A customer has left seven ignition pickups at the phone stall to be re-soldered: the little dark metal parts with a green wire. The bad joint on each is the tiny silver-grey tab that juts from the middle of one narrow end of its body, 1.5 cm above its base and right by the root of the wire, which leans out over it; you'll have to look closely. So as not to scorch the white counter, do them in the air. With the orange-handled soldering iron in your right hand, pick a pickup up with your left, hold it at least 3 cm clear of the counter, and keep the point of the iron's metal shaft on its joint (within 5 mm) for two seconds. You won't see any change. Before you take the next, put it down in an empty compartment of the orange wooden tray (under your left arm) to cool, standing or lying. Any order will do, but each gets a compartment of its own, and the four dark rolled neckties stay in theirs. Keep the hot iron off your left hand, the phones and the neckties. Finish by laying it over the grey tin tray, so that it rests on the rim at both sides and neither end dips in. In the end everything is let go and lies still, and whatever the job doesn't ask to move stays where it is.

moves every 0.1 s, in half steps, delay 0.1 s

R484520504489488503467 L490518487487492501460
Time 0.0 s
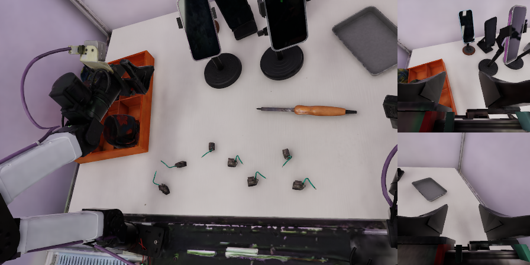C556 R555644321548504588586476454086 L396631376531521593595498468086

R467542507480478506467 L483538475477484503460
R426552511469448514476 L470552425456466507471
R391554513463424523500 L463552378442452510500
R357534513459398527500 L466536322432440509500
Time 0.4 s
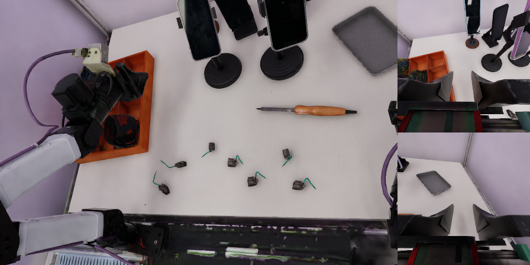C556 R549649322534514593592475470053 L393637369520535591598497480046

R333520514458380528500 L460528288426430509500
R326518516449372523500 L460524277422426502500
R326522507446368514500 L460508279426422497500
R332526502446366503500 L466518291431424487500
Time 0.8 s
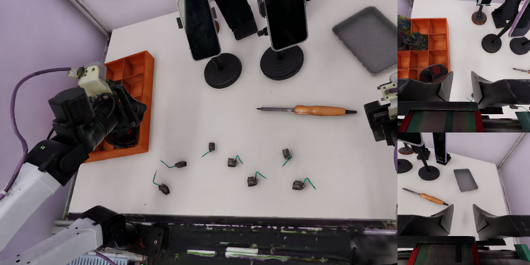C556 R529648329481531593596484524053 L395636341501561579600492505046

R340522496450366496500 L471530296435426483500
R347534497458368489500 L477564322443436480500
R349546496463368483500 L488584347453446479500
R360568496470382482500 L488594398470462485500
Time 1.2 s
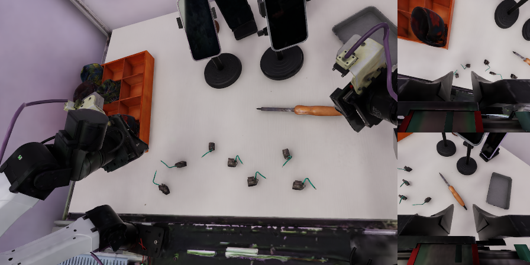C556 R508651337437551559564491576053 L397642315493581558594486530046

R378578497476396482500 L487602434482476493500
R414560496484428490500 L484578465489486500500
R442534499492454497500 L490550479494494503500
R467506490497476503500 L499522493
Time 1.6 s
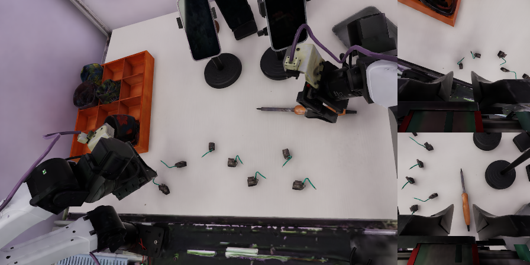C556 R494664341426563524529497596053 L394656306489586550591489540046

R476490490500486506500 L501510496
R479486490500488508500 L499506499
R479486490499490507500 L497504497
R477486492499490507500 L496504496
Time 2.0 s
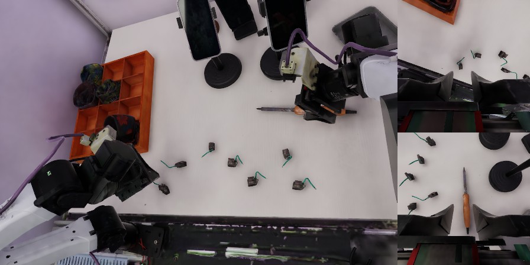C556 R493664340426564523527497596053 L395656306489586550591488540046

R479486493499490507500 L494504494
R480486494500492508500 L494504494
R487494493499494507500 L496504496
R494500494 L494502497
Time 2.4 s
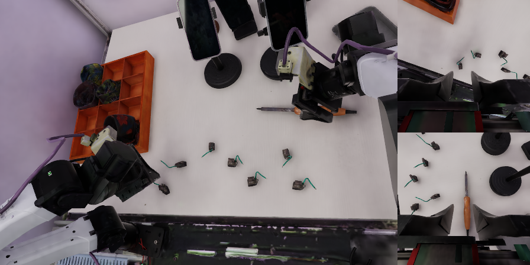C556 R491662340423561520523497597053 L395657306490586550591488540046

R499504496 L494502497
R501504499 L494500497
L496500499
L496500499
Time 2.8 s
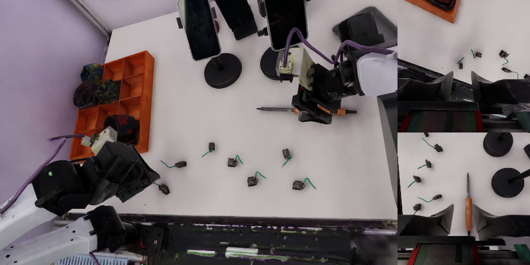C556 R490662339423560519522498597053 L394657305489586549591489540046

hold
hold
hold
hold
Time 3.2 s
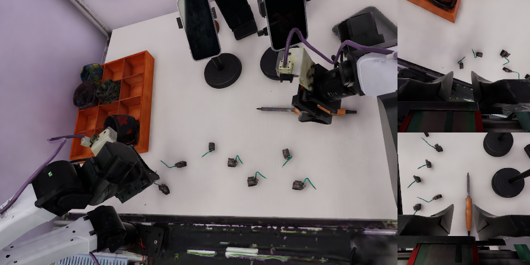C556 R490662339423560519522498598053 L394657305489586549591489540046

R503502506 L503502503501494499500
R501504510504500499500 L507504501501486496500
R504520521507500499500 L514520503503486494500
R506534528507498499500 L518534504504486493500
R506550534507500499500 L517556506503492494500
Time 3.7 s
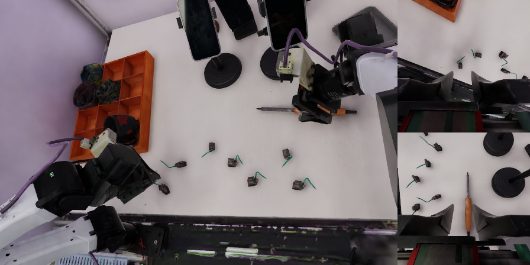C556 R490664340423561518522498598053 L395658305488586550589487543046

R506558537507500499500 L518564510504496493500
R504548527507502499500 L516562510504498493500
R506536520506502500500 L513554510503498494500
R506516514506502500500 L511536508501498496500
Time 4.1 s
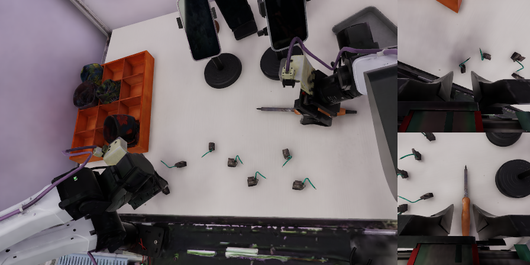C556 R490674343423561517521499598053 L394670304485587548589490545046

R507508507 L508522506503498497500
R504504504 L510508507
R506504503 L508502506
R506504503 L507498507
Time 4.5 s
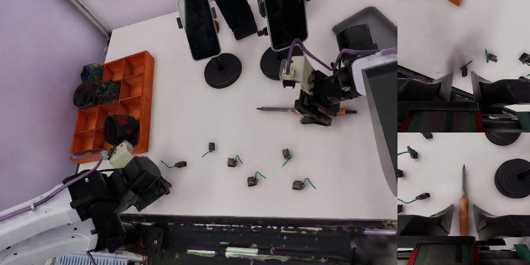C556 R490674344423561518521498598053 L394673303484587547588491546046

R507504501 L507498507
R506504500 L507498507
R504504499 L507498507
R503506497 L506500506
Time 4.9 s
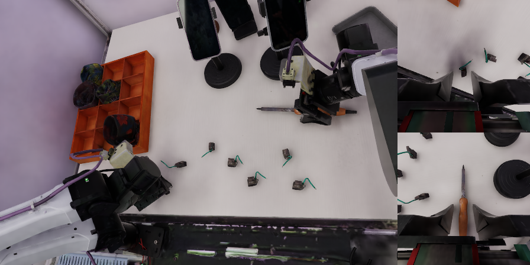C556 R490674344423561518521497598053 L394673304485586548588490546046

R504506496 L503500503
R504504496
R503502497
hold
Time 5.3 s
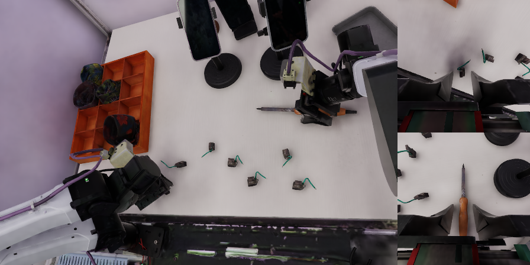C556 R491675344423561519521497598053 L395673304486586549588489546046

hold
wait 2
R500500500499500499460 L500500500499500501460
R500500500499500499460 L499500499499500501460
R500500500500500500460 L500500500499500501467
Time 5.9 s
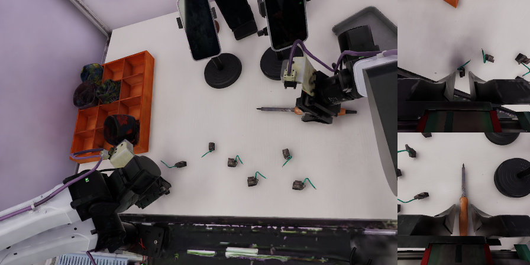C556 R491675344423561519521497598022 L395673304486586549588489546013

R500500500499500499478 L500498500499500499487
R500500500499500499478 L500498500499500499487
R500500500499500499478 L500498500499502499487
R500494492497500500490 L494494494497504503490
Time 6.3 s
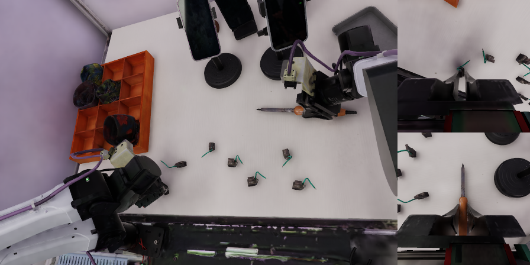C556 R491675344423561518521497598022 L395673304485586548588489546013

R499490482494502500490 L489490489493506507490
R496460462492504497490 L493460487492520509490
R493430442489506497490 L499430490489532509490
R480392443492514497490 L528390517493568501490
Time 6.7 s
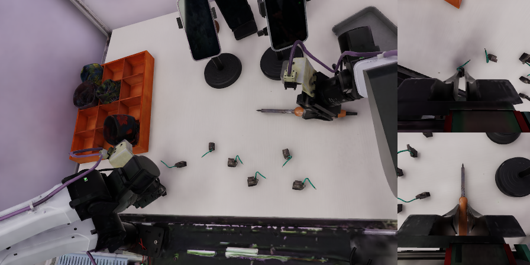C556 R491674340423562517522501597022 L393670304484587548591494542013

R462360462497522497490 L548370537494596497490
R422370468503532497490 L558380561500628497490
R394396465501540499490 L568396576508650497490
R371440448497546500490 L568434585510658496490
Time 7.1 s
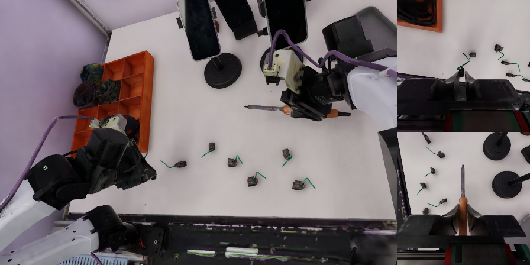C556 R482654333426563524529498596022 L398652312504587550599492506013

R361466449499550501490 L575454595514664491490
R363478451501550501490 L574472602514652489490
R364478455504548501490 L571484602516638484490
R380470473508540506490 L558496578514600483490
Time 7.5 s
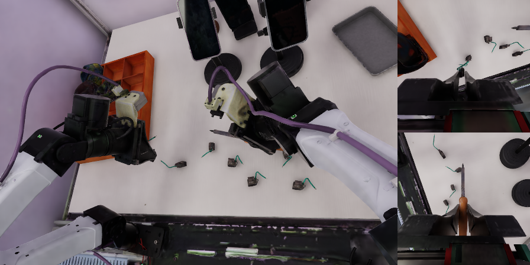C556 R462655319433569527538501593022 L402652323524590536590493457013

R394468487510532507490 L547504552513564482490
R419468516510524510490 L538494530513538482490
R431466535511518511490 L534486523511524483490
R449460540513512513490 L530482518510516484490
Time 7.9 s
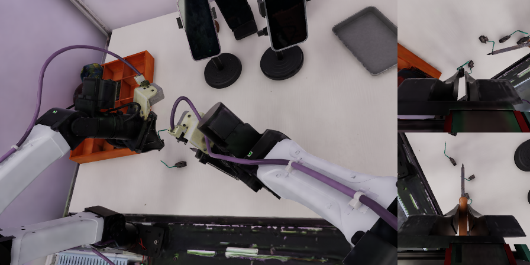C556 R447657312438572531545500589022 L405655329535590527573492432013

R460458537514510514490 L528482514508512486490
R468456530514508514490 L527482513506510486490
R469458526514506514490 L527482513506508486490
R470460524513506513490 L523484511504506487490
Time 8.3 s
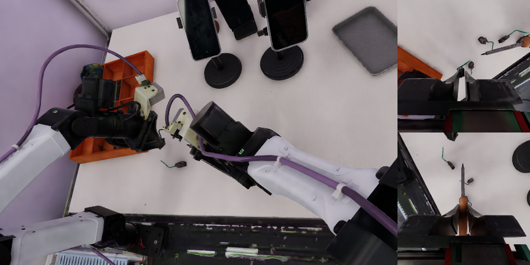C556 R446656313439572533547499588022 L406655330538589527570491429013

R469458523511506514490 L518484510504504490490
R473462521511504514490 L511488508504502493490
R480472517509504511490 L507494504
R492486509506502506490
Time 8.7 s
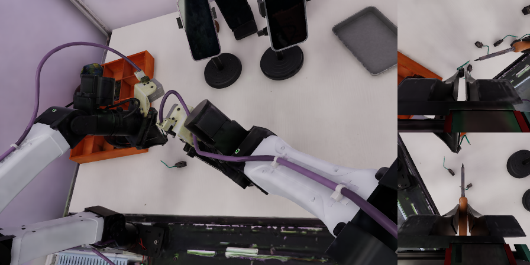C556 R443652316436567537548498588022 L409653331542586528568489428013

R497494503
hold
hold
hold
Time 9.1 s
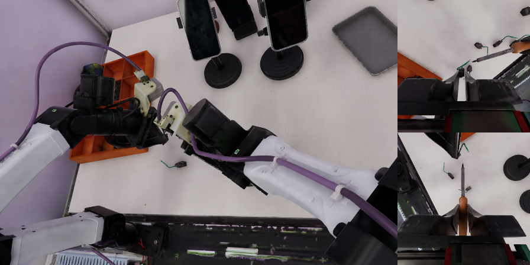C556 R442651317435566538549497587022 L409653331543586528568489428013

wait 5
L500500500
L503500503500496500490
L516500501
L525500500499494501490
L534498494
L535498490500498503490
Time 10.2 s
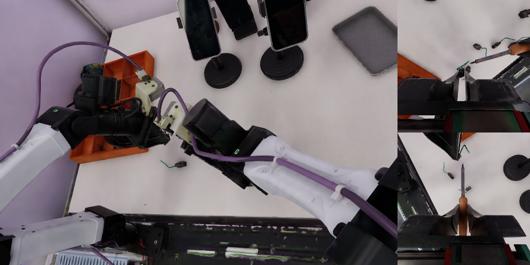C556 R442651317435566538549497587022 L412652330543586527569489428013

L525498494501500501490
L517498497
L508498503
L504498504
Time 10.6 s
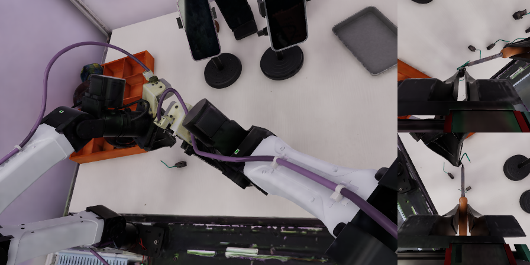C556 R442651317435566538549497587022 L415652329543586527569488428013

L501500504
L501500504
L503500503
hold
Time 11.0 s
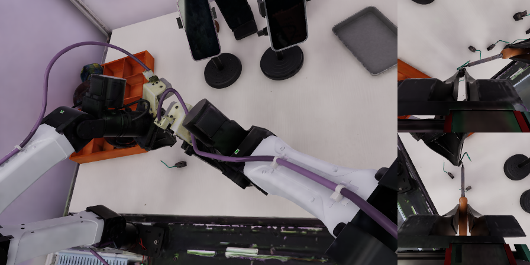C556 R442652317436566538549498587022 L415652329542586528569489429013

hold
hold
hold
hold
hold
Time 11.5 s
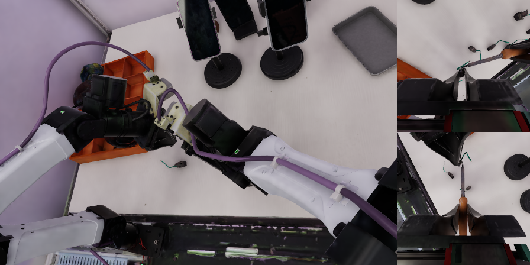C556 R442652317436566538549498587022 L415652329542586528569490429013

hold
hold
hold
hold
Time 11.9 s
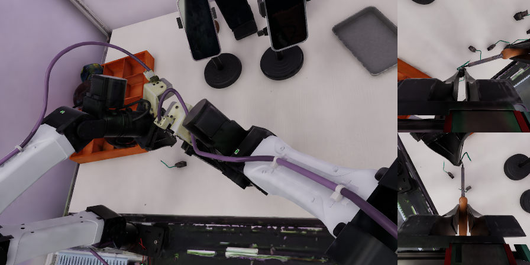C556 R442652317436566538549498587022 L415652329542586528569490429013

hold
hold
hold
hold
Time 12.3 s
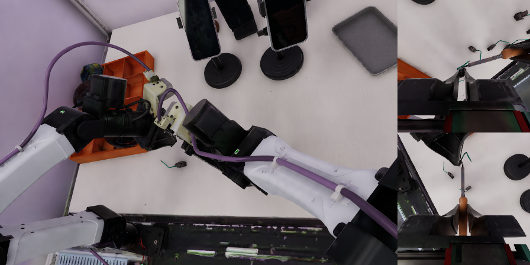C556 R442652317436566538549497587022 L415652329542586528569490429013

hold
hold
hold
hold
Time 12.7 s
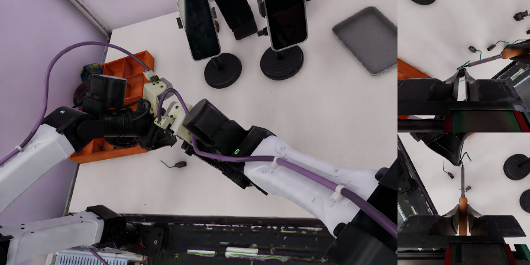C556 R443652317436566538549497587022 L415652329542586528569490429013

hold
hold
hold
hold
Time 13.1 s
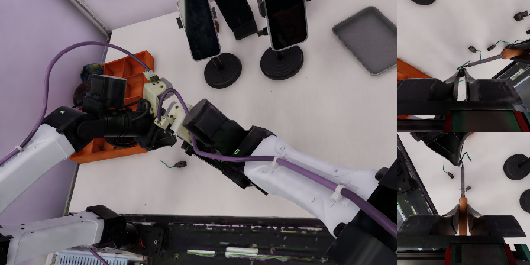C556 R443652317436566538549497587022 L415652329542586528569490429013

hold
hold
hold
R508500494
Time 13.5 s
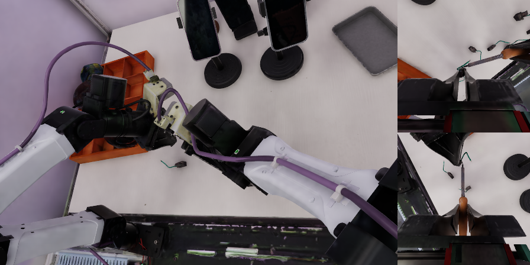C556 R443651317436566538549497587022 L415652329542586528569490429013

R516500487500498500490
R540500474499496499490 L500500500
R564506465497494497490 L499500499499502501490
R599516463496494493490 L487502513
R622522466493492490490 L476502533499498501490
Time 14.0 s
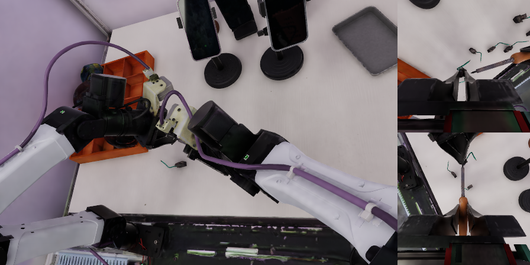C556 R447647312432564536545498589022 L416652330543585529569490428013

R654528476493496490490 L451500578499488501490
R670532474493494490490 L428498615500480500490
R658536477493498490490 L414496643500474500490
R636534480493500490490 L407498653500472500490
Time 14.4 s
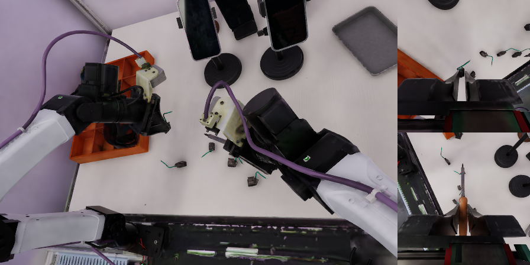C556 R472645312433563540549496587022 L406653345538586533577490437013

R585534483491500492490 L407500653497470500490
R552540484489500492490 L406500652497470500490
R525542483487498493490 L406500646496468499490
R516540484486498494490 L404502639493468499490
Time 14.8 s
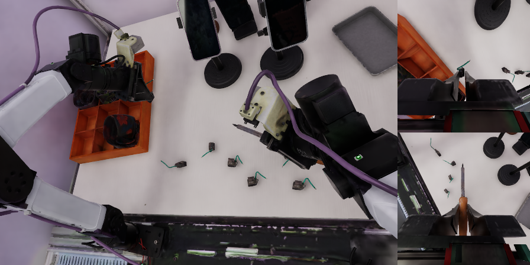C556 R481644312434562542549494587022 L391653373531586541587491452013

R513538484486500494490 L404504633490468499490
R513538487487502493490 L403508629487466499490
R514538489487502493490 L413510613487468499490
R514536489489502494490 L420510595487470499490
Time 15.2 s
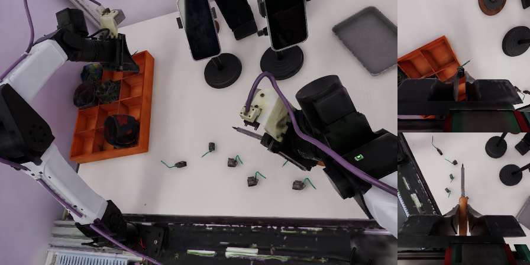C556 R481645311433562541549495587022 L377652399526584548594491466013

R513534490489502494490 L439512561492478500490
R510528493490502496490 L456514535493486501490
R504516496494500497490 L469536509494490503490
R501506499 L476554501497492503490
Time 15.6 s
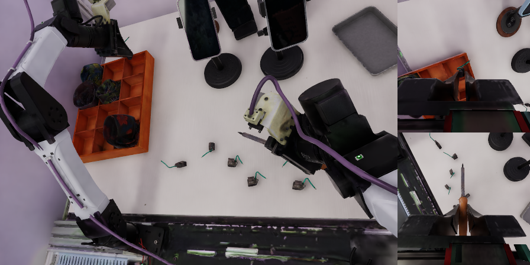C556 R483649310435566538549498587022 L371653410523583551596490472013

L479580496494494503490
L480602489493494501490
L480594486492494503490
L482582482490494501490
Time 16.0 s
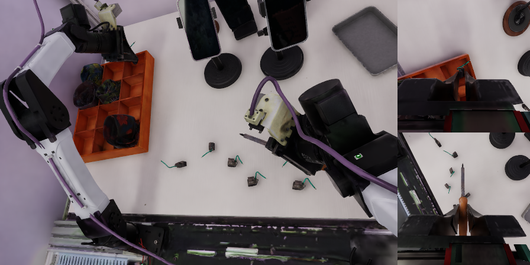C556 R483649310436566538549498587022 L371663410523584550596490472013

L482556482492494503490
L482534484492494503490
L482524484492494503490
L482520484492494503490
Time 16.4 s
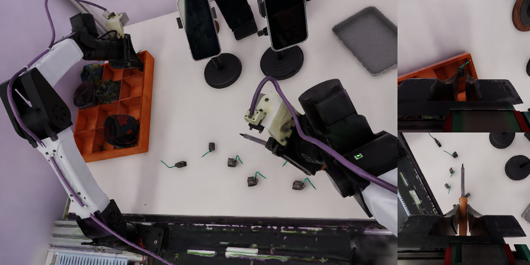C556 R483649310436566538549498587022 L371668409523584549596490472013

L482520484492494503490
L482520484492494503490
L484520484492494503490
L487518484493496501490
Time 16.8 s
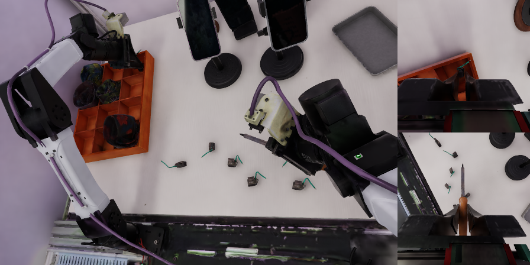C556 R483649310436566538549498587022 L370669409522585549596490474013

L491516486494498500490
L499508490
L501502496
hold
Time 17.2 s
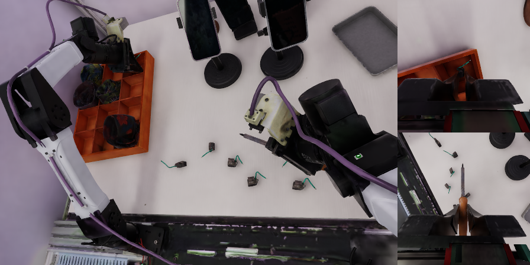C556 R483649310436566538549498587022 L369671407521586547596490476013

L504498499
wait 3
L501498499500500500514
L501498499500500500513
L500498500500500500512
hold
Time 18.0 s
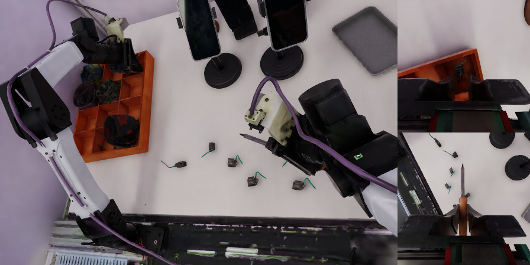C556 R483649310435566538549498587022 L369671407521586547596490476025

hold
hold
L501496501
L501492496497500500500
L503488489493500499500
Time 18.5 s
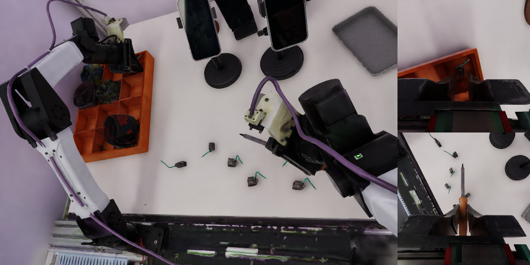C556 R483649310435566538549498587022 L369671407521586546596490476025

L501456484493500499500
L501426482492500500500
L503396489497504500500
L503372497504506501500
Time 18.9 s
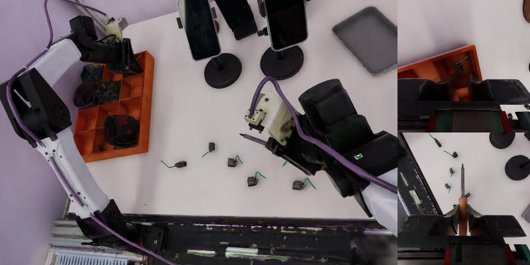C556 R483649310435566538549498587022 L369668405521588542596488476025

L511378483510518507520
L523392460513532510519
L545418409511550514514
L568442370509564517500
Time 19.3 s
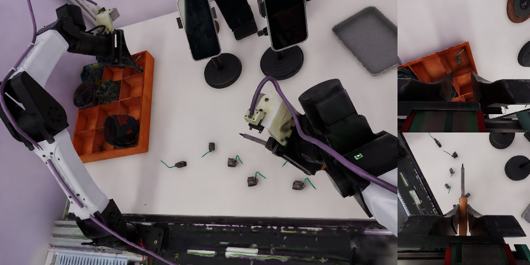C556 R483649310435566538549498587022 L370656400522589541595491469044

L587462341504574518500
L592464343507578518500
L586468346510576518500
L580474343509574517500
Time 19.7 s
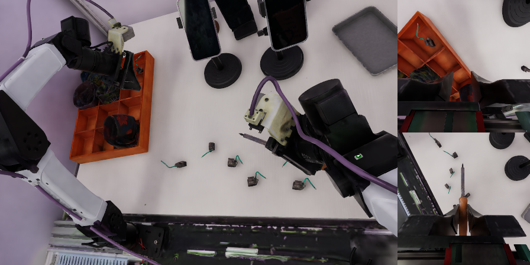C556 R483649310435566538549498587022 L384653372527592529579496439045

L576480339509572520500
L573484339507568521500
L572488334507566521500
L569490334509564520500
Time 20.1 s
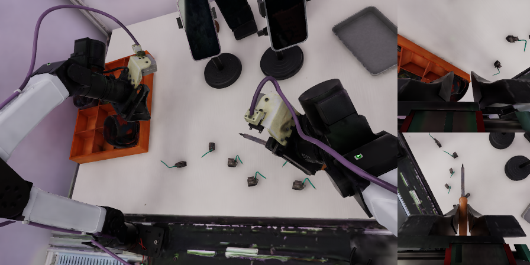C556 R483649310435566538549498587022 L398651346528594521553503415045

L563498357511556517500
L559504375514550514500
L542530421511536508500
L527554453508522506500
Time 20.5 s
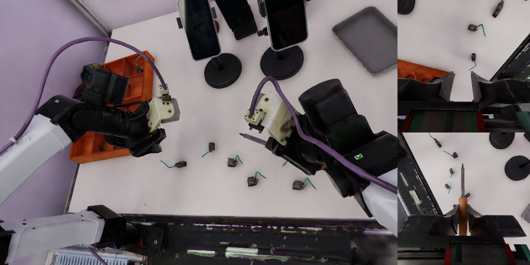C556 R483649310435566538549498587022 L410651323529594517523511403045

L507556482504508504500
L500546494503502503500
L504522504
L507510507
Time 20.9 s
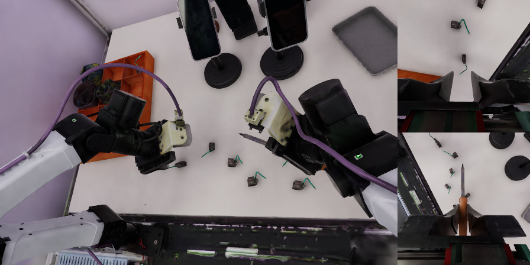C556 R483649310435566538549498587022 L409660319527595515519510402045

L507504507
L506502506
L504504504
L504504504
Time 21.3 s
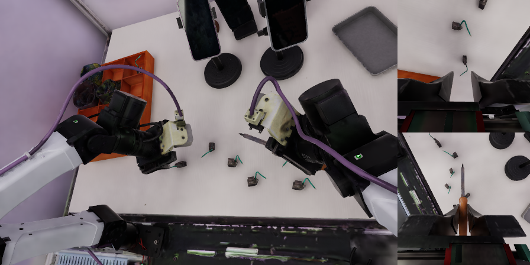C556 R483649310435566538549498587022 L410660319527595516520511403045

L503504503
hold
hold
hold
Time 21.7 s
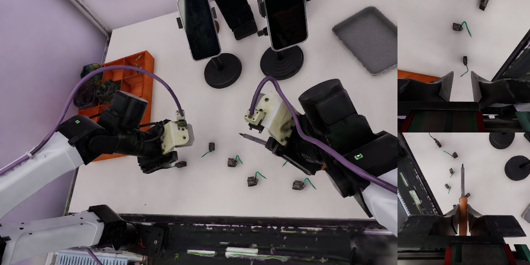C556 R483649310435566538549498587022 L410660320527595517519512403045

hold
L504502501
L510504504501500496500
L516516507503500494500
L518528510504500493500
L517544508504500493500
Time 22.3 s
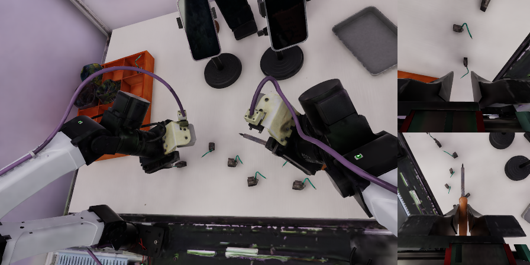C556 R483649310435566538549498587022 L411662320528595517519512403045

L513556510503500494500
L508554506501500496500
L507548504
L507530504501500496500
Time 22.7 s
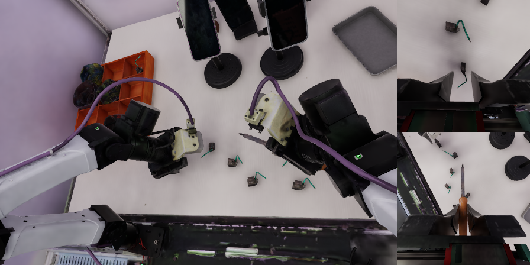C556 R483649310435566538549498587022 L411672319527595515519510402045

L504516501500500497500
L507504504
L506500503
L504498501
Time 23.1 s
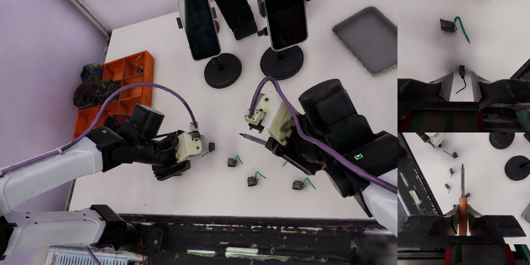C556 R483649310435566538549498587022 L411674319527595516520511403045

L504498501
hold
hold
hold
hold
L503498500
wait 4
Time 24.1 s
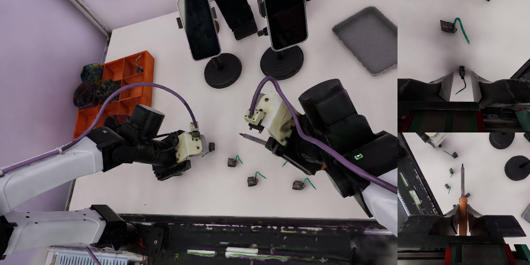C556 R483649310435566538549498587022 L411675319527595515519510402045

hold
hold
L500498503501500499460
L500498503501500499460
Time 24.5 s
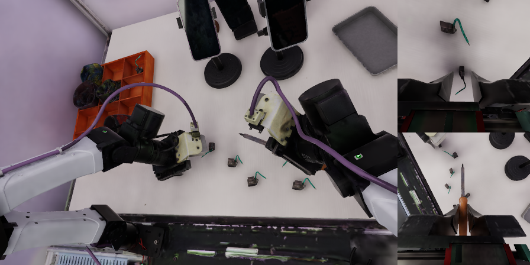C556 R483649310435566538549498587022 L411675319528595515519510402032

L501498501501502499467
L501498501503502500487
L501498501503502500487
L500498503500500500487
L494494494497498503490
L486488486494498506490
L483458483492488509490
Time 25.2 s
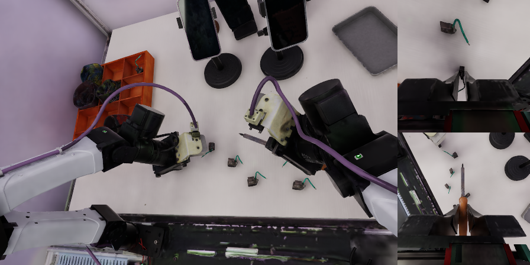C556 R483649310435566538549498587022 L411675319527595515519510402013

L480428483492478509490
L486398503497446506490
L486388514500416506490
L482414521500384506490
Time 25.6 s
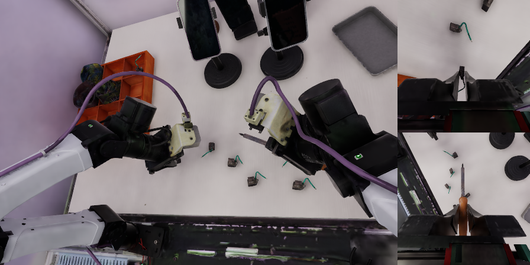C556 R483649310435566538549498587022 L412661320527594519535509407013

L482444524500364506490
L477476520499354507490
L479492518496350507490
R496498507500504500490 L479500521496348507490
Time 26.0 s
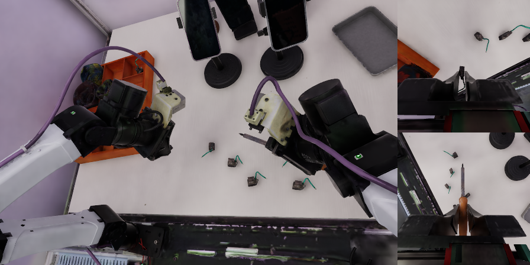C556 R483649310435566538549498587022 L410655324512595530583507445013

R493496513501508501490 L480498523499348507490
R462494521503510503490 L479496524500348508490
R431492530503514503490 L477496523501348510490
R377496530501510501490 L475496523500348511490
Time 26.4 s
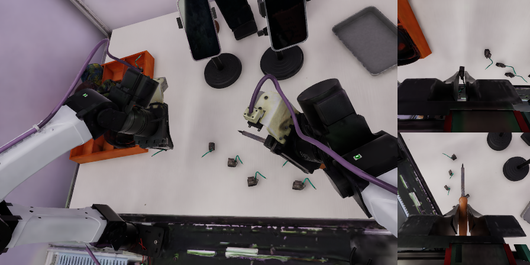C556 R480649310435565539550498587022 L410655327492596527599506509013

R343490536503510503490 L470496521499348513490
R333484543506510506490 L470496521499354513490
R337482544507510507490 L470496521499362516490
R371488544506510506490 L472496517499388516490
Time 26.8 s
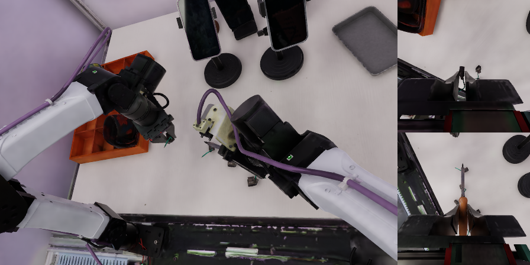C556 R455652311435567535546499589022 L409655331479597514572506569013

R397492541506508503490 L473496513497412514490
R435494534506508503490 L473496504497446514490
R456492527506506503490 L476496499497472514490
R473490518504506501490 L480498494496488513490
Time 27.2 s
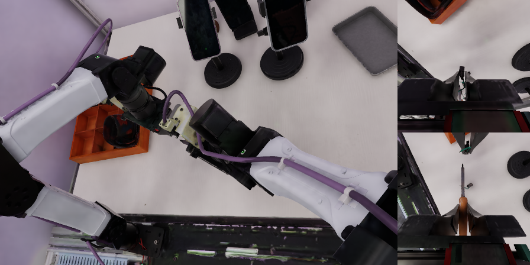C556 R444653315435567535546499589022 L408655334475597506545506589013

R479488516504506501490 L480500492496494513490
R482488513504504501490 L480500492494496511490
R484490510504504501490 L480500492494496511490
R486492509 L480500492494498511490
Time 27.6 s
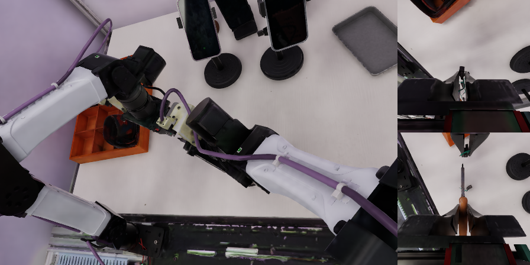C556 R443652316435567536547499588022 L408655334475597506543506590013

R486494509 L482498493494498511490
R487494507 L484498499499498510490
R490494507 L487498501500500508490
R497496506 L490498501
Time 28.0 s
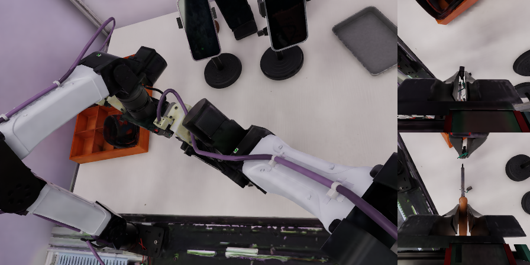C556 R441652317435567537548498588022 L406654333471596503542510590013

R499496504 L496500501
hold
hold
hold
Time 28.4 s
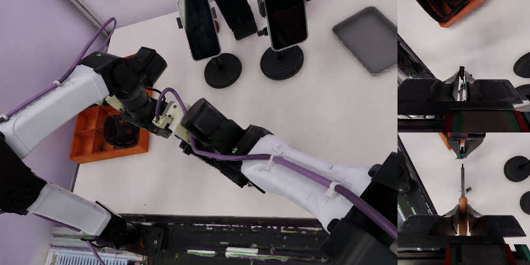C556 R441652317435566538549497587022 L405654333469595503542511590013

hold
L506500500
L507500499501498499490
L514500494
L520500491
L523500491
L521500490499502499490
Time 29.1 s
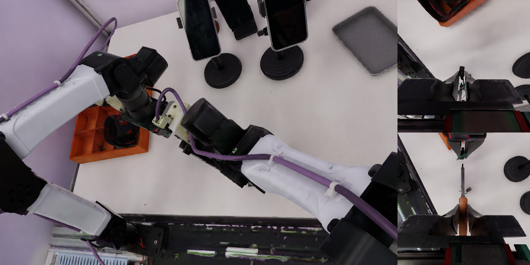C556 R441652317435566538549497587022 L407654333469595504541509591013

L514500491
L508500491
L506500492
L507500490
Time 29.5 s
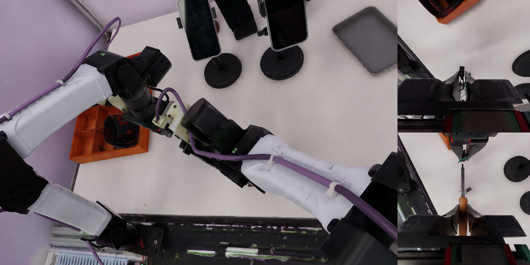C556 R441652317435566538549497587022 L408654333469595504541509591013

L507500490
L507500493
L506500494
L503500497
L503500497
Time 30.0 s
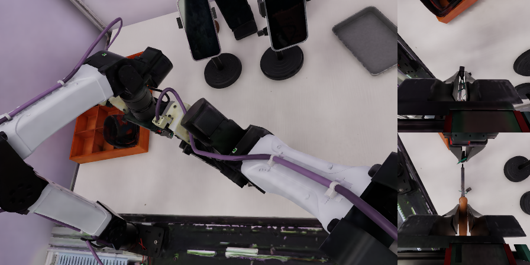C556 R441652317435566538549497587022 L408654332469595504541510591013

hold
hold
hold
hold
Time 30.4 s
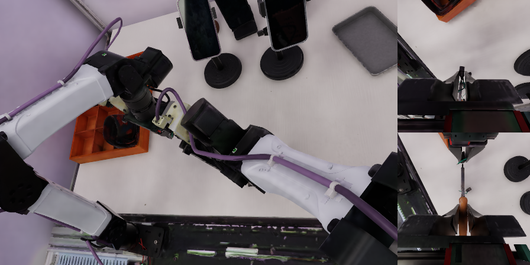C556 R441652317435566538549497587022 L409654332469595503541510591013

hold
hold
L500498500
hold
L501498499
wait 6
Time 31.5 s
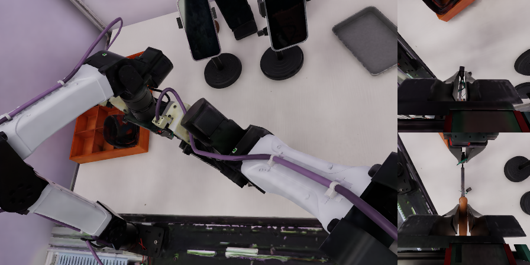C556 R441652317435566538548498587022 L409654331470595503541510590013

hold
hold
hold
hold
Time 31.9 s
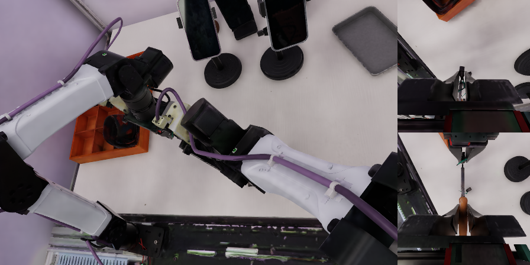C556 R441652317435566538548498587022 L409654331470595503541510591013

hold
hold
hold
hold
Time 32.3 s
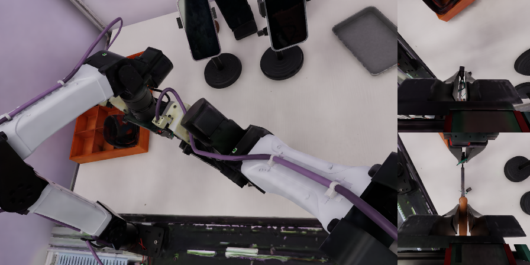C556 R441652317435566538548498587022 L409654331470595503541510591013

hold
hold
hold
hold
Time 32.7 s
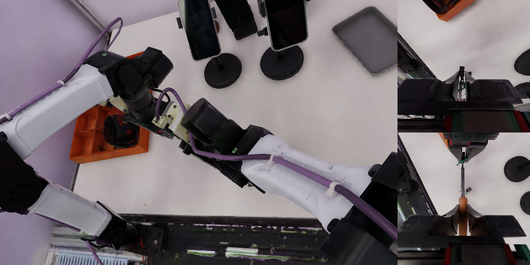C556 R441652317435566538548498587022 L409654331470595503541510591013

hold
hold
hold
hold
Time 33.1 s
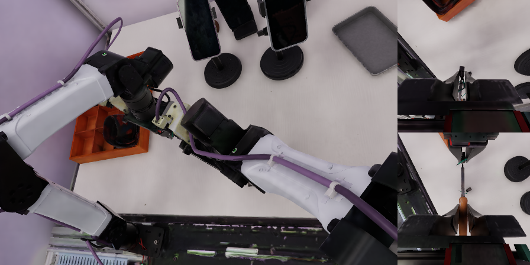C556 R441652317435566538548498587022 L409654331470595503541510591013

hold
hold
hold
R508500494
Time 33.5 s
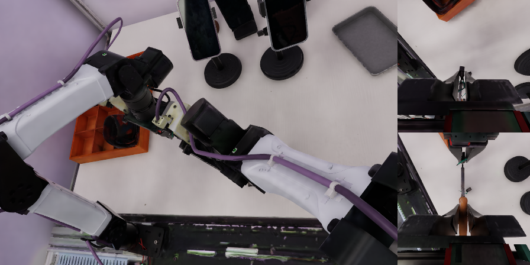C556 R441652317435566538548498587022 L409654331470595503541510591013

R517500489
R541500476499498499490 L497496500499504501490
R561494465 L494494497497506503490
R589486462499496499490 L480480517497520503490
R610484466 L466466537499532504490
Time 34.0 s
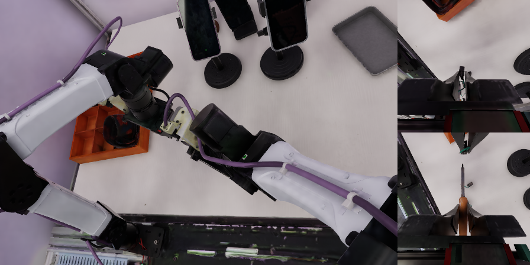C556 R448652312435566536548499588022 L409653331470595503543511590013

R643494467 L435468582503550506490
R664508460496496493490 L404478619506562508490
R665512461496498493490 L380494643504570513490
R653512463494500494490 L373504659506578514490
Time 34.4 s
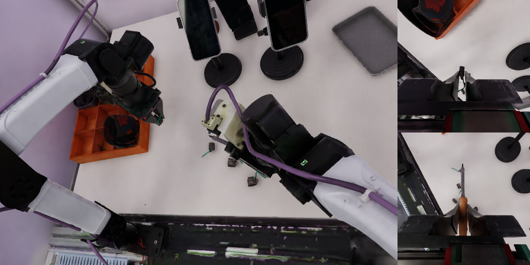C556 R472649310436565541553497585022 L398647344472595510560509580013

R609510473496500496490 L374510663506580514490
R572514479496500496490 L374510666510582513490
R531518480493496496490 L376506664510582510490
R510520479492492497490 L379506664510580507490
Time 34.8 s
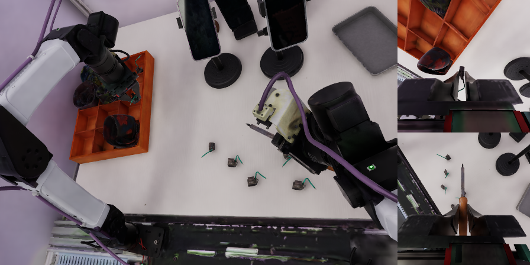C556 R488647310439564546557495582022 L379648367472594520581512558013

R504518482493494499490 L383508660508580503490
R503516483493494499490 L384510656507580501490
R503516486493496499490 L386512649508576500490
R503514489494496497490 L389512643508572500490
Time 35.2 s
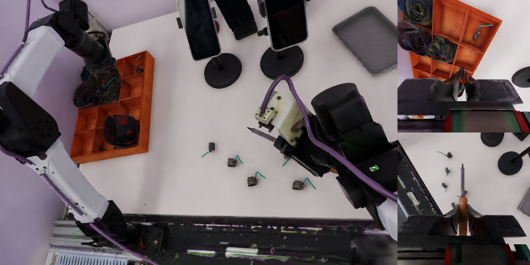C556 R487648309438565544555496583022 L361648390479593530595511530013

R503512489494498497490 L404512625511556500490
R503510492 L421514610513544501490
R503508494 L449532579513528501490
R500504497 L468546561516516501490
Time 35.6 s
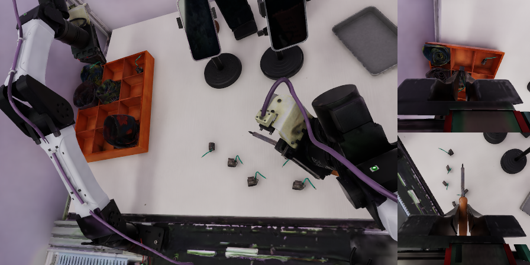C556 R488649308438566542555497584022 L346649409484590540599512512013

L486574534511510500490
L489592531513506499490
L489590525511506500490
L489568528517504500490
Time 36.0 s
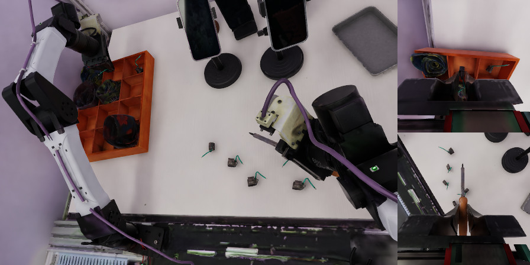C556 R488649307438566542554498584022 L346666407487593534599511509013

L489540528518504501490
L490528521514504500490
L490504521514504500490
L490496521514504500490
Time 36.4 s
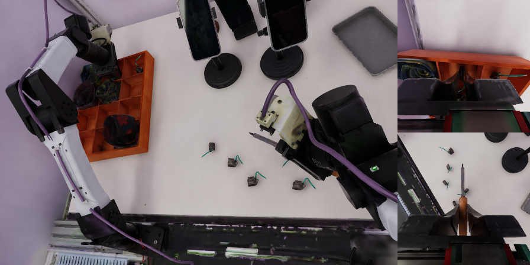C556 R488649307438566542554498584022 L346673408486592536599511509013

L492494517511504500490
L492492517511502500490
L492490517511502500490
L490490518511502500490
L492492517511502500490
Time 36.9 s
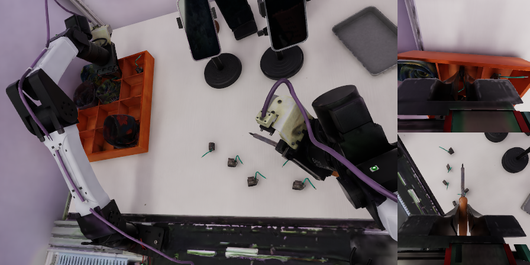C556 R488649307438567542554498584022 L346673408486592536599511508013

L494492517510502499490
L496492513507502499490
L497492508
L496494501
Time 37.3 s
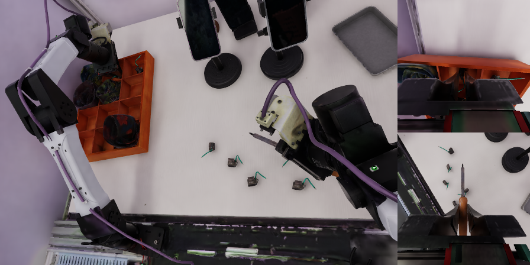C556 R488649307438567542554498584022 L346673410488591540599510507013

L496494499
L499496499
L500496497
L500496497
L500496497
L500496497
L500496497
L500496497
L499496499
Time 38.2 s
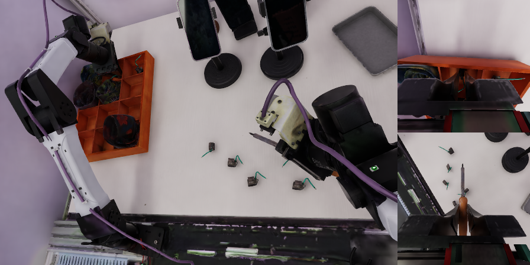C556 R488649307438567542555498584022 L346673410488591540599510507013

L500496500
L499494501
L500494503
L499494504
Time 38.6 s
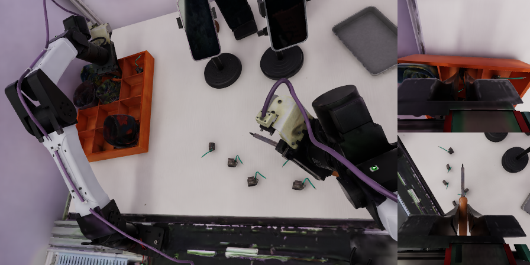C556 R488649308438567542555498584022 L346673410488591540599510507013

L499494504
L499494504
L499496504
L499496504
L499496504501500501514
L499498501501500501513
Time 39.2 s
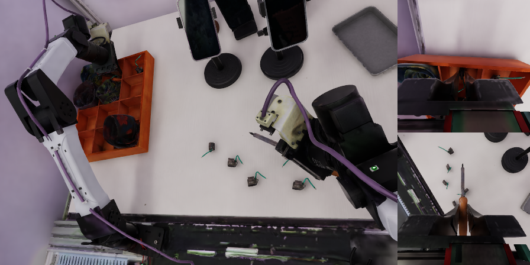C556 R488649308438566542555497584022 L346672410488591540599510507013

L500500500500500500512
hold
hold
hold
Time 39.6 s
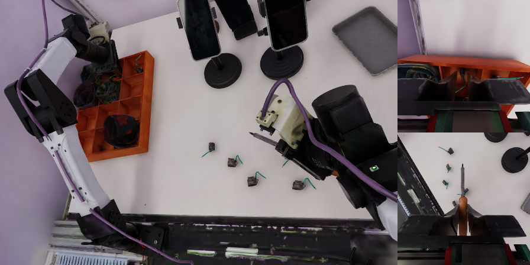C556 R488649308438566542555497584022 L346672410488591541599510507025

hold
L501500493497500500500
L503496486493500499500
L506468475490500499500
L506440466486500497500
L506394475490498499500
L507362482494498500500
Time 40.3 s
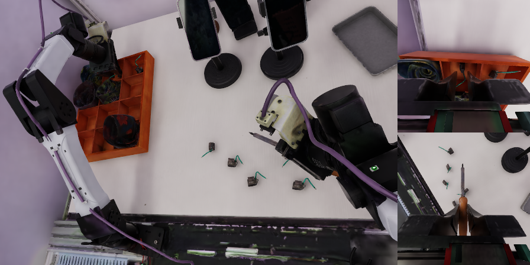C556 R488649308438566542555497584022 L346665408488592537599510507025

L524358476501496501519
L541378462501496501519
L579436421493494499514
L616466401492496497500
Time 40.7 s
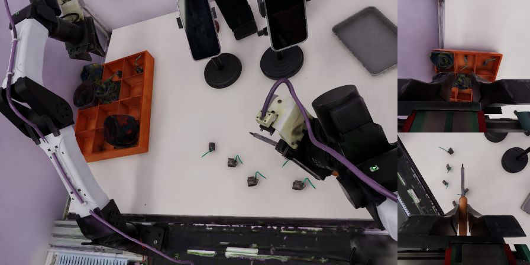C556 R488649308438566542555497584022 L348640407486588545599511509044

L643502374487496496500
L647508375492494497500
L641514378494492497500
L634522377493488499500
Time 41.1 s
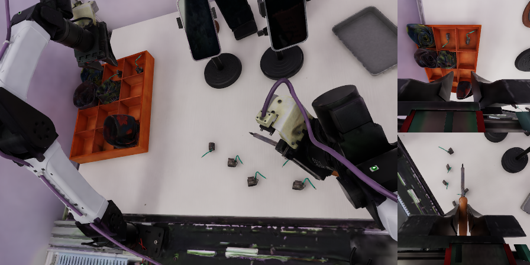C556 R488649308438566542555497584022 L372638384488592538599510506044

L631526374490486499500
L631526371489486500500
L628526368489486500500
L627528361486484503500
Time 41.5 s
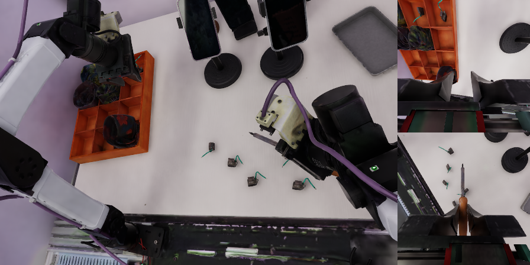C556 R488649308438566542555497584022 L395637365490592537600508505044

L626530360486484503500
L626534363486484503500
L623558371487486501500
L619578381490488501500
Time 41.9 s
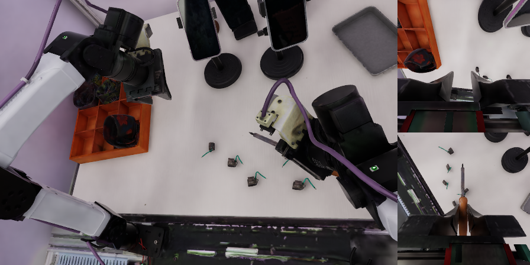C556 R488649308438566542555497584022 L418638345494593536600505503044

L589606405490492504500
L566624433494494506500
L530622465494494508500
L506614483493494513500
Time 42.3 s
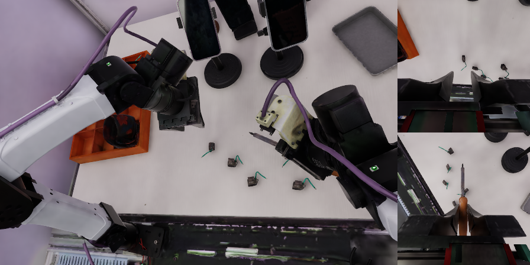C556 R488649308438566542555497584022 L431650331496595532600504501044

L494586492494494514500
L489562492494496514500
L489546492494498514500
L487542490494498514500
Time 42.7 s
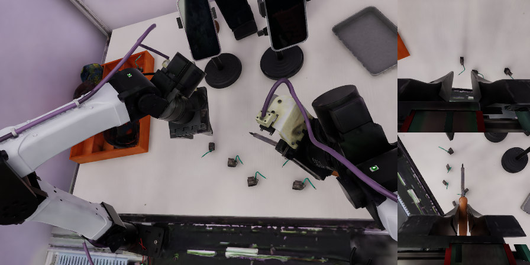C556 R488649308438566542555497584022 L432655331496595532600504503044

L486542489493498516500
L486542489493498516500
L486542489493498516500
L484542487493498516500
L486538489494500514500
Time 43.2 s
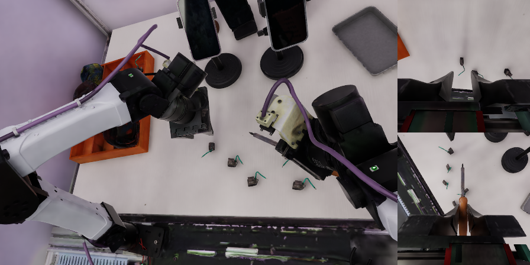C556 R488649308438566542555497584022 L431657331493595531600506503044

L489526492496500510500
L494510497
hold
hold
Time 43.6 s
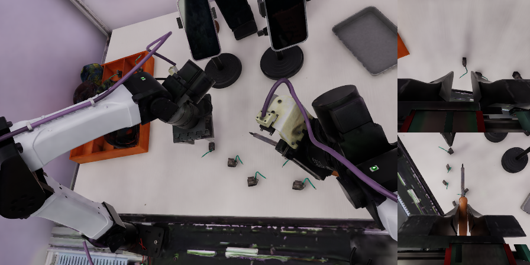C556 R488649308438566542555497584022 L430661329489595529599511503044

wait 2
L503500503
L506502506501500496500
L510516510503500494500
L511530511504500493500
L510550510
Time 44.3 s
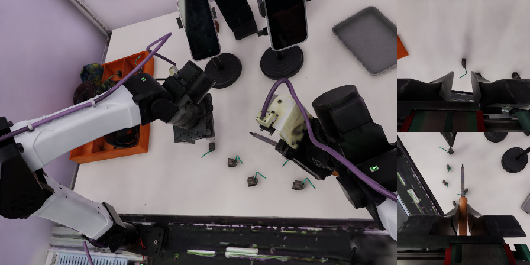C556 R488649308438566542555497584022 L430662330490595530600509503044

L509562508
L506562506501500499500
L504554504500500500500
L501534504
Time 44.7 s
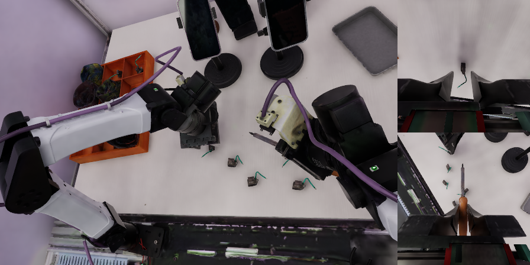C556 R488649308438566542555497584022 L430672329489595529599511503044

L501520504500500500500
L500508503
L501504504
L501502504
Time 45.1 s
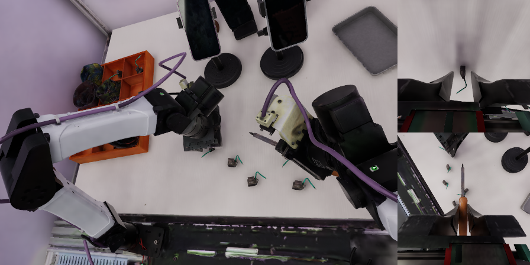C556 R488649308438566542555497584022 L430674329489595529599510503044

hold
hold
hold
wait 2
L503498503
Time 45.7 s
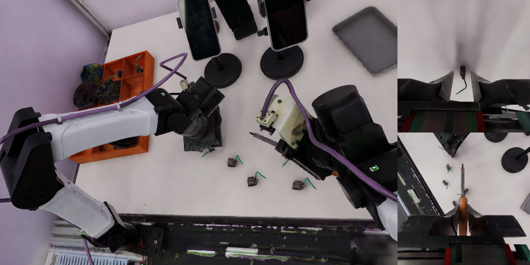C556 R488649308438566542555497584022 L430675329489595529599511503044

L503496503
L503496503
L503496503
L503496503
L503498503500500497460
L503496503501500499460
L503496503500500497468
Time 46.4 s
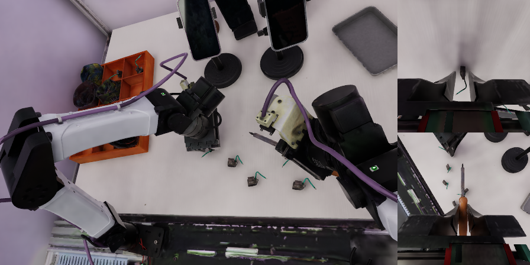C556 R488649308438566542555497584022 L430675329489595529599511503013

L503498503500500497487
L503498503500498497487
L504498501500500497487
L497490494499498501490
L489484489494498506490
R500498503 L476454476493488507490
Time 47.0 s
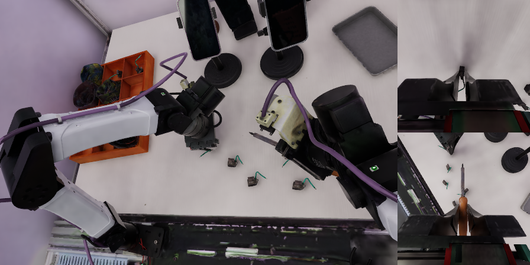C556 R488649308438566542555497584022 L430674330489595529599511503013

R501498504501502501490 L465426465492478509490
R490494513503504503490 L445400448494448506490
R479490518506508503490 L429382438500422503490
R435490528504506504490 L411404448501394501490
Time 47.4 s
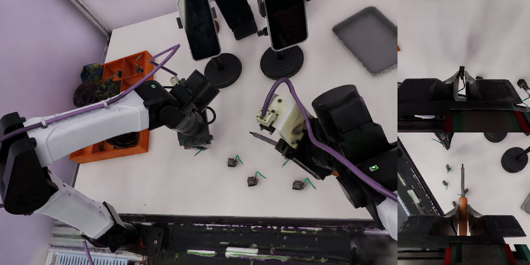C556 R488649309439566543556498583022 L427663326485595526598510519013

R394488533506504506490 L397436462501376504490
R349486536506498506490 L393472500497370506490
R328480540507498507490 L397492527496372507490
R329476541508498506490 L419496547496396507490
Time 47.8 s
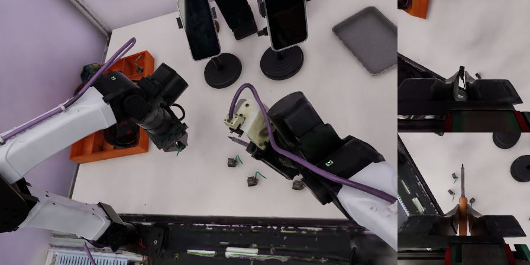C556 R468652310437568538551499586022 L413655326475596515570507571013

R339478540508498506490 L444498554496420504490
R376484537508500506490 L469504534493452504490
R405492533507502504490 L482506510490476504490
R443494526504502504490 L489504489490490504490
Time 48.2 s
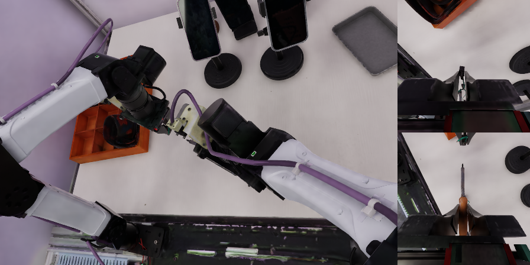C556 R446653314436568536547499588022 L406654335471595508544506590013

R463490520504502504490 L491502480490494504490
R479486513504502504490 L491504477490496504490
R483482509507502504490 L491504477490496504490
R486484506507500504490 L491504480490496504490
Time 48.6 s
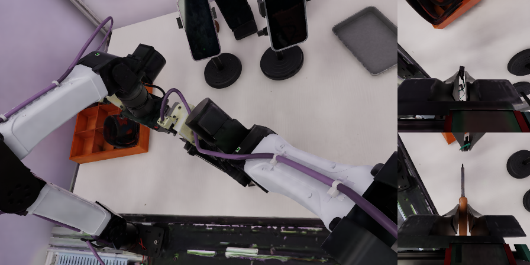C556 R443653316436568536548499588022 L406654335471595508542506590013

R487484504506500503490 L493504482492498503490
R487486504506500503490 L494504486493498501490
R489486503 L499504490
R489488503 L499504493
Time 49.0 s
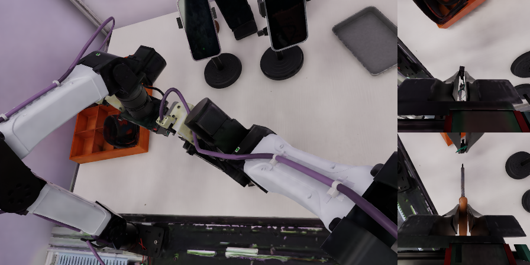C556 R442653317436567537548498587022 L406654334470595504541509591013

R492490503 L499502496
R496494504 L500504497
L499504499
hold
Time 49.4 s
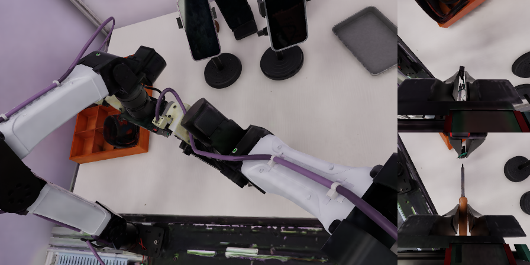C556 R441651317435566538548497587022 L406654333470595504541509591013

hold
hold
hold
hold
hold
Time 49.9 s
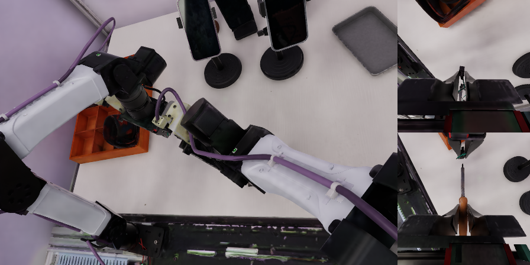C556 R441651317435566538549497587022 L405655333470595503541510591013

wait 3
L504498499
L506498497
L516496493
L523494489
L525494489
L523494491
L514492494
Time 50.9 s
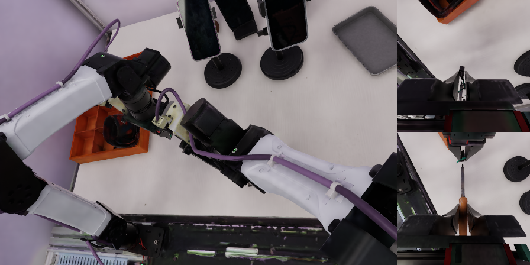C556 R441651317435566538549497587022 L408655332469595504542510590013

L510490499
L508488500
L508488500
L508488500
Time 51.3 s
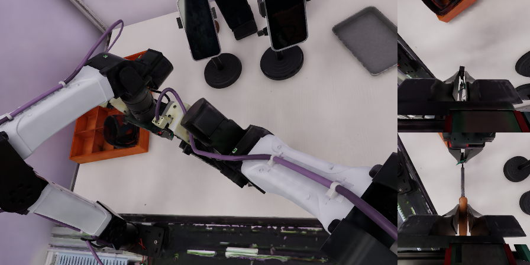C556 R441651317435566538549497587022 L408655331469595503541511591013

L508488500
L507490501
L506492503
L501496501
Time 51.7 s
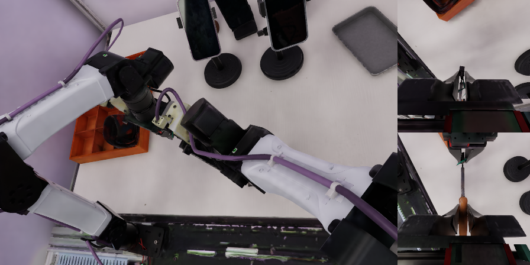C556 R441651317435566538549497587022 L409654331470595503541510591013

hold
hold
hold
hold
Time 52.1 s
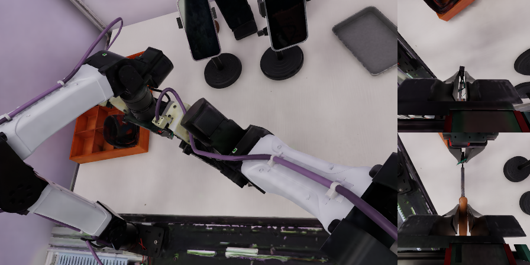C556 R441651317435566538549497587022 L409654331469595503541510591013

hold
hold
hold
hold
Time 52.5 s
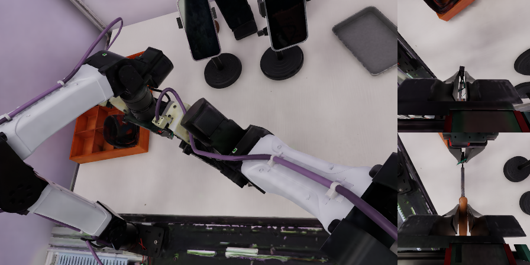C556 R441651317435566538549497587022 L409654331469595503541510591013

hold
hold
hold
hold
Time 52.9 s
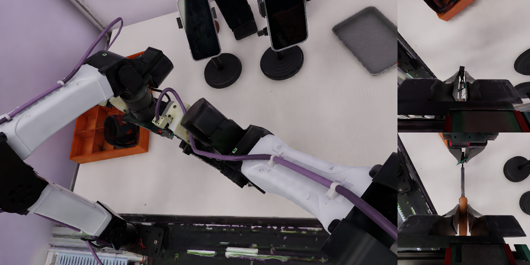C556 R441651317435566538549497587022 L409654331469595503541510591013

hold
hold
hold
hold
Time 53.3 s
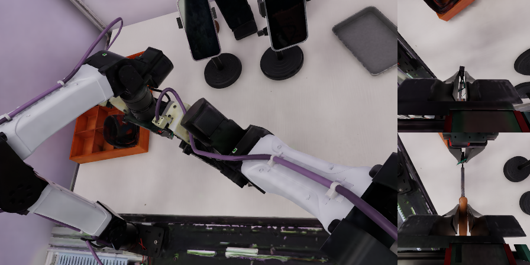C556 R441651317435566538549497587022 L409654331469595503541510591013

hold
hold
hold
hold
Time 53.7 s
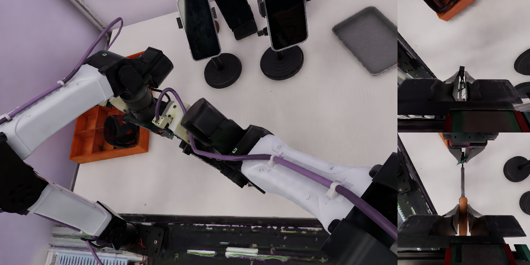C556 R441651317435566538549497587022 L409654331469595503541510591013

hold
hold
hold
R508500494
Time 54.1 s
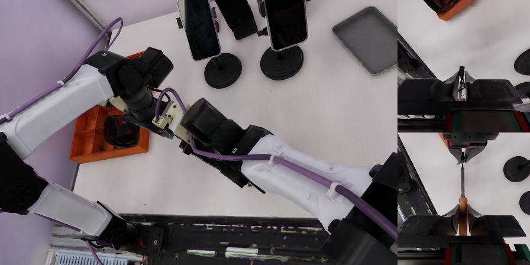C556 R441651317435566538548497587022 L409654331469595503541510591013

R517500489
R541500476 L497498497499502501490
R565498463497500497490 L494496494
R596490460499504499490 L472476492494500503490
R616480469500510500490 L449456489492496506490
R650490469500514497490 L402420496490488504490
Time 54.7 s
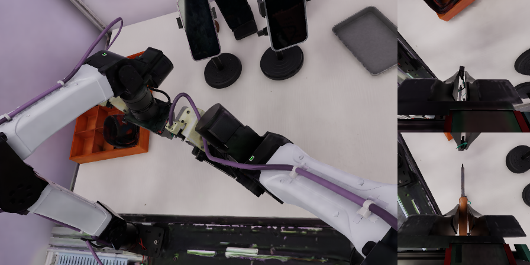C556 R452651312436566539551499586022 L408653331469595502541512590013

R672504460496516493490 L366390505494480503490
R684514454494516492490 L336388514499474501490
R684518449494514492490 L325402517501474501490
R668516453494512494490 L319444520500474503490
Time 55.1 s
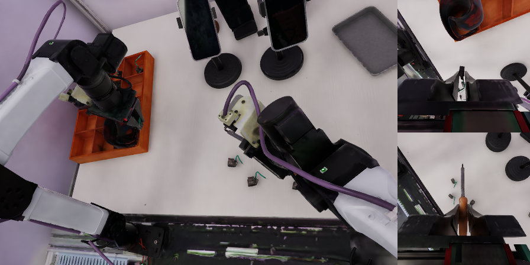C556 R481648310442565549564498577022 L387638336472596499525508597013

R655518457494512494490 L319478526500474506490
R613518466494508494490 L320516530501474507490
R578520470494504497490 L325542540506474508490
R532522473494496497490 L349574541506478508490
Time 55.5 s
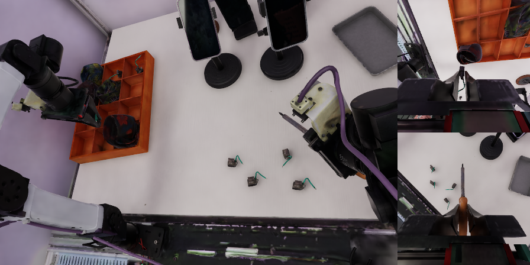C556 R504647308451564559574496567022 L360636338472596494504507600013

R511522477493494499490 L371598538506480508490
R500520480494494497490 L417614524503490508490
R500518483496494499490 L451618518503496506490
R497518483496494499490 L470618513503500506490
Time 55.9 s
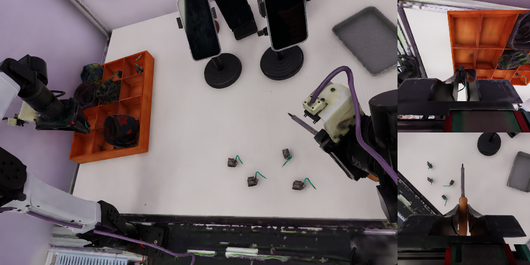C556 R505647308451565558574497567022 L345651341473596491494507600013

R500516483496496499490 L477614511504500507490
R497516483496494499490 L483608506501500507490
R499516484496496499490 L484600499499500504490
R500514486496496499490 L487576496496500504490
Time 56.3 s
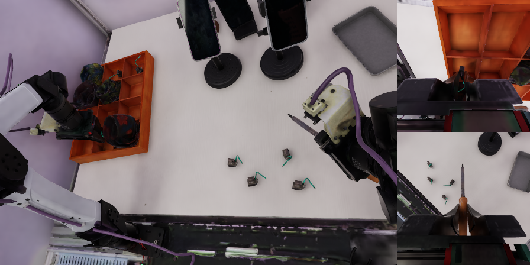C556 R505648307450565557574497568022 L345665341473596491495508600013

R499510490 L490554490494498503490
R500504494 L490532490
L490520487
L490516487
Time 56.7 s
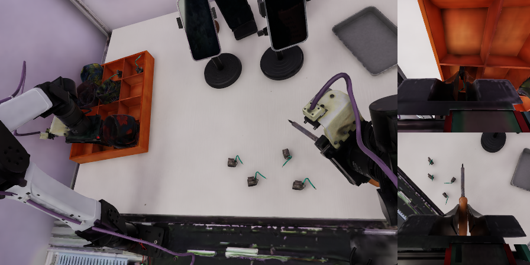C556 R505649305450566555572497569022 L345671342473596490495509599013

L491516486496498504490
L490516484496498504490
L490516484494498503490
L491512486
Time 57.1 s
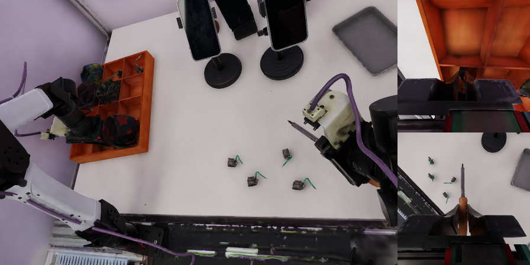C556 R505649305449566555572497569022 L345672341473596490495509599013

L493506493
L494504494
L496502496
hold
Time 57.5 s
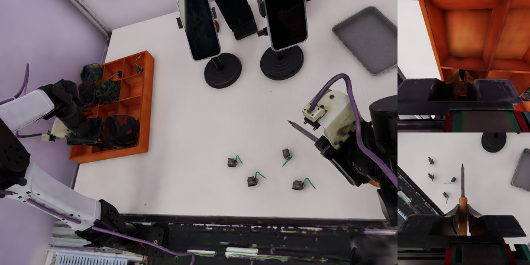C556 R505649305449566555572497569022 L345673340472595488494510599013

hold
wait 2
L501500499500502500514
L501500499500502500513
L500500500500500500512
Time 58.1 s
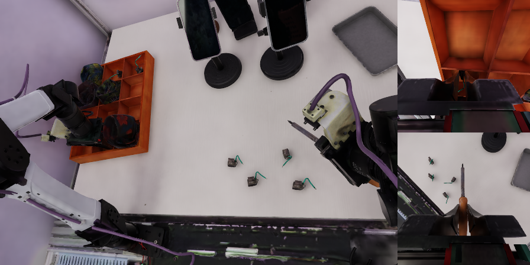C556 R505649305449566555572497569022 L344673340472595488494511599025

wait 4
L503492494499500499500
L506486489494500497500
L508454480492500497500
L510422476490500496500
L508378480492504497500
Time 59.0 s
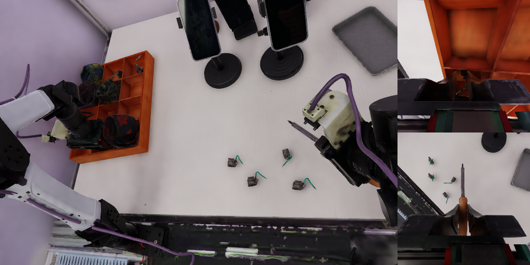C556 R505649305449566555572497569022 L345672338473595485494514599025

L507342487496508499500
L520326489500528500520
L535326484501546501520
L569352476506578503514
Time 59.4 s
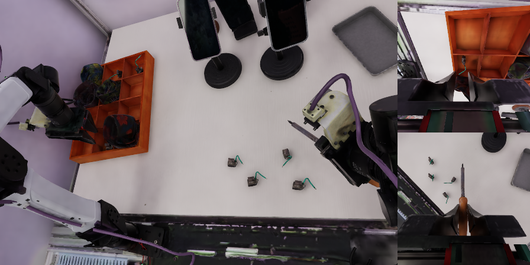C556 R505649305449566555572497569022 L345649340471595489502512599044

L598372479510604504500
L623410473513628504500
L634440473514640503500
L644474466511646500500
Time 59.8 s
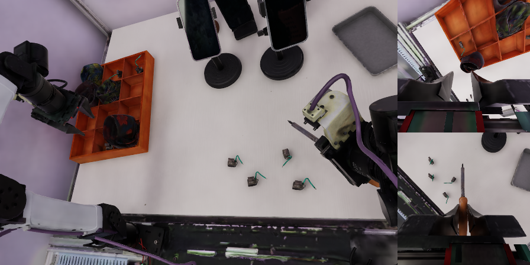C556 R505649305449566555572497569022 L361633337467594513554507584045

L650490469513648496500
L653494474514648491500
L657492476518650487500
L660490476517650483500
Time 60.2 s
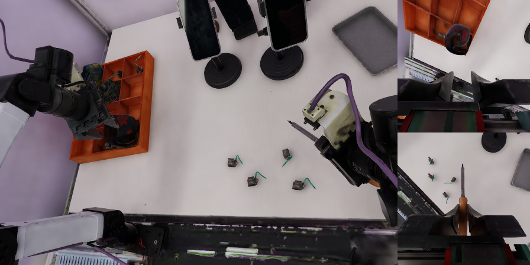C556 R505649305449566555572497569022 L384633332485593533596506527045

L664492471517652480500
L667490471516652476500
L671490470516654473500
L675504469515654470500
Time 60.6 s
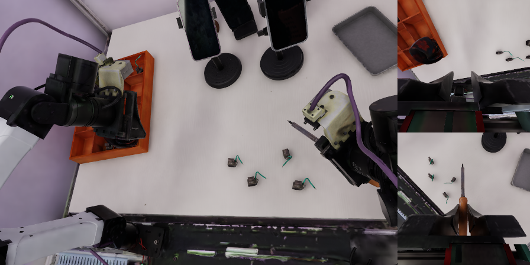C556 R505649305449566555572497569022 L406633327517592536590501456045

L681522469514656469500
L678562466510654470500
L677590464507652470500
L654604462501634473500
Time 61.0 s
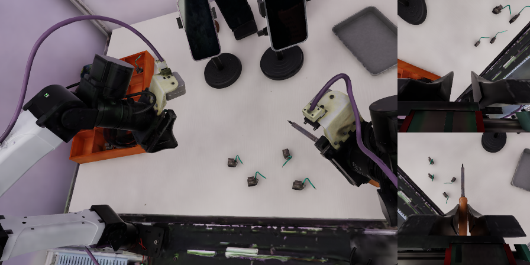C556 R505649305449566555572497569022 L427640322540590518547497412045

L639604460497616475500
L605576469494582477500
L578550473493556479500
L551518480494532480500
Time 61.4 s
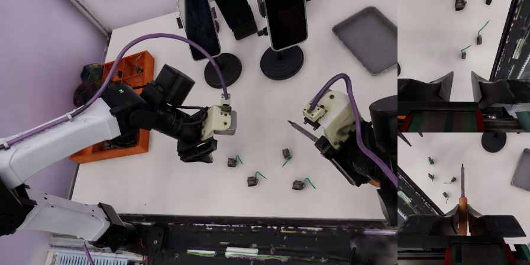C556 R505649305449566555572497569022 L443660317542590489495491401045

L538496484496518482500
L531488483494512483500
L530488482494510486500
L528488480494510486500
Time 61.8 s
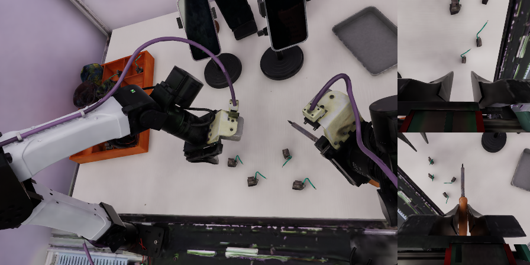C556 R505649305449566555572497569022 L444661317543589488491492401045

L528488480494510486500
L527488482494508486500
L524490484493506487500
L517492489493504490500
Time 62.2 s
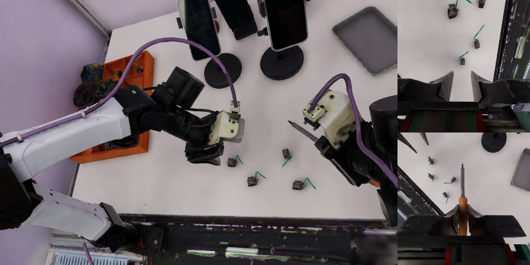C556 R505649305449566555572497569022 L446660315546588486488491401045

L510494493496502493500
L506496497
hold
hold
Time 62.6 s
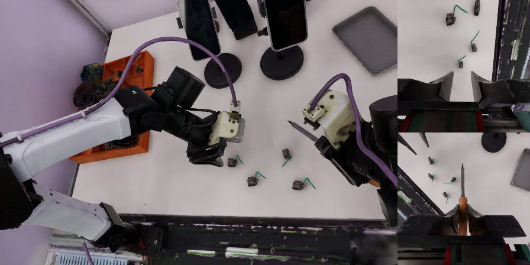C556 R505649305449566555572497569022 L448660314548586484486489402045

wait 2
L501502501
L506502503501500499500
L508516506503502497500
L511530506504502496500
L508552503
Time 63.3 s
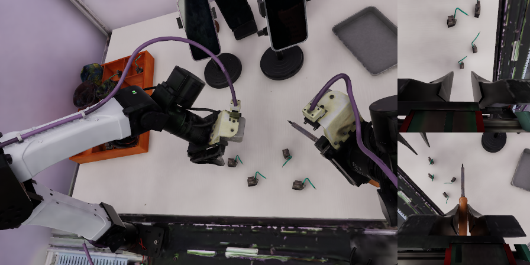C556 R505649305449566555572497569022 L449660315550585485486491401045

L504570499
L499570496
L497562497499500501500
L497542497499500501500
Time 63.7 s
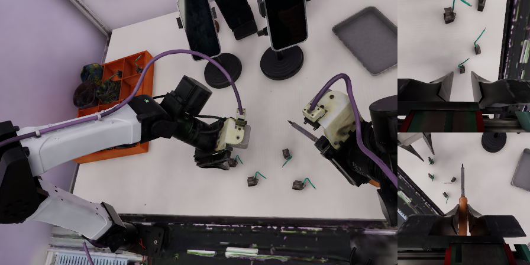C556 R505649305449566555572497569022 L448670314549586484486490402045

L497530497497500503500
L497518497
L496514496
L494512494
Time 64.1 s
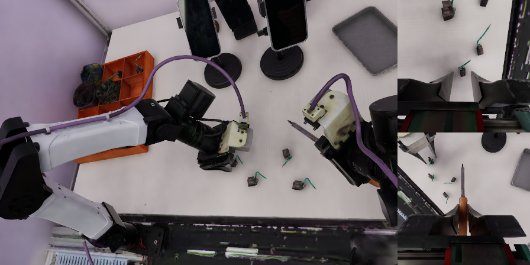C556 R505649305449566555572497569022 L449672315549586484486490402045

L494512494
L494512494
L494512494
L494512494
L494508494
L497504497
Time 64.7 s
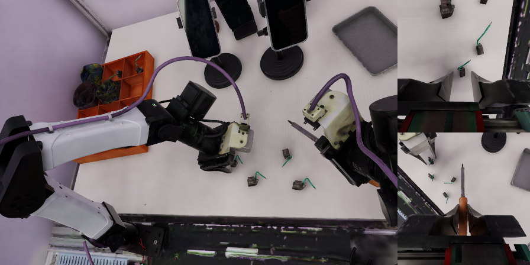C556 R505649305449566555572497569022 L448673314548586483486489402045

hold
hold
hold
L500498500500500500460
L500498500500500500460
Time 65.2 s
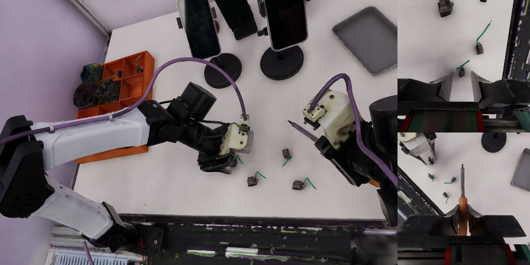C556 R505649305449566555572497569022 L448673314548586483486488402033

L500498500500500500467
L500498500501500501487
L500498500501500501487
L500498500501500501487
L493494496499500504490
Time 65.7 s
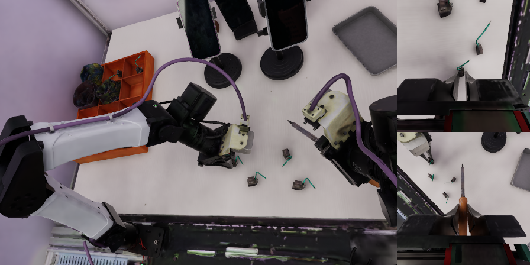C556 R505649305449566555572497569022 L448673314548586483485488402013

L487488493497498506490
R496496507501504501490 L477458494494490508490
R492494514503506500490 L469426497494484508490
R455490526504504501490 L443394520497456506490
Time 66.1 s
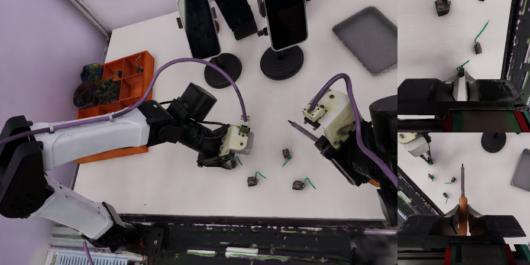C556 R505649306450566556573497568022 L446672311545587480487484402013

R417488533506500503490 L425372550504430501490
R364486534506490506490 L383392578508400500490
R337478541507486507490 L352424589507382501490
R320468547510484507490 L339468577503384506490
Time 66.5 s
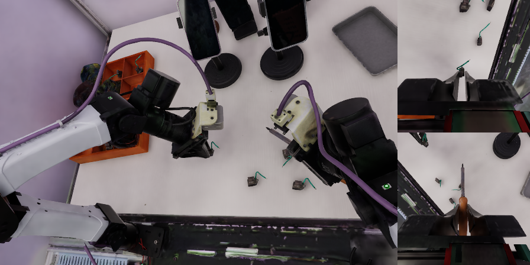C556 R487654306445569547564499577022 L433654322553585503523489403013

R312458553513482510490 L342496563497392508490
R316458551513484510490 L387504543496424507490
R323464544511482511490 L424504528500450506490
R353470543510488510490 L459500516501472504490
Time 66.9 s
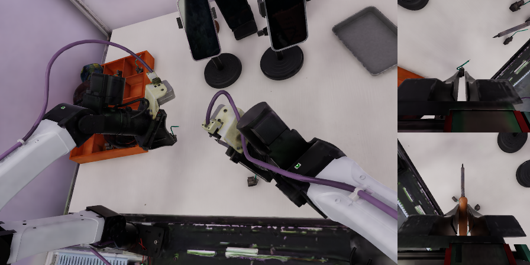C556 R459654311439569538552499586022 L413654330546586523563487423013

R378476540509492508490 L476498507501484504490
R417476536507498507490 L483494509504488504490
R439476530506502506490 L486494509504490504490
R462474521506502506490 L486494509504490504490
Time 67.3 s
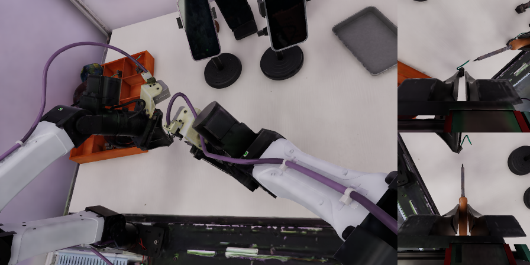C556 R445655315436569535547498588022 L412654330545586524565487425013

R475474514506502506490 L486494509504492504490
R482474510506502506490 L487496507504492504490
R482474510506502506490 L490498507503494503490
R482474510506502506490 L494498503
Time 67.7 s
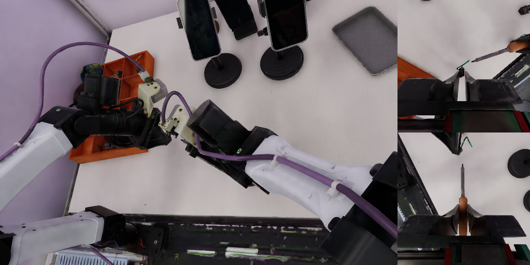C556 R444655316436569535547498588022 L410653331543586527567489427013

R482474510506502506490
R486476509506502506490
R492484506
R497494503
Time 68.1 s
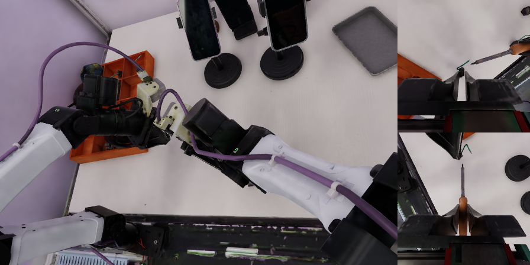C556 R442652317435566537548497588022 L410653331542586527568490428013

hold
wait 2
L504500499
L508498497500498500490
L520496491
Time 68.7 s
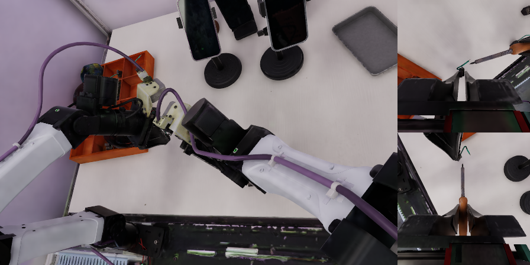C556 R442652317435566538548497587022 L410653331542587527569489428013

L528494489
L530492487
L525494491501502499490
L513494499
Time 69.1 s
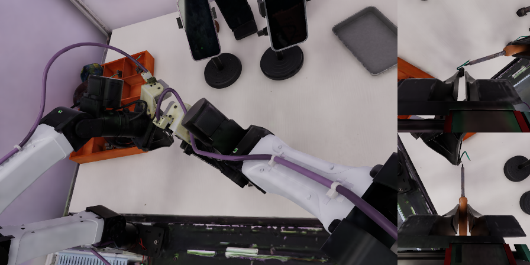C556 R442652317435566538548497587022 L413653328542587526568489428013

L508496503
L507496504
L507496504
L507496504
L507496504
L507496504
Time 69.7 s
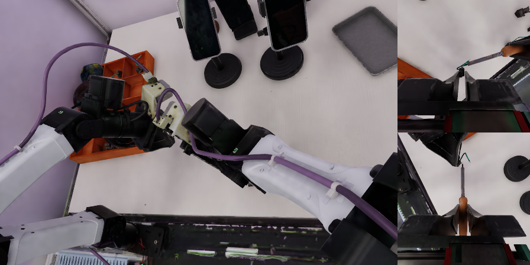C556 R442652317435566538548497587022 L414653328542587526569488428013

L504496504
L503496506
L503496506
L503496506
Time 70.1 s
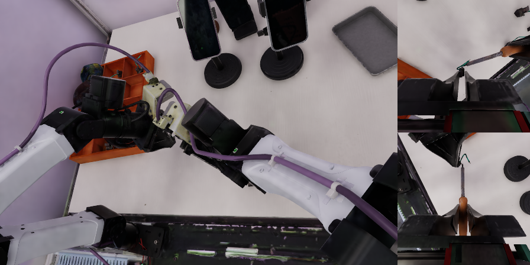C556 R442652317435566538548497588022 L414653328542587526568489428013

L501496504
L503496503
hold
hold
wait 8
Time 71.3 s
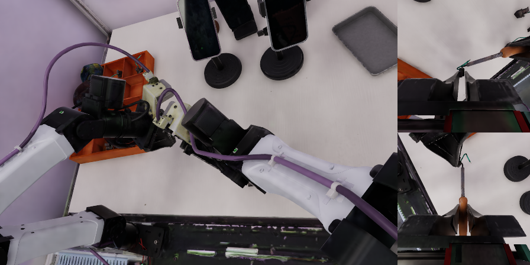C556 R442652317435566538548497587022 L414653328542587527568489428013

hold
hold
hold
hold
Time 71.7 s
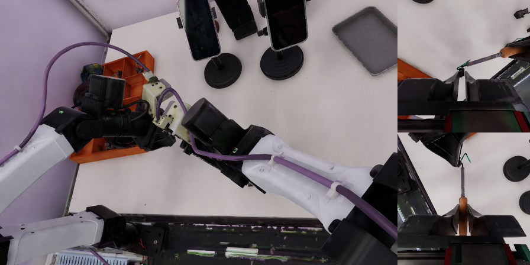C556 R442652317435566538549497587022 L414652329542586527568489428013

hold
hold
hold
hold
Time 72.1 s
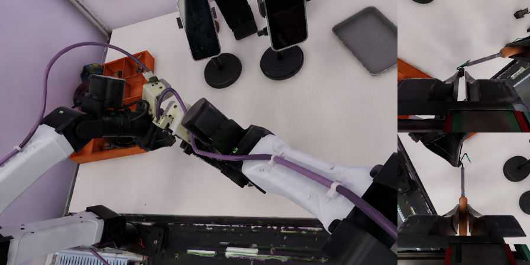C556 R442652317435566538549497587022 L414652329542586527568489428013

hold
hold
hold
hold
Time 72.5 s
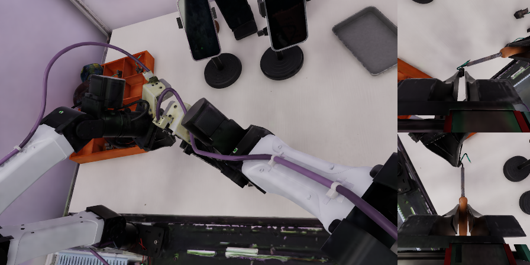C556 R442652317435566538549497587022 L414652329542586527568489428013

hold
hold
hold
hold
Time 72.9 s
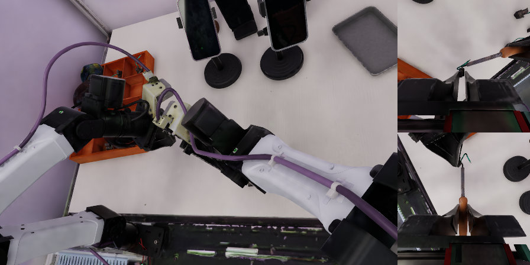C556 R442652317435566538549497587022 L414652329542586527568489428013

hold
hold
hold
R507500493
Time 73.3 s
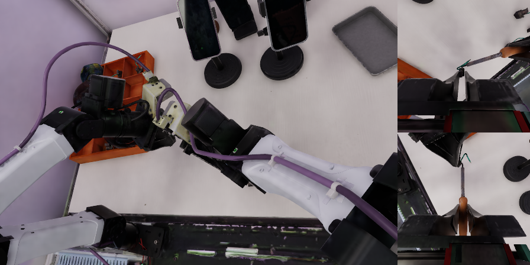C556 R442652317435566538549497587022 L414652329542586527568489428013

R516502487
R541500476497500500490 L500500500
R564502465496502499490 L499502501
R602512466494510494490 L484504516499494501490
R629522473493516490490 L470504533497488503490
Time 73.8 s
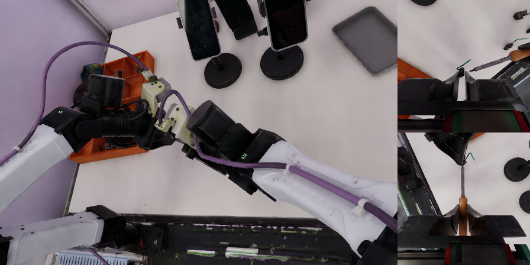C556 R446647312432563537546498589022 L415652329543586528568490428013

R668536476491524486490 L438506571496472504490
R689544471489528483490 L411510603490460507490
R699548461489528483490 L390516625486450509490
R699548456487526484490 L383518632486448509490
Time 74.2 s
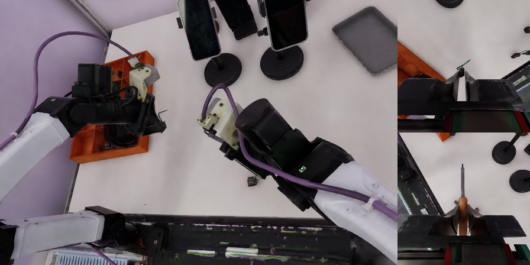C556 R471646309437562546558498581022 L403651345536587535582489444013

R688546459487524487490 L379518628483446509490
R681548460486524489490 L376520625482444507490
R646548467484520490490 L374520620479442507490
R612548470484516490490 L377522612477442506490
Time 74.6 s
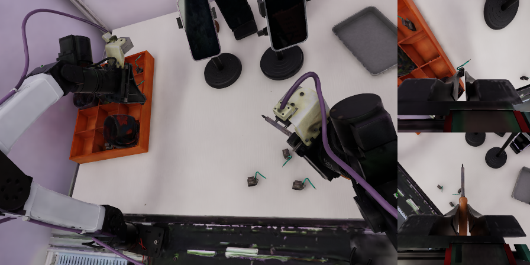C556 R501644308448560561574495568022 L385650369524588541594489468013

R562548474482508493490 L397524589480452506490
R531548477483504494490 L414524569483460506490
R514546480483502497490 L444534537487474504490
R511544483484502496490 L462544518490484504490
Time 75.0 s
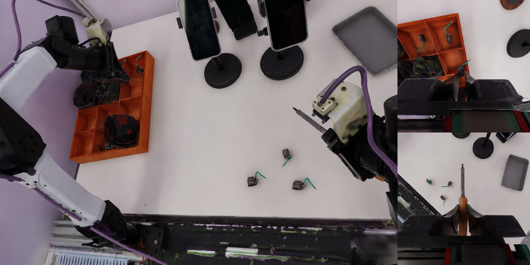C556 R508644307451561562576494565022 L371650387515588544599489489013

R511542483484502496490 L477572500492492503490
R510542484484502496490 L482594499494494506490
R510542484484502496490 L484614490493496504490
R510542484483502497490 L484626479487496504490
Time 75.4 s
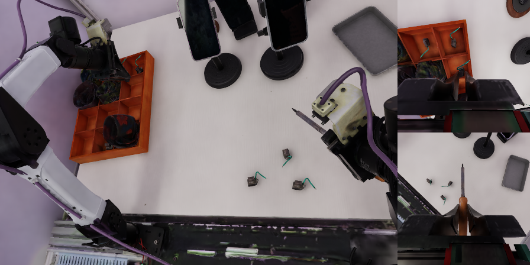C556 R508645307451561562575494565022 L371657388514588545599489490013

R511538486484502496490 L486606475486494503490
R510526490489504497490 L487582473486496503490
R506514494 L487556476487496504490
R501504499 L486542477489496503490
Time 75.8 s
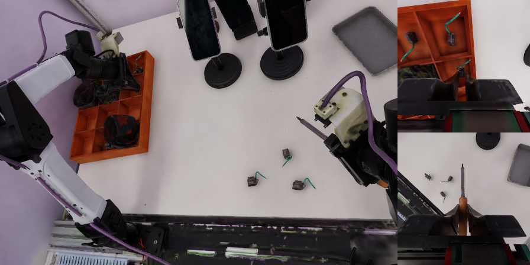C556 R509650305452566557576498565022 L371667387515589543599489490013

L487538476489496503490
R503496503 L487540473487496504490
R504496504 L487540473487496504490
R503496503 L487540470486496503490
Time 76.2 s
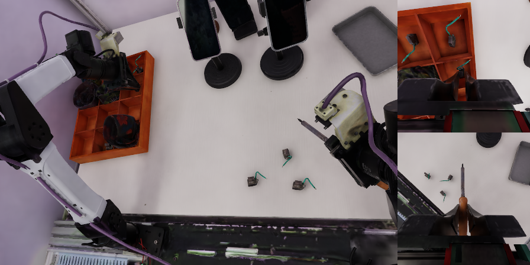C556 R509650305452566558576498565022 L371667388514589543599489490013

L487536473486496503490
L493526482490496501490
L493510490494498503490
L494502492
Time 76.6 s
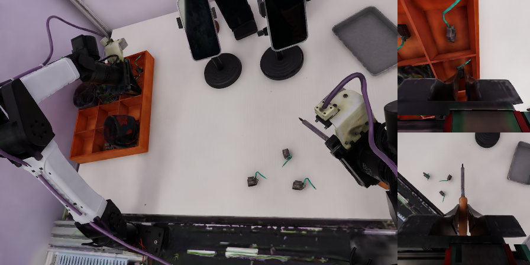C556 R509650305453567558576497564022 L370672385513591539599490492013

L497498494
L500496497
L501496496
L501496499
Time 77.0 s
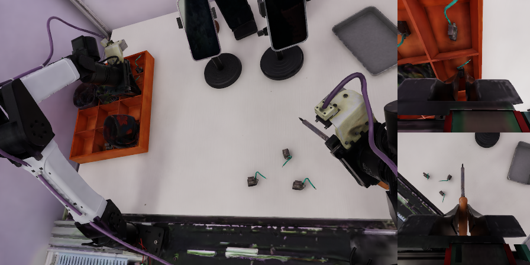C556 R509650305453567558577497564022 L369672384512592538599490493013

L501496499
L501496501
L500494503
L500496503
L501496501
L501496501
L500496503501500499514
L501496501501500499513
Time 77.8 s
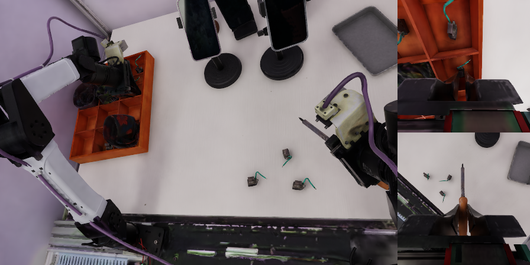C556 R509650305453567558577498564022 L369672384512592537599490493013

L501496501501500499512
L501496501
L501496501
L501496501
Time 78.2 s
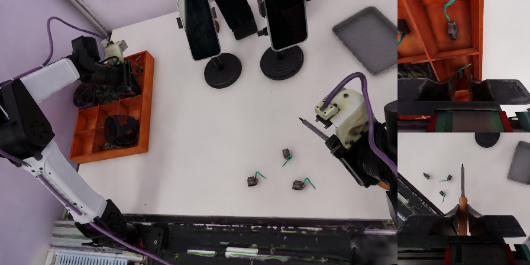C556 R509650305453566558577498564022 L369672384512592538599490493025

L501496501
L503490494499500499500
L504486487496500499500
L504456484493500499500
L504426482492500497500
L506402489496502499500
L506390500504504499500
L527412490511514500520
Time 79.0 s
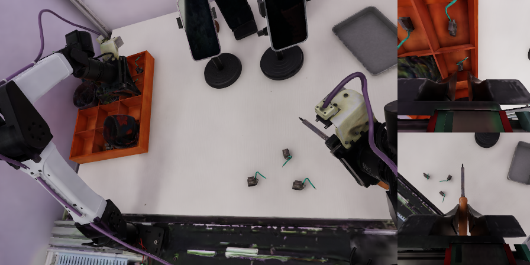C556 R509650305453566558577498564022 L369663383512593535599490493025

L548440477513524499520
L586468436510542499514
L623488405507556499500
L647496384508566497500
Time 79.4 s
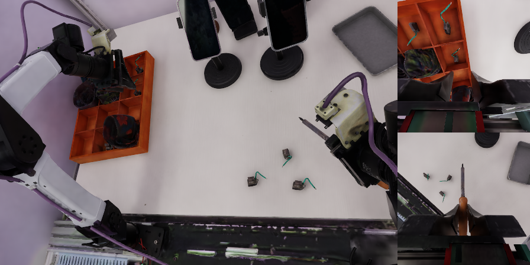C556 R509650305453566558577498564022 L378656374517592536598490481045

L654492382513568496500
L650490387514566494500
L648492388513564493500
L648496388510564493500
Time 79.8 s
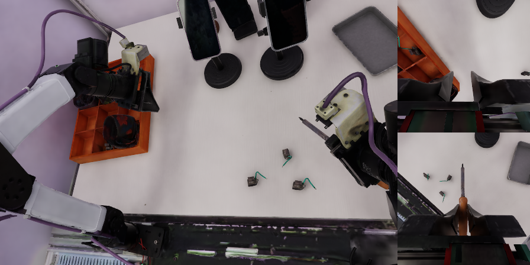C556 R509650305453566558577498564022 L402655353530591530585489449045

L648500385510562493500
L647500384508562491500
L647500381508560491500
L648498382507560490500
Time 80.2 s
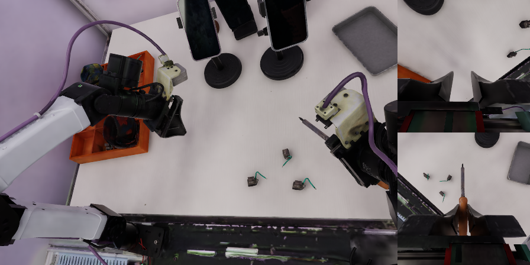C556 R509650305453566558577498564022 L425654333541589520562490422045

L648500380504558490500
L644502384504556490500
L643504388504554490500
L623520413504544490500
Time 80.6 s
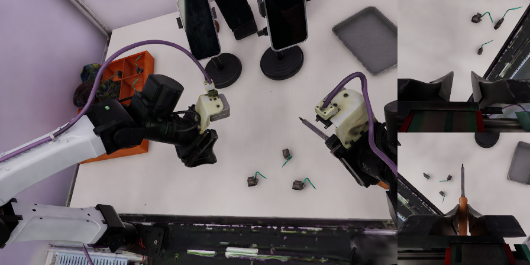C556 R509650305453566558577498564022 L446654311549587506531489406045

L606530436506534492500
L569528467504518493500
L545522486501508496500
L530512499
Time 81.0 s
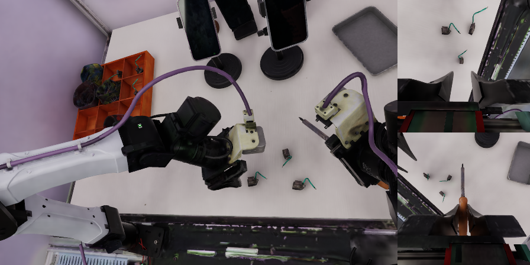C556 R509650305453566558577498564022 L457659302550587498516489402045

L523508503
L520506503
L518506501
L518506501
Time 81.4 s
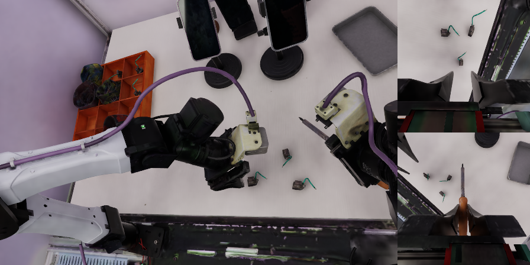C556 R509650305453566558577498564022 L457659302550587498517489402045

L516506501
L513500501
L511494503
L508494503
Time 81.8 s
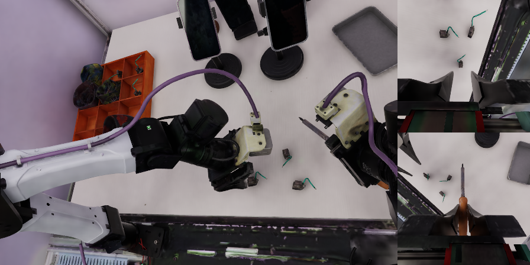C556 R509650305453566558577498564022 L459660302550586498516488402045

L506496503
hold
hold
hold
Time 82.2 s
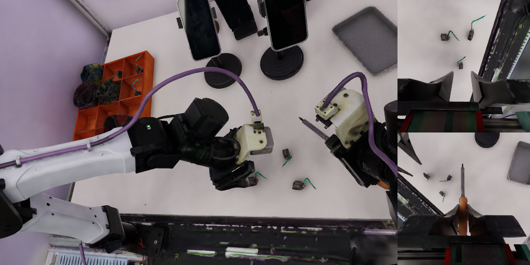C556 R509650305453566559577497564022 L460659302551586499516489402045

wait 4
L500502500501500499500
L503504500
L507516501503502497500
L510528501503502494500
L508550500
L500568497
L492574494499502501500
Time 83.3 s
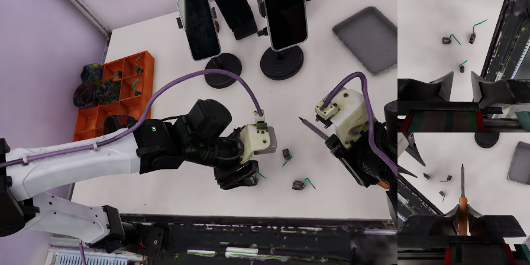C556 R509650305453566559577497564022 L462664303553585500516490402045

L487568493499502504500
L487546493
L487532493499502501500
L487520493
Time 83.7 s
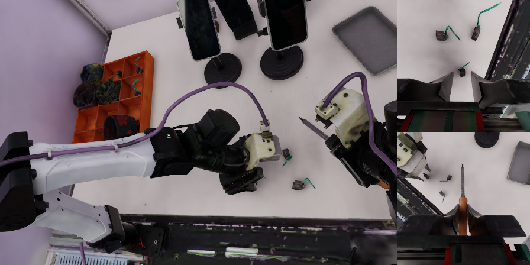C556 R509650305453566559577497564022 L461671303551586499516489402045

L490516493
L487514493
L486516492
L486516492
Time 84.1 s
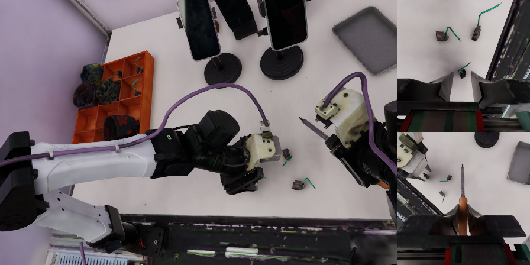C556 R509650305453566559577497564022 L461671303552585499516490402045

L486516492
L486514492
L492508494
L497502497
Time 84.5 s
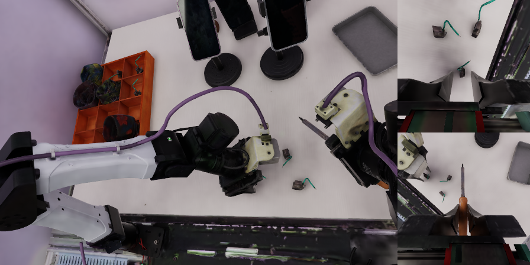C556 R509650305453566559577497564022 L459673302550586499516489402045

hold
hold
L501498499500500500460
L501498499500500500460
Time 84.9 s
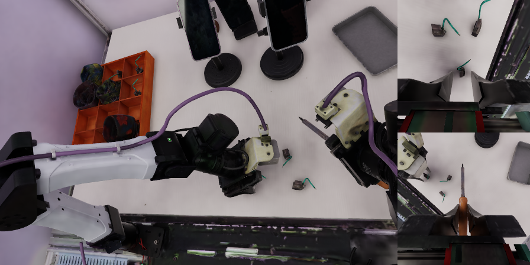C556 R509650305453566559577497564022 L459673302551586499516489402033

L500498500500500500467
L500498500500500500487
L500500500500500500487
L501498499500500500487
L493494496499500504490
L484492493496500507490
R496498507501502501490 L473462493496498510490
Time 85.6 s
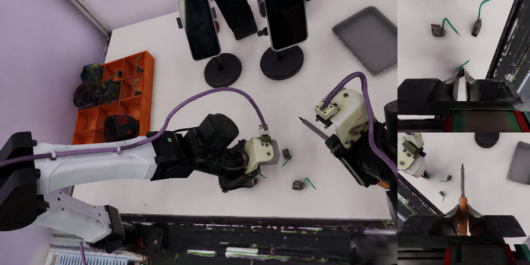C556 R509650305453566559577497564022 L459674302550586498516489402013

R494494514503506500490 L465432496494496511490
R456490524504502501490 L438400517496484507490
R422488533506498503490 L425374544501474499490
R370488537507488504490 L391390575503460494490
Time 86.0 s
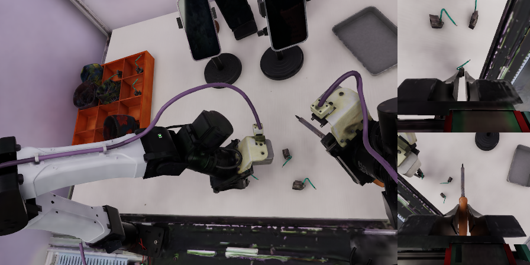C556 R503649306450565557574497567022 L453664302547588499520488403013

R343488541507486504490 L366420589504452496490
R326490541507484504490 L346458592501448499490
R320490541507482504490 L333490582497450503490
R328488540507484504490 L342504571493454504490
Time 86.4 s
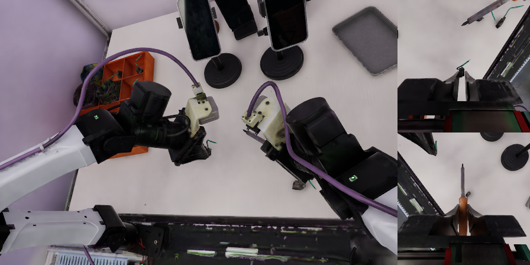C556 R475651308441568545560499580022 L431653320549585518548490413013

R328484540508482506490 L359502565494458503490
R349490538507486504490 L400500544497470500490
R370500534506488503490 L432498526499480499490
R412504528 L467496504499492499490
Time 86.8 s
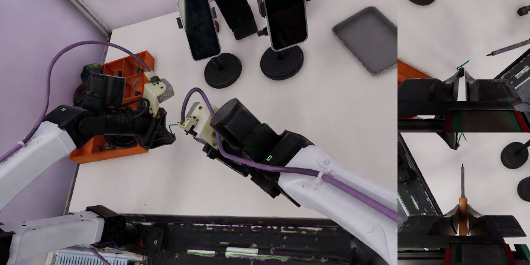C556 R449651314435567537548499588022 L411654332542586528568491427013

R439506527 L487496496
R468502518 L494496492
R482500513503506500490 L496496490
R492498509 L496496490
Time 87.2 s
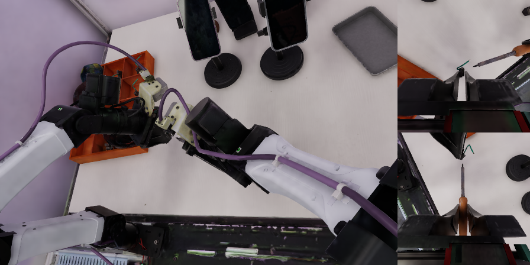C556 R442652316434566536547499588022 L410654332542586528568491427013

R494498506 L494496492
R496502504 L496496493
R497504503 L497498494
R499504501 L499500496
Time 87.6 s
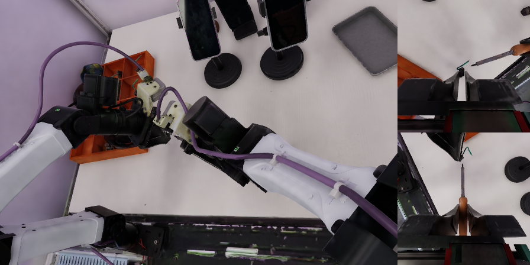C556 R442652317435566537547498588022 L410653331543586528568490427013

hold
hold
hold
hold
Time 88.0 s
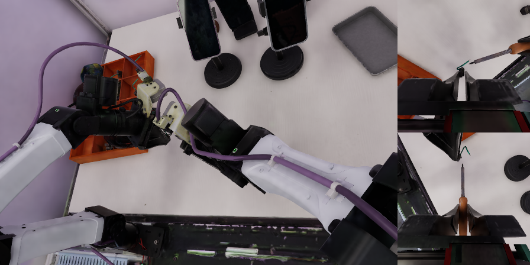C556 R442652317435566538549497587022 L410653331543586527568489427013

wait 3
L503500500500498500490
L506498500500496500490
L517498494
L527496490
L528496489
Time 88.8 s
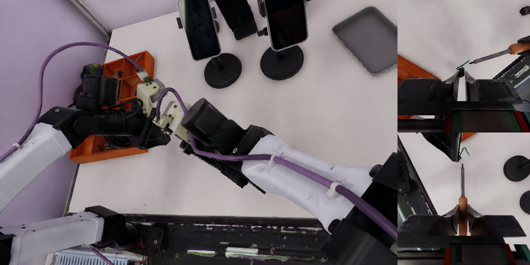C556 R441652317435566538549497587022 L411653330543586526568489427013

L523496494501498501490
L508498503
L504498507504496501490
L503498508506496503490
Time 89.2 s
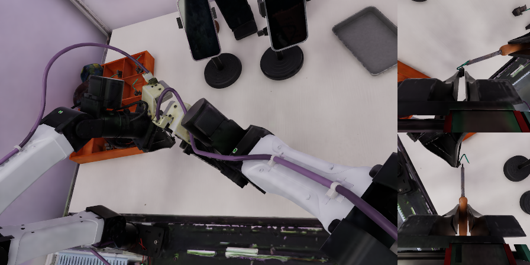C556 R441652317435566538549497587022 L414653328544586525567487427013

L501498507506496503490
L503498508506496503490
L503500508504496501490
L503500508
L501500507
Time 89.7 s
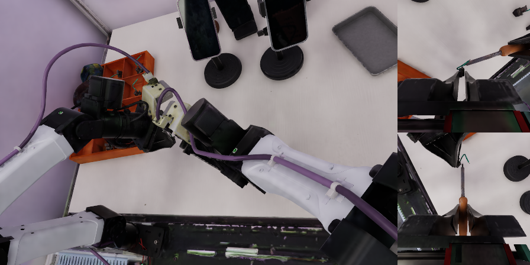C556 R441652317435566538549497587022 L414653328543586526567488427013

L499500504
hold
hold
hold
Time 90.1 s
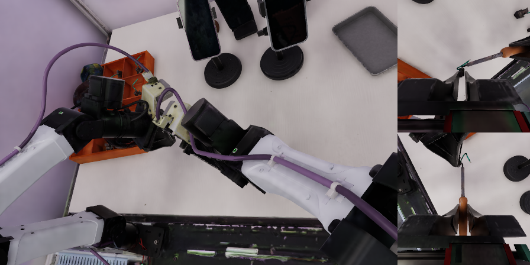C556 R441652317435566538549497587022 L414653329543586528568489428013

L500502503
L499502504
L497504506
L496506507
L497504506
L499504504
L499504504
L499504504
L499504504
L499504504
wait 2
L501500496
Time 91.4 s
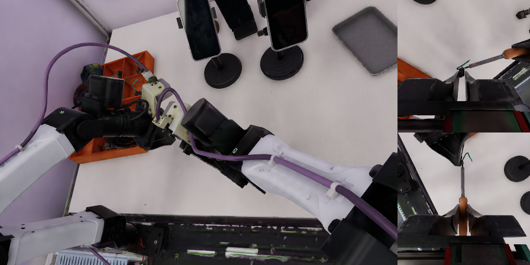C556 R441652317435566538548498587022 L414653330543586528568490428013

L501500496
L501500496
L501500496
L500500494
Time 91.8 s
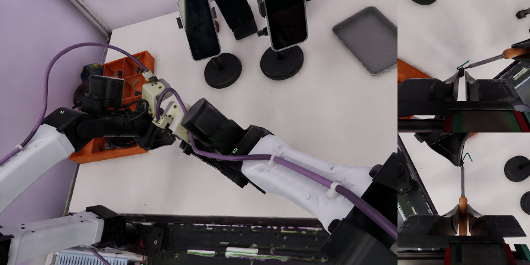C556 R441652317435566538548498587022 L414653330543586528568490427013

L499500496
hold
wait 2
L493500499
L489500500499502501490
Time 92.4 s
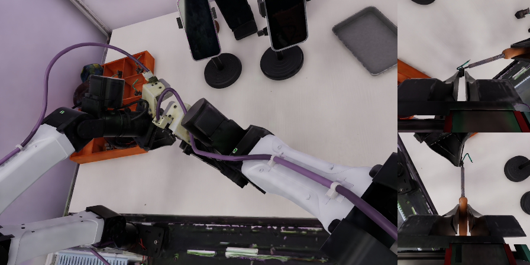C556 R441652317435566538548498587022 L414653330543586527568489427013

L484498504
L483496506500500500490
L490496504
L497494503
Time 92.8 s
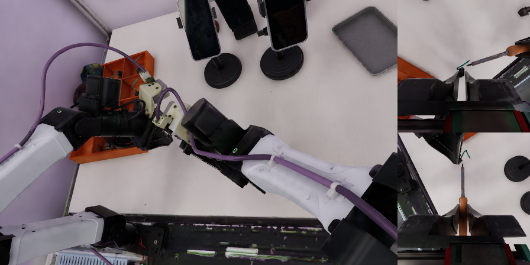C556 R441652317435566538548498587022 L411654330543586527568489428013

L503494503
L503494503
L503494503
L503494503
L503494503
L503494503
L503494503
L501494504
L501494504
L501494504
L501494504
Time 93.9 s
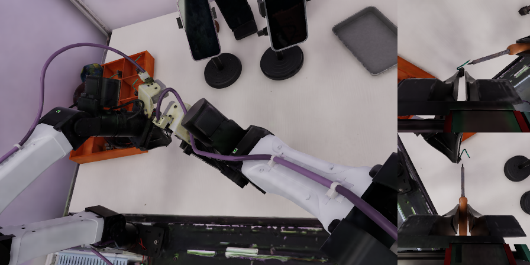C556 R441652317435566538549498587022 L411654330543586527568488428013

L501496504
hold
hold
hold
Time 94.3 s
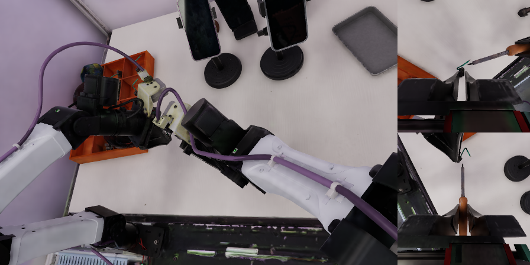C556 R441652317435566538549498587022 L411653330543586527568489428013

L503500500
L504500499501498501490
L511500494
L517500491
L517500491
L513500496501496501490
L504500501503494503490
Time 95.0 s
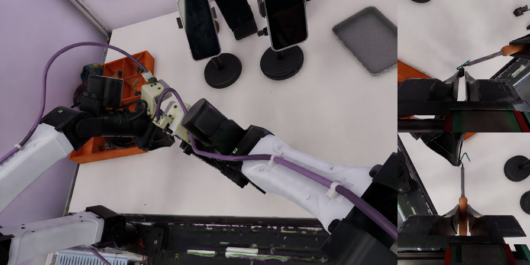C556 R441652317435566538549498587022 L414653328544586525566487426013

L501500504503494503490
L499500504503496503490
L497500506504496501490
L497498506506496503490
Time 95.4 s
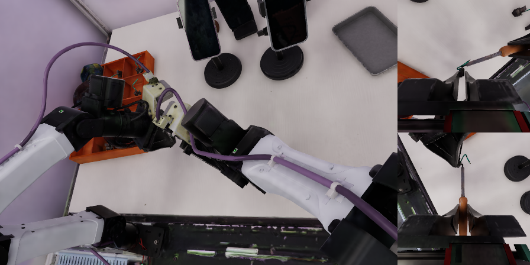C556 R441652317435566538549498587022 L414653328544586525567487426013

L497500506506496503490
L497500506504496501490
L499500504
hold
hold
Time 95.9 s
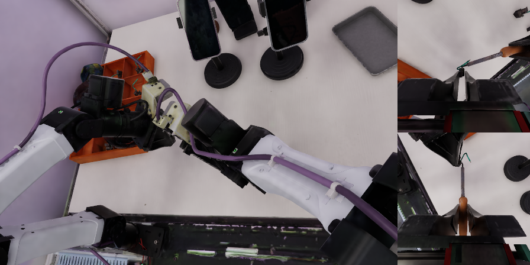C556 R441652317435566538549497587022 L414653329543586527568489427013

hold
hold
L500504497
L500504497
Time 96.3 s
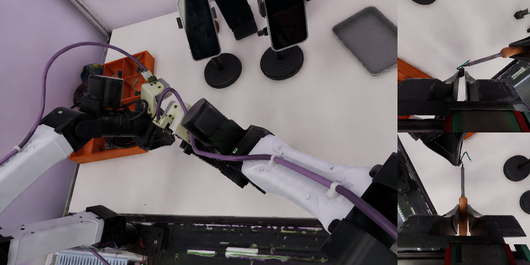C556 R442652317436566538549497587022 L414652329543586528568489428013

L500504497
L500504497
L499504496
L499504496
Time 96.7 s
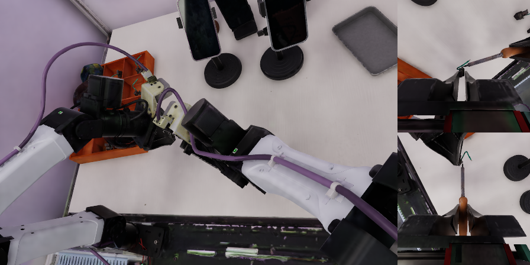C556 R442652317436566538549497587022 L414652330543586528568490428013

L499502496
L499502496
L499502496
L500502497
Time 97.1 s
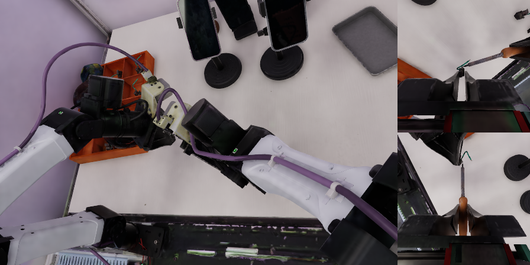C556 R442652317436566538549497587022 L414653329543586528568490428013

hold
hold
hold
hold
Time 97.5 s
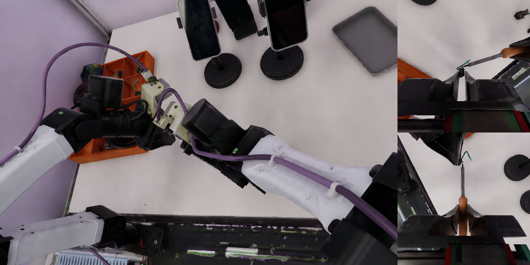C556 R442652317436566538549497587022 L414653329543586528568490428013

hold
hold
hold
hold
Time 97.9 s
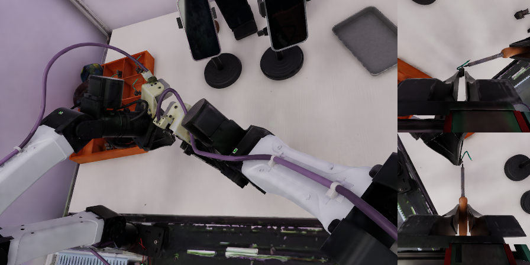C556 R442652317436566538549498587022 L414653329543586528568489428013

hold
hold
R506498497
R514498491
R540496480 L497500494497500503490
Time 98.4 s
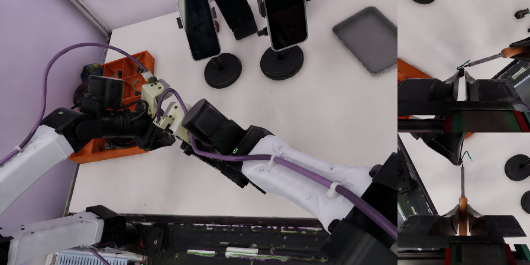C556 R442652316435567537548498588022 L414653329543586527568489428013

R562492474500504500490 L494500492497502503490
R595490479500514497490 L475482494493498504490
R616490486500522497490 L453464502492494506490
R657506487496532493490 L414426530492484506490
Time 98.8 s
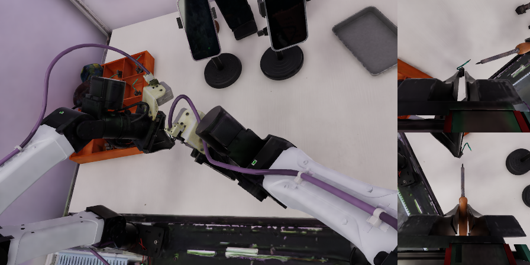C556 R452650311435565539550498586022 L411653327540588523569488428013

R682518481493538490490 L386392558494474503490
R694524473490540487490 L360392584497466503490
R692524466489536489490 L349406589499464504490
R688526464489532492490 L345446588496462504490
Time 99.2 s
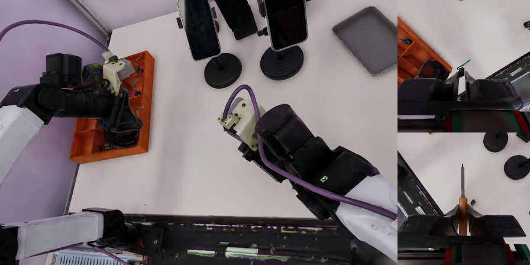C556 R480648309444564553567498574022 L390637342532589533583490445013

R684528460489530492490 L342472591496460504490
R675530463487530493490 L340502592499460504490
R665526464489528494490 L338520598501460504490
R633526471487524496490 L356546591504466504490
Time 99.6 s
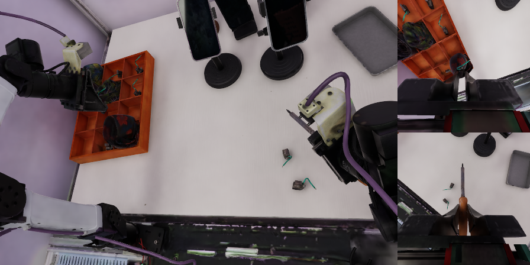C556 R511647307459562567584496555022 L365637355523591534594488468013

R602526474487518499490 L373560588510472507490
R552524479487506499490 L412574568511482508490
R524518484490502501490 L439578552516490510490
R506514489490498501490 L462586535514496508490
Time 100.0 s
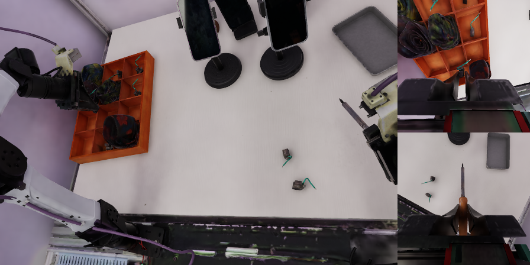C556 R525648305469563571590495544022 L350650365519591536597488480013

R499512490490498501490 L472596520510496507490
R499514490490498501490 L479596516507498507490
R500512492490500501490 L480592511506498506490
R501512490490500501490 L482568507506498506490
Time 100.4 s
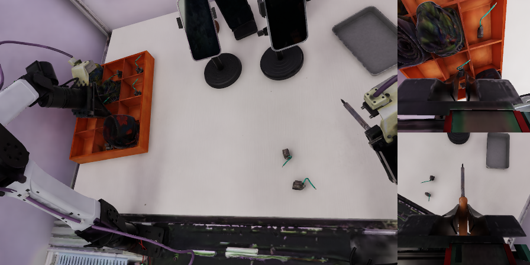C556 R525648305468564570589495545022 L351664364519592535597488480013

R501510493493500501490 L483548506504498504490
R501506496 L486522506506498506490
L486508506504498504490
L486502503503498506490
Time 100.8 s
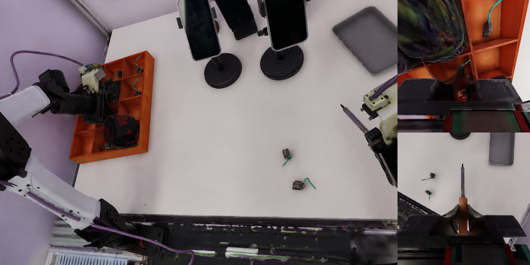C556 R524650304467566568589497546022 L351672364519592535597487480013

R501496501 L484500501
R501496501 L484500501
R501496501 L483500500
R500496503 L483500500501496504490
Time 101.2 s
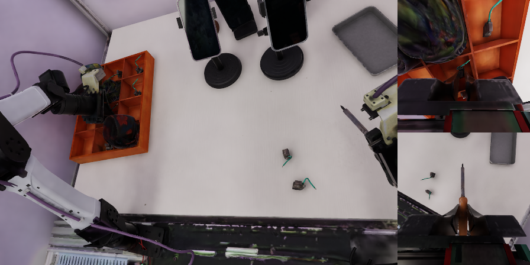C556 R524650304467566567589498546022 L351672364519592535597488480013

R500496503 L487500501
R500496503 L489500500
R501496501 L493500499
R501496501 L496500499
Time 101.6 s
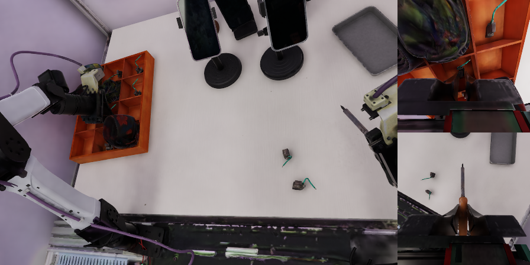C556 R524650304467566567589498546022 L349672364517592536598490481013

R500496503
R500496503
R500496503
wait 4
L501500499500500500514
L501500501500500500513
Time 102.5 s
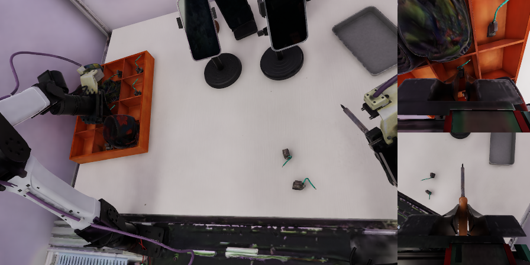C556 R525650304467566567589498546022 L349672364517592536598490481013

L501500501500500500512
hold
hold
hold
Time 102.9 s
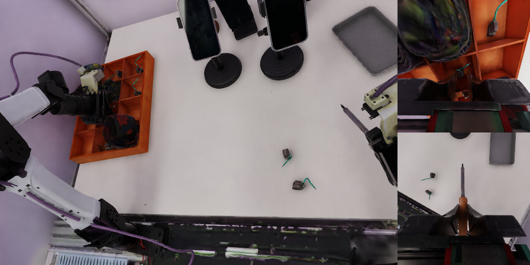C556 R525650304467566568589498546022 L349672364517592536598489481025

hold
L503494494499500499500
L504490487494500497500
L508460480492500497500
L513430473489500494500
L511384475490500496500
L511348475492498497500
L523328469496492501520
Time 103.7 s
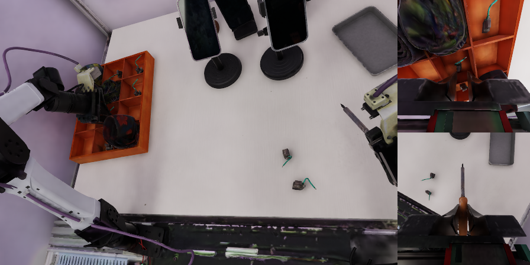C556 R525650304467566568589498546022 L350662362518593532597487482025

L537326455497488503520
L571356421494480506514
L602380404496476507500
L630422384494470508500
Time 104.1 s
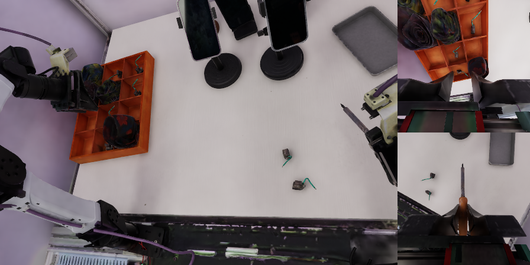C556 R525650304467566568589498546022 L354640359513592536599491486045

L643458371492466509500
L645488363489460509500
L641500367489458509500
L638504378492456509500
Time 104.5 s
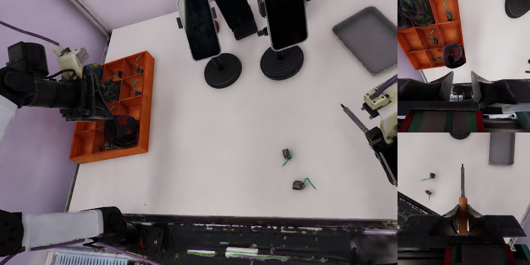C556 R525650304467566568589498546022 L382632338506593537600496493045

L638502389494454508500
L643504411496456510500
L647506426494458511500
L657504453496460513500
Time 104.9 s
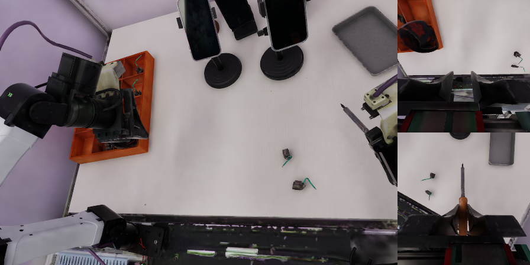C556 R525650304467566568589498546022 L409633321502594533600498498045

L668496478500462511500
L677510493503464508500
L680526498503468508500
L677562498501470510500
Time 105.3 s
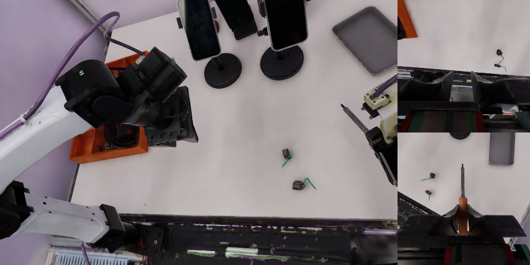C556 R525650304467566568589498546022 L440635317496595529600502507045

L678590497500474511500
L656608497500478511500
L640612501500482511500
L598584504503486508500
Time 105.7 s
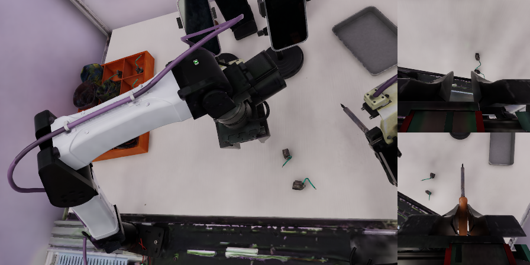C556 R525650304467566568589498545022 L468653317489596526599508515045

L569554507504490504500
L527522501504494504500
L508498500504498504500
L497492497503498506500
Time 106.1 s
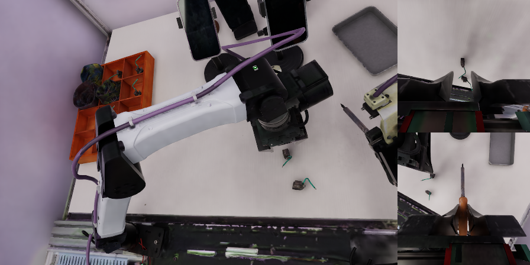C556 R525650304467566568589498545022 L477661318488596526598507518045

L494494497504500507500
L490498496503500508500
L489502494503500508500
L490502496503500508500
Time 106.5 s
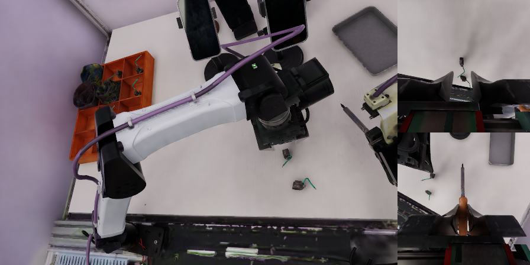C556 R525650304467566568589498545022 L478660318488596526598507518045

L494500500503500506500
L497498503
L497498503
hold
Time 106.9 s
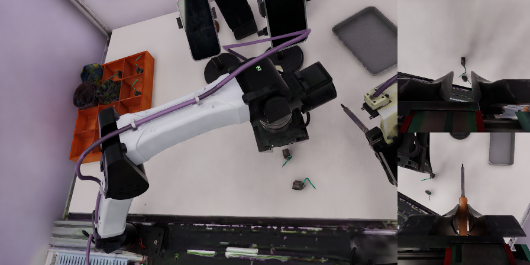C556 R525650304467566568589498545022 L477660317485595527598510518045

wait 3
L501502501
L503506503501500499500
L507520504501500496500
L508534506
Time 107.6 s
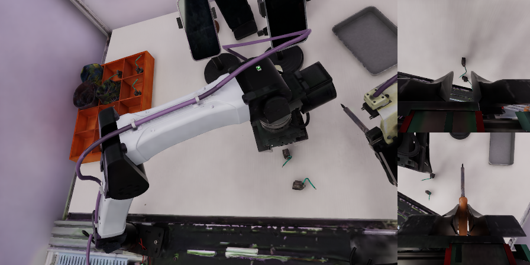C556 R525650304467566568589497545022 L477660318485595527598510518045

L507554504
L508564503
L506566503
L503564503501500499500
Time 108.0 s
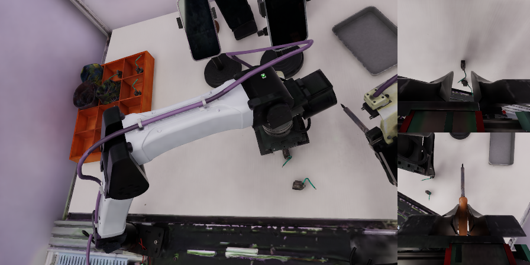C556 R525650304467566568589497545022 L477667317485595527598510518045

L500550500500500500500
L499536501
L500524500
L500516500
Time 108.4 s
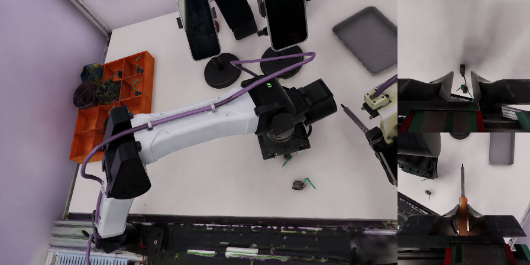C556 R525650304467566568589497545022 L476673317485595527598511518045

L501512501
L500510500
L499510501
L497510500
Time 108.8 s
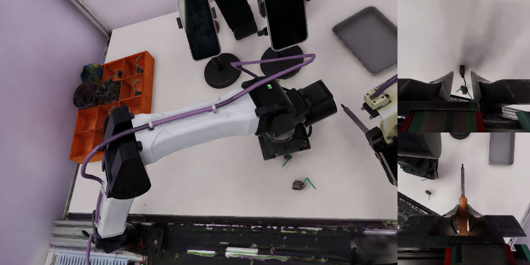C556 R525650304467566568589497545022 L476673317485595527598510518045

L499506501
hold
hold
hold
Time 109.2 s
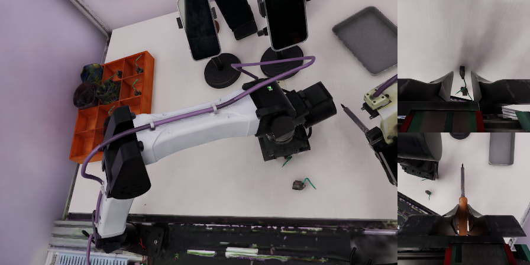C556 R525650304467566568589497545022 L476674317485595527598510518045

hold
hold
L497500500499500501460
L497500500499500501460
L499500499499500501467
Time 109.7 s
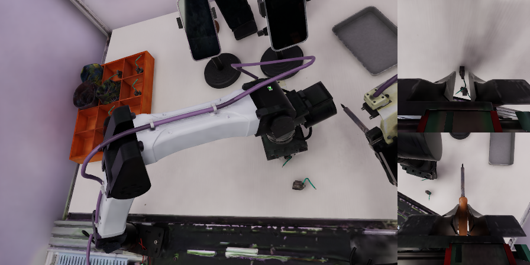C556 R525650304467566568589497545022 L476674317485595527598510518023

L500500500499500501487
L499500499499500501487
L499500499499500501487
L493492496499500504490
L489484494499500507490
L480454492497494506490
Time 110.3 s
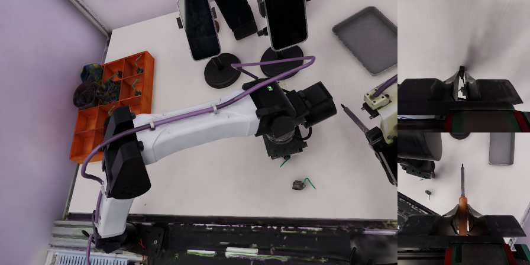C556 R525650304467566568589497545022 L475674317484595527598512518013

L479422490499490504490
R497500503500504500490 L455396477501474496490
R496498507500506500490 L431374465504462490490
R462494518503502500490 L385382451506448486490
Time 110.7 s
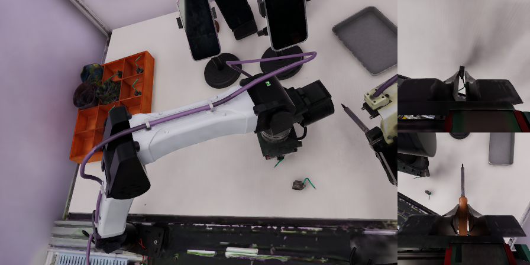C556 R525650304468566568589497545022 L471669315478594525596516523013

R425490527504496501490 L358394441506438483490
R371488533507482504490 L342432452504436487490
R343490536507478507490 L343462468501436490490
R323492536504472507490 L352484507500438492490
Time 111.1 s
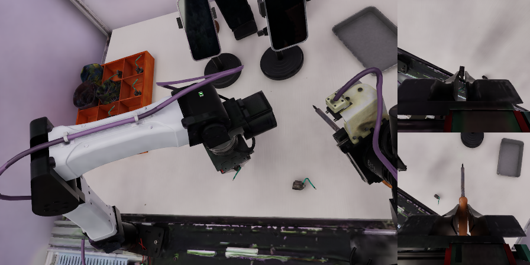C556 R506648307458564564581495558022 L445655306474594521586512550013

R316494537504470507490 L356492537499440493490
R315486539506470506490 L369490578500440492490
R313482537509468508490 L379490602501442490490
R315476536509468508490 L394492615503446492490
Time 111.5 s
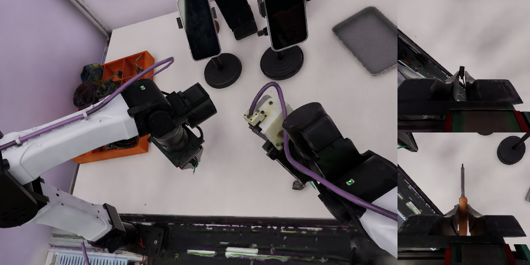C556 R477652309446568549565498576022 L420654316468594510563513577013

R318482533509466508490 L404496613501454493490
R340490530506472506490 L434494584503470494490
R361496526503478506490 L462494564503482494490
R402498521503486506490 L492494537504494496490
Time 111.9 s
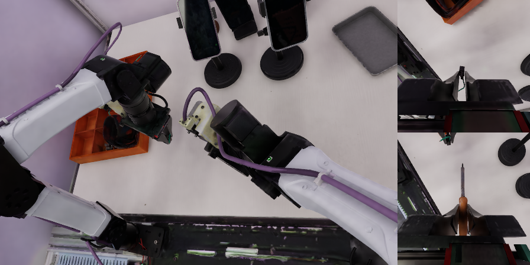C556 R453651314438568540552498585022 L405655330467595502542513590013

R429500520501492504490 L504492521504500496490
R458500511 L507492513504502496490
R472498506 L509492511504502496490
R482498499 L509492511504502496490
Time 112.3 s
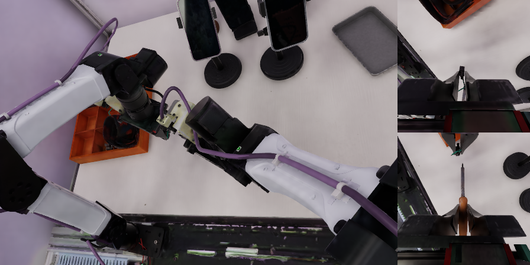C556 R443652317436567538549498587022 L405655332468595501541513590013

R484496496 L509492511504502496490
R486496497 L507494510504502496490
R486496497 L504496504
R487498496
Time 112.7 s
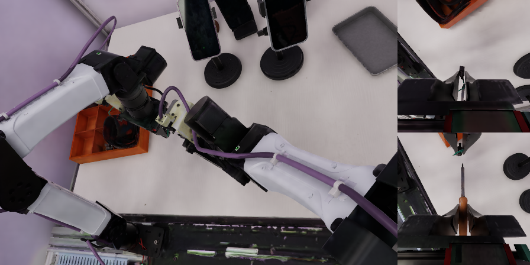C556 R443652318436567538549498587022 L405654333469595503542511590013

R487498496
R492498497
R496498499
hold
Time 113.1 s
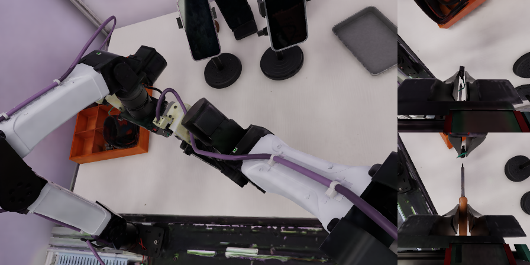C556 R441652317435566537548498588022 L405654333469595503542511590013

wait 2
L503498497
L506498494500498500490
L514498491
L523498489
L524498487
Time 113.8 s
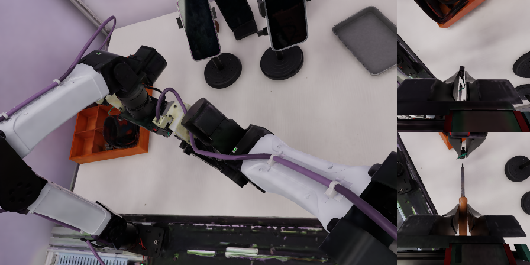C556 R441652317435566537548498588022 L406654333469595503542510590013

L524498490
L514498491
L508498494
L504500493
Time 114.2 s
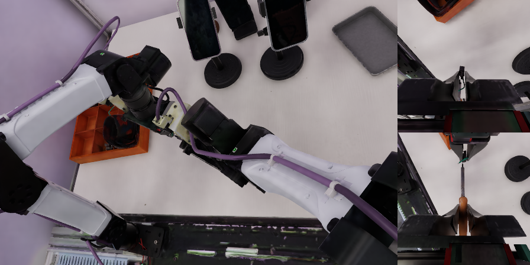C556 R441652317435566537548498588022 L409654333470595504542509590013

L504500493
L504502493
L503502492
L501502493
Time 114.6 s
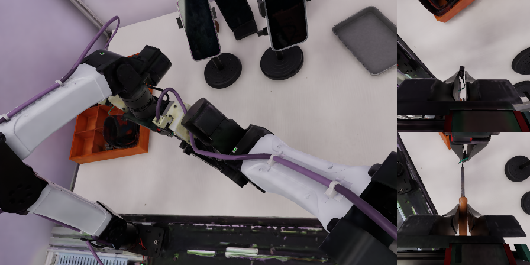C556 R441652317435566537548498588022 L409653332470595504542509591013

L500504494
L500504497
L500506497
L499504499
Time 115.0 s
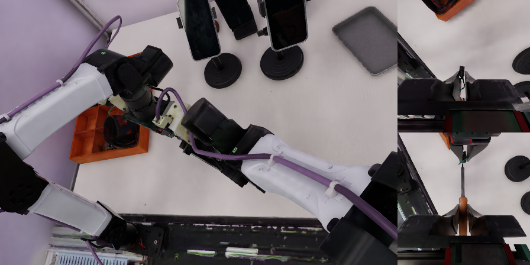C556 R441652317435566537548498588022 L409653332470595503541510591013

hold
hold
hold
hold
hold
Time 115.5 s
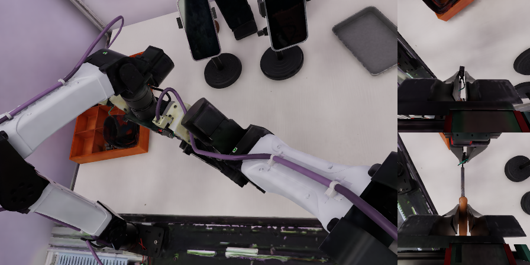C556 R441652317435566537548498588022 L409654332469595503541510591013

hold
hold
hold
hold
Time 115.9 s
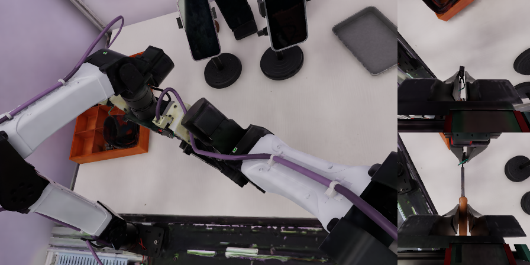C556 R441652317435566537548498588022 L409654332469595503541510591013

hold
hold
hold
hold
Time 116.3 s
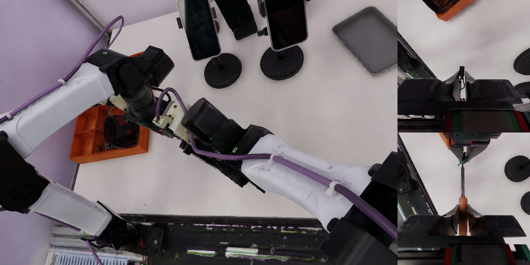C556 R441652317435566537548498588022 L409654332469595503541510591013

hold
hold
hold
hold
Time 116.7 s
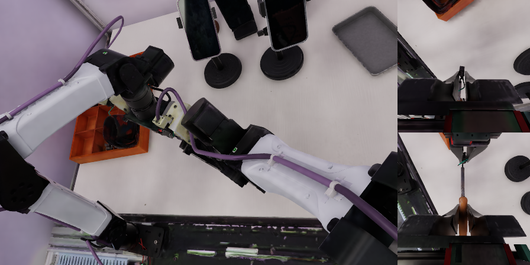C556 R441652317435566537548498588022 L409654332469595503541510591013

hold
hold
hold
hold
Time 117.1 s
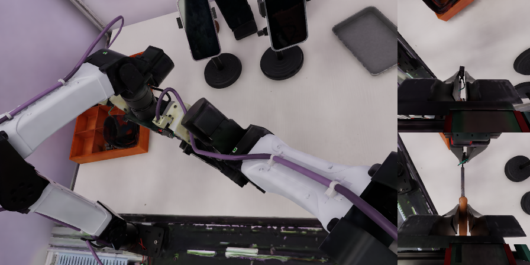C556 R441652317435566537548498588022 L409654332469595503541510591013

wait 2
R508502494
R516502490
R542500480500502497490 L497500497500506500490
R566500467500504497490 L493498496497510500490
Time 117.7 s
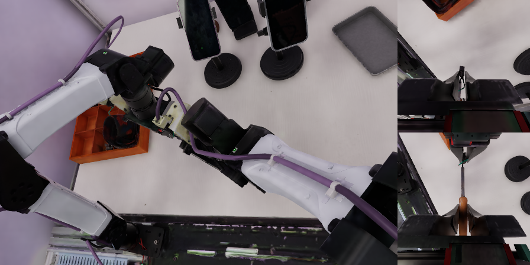C556 R442651316435566537548498588022 L409654332469595503541511591013

R602504466499514496490 L470478496494526503490
R624508471496522496490 L446458497492540503490
R658518474493530493490 L401422509493564501490
R681526471490536490490 L364390520497582500490
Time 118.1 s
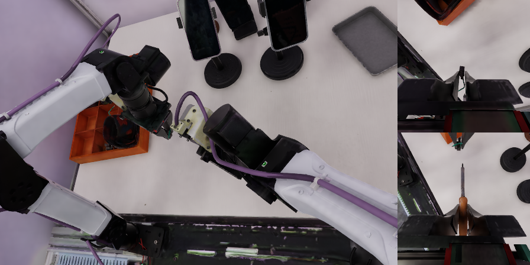C556 R457648311437564543554497584022 L404651331469595502553515583013

R694532461489538489490 L337384539504596499490
R694534456487536490490 L326392550511604500490
R687534452487530493490 L319432551511608503490
R678538449486524494490 L322462557510612504490
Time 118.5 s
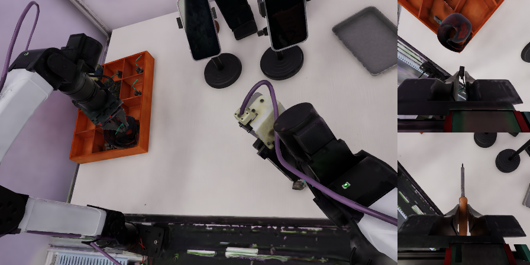C556 R488647308449564558573497568022 L377636336474596513579513560013

R670538449486522494490 L323482564514612503490
R663536450487520496490 L321490570517612503490
R653536454489520497490 L316510574520606506490
R644534460490520501490 L316530580521600507490
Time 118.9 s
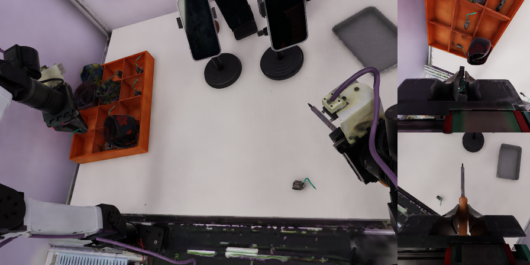C556 R520646305467563570588494547022 L348635339482596521596512526013

R605530466490514504490 L345558580521580507490
R571522477492508506490 L373572577523562508490
R525510489494498506490 L420580567524540510490
R503502497499494507490 L455588557523524508490
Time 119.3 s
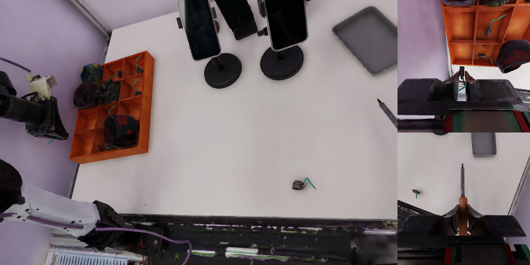C556 R538649301478566572594495533022 L326647344488596526599512500013

R492502497499494507490 L480600542518514504490
R489502497499494507490 L486600540518508504490
R487502496499494507490 L490594535517504503490
R489502497499494507490 L493586530516504501490
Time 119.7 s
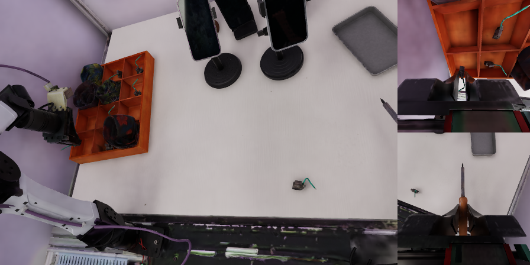C556 R539649301478566571594495534022 L326664344490596526599511494013

R489502497499494507490 L496560527514502500490
R490502496497494506490 L501542524511502500490
R494502497 L499520524511502500490
R497502497 L499508524511502500490
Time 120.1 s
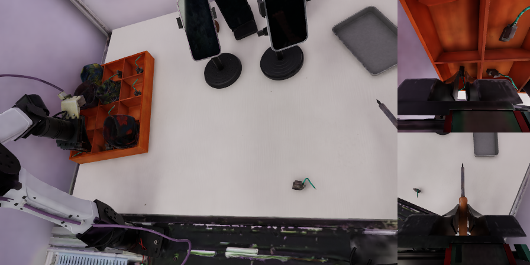C556 R537649301475566571593497536022 L327672344491596525599511494013

L497504523511502500490
L499504521510502499490
L499504521510502499490
L500504520510502499490
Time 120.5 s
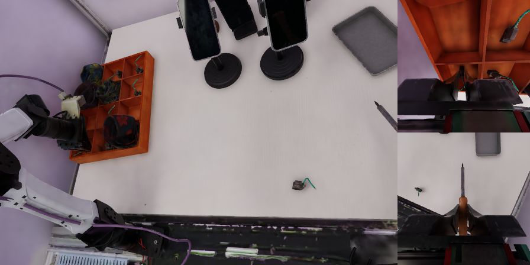C556 R537650301473566570593498537022 L326672345491596526599511494013

L500504517508502500490
L501502513507502499490
L500502506
hold
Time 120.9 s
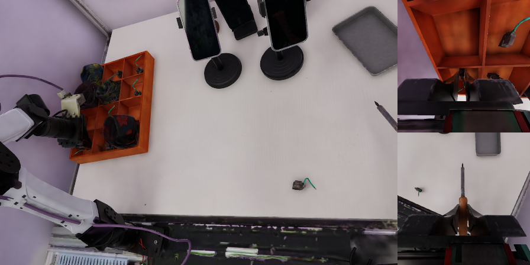C556 R537650301473566570593498537022 L326672347491595530599511494013

hold
hold
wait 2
L500500497499498501514
L500500497499498501513
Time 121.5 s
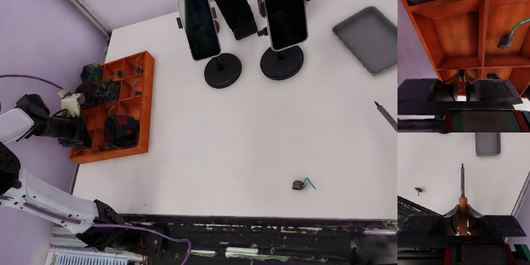C556 R537650301473566570593498537022 L327673347492595531599511493013

L500500497499498501512
hold
hold
hold
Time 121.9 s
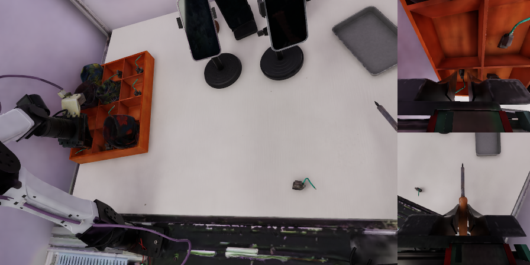C556 R537650301473566570593498537022 L327673347492595530599511493025

hold
L503494492496498499500
L507490484494498497500
L513460479492498494500
L514430475489500494500
L511384483493500496500
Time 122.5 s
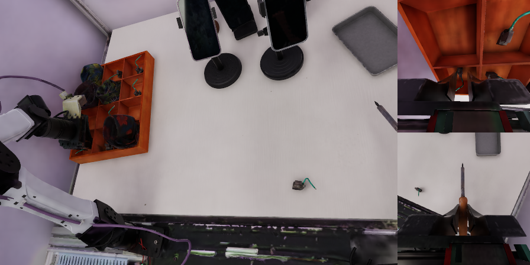C556 R537650301473566570593498537022 L329673344495597525600507493025

L503344497500502500500
L517344497508510503520
L537362486510516501520
L585410457507530496514
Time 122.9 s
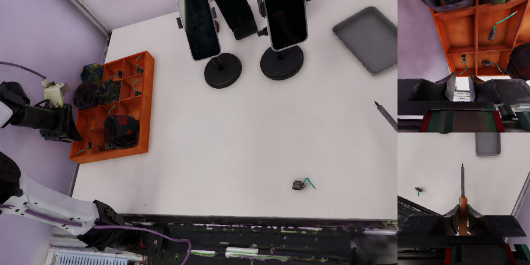C556 R537650301473566570593498537022 L328652345493595529599510493044

L622440446506542492500
L662466430507554487500
L688484413504558484500
L696490408503558483500
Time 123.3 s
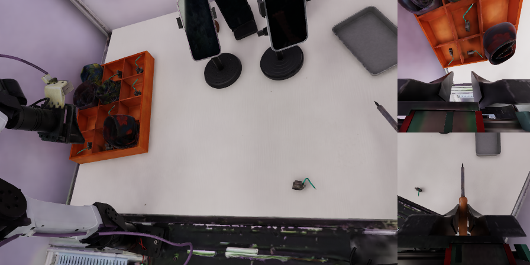C556 R537650301473566570593498537022 L348646336501595532596509472045

L695490409503556483500
L694490413503552480500
L691494413500548480500
L695494420501548479500
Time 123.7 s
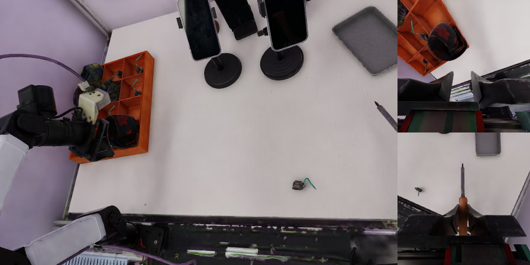C556 R537650301473566570593498537022 L379644324516593533581507442045

L696494427501546479500
L699494436500548480500
L702494450500548480500
L705494461499550482500
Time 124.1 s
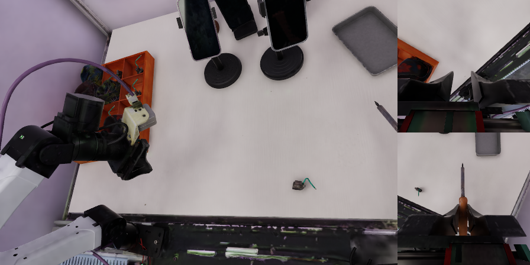C556 R537650301474566570593498537022 L411645310535591522554499416045

L711486470500552480500
L718476477503556477500
L722468476503558475500
L725472470500560472500
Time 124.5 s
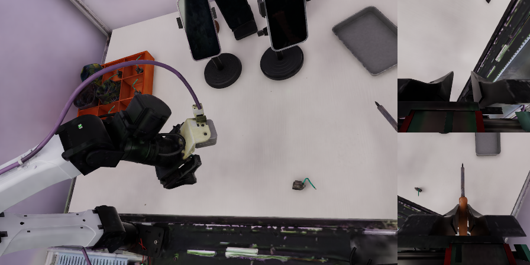C556 R537650301474567570593498537022 L441647303540591506526495404045

L726482466496564473500
L708512467496560473500
L692534469496556476500
L646550476497544480500
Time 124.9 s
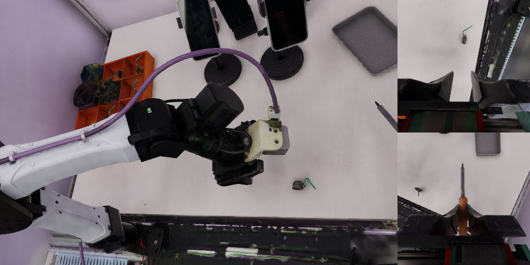C556 R537650301474567570593498537022 L471652299545589491499491400045

L613552480496534484500
L571526486497522486500
L549500490499514487500
L538480490500510486500
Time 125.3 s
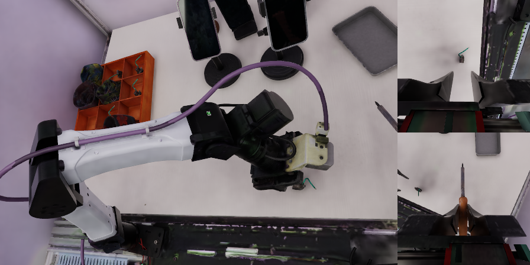C556 R537650301474567570593498537022 L480663298543589485489489401045

L535472490500510486500
L531476489499510487500
L528476489499510487500
L528478489499508487500
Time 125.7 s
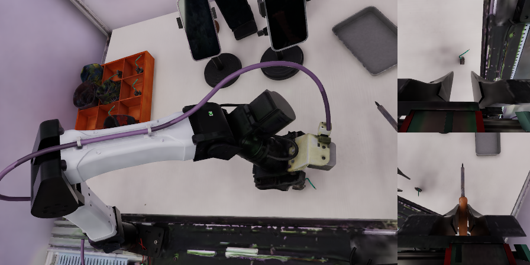C556 R537650301474567570593498537022 L481662298544589485488489401045

L527478490499508487500
L524480490499508490500
L518484493499506493500
L508492497
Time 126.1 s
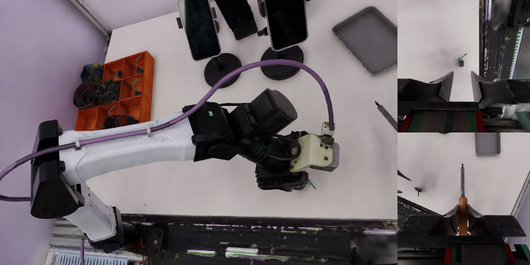C556 R537650301474566570593498537022 L484660297547587484485489402045

hold
L494506500
L494506500
L496506501
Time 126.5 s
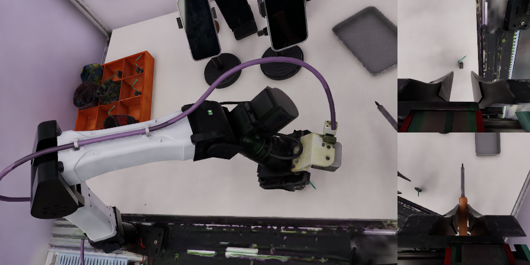C556 R537650301474566570593498537022 L485659296548586482483489402045

L496506501
L496506501
L496504501
L496504501
L496502501
L496502501
L500504500500498500500
L503506500501500499500
L507518499
L510532499501500496500
L508550500
L504566499
L503564497
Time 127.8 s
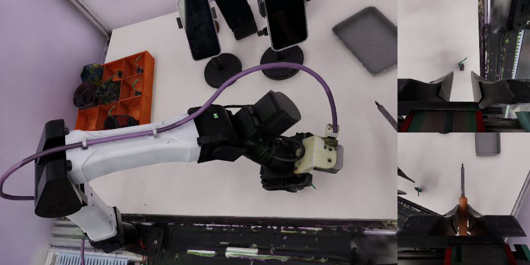C556 R537650301474566570593498537022 L486664296548586483483489402045

L500558497501500499500
L500538497
L500522497501500499500
L501510499
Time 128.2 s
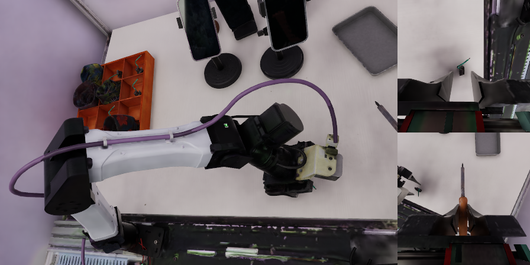C556 R537650301474566570593498537022 L485672296547586482484489402045

L501506499
L500506497
L500506497
L500506497
L500506497
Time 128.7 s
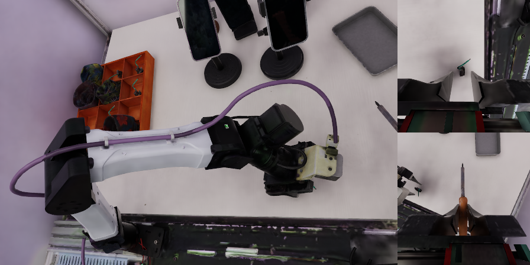C556 R537650301474566570593498537022 L485672296548586482483489402045

L497506497
L499504499
hold
hold
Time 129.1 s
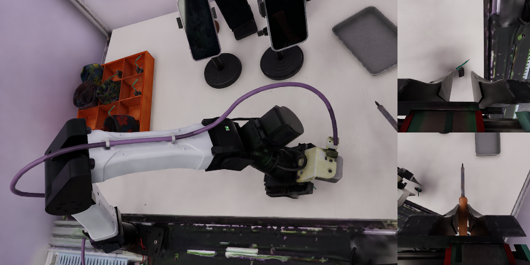C556 R537650301474566570593498537022 L485673295548586482483489402045

hold
L499500501500500500460
L499500501500500500460
L499500501500500500467
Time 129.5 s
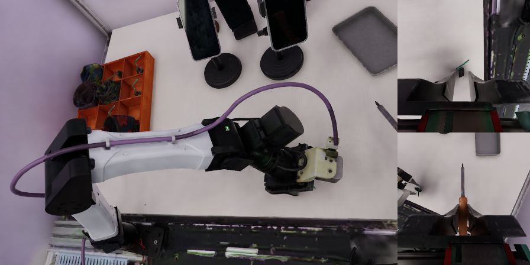C556 R537650301474566570593498537022 L485673295548586482483489402013

L499500501500500500487
L499500501500500500487
L499500501500500500487
L493494499499498504490
L487490499497498506490
R497500503500504500490 L477460500497496508490
R494500506500506500490 L470430504497492508490
R462496516501504501490 L441396523499478507490
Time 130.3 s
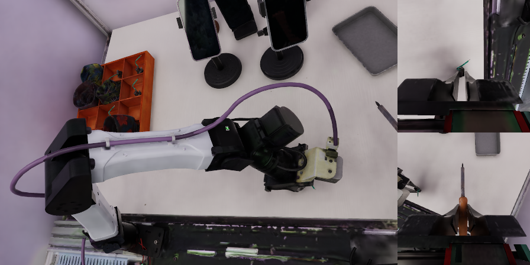C556 R537650301475567570593498535022 L483673295545587481484488402013

R429492526501498501490 L422364544501466499490
R377488536506486503490 L393366571504450490490
R350484543508482503490 L359398585504440490490
R329484544508478506490 L330448585501436499490
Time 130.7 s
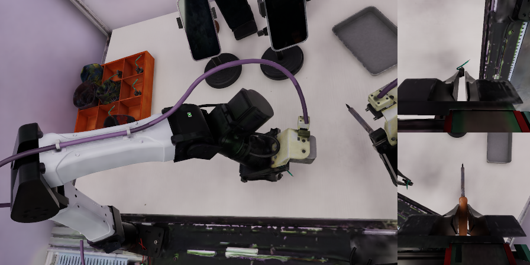C556 R519650304465566566587496550022 L470656303551586491502489401013

R323482547510476507490 L322480580499436504490
R323484547507476507490 L323490575499438504490
R319480548507472507490 L325488574499440501490
R312462553514470508490 L329484575500442500490
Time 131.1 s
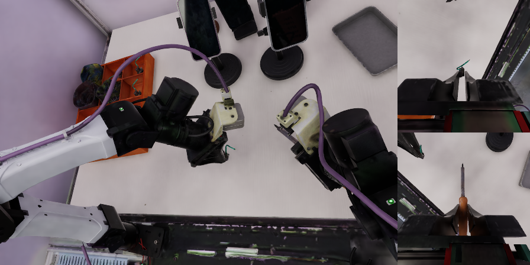C556 R490655305451571551572499570022 L441655316549587508535489407013

R304450556518468513490 L333484574501444499490
R305448554517468514490 L357488561501452499490
R311456548513468513490 L378490545499460499490
R339466546511476511490 L425490524500478497490
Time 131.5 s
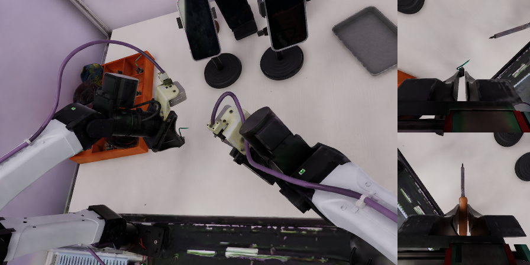C556 R461654310441570540556499583022 L415654330542587525565491425013

R363472541510480510490 L459490510499490496490
R401476534509488508490 L487490496
R427476528509494508490 L497490492
R451472521509496508490 L501490490
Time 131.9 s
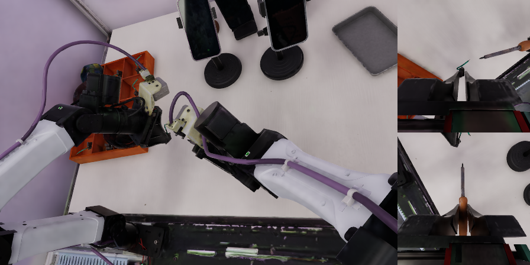C556 R446655315438570536549499587022 L410654332541587527569491428013

R463470514509498508490 L501488493
R470470513507498507490 L501490493
R472470511507498507490 L500490492
R473472510507498507490 L501490493
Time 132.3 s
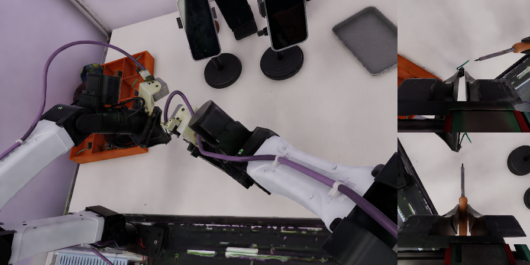C556 R445655316437569536549499587022 L410654332541587527568490428013

R475474509507498507490 L501492496
R479480507506498506490 L501496499
R486486506 L500500500
R494492506
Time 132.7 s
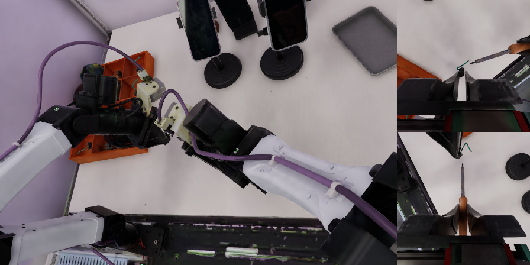C556 R441652317435566537548498588022 L410653331543586526567489427013

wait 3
L503500500501498501490
L506500500501496501490
L516498496
L523498491
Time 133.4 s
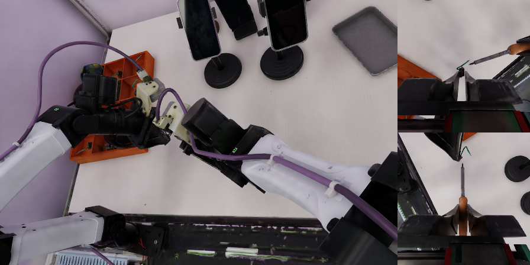C556 R441652317435566537548498588022 L410653331543586526568488427013

L524498490
L518498493504498501490
L507498501504496501490
L503500506504494501490
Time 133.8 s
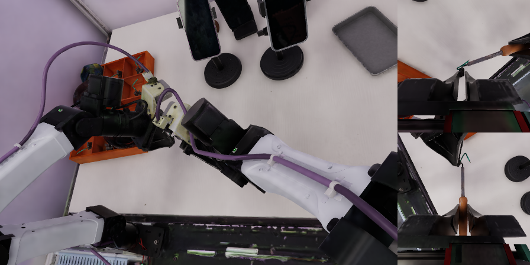C556 R441652317435566537548498588022 L414653328544586525566487426013

L501502507504494501490
L501502507504496501490
L500502506506496503490
L500502506506496503490
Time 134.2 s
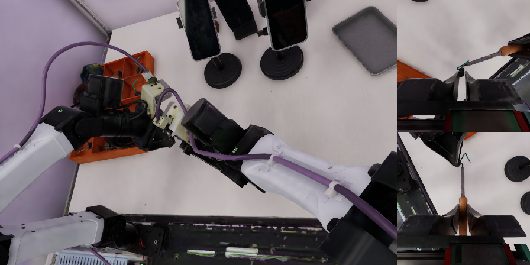C556 R441652317435566537548498588022 L414653328544586525567487427013

L500500506504496501490
L500498506
L500498506
hold
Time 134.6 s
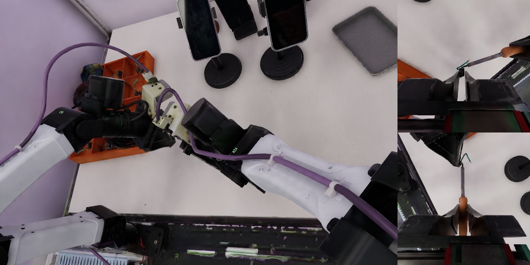C556 R441652317435566537548498588022 L414653329543586527568489428013

hold
hold
hold
hold
hold
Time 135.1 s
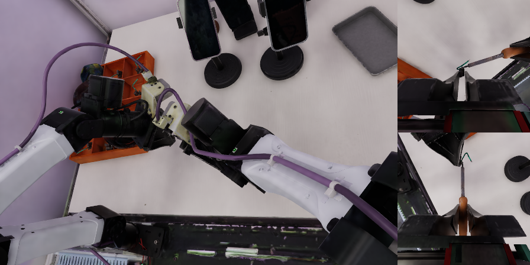C556 R441652317435566537548498588022 L414653329543586528568489428013

hold
hold
hold
hold
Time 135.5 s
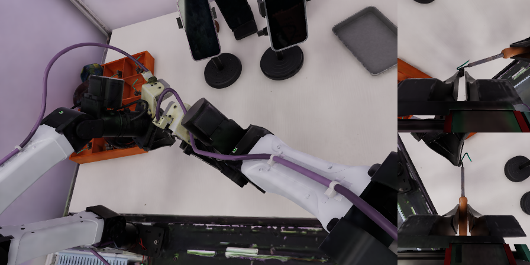C556 R441652317435566537548498588022 L414653329543586528568489428013

hold
hold
hold
hold
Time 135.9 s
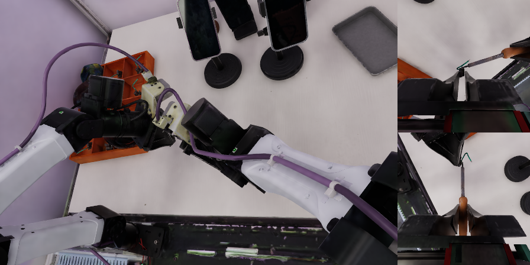C556 R441652317435566537548498588022 L414653329543586528568489428013

hold
hold
hold
hold
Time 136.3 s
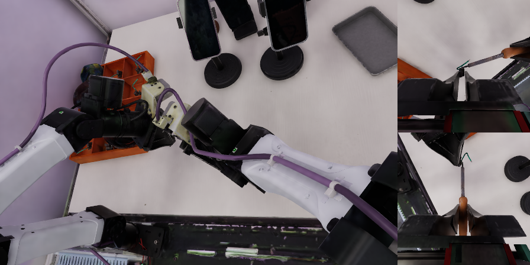C556 R441652317435566537548498588022 L414653329543586528568489428013

hold
hold
hold
hold
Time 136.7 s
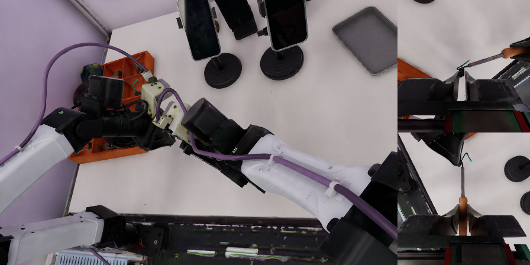C556 R441652317435566537548498588022 L414653329543586528568489428013

hold
hold
hold
R508500494
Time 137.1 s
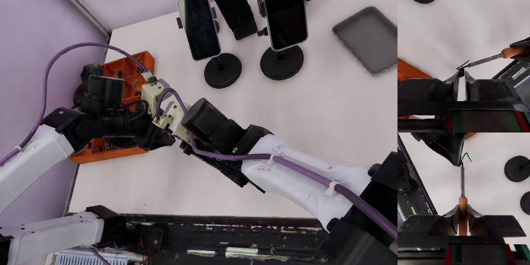C556 R441652317435566538548498588022 L414653329543586528568489428013

R516500490
R540500483500506500490 L497500494497502503490
R565502474499510499490 L494500492
R600506484499530499490 L472484492493498504490
R623508504496548499490 L453466496492496506490
R658514522494570497490 L411428521497484506490
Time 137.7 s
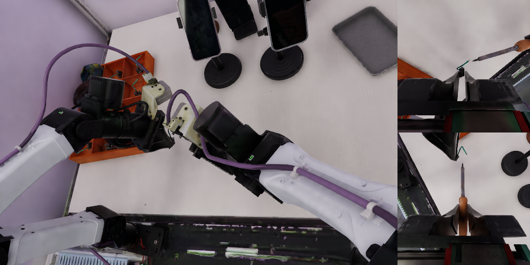C556 R452650315438565544555497583022 L411653327541588524569487429013

R682520532492584497490 L381390548504474504490
R701524534492592497490 L353384574511464503490
R707524534492594497490 L340398581513460504490
R699524541493596499490 L335440578508460506490
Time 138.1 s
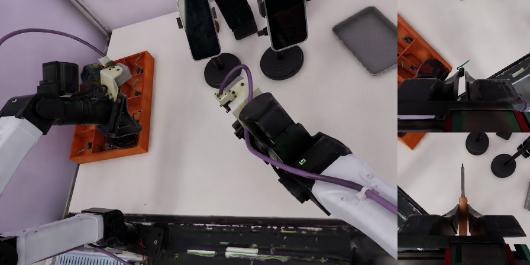C556 R480648321460563566584498554022 L389636339532586540584493446013

R691524549492596500490 L332474578503458506490
R678528565492598500490 L330494580501458507490
R668530577492600500490 L326494584504456507490
R650530602492600500490 L322500591509456508490
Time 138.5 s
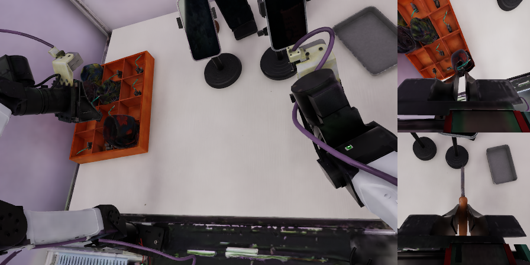C556 R508649330494565576600499508022 L362634349519587545595494471013

R637520620494600500490 L314506599513454513490
R626512634497602500490 L328532594514458514490
R622514636497602500490 L340554587513462516490
R612534631497596500490 L381574565511472514490
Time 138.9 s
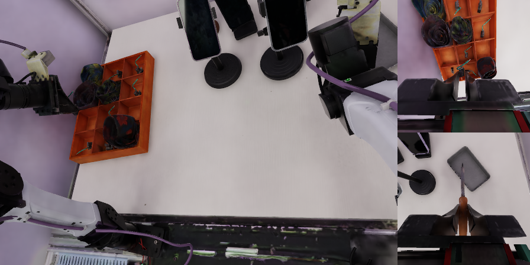C556 R525650352528566570593500463022 L337640361507587550600497491013

R608556621497590497490 L411582553511480514490
R586576586494570497490 L441588537511488511490
R565584556492552497490 L460600523507492510490
R541562515490532496490 L469606514504492507490
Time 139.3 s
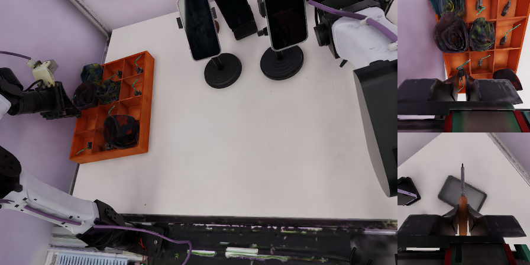C556 R536657372548565559576502435022 L330652365502585552600499497013

R527536499492520494490 L473604510503494506490
R518516487494514494490 L476584507501494504490
R517510486494510494490 L479566504500494506490
R517514483493510493490 L479538504500494506490
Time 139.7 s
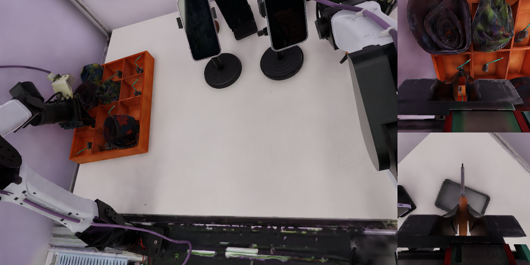C556 R537661375551566555571503430022 L330667364503586550600498497013

R517516483493508493490 L482522501500494506490
R517516483493508493490 L482514501499494504490
R517516483493508493490 L483512500499494504490
R514516483492508494490 L484514499497494503490
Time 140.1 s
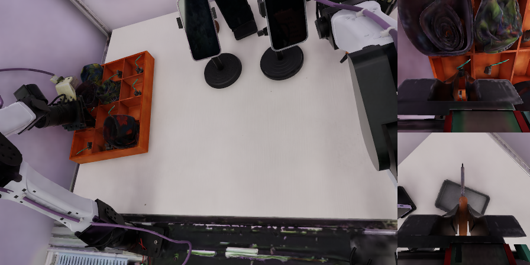C556 R538661375553566554571502429022 L330670365503586551600499497013

R511516486493506496490 L484514499497494503490
R508514489494504497490 L484514499497494503490
R504506496 L484514499497494503490
L486512497497494503490
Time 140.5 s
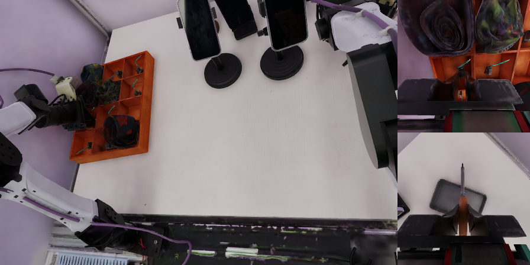C556 R539663373555566550569498427022 L330670365502586551600499498013

L489506497
L490500499
L494498500
hold
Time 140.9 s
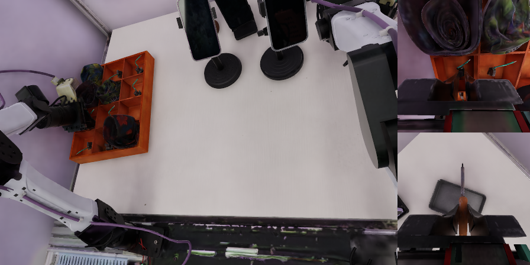C556 R540663373556566550568498427022 L328671364500587550600500500013

hold
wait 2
R500500500 L501498501501502499514
R503502503501502501490 L501500501501500499513
R504510504 L506496494497500497512
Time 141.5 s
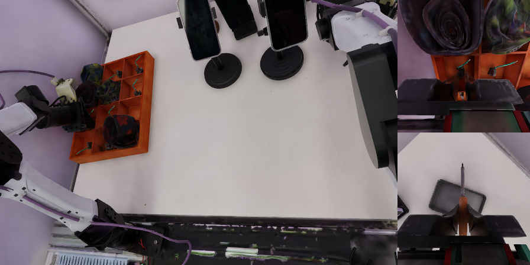C556 R540663373556566550568498427022 L328671364500587550600500500025

R504518504504502501490 L510492490496502496500
R503530506 L514464483493502493500
R500542506 L517436477489502492500
R499548501 L523390469490502493500
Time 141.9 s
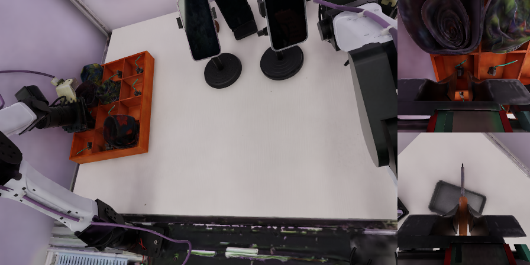C556 R540665373556566551568499426022 L329671363501588547600498500025

R500550497497500500490 L525350460494502494500
R499538496 L527328456501502499540
R500524497 L528326452504502501540
R500514497 L523368463504502501540
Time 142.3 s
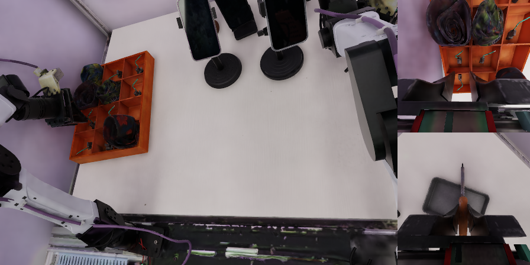C556 R540670373556567549568498426022 L330649360500588548600499501063

R499510499 L517406477503502500522
R499510499 L511450489500502497517
R500510497 L508470494500502497507
R500510497 L507480496
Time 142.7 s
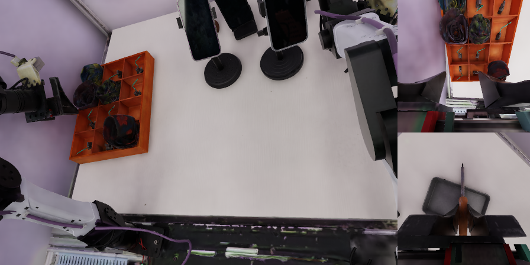C556 R540671373556566550568498426022 L331639358499587550600500501085

R500508497 L506482497
L504482499
L504482499
L506482500
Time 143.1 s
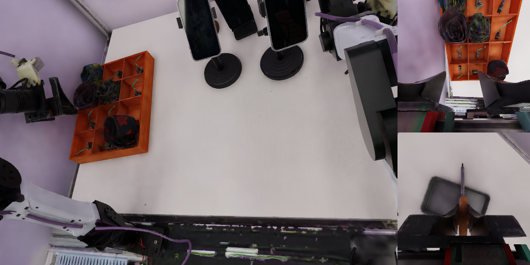C556 R540671373556566550568499426022 L331639358500587549600500501085

L506482500
L504484501
L506486500
L506490500
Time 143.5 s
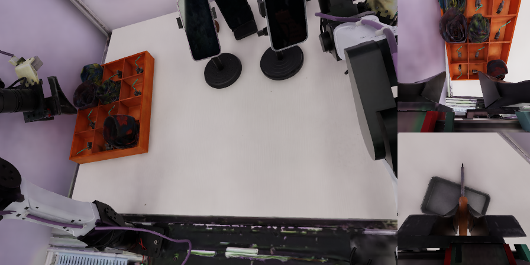C556 R540671373556566550568499426022 L331638358500587549600499501085

L504494499
L503492500
L500492500
L500494500
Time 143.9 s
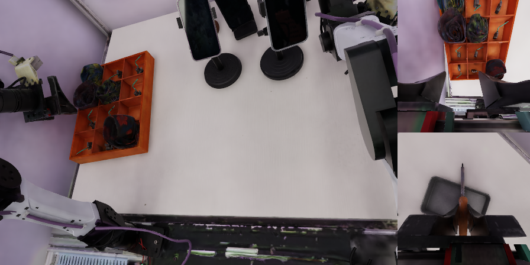C556 R540671373556566550568499426022 L332637358501587549600499500085

hold
hold
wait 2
R499500499500500500525
R499500499500500500525
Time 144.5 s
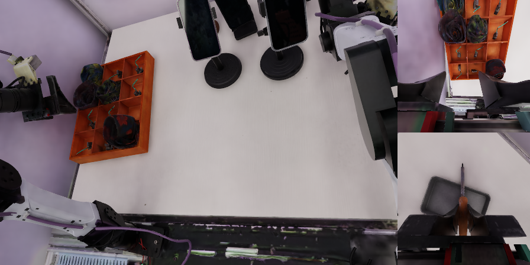C556 R540671373556566550568499426022 L332636358501587550600499500085

R499500499500500500524
hold
hold
hold
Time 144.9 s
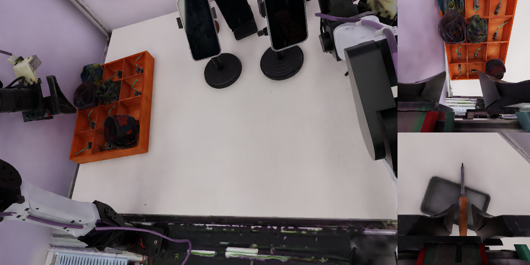C556 R541672372556566550568498426046 L332636358501587550600499500085

hold
R500494494496500499500
R500490489493500499500
R501460487490500499500
R501426487490500499500
R506388494499498499539
R508356500508498500539
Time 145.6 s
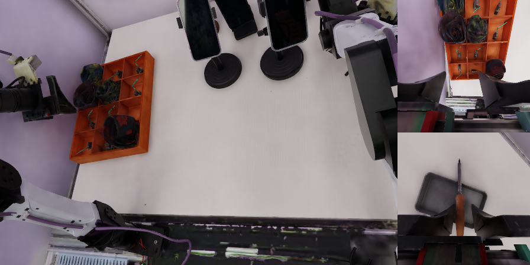C556 R541670370556569545568493427057 L332636358501587550600499500085

R527364482513498501528
R541384467513498501500
R544426459507498501500
R532466456
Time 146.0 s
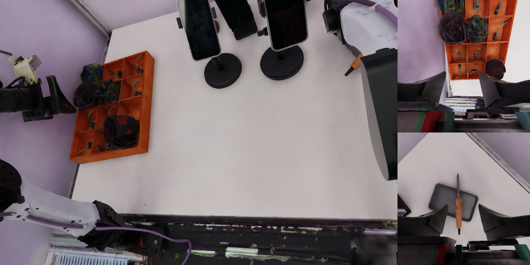C556 R545654368557566549566498425085 L332636358501587550600499500085

R510486479499494501500
R496488493499492501500
R490478504503492503500
R490476507503492503500
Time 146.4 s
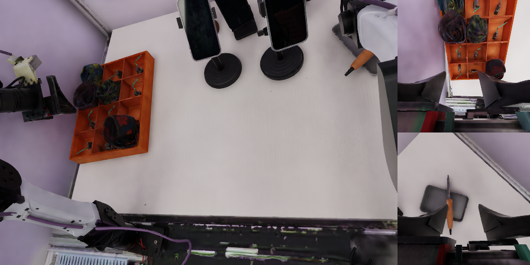C556 R549654363559567546564497423085 L332636358501587550600499500085

R490476507504492501500
R490476507504492501500
R492476506504492501500
R493478504504494501500
R494484506
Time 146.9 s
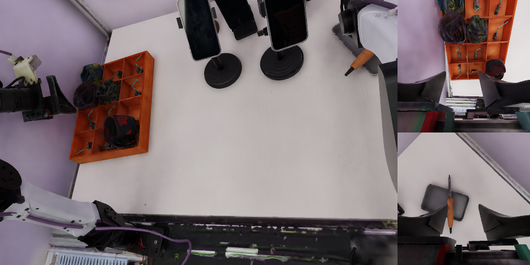C556 R549652363557567548566498425085 L332636358501586550600499500085

R497494503
hold
hold
hold
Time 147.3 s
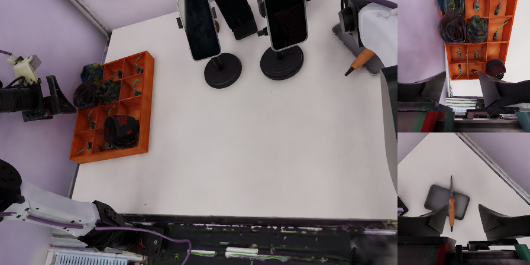C556 R548651364556566549567498426085 L332636358501586550600499500085

hold
hold
hold
hold
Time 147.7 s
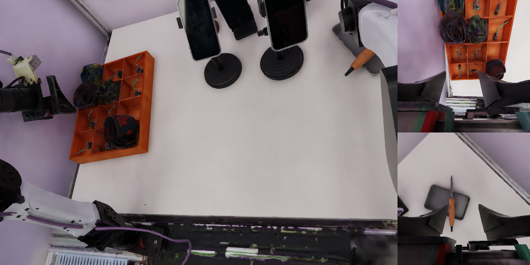C556 R548651364556566549567498426085 L332636358501586550600499500085

hold
hold
hold
hold
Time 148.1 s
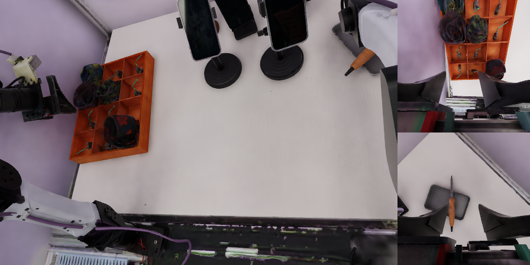C556 R548651364556566549567498426085 L332636358501586550600499500085

hold
hold
hold
hold
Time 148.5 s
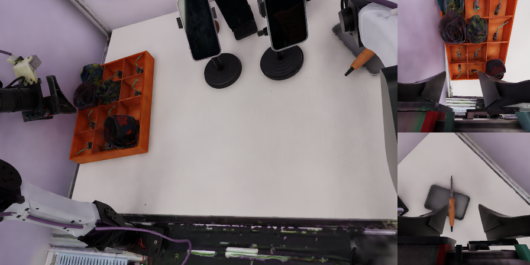C556 R548651364556566550567498426085 L332636358501586550600499500085

done
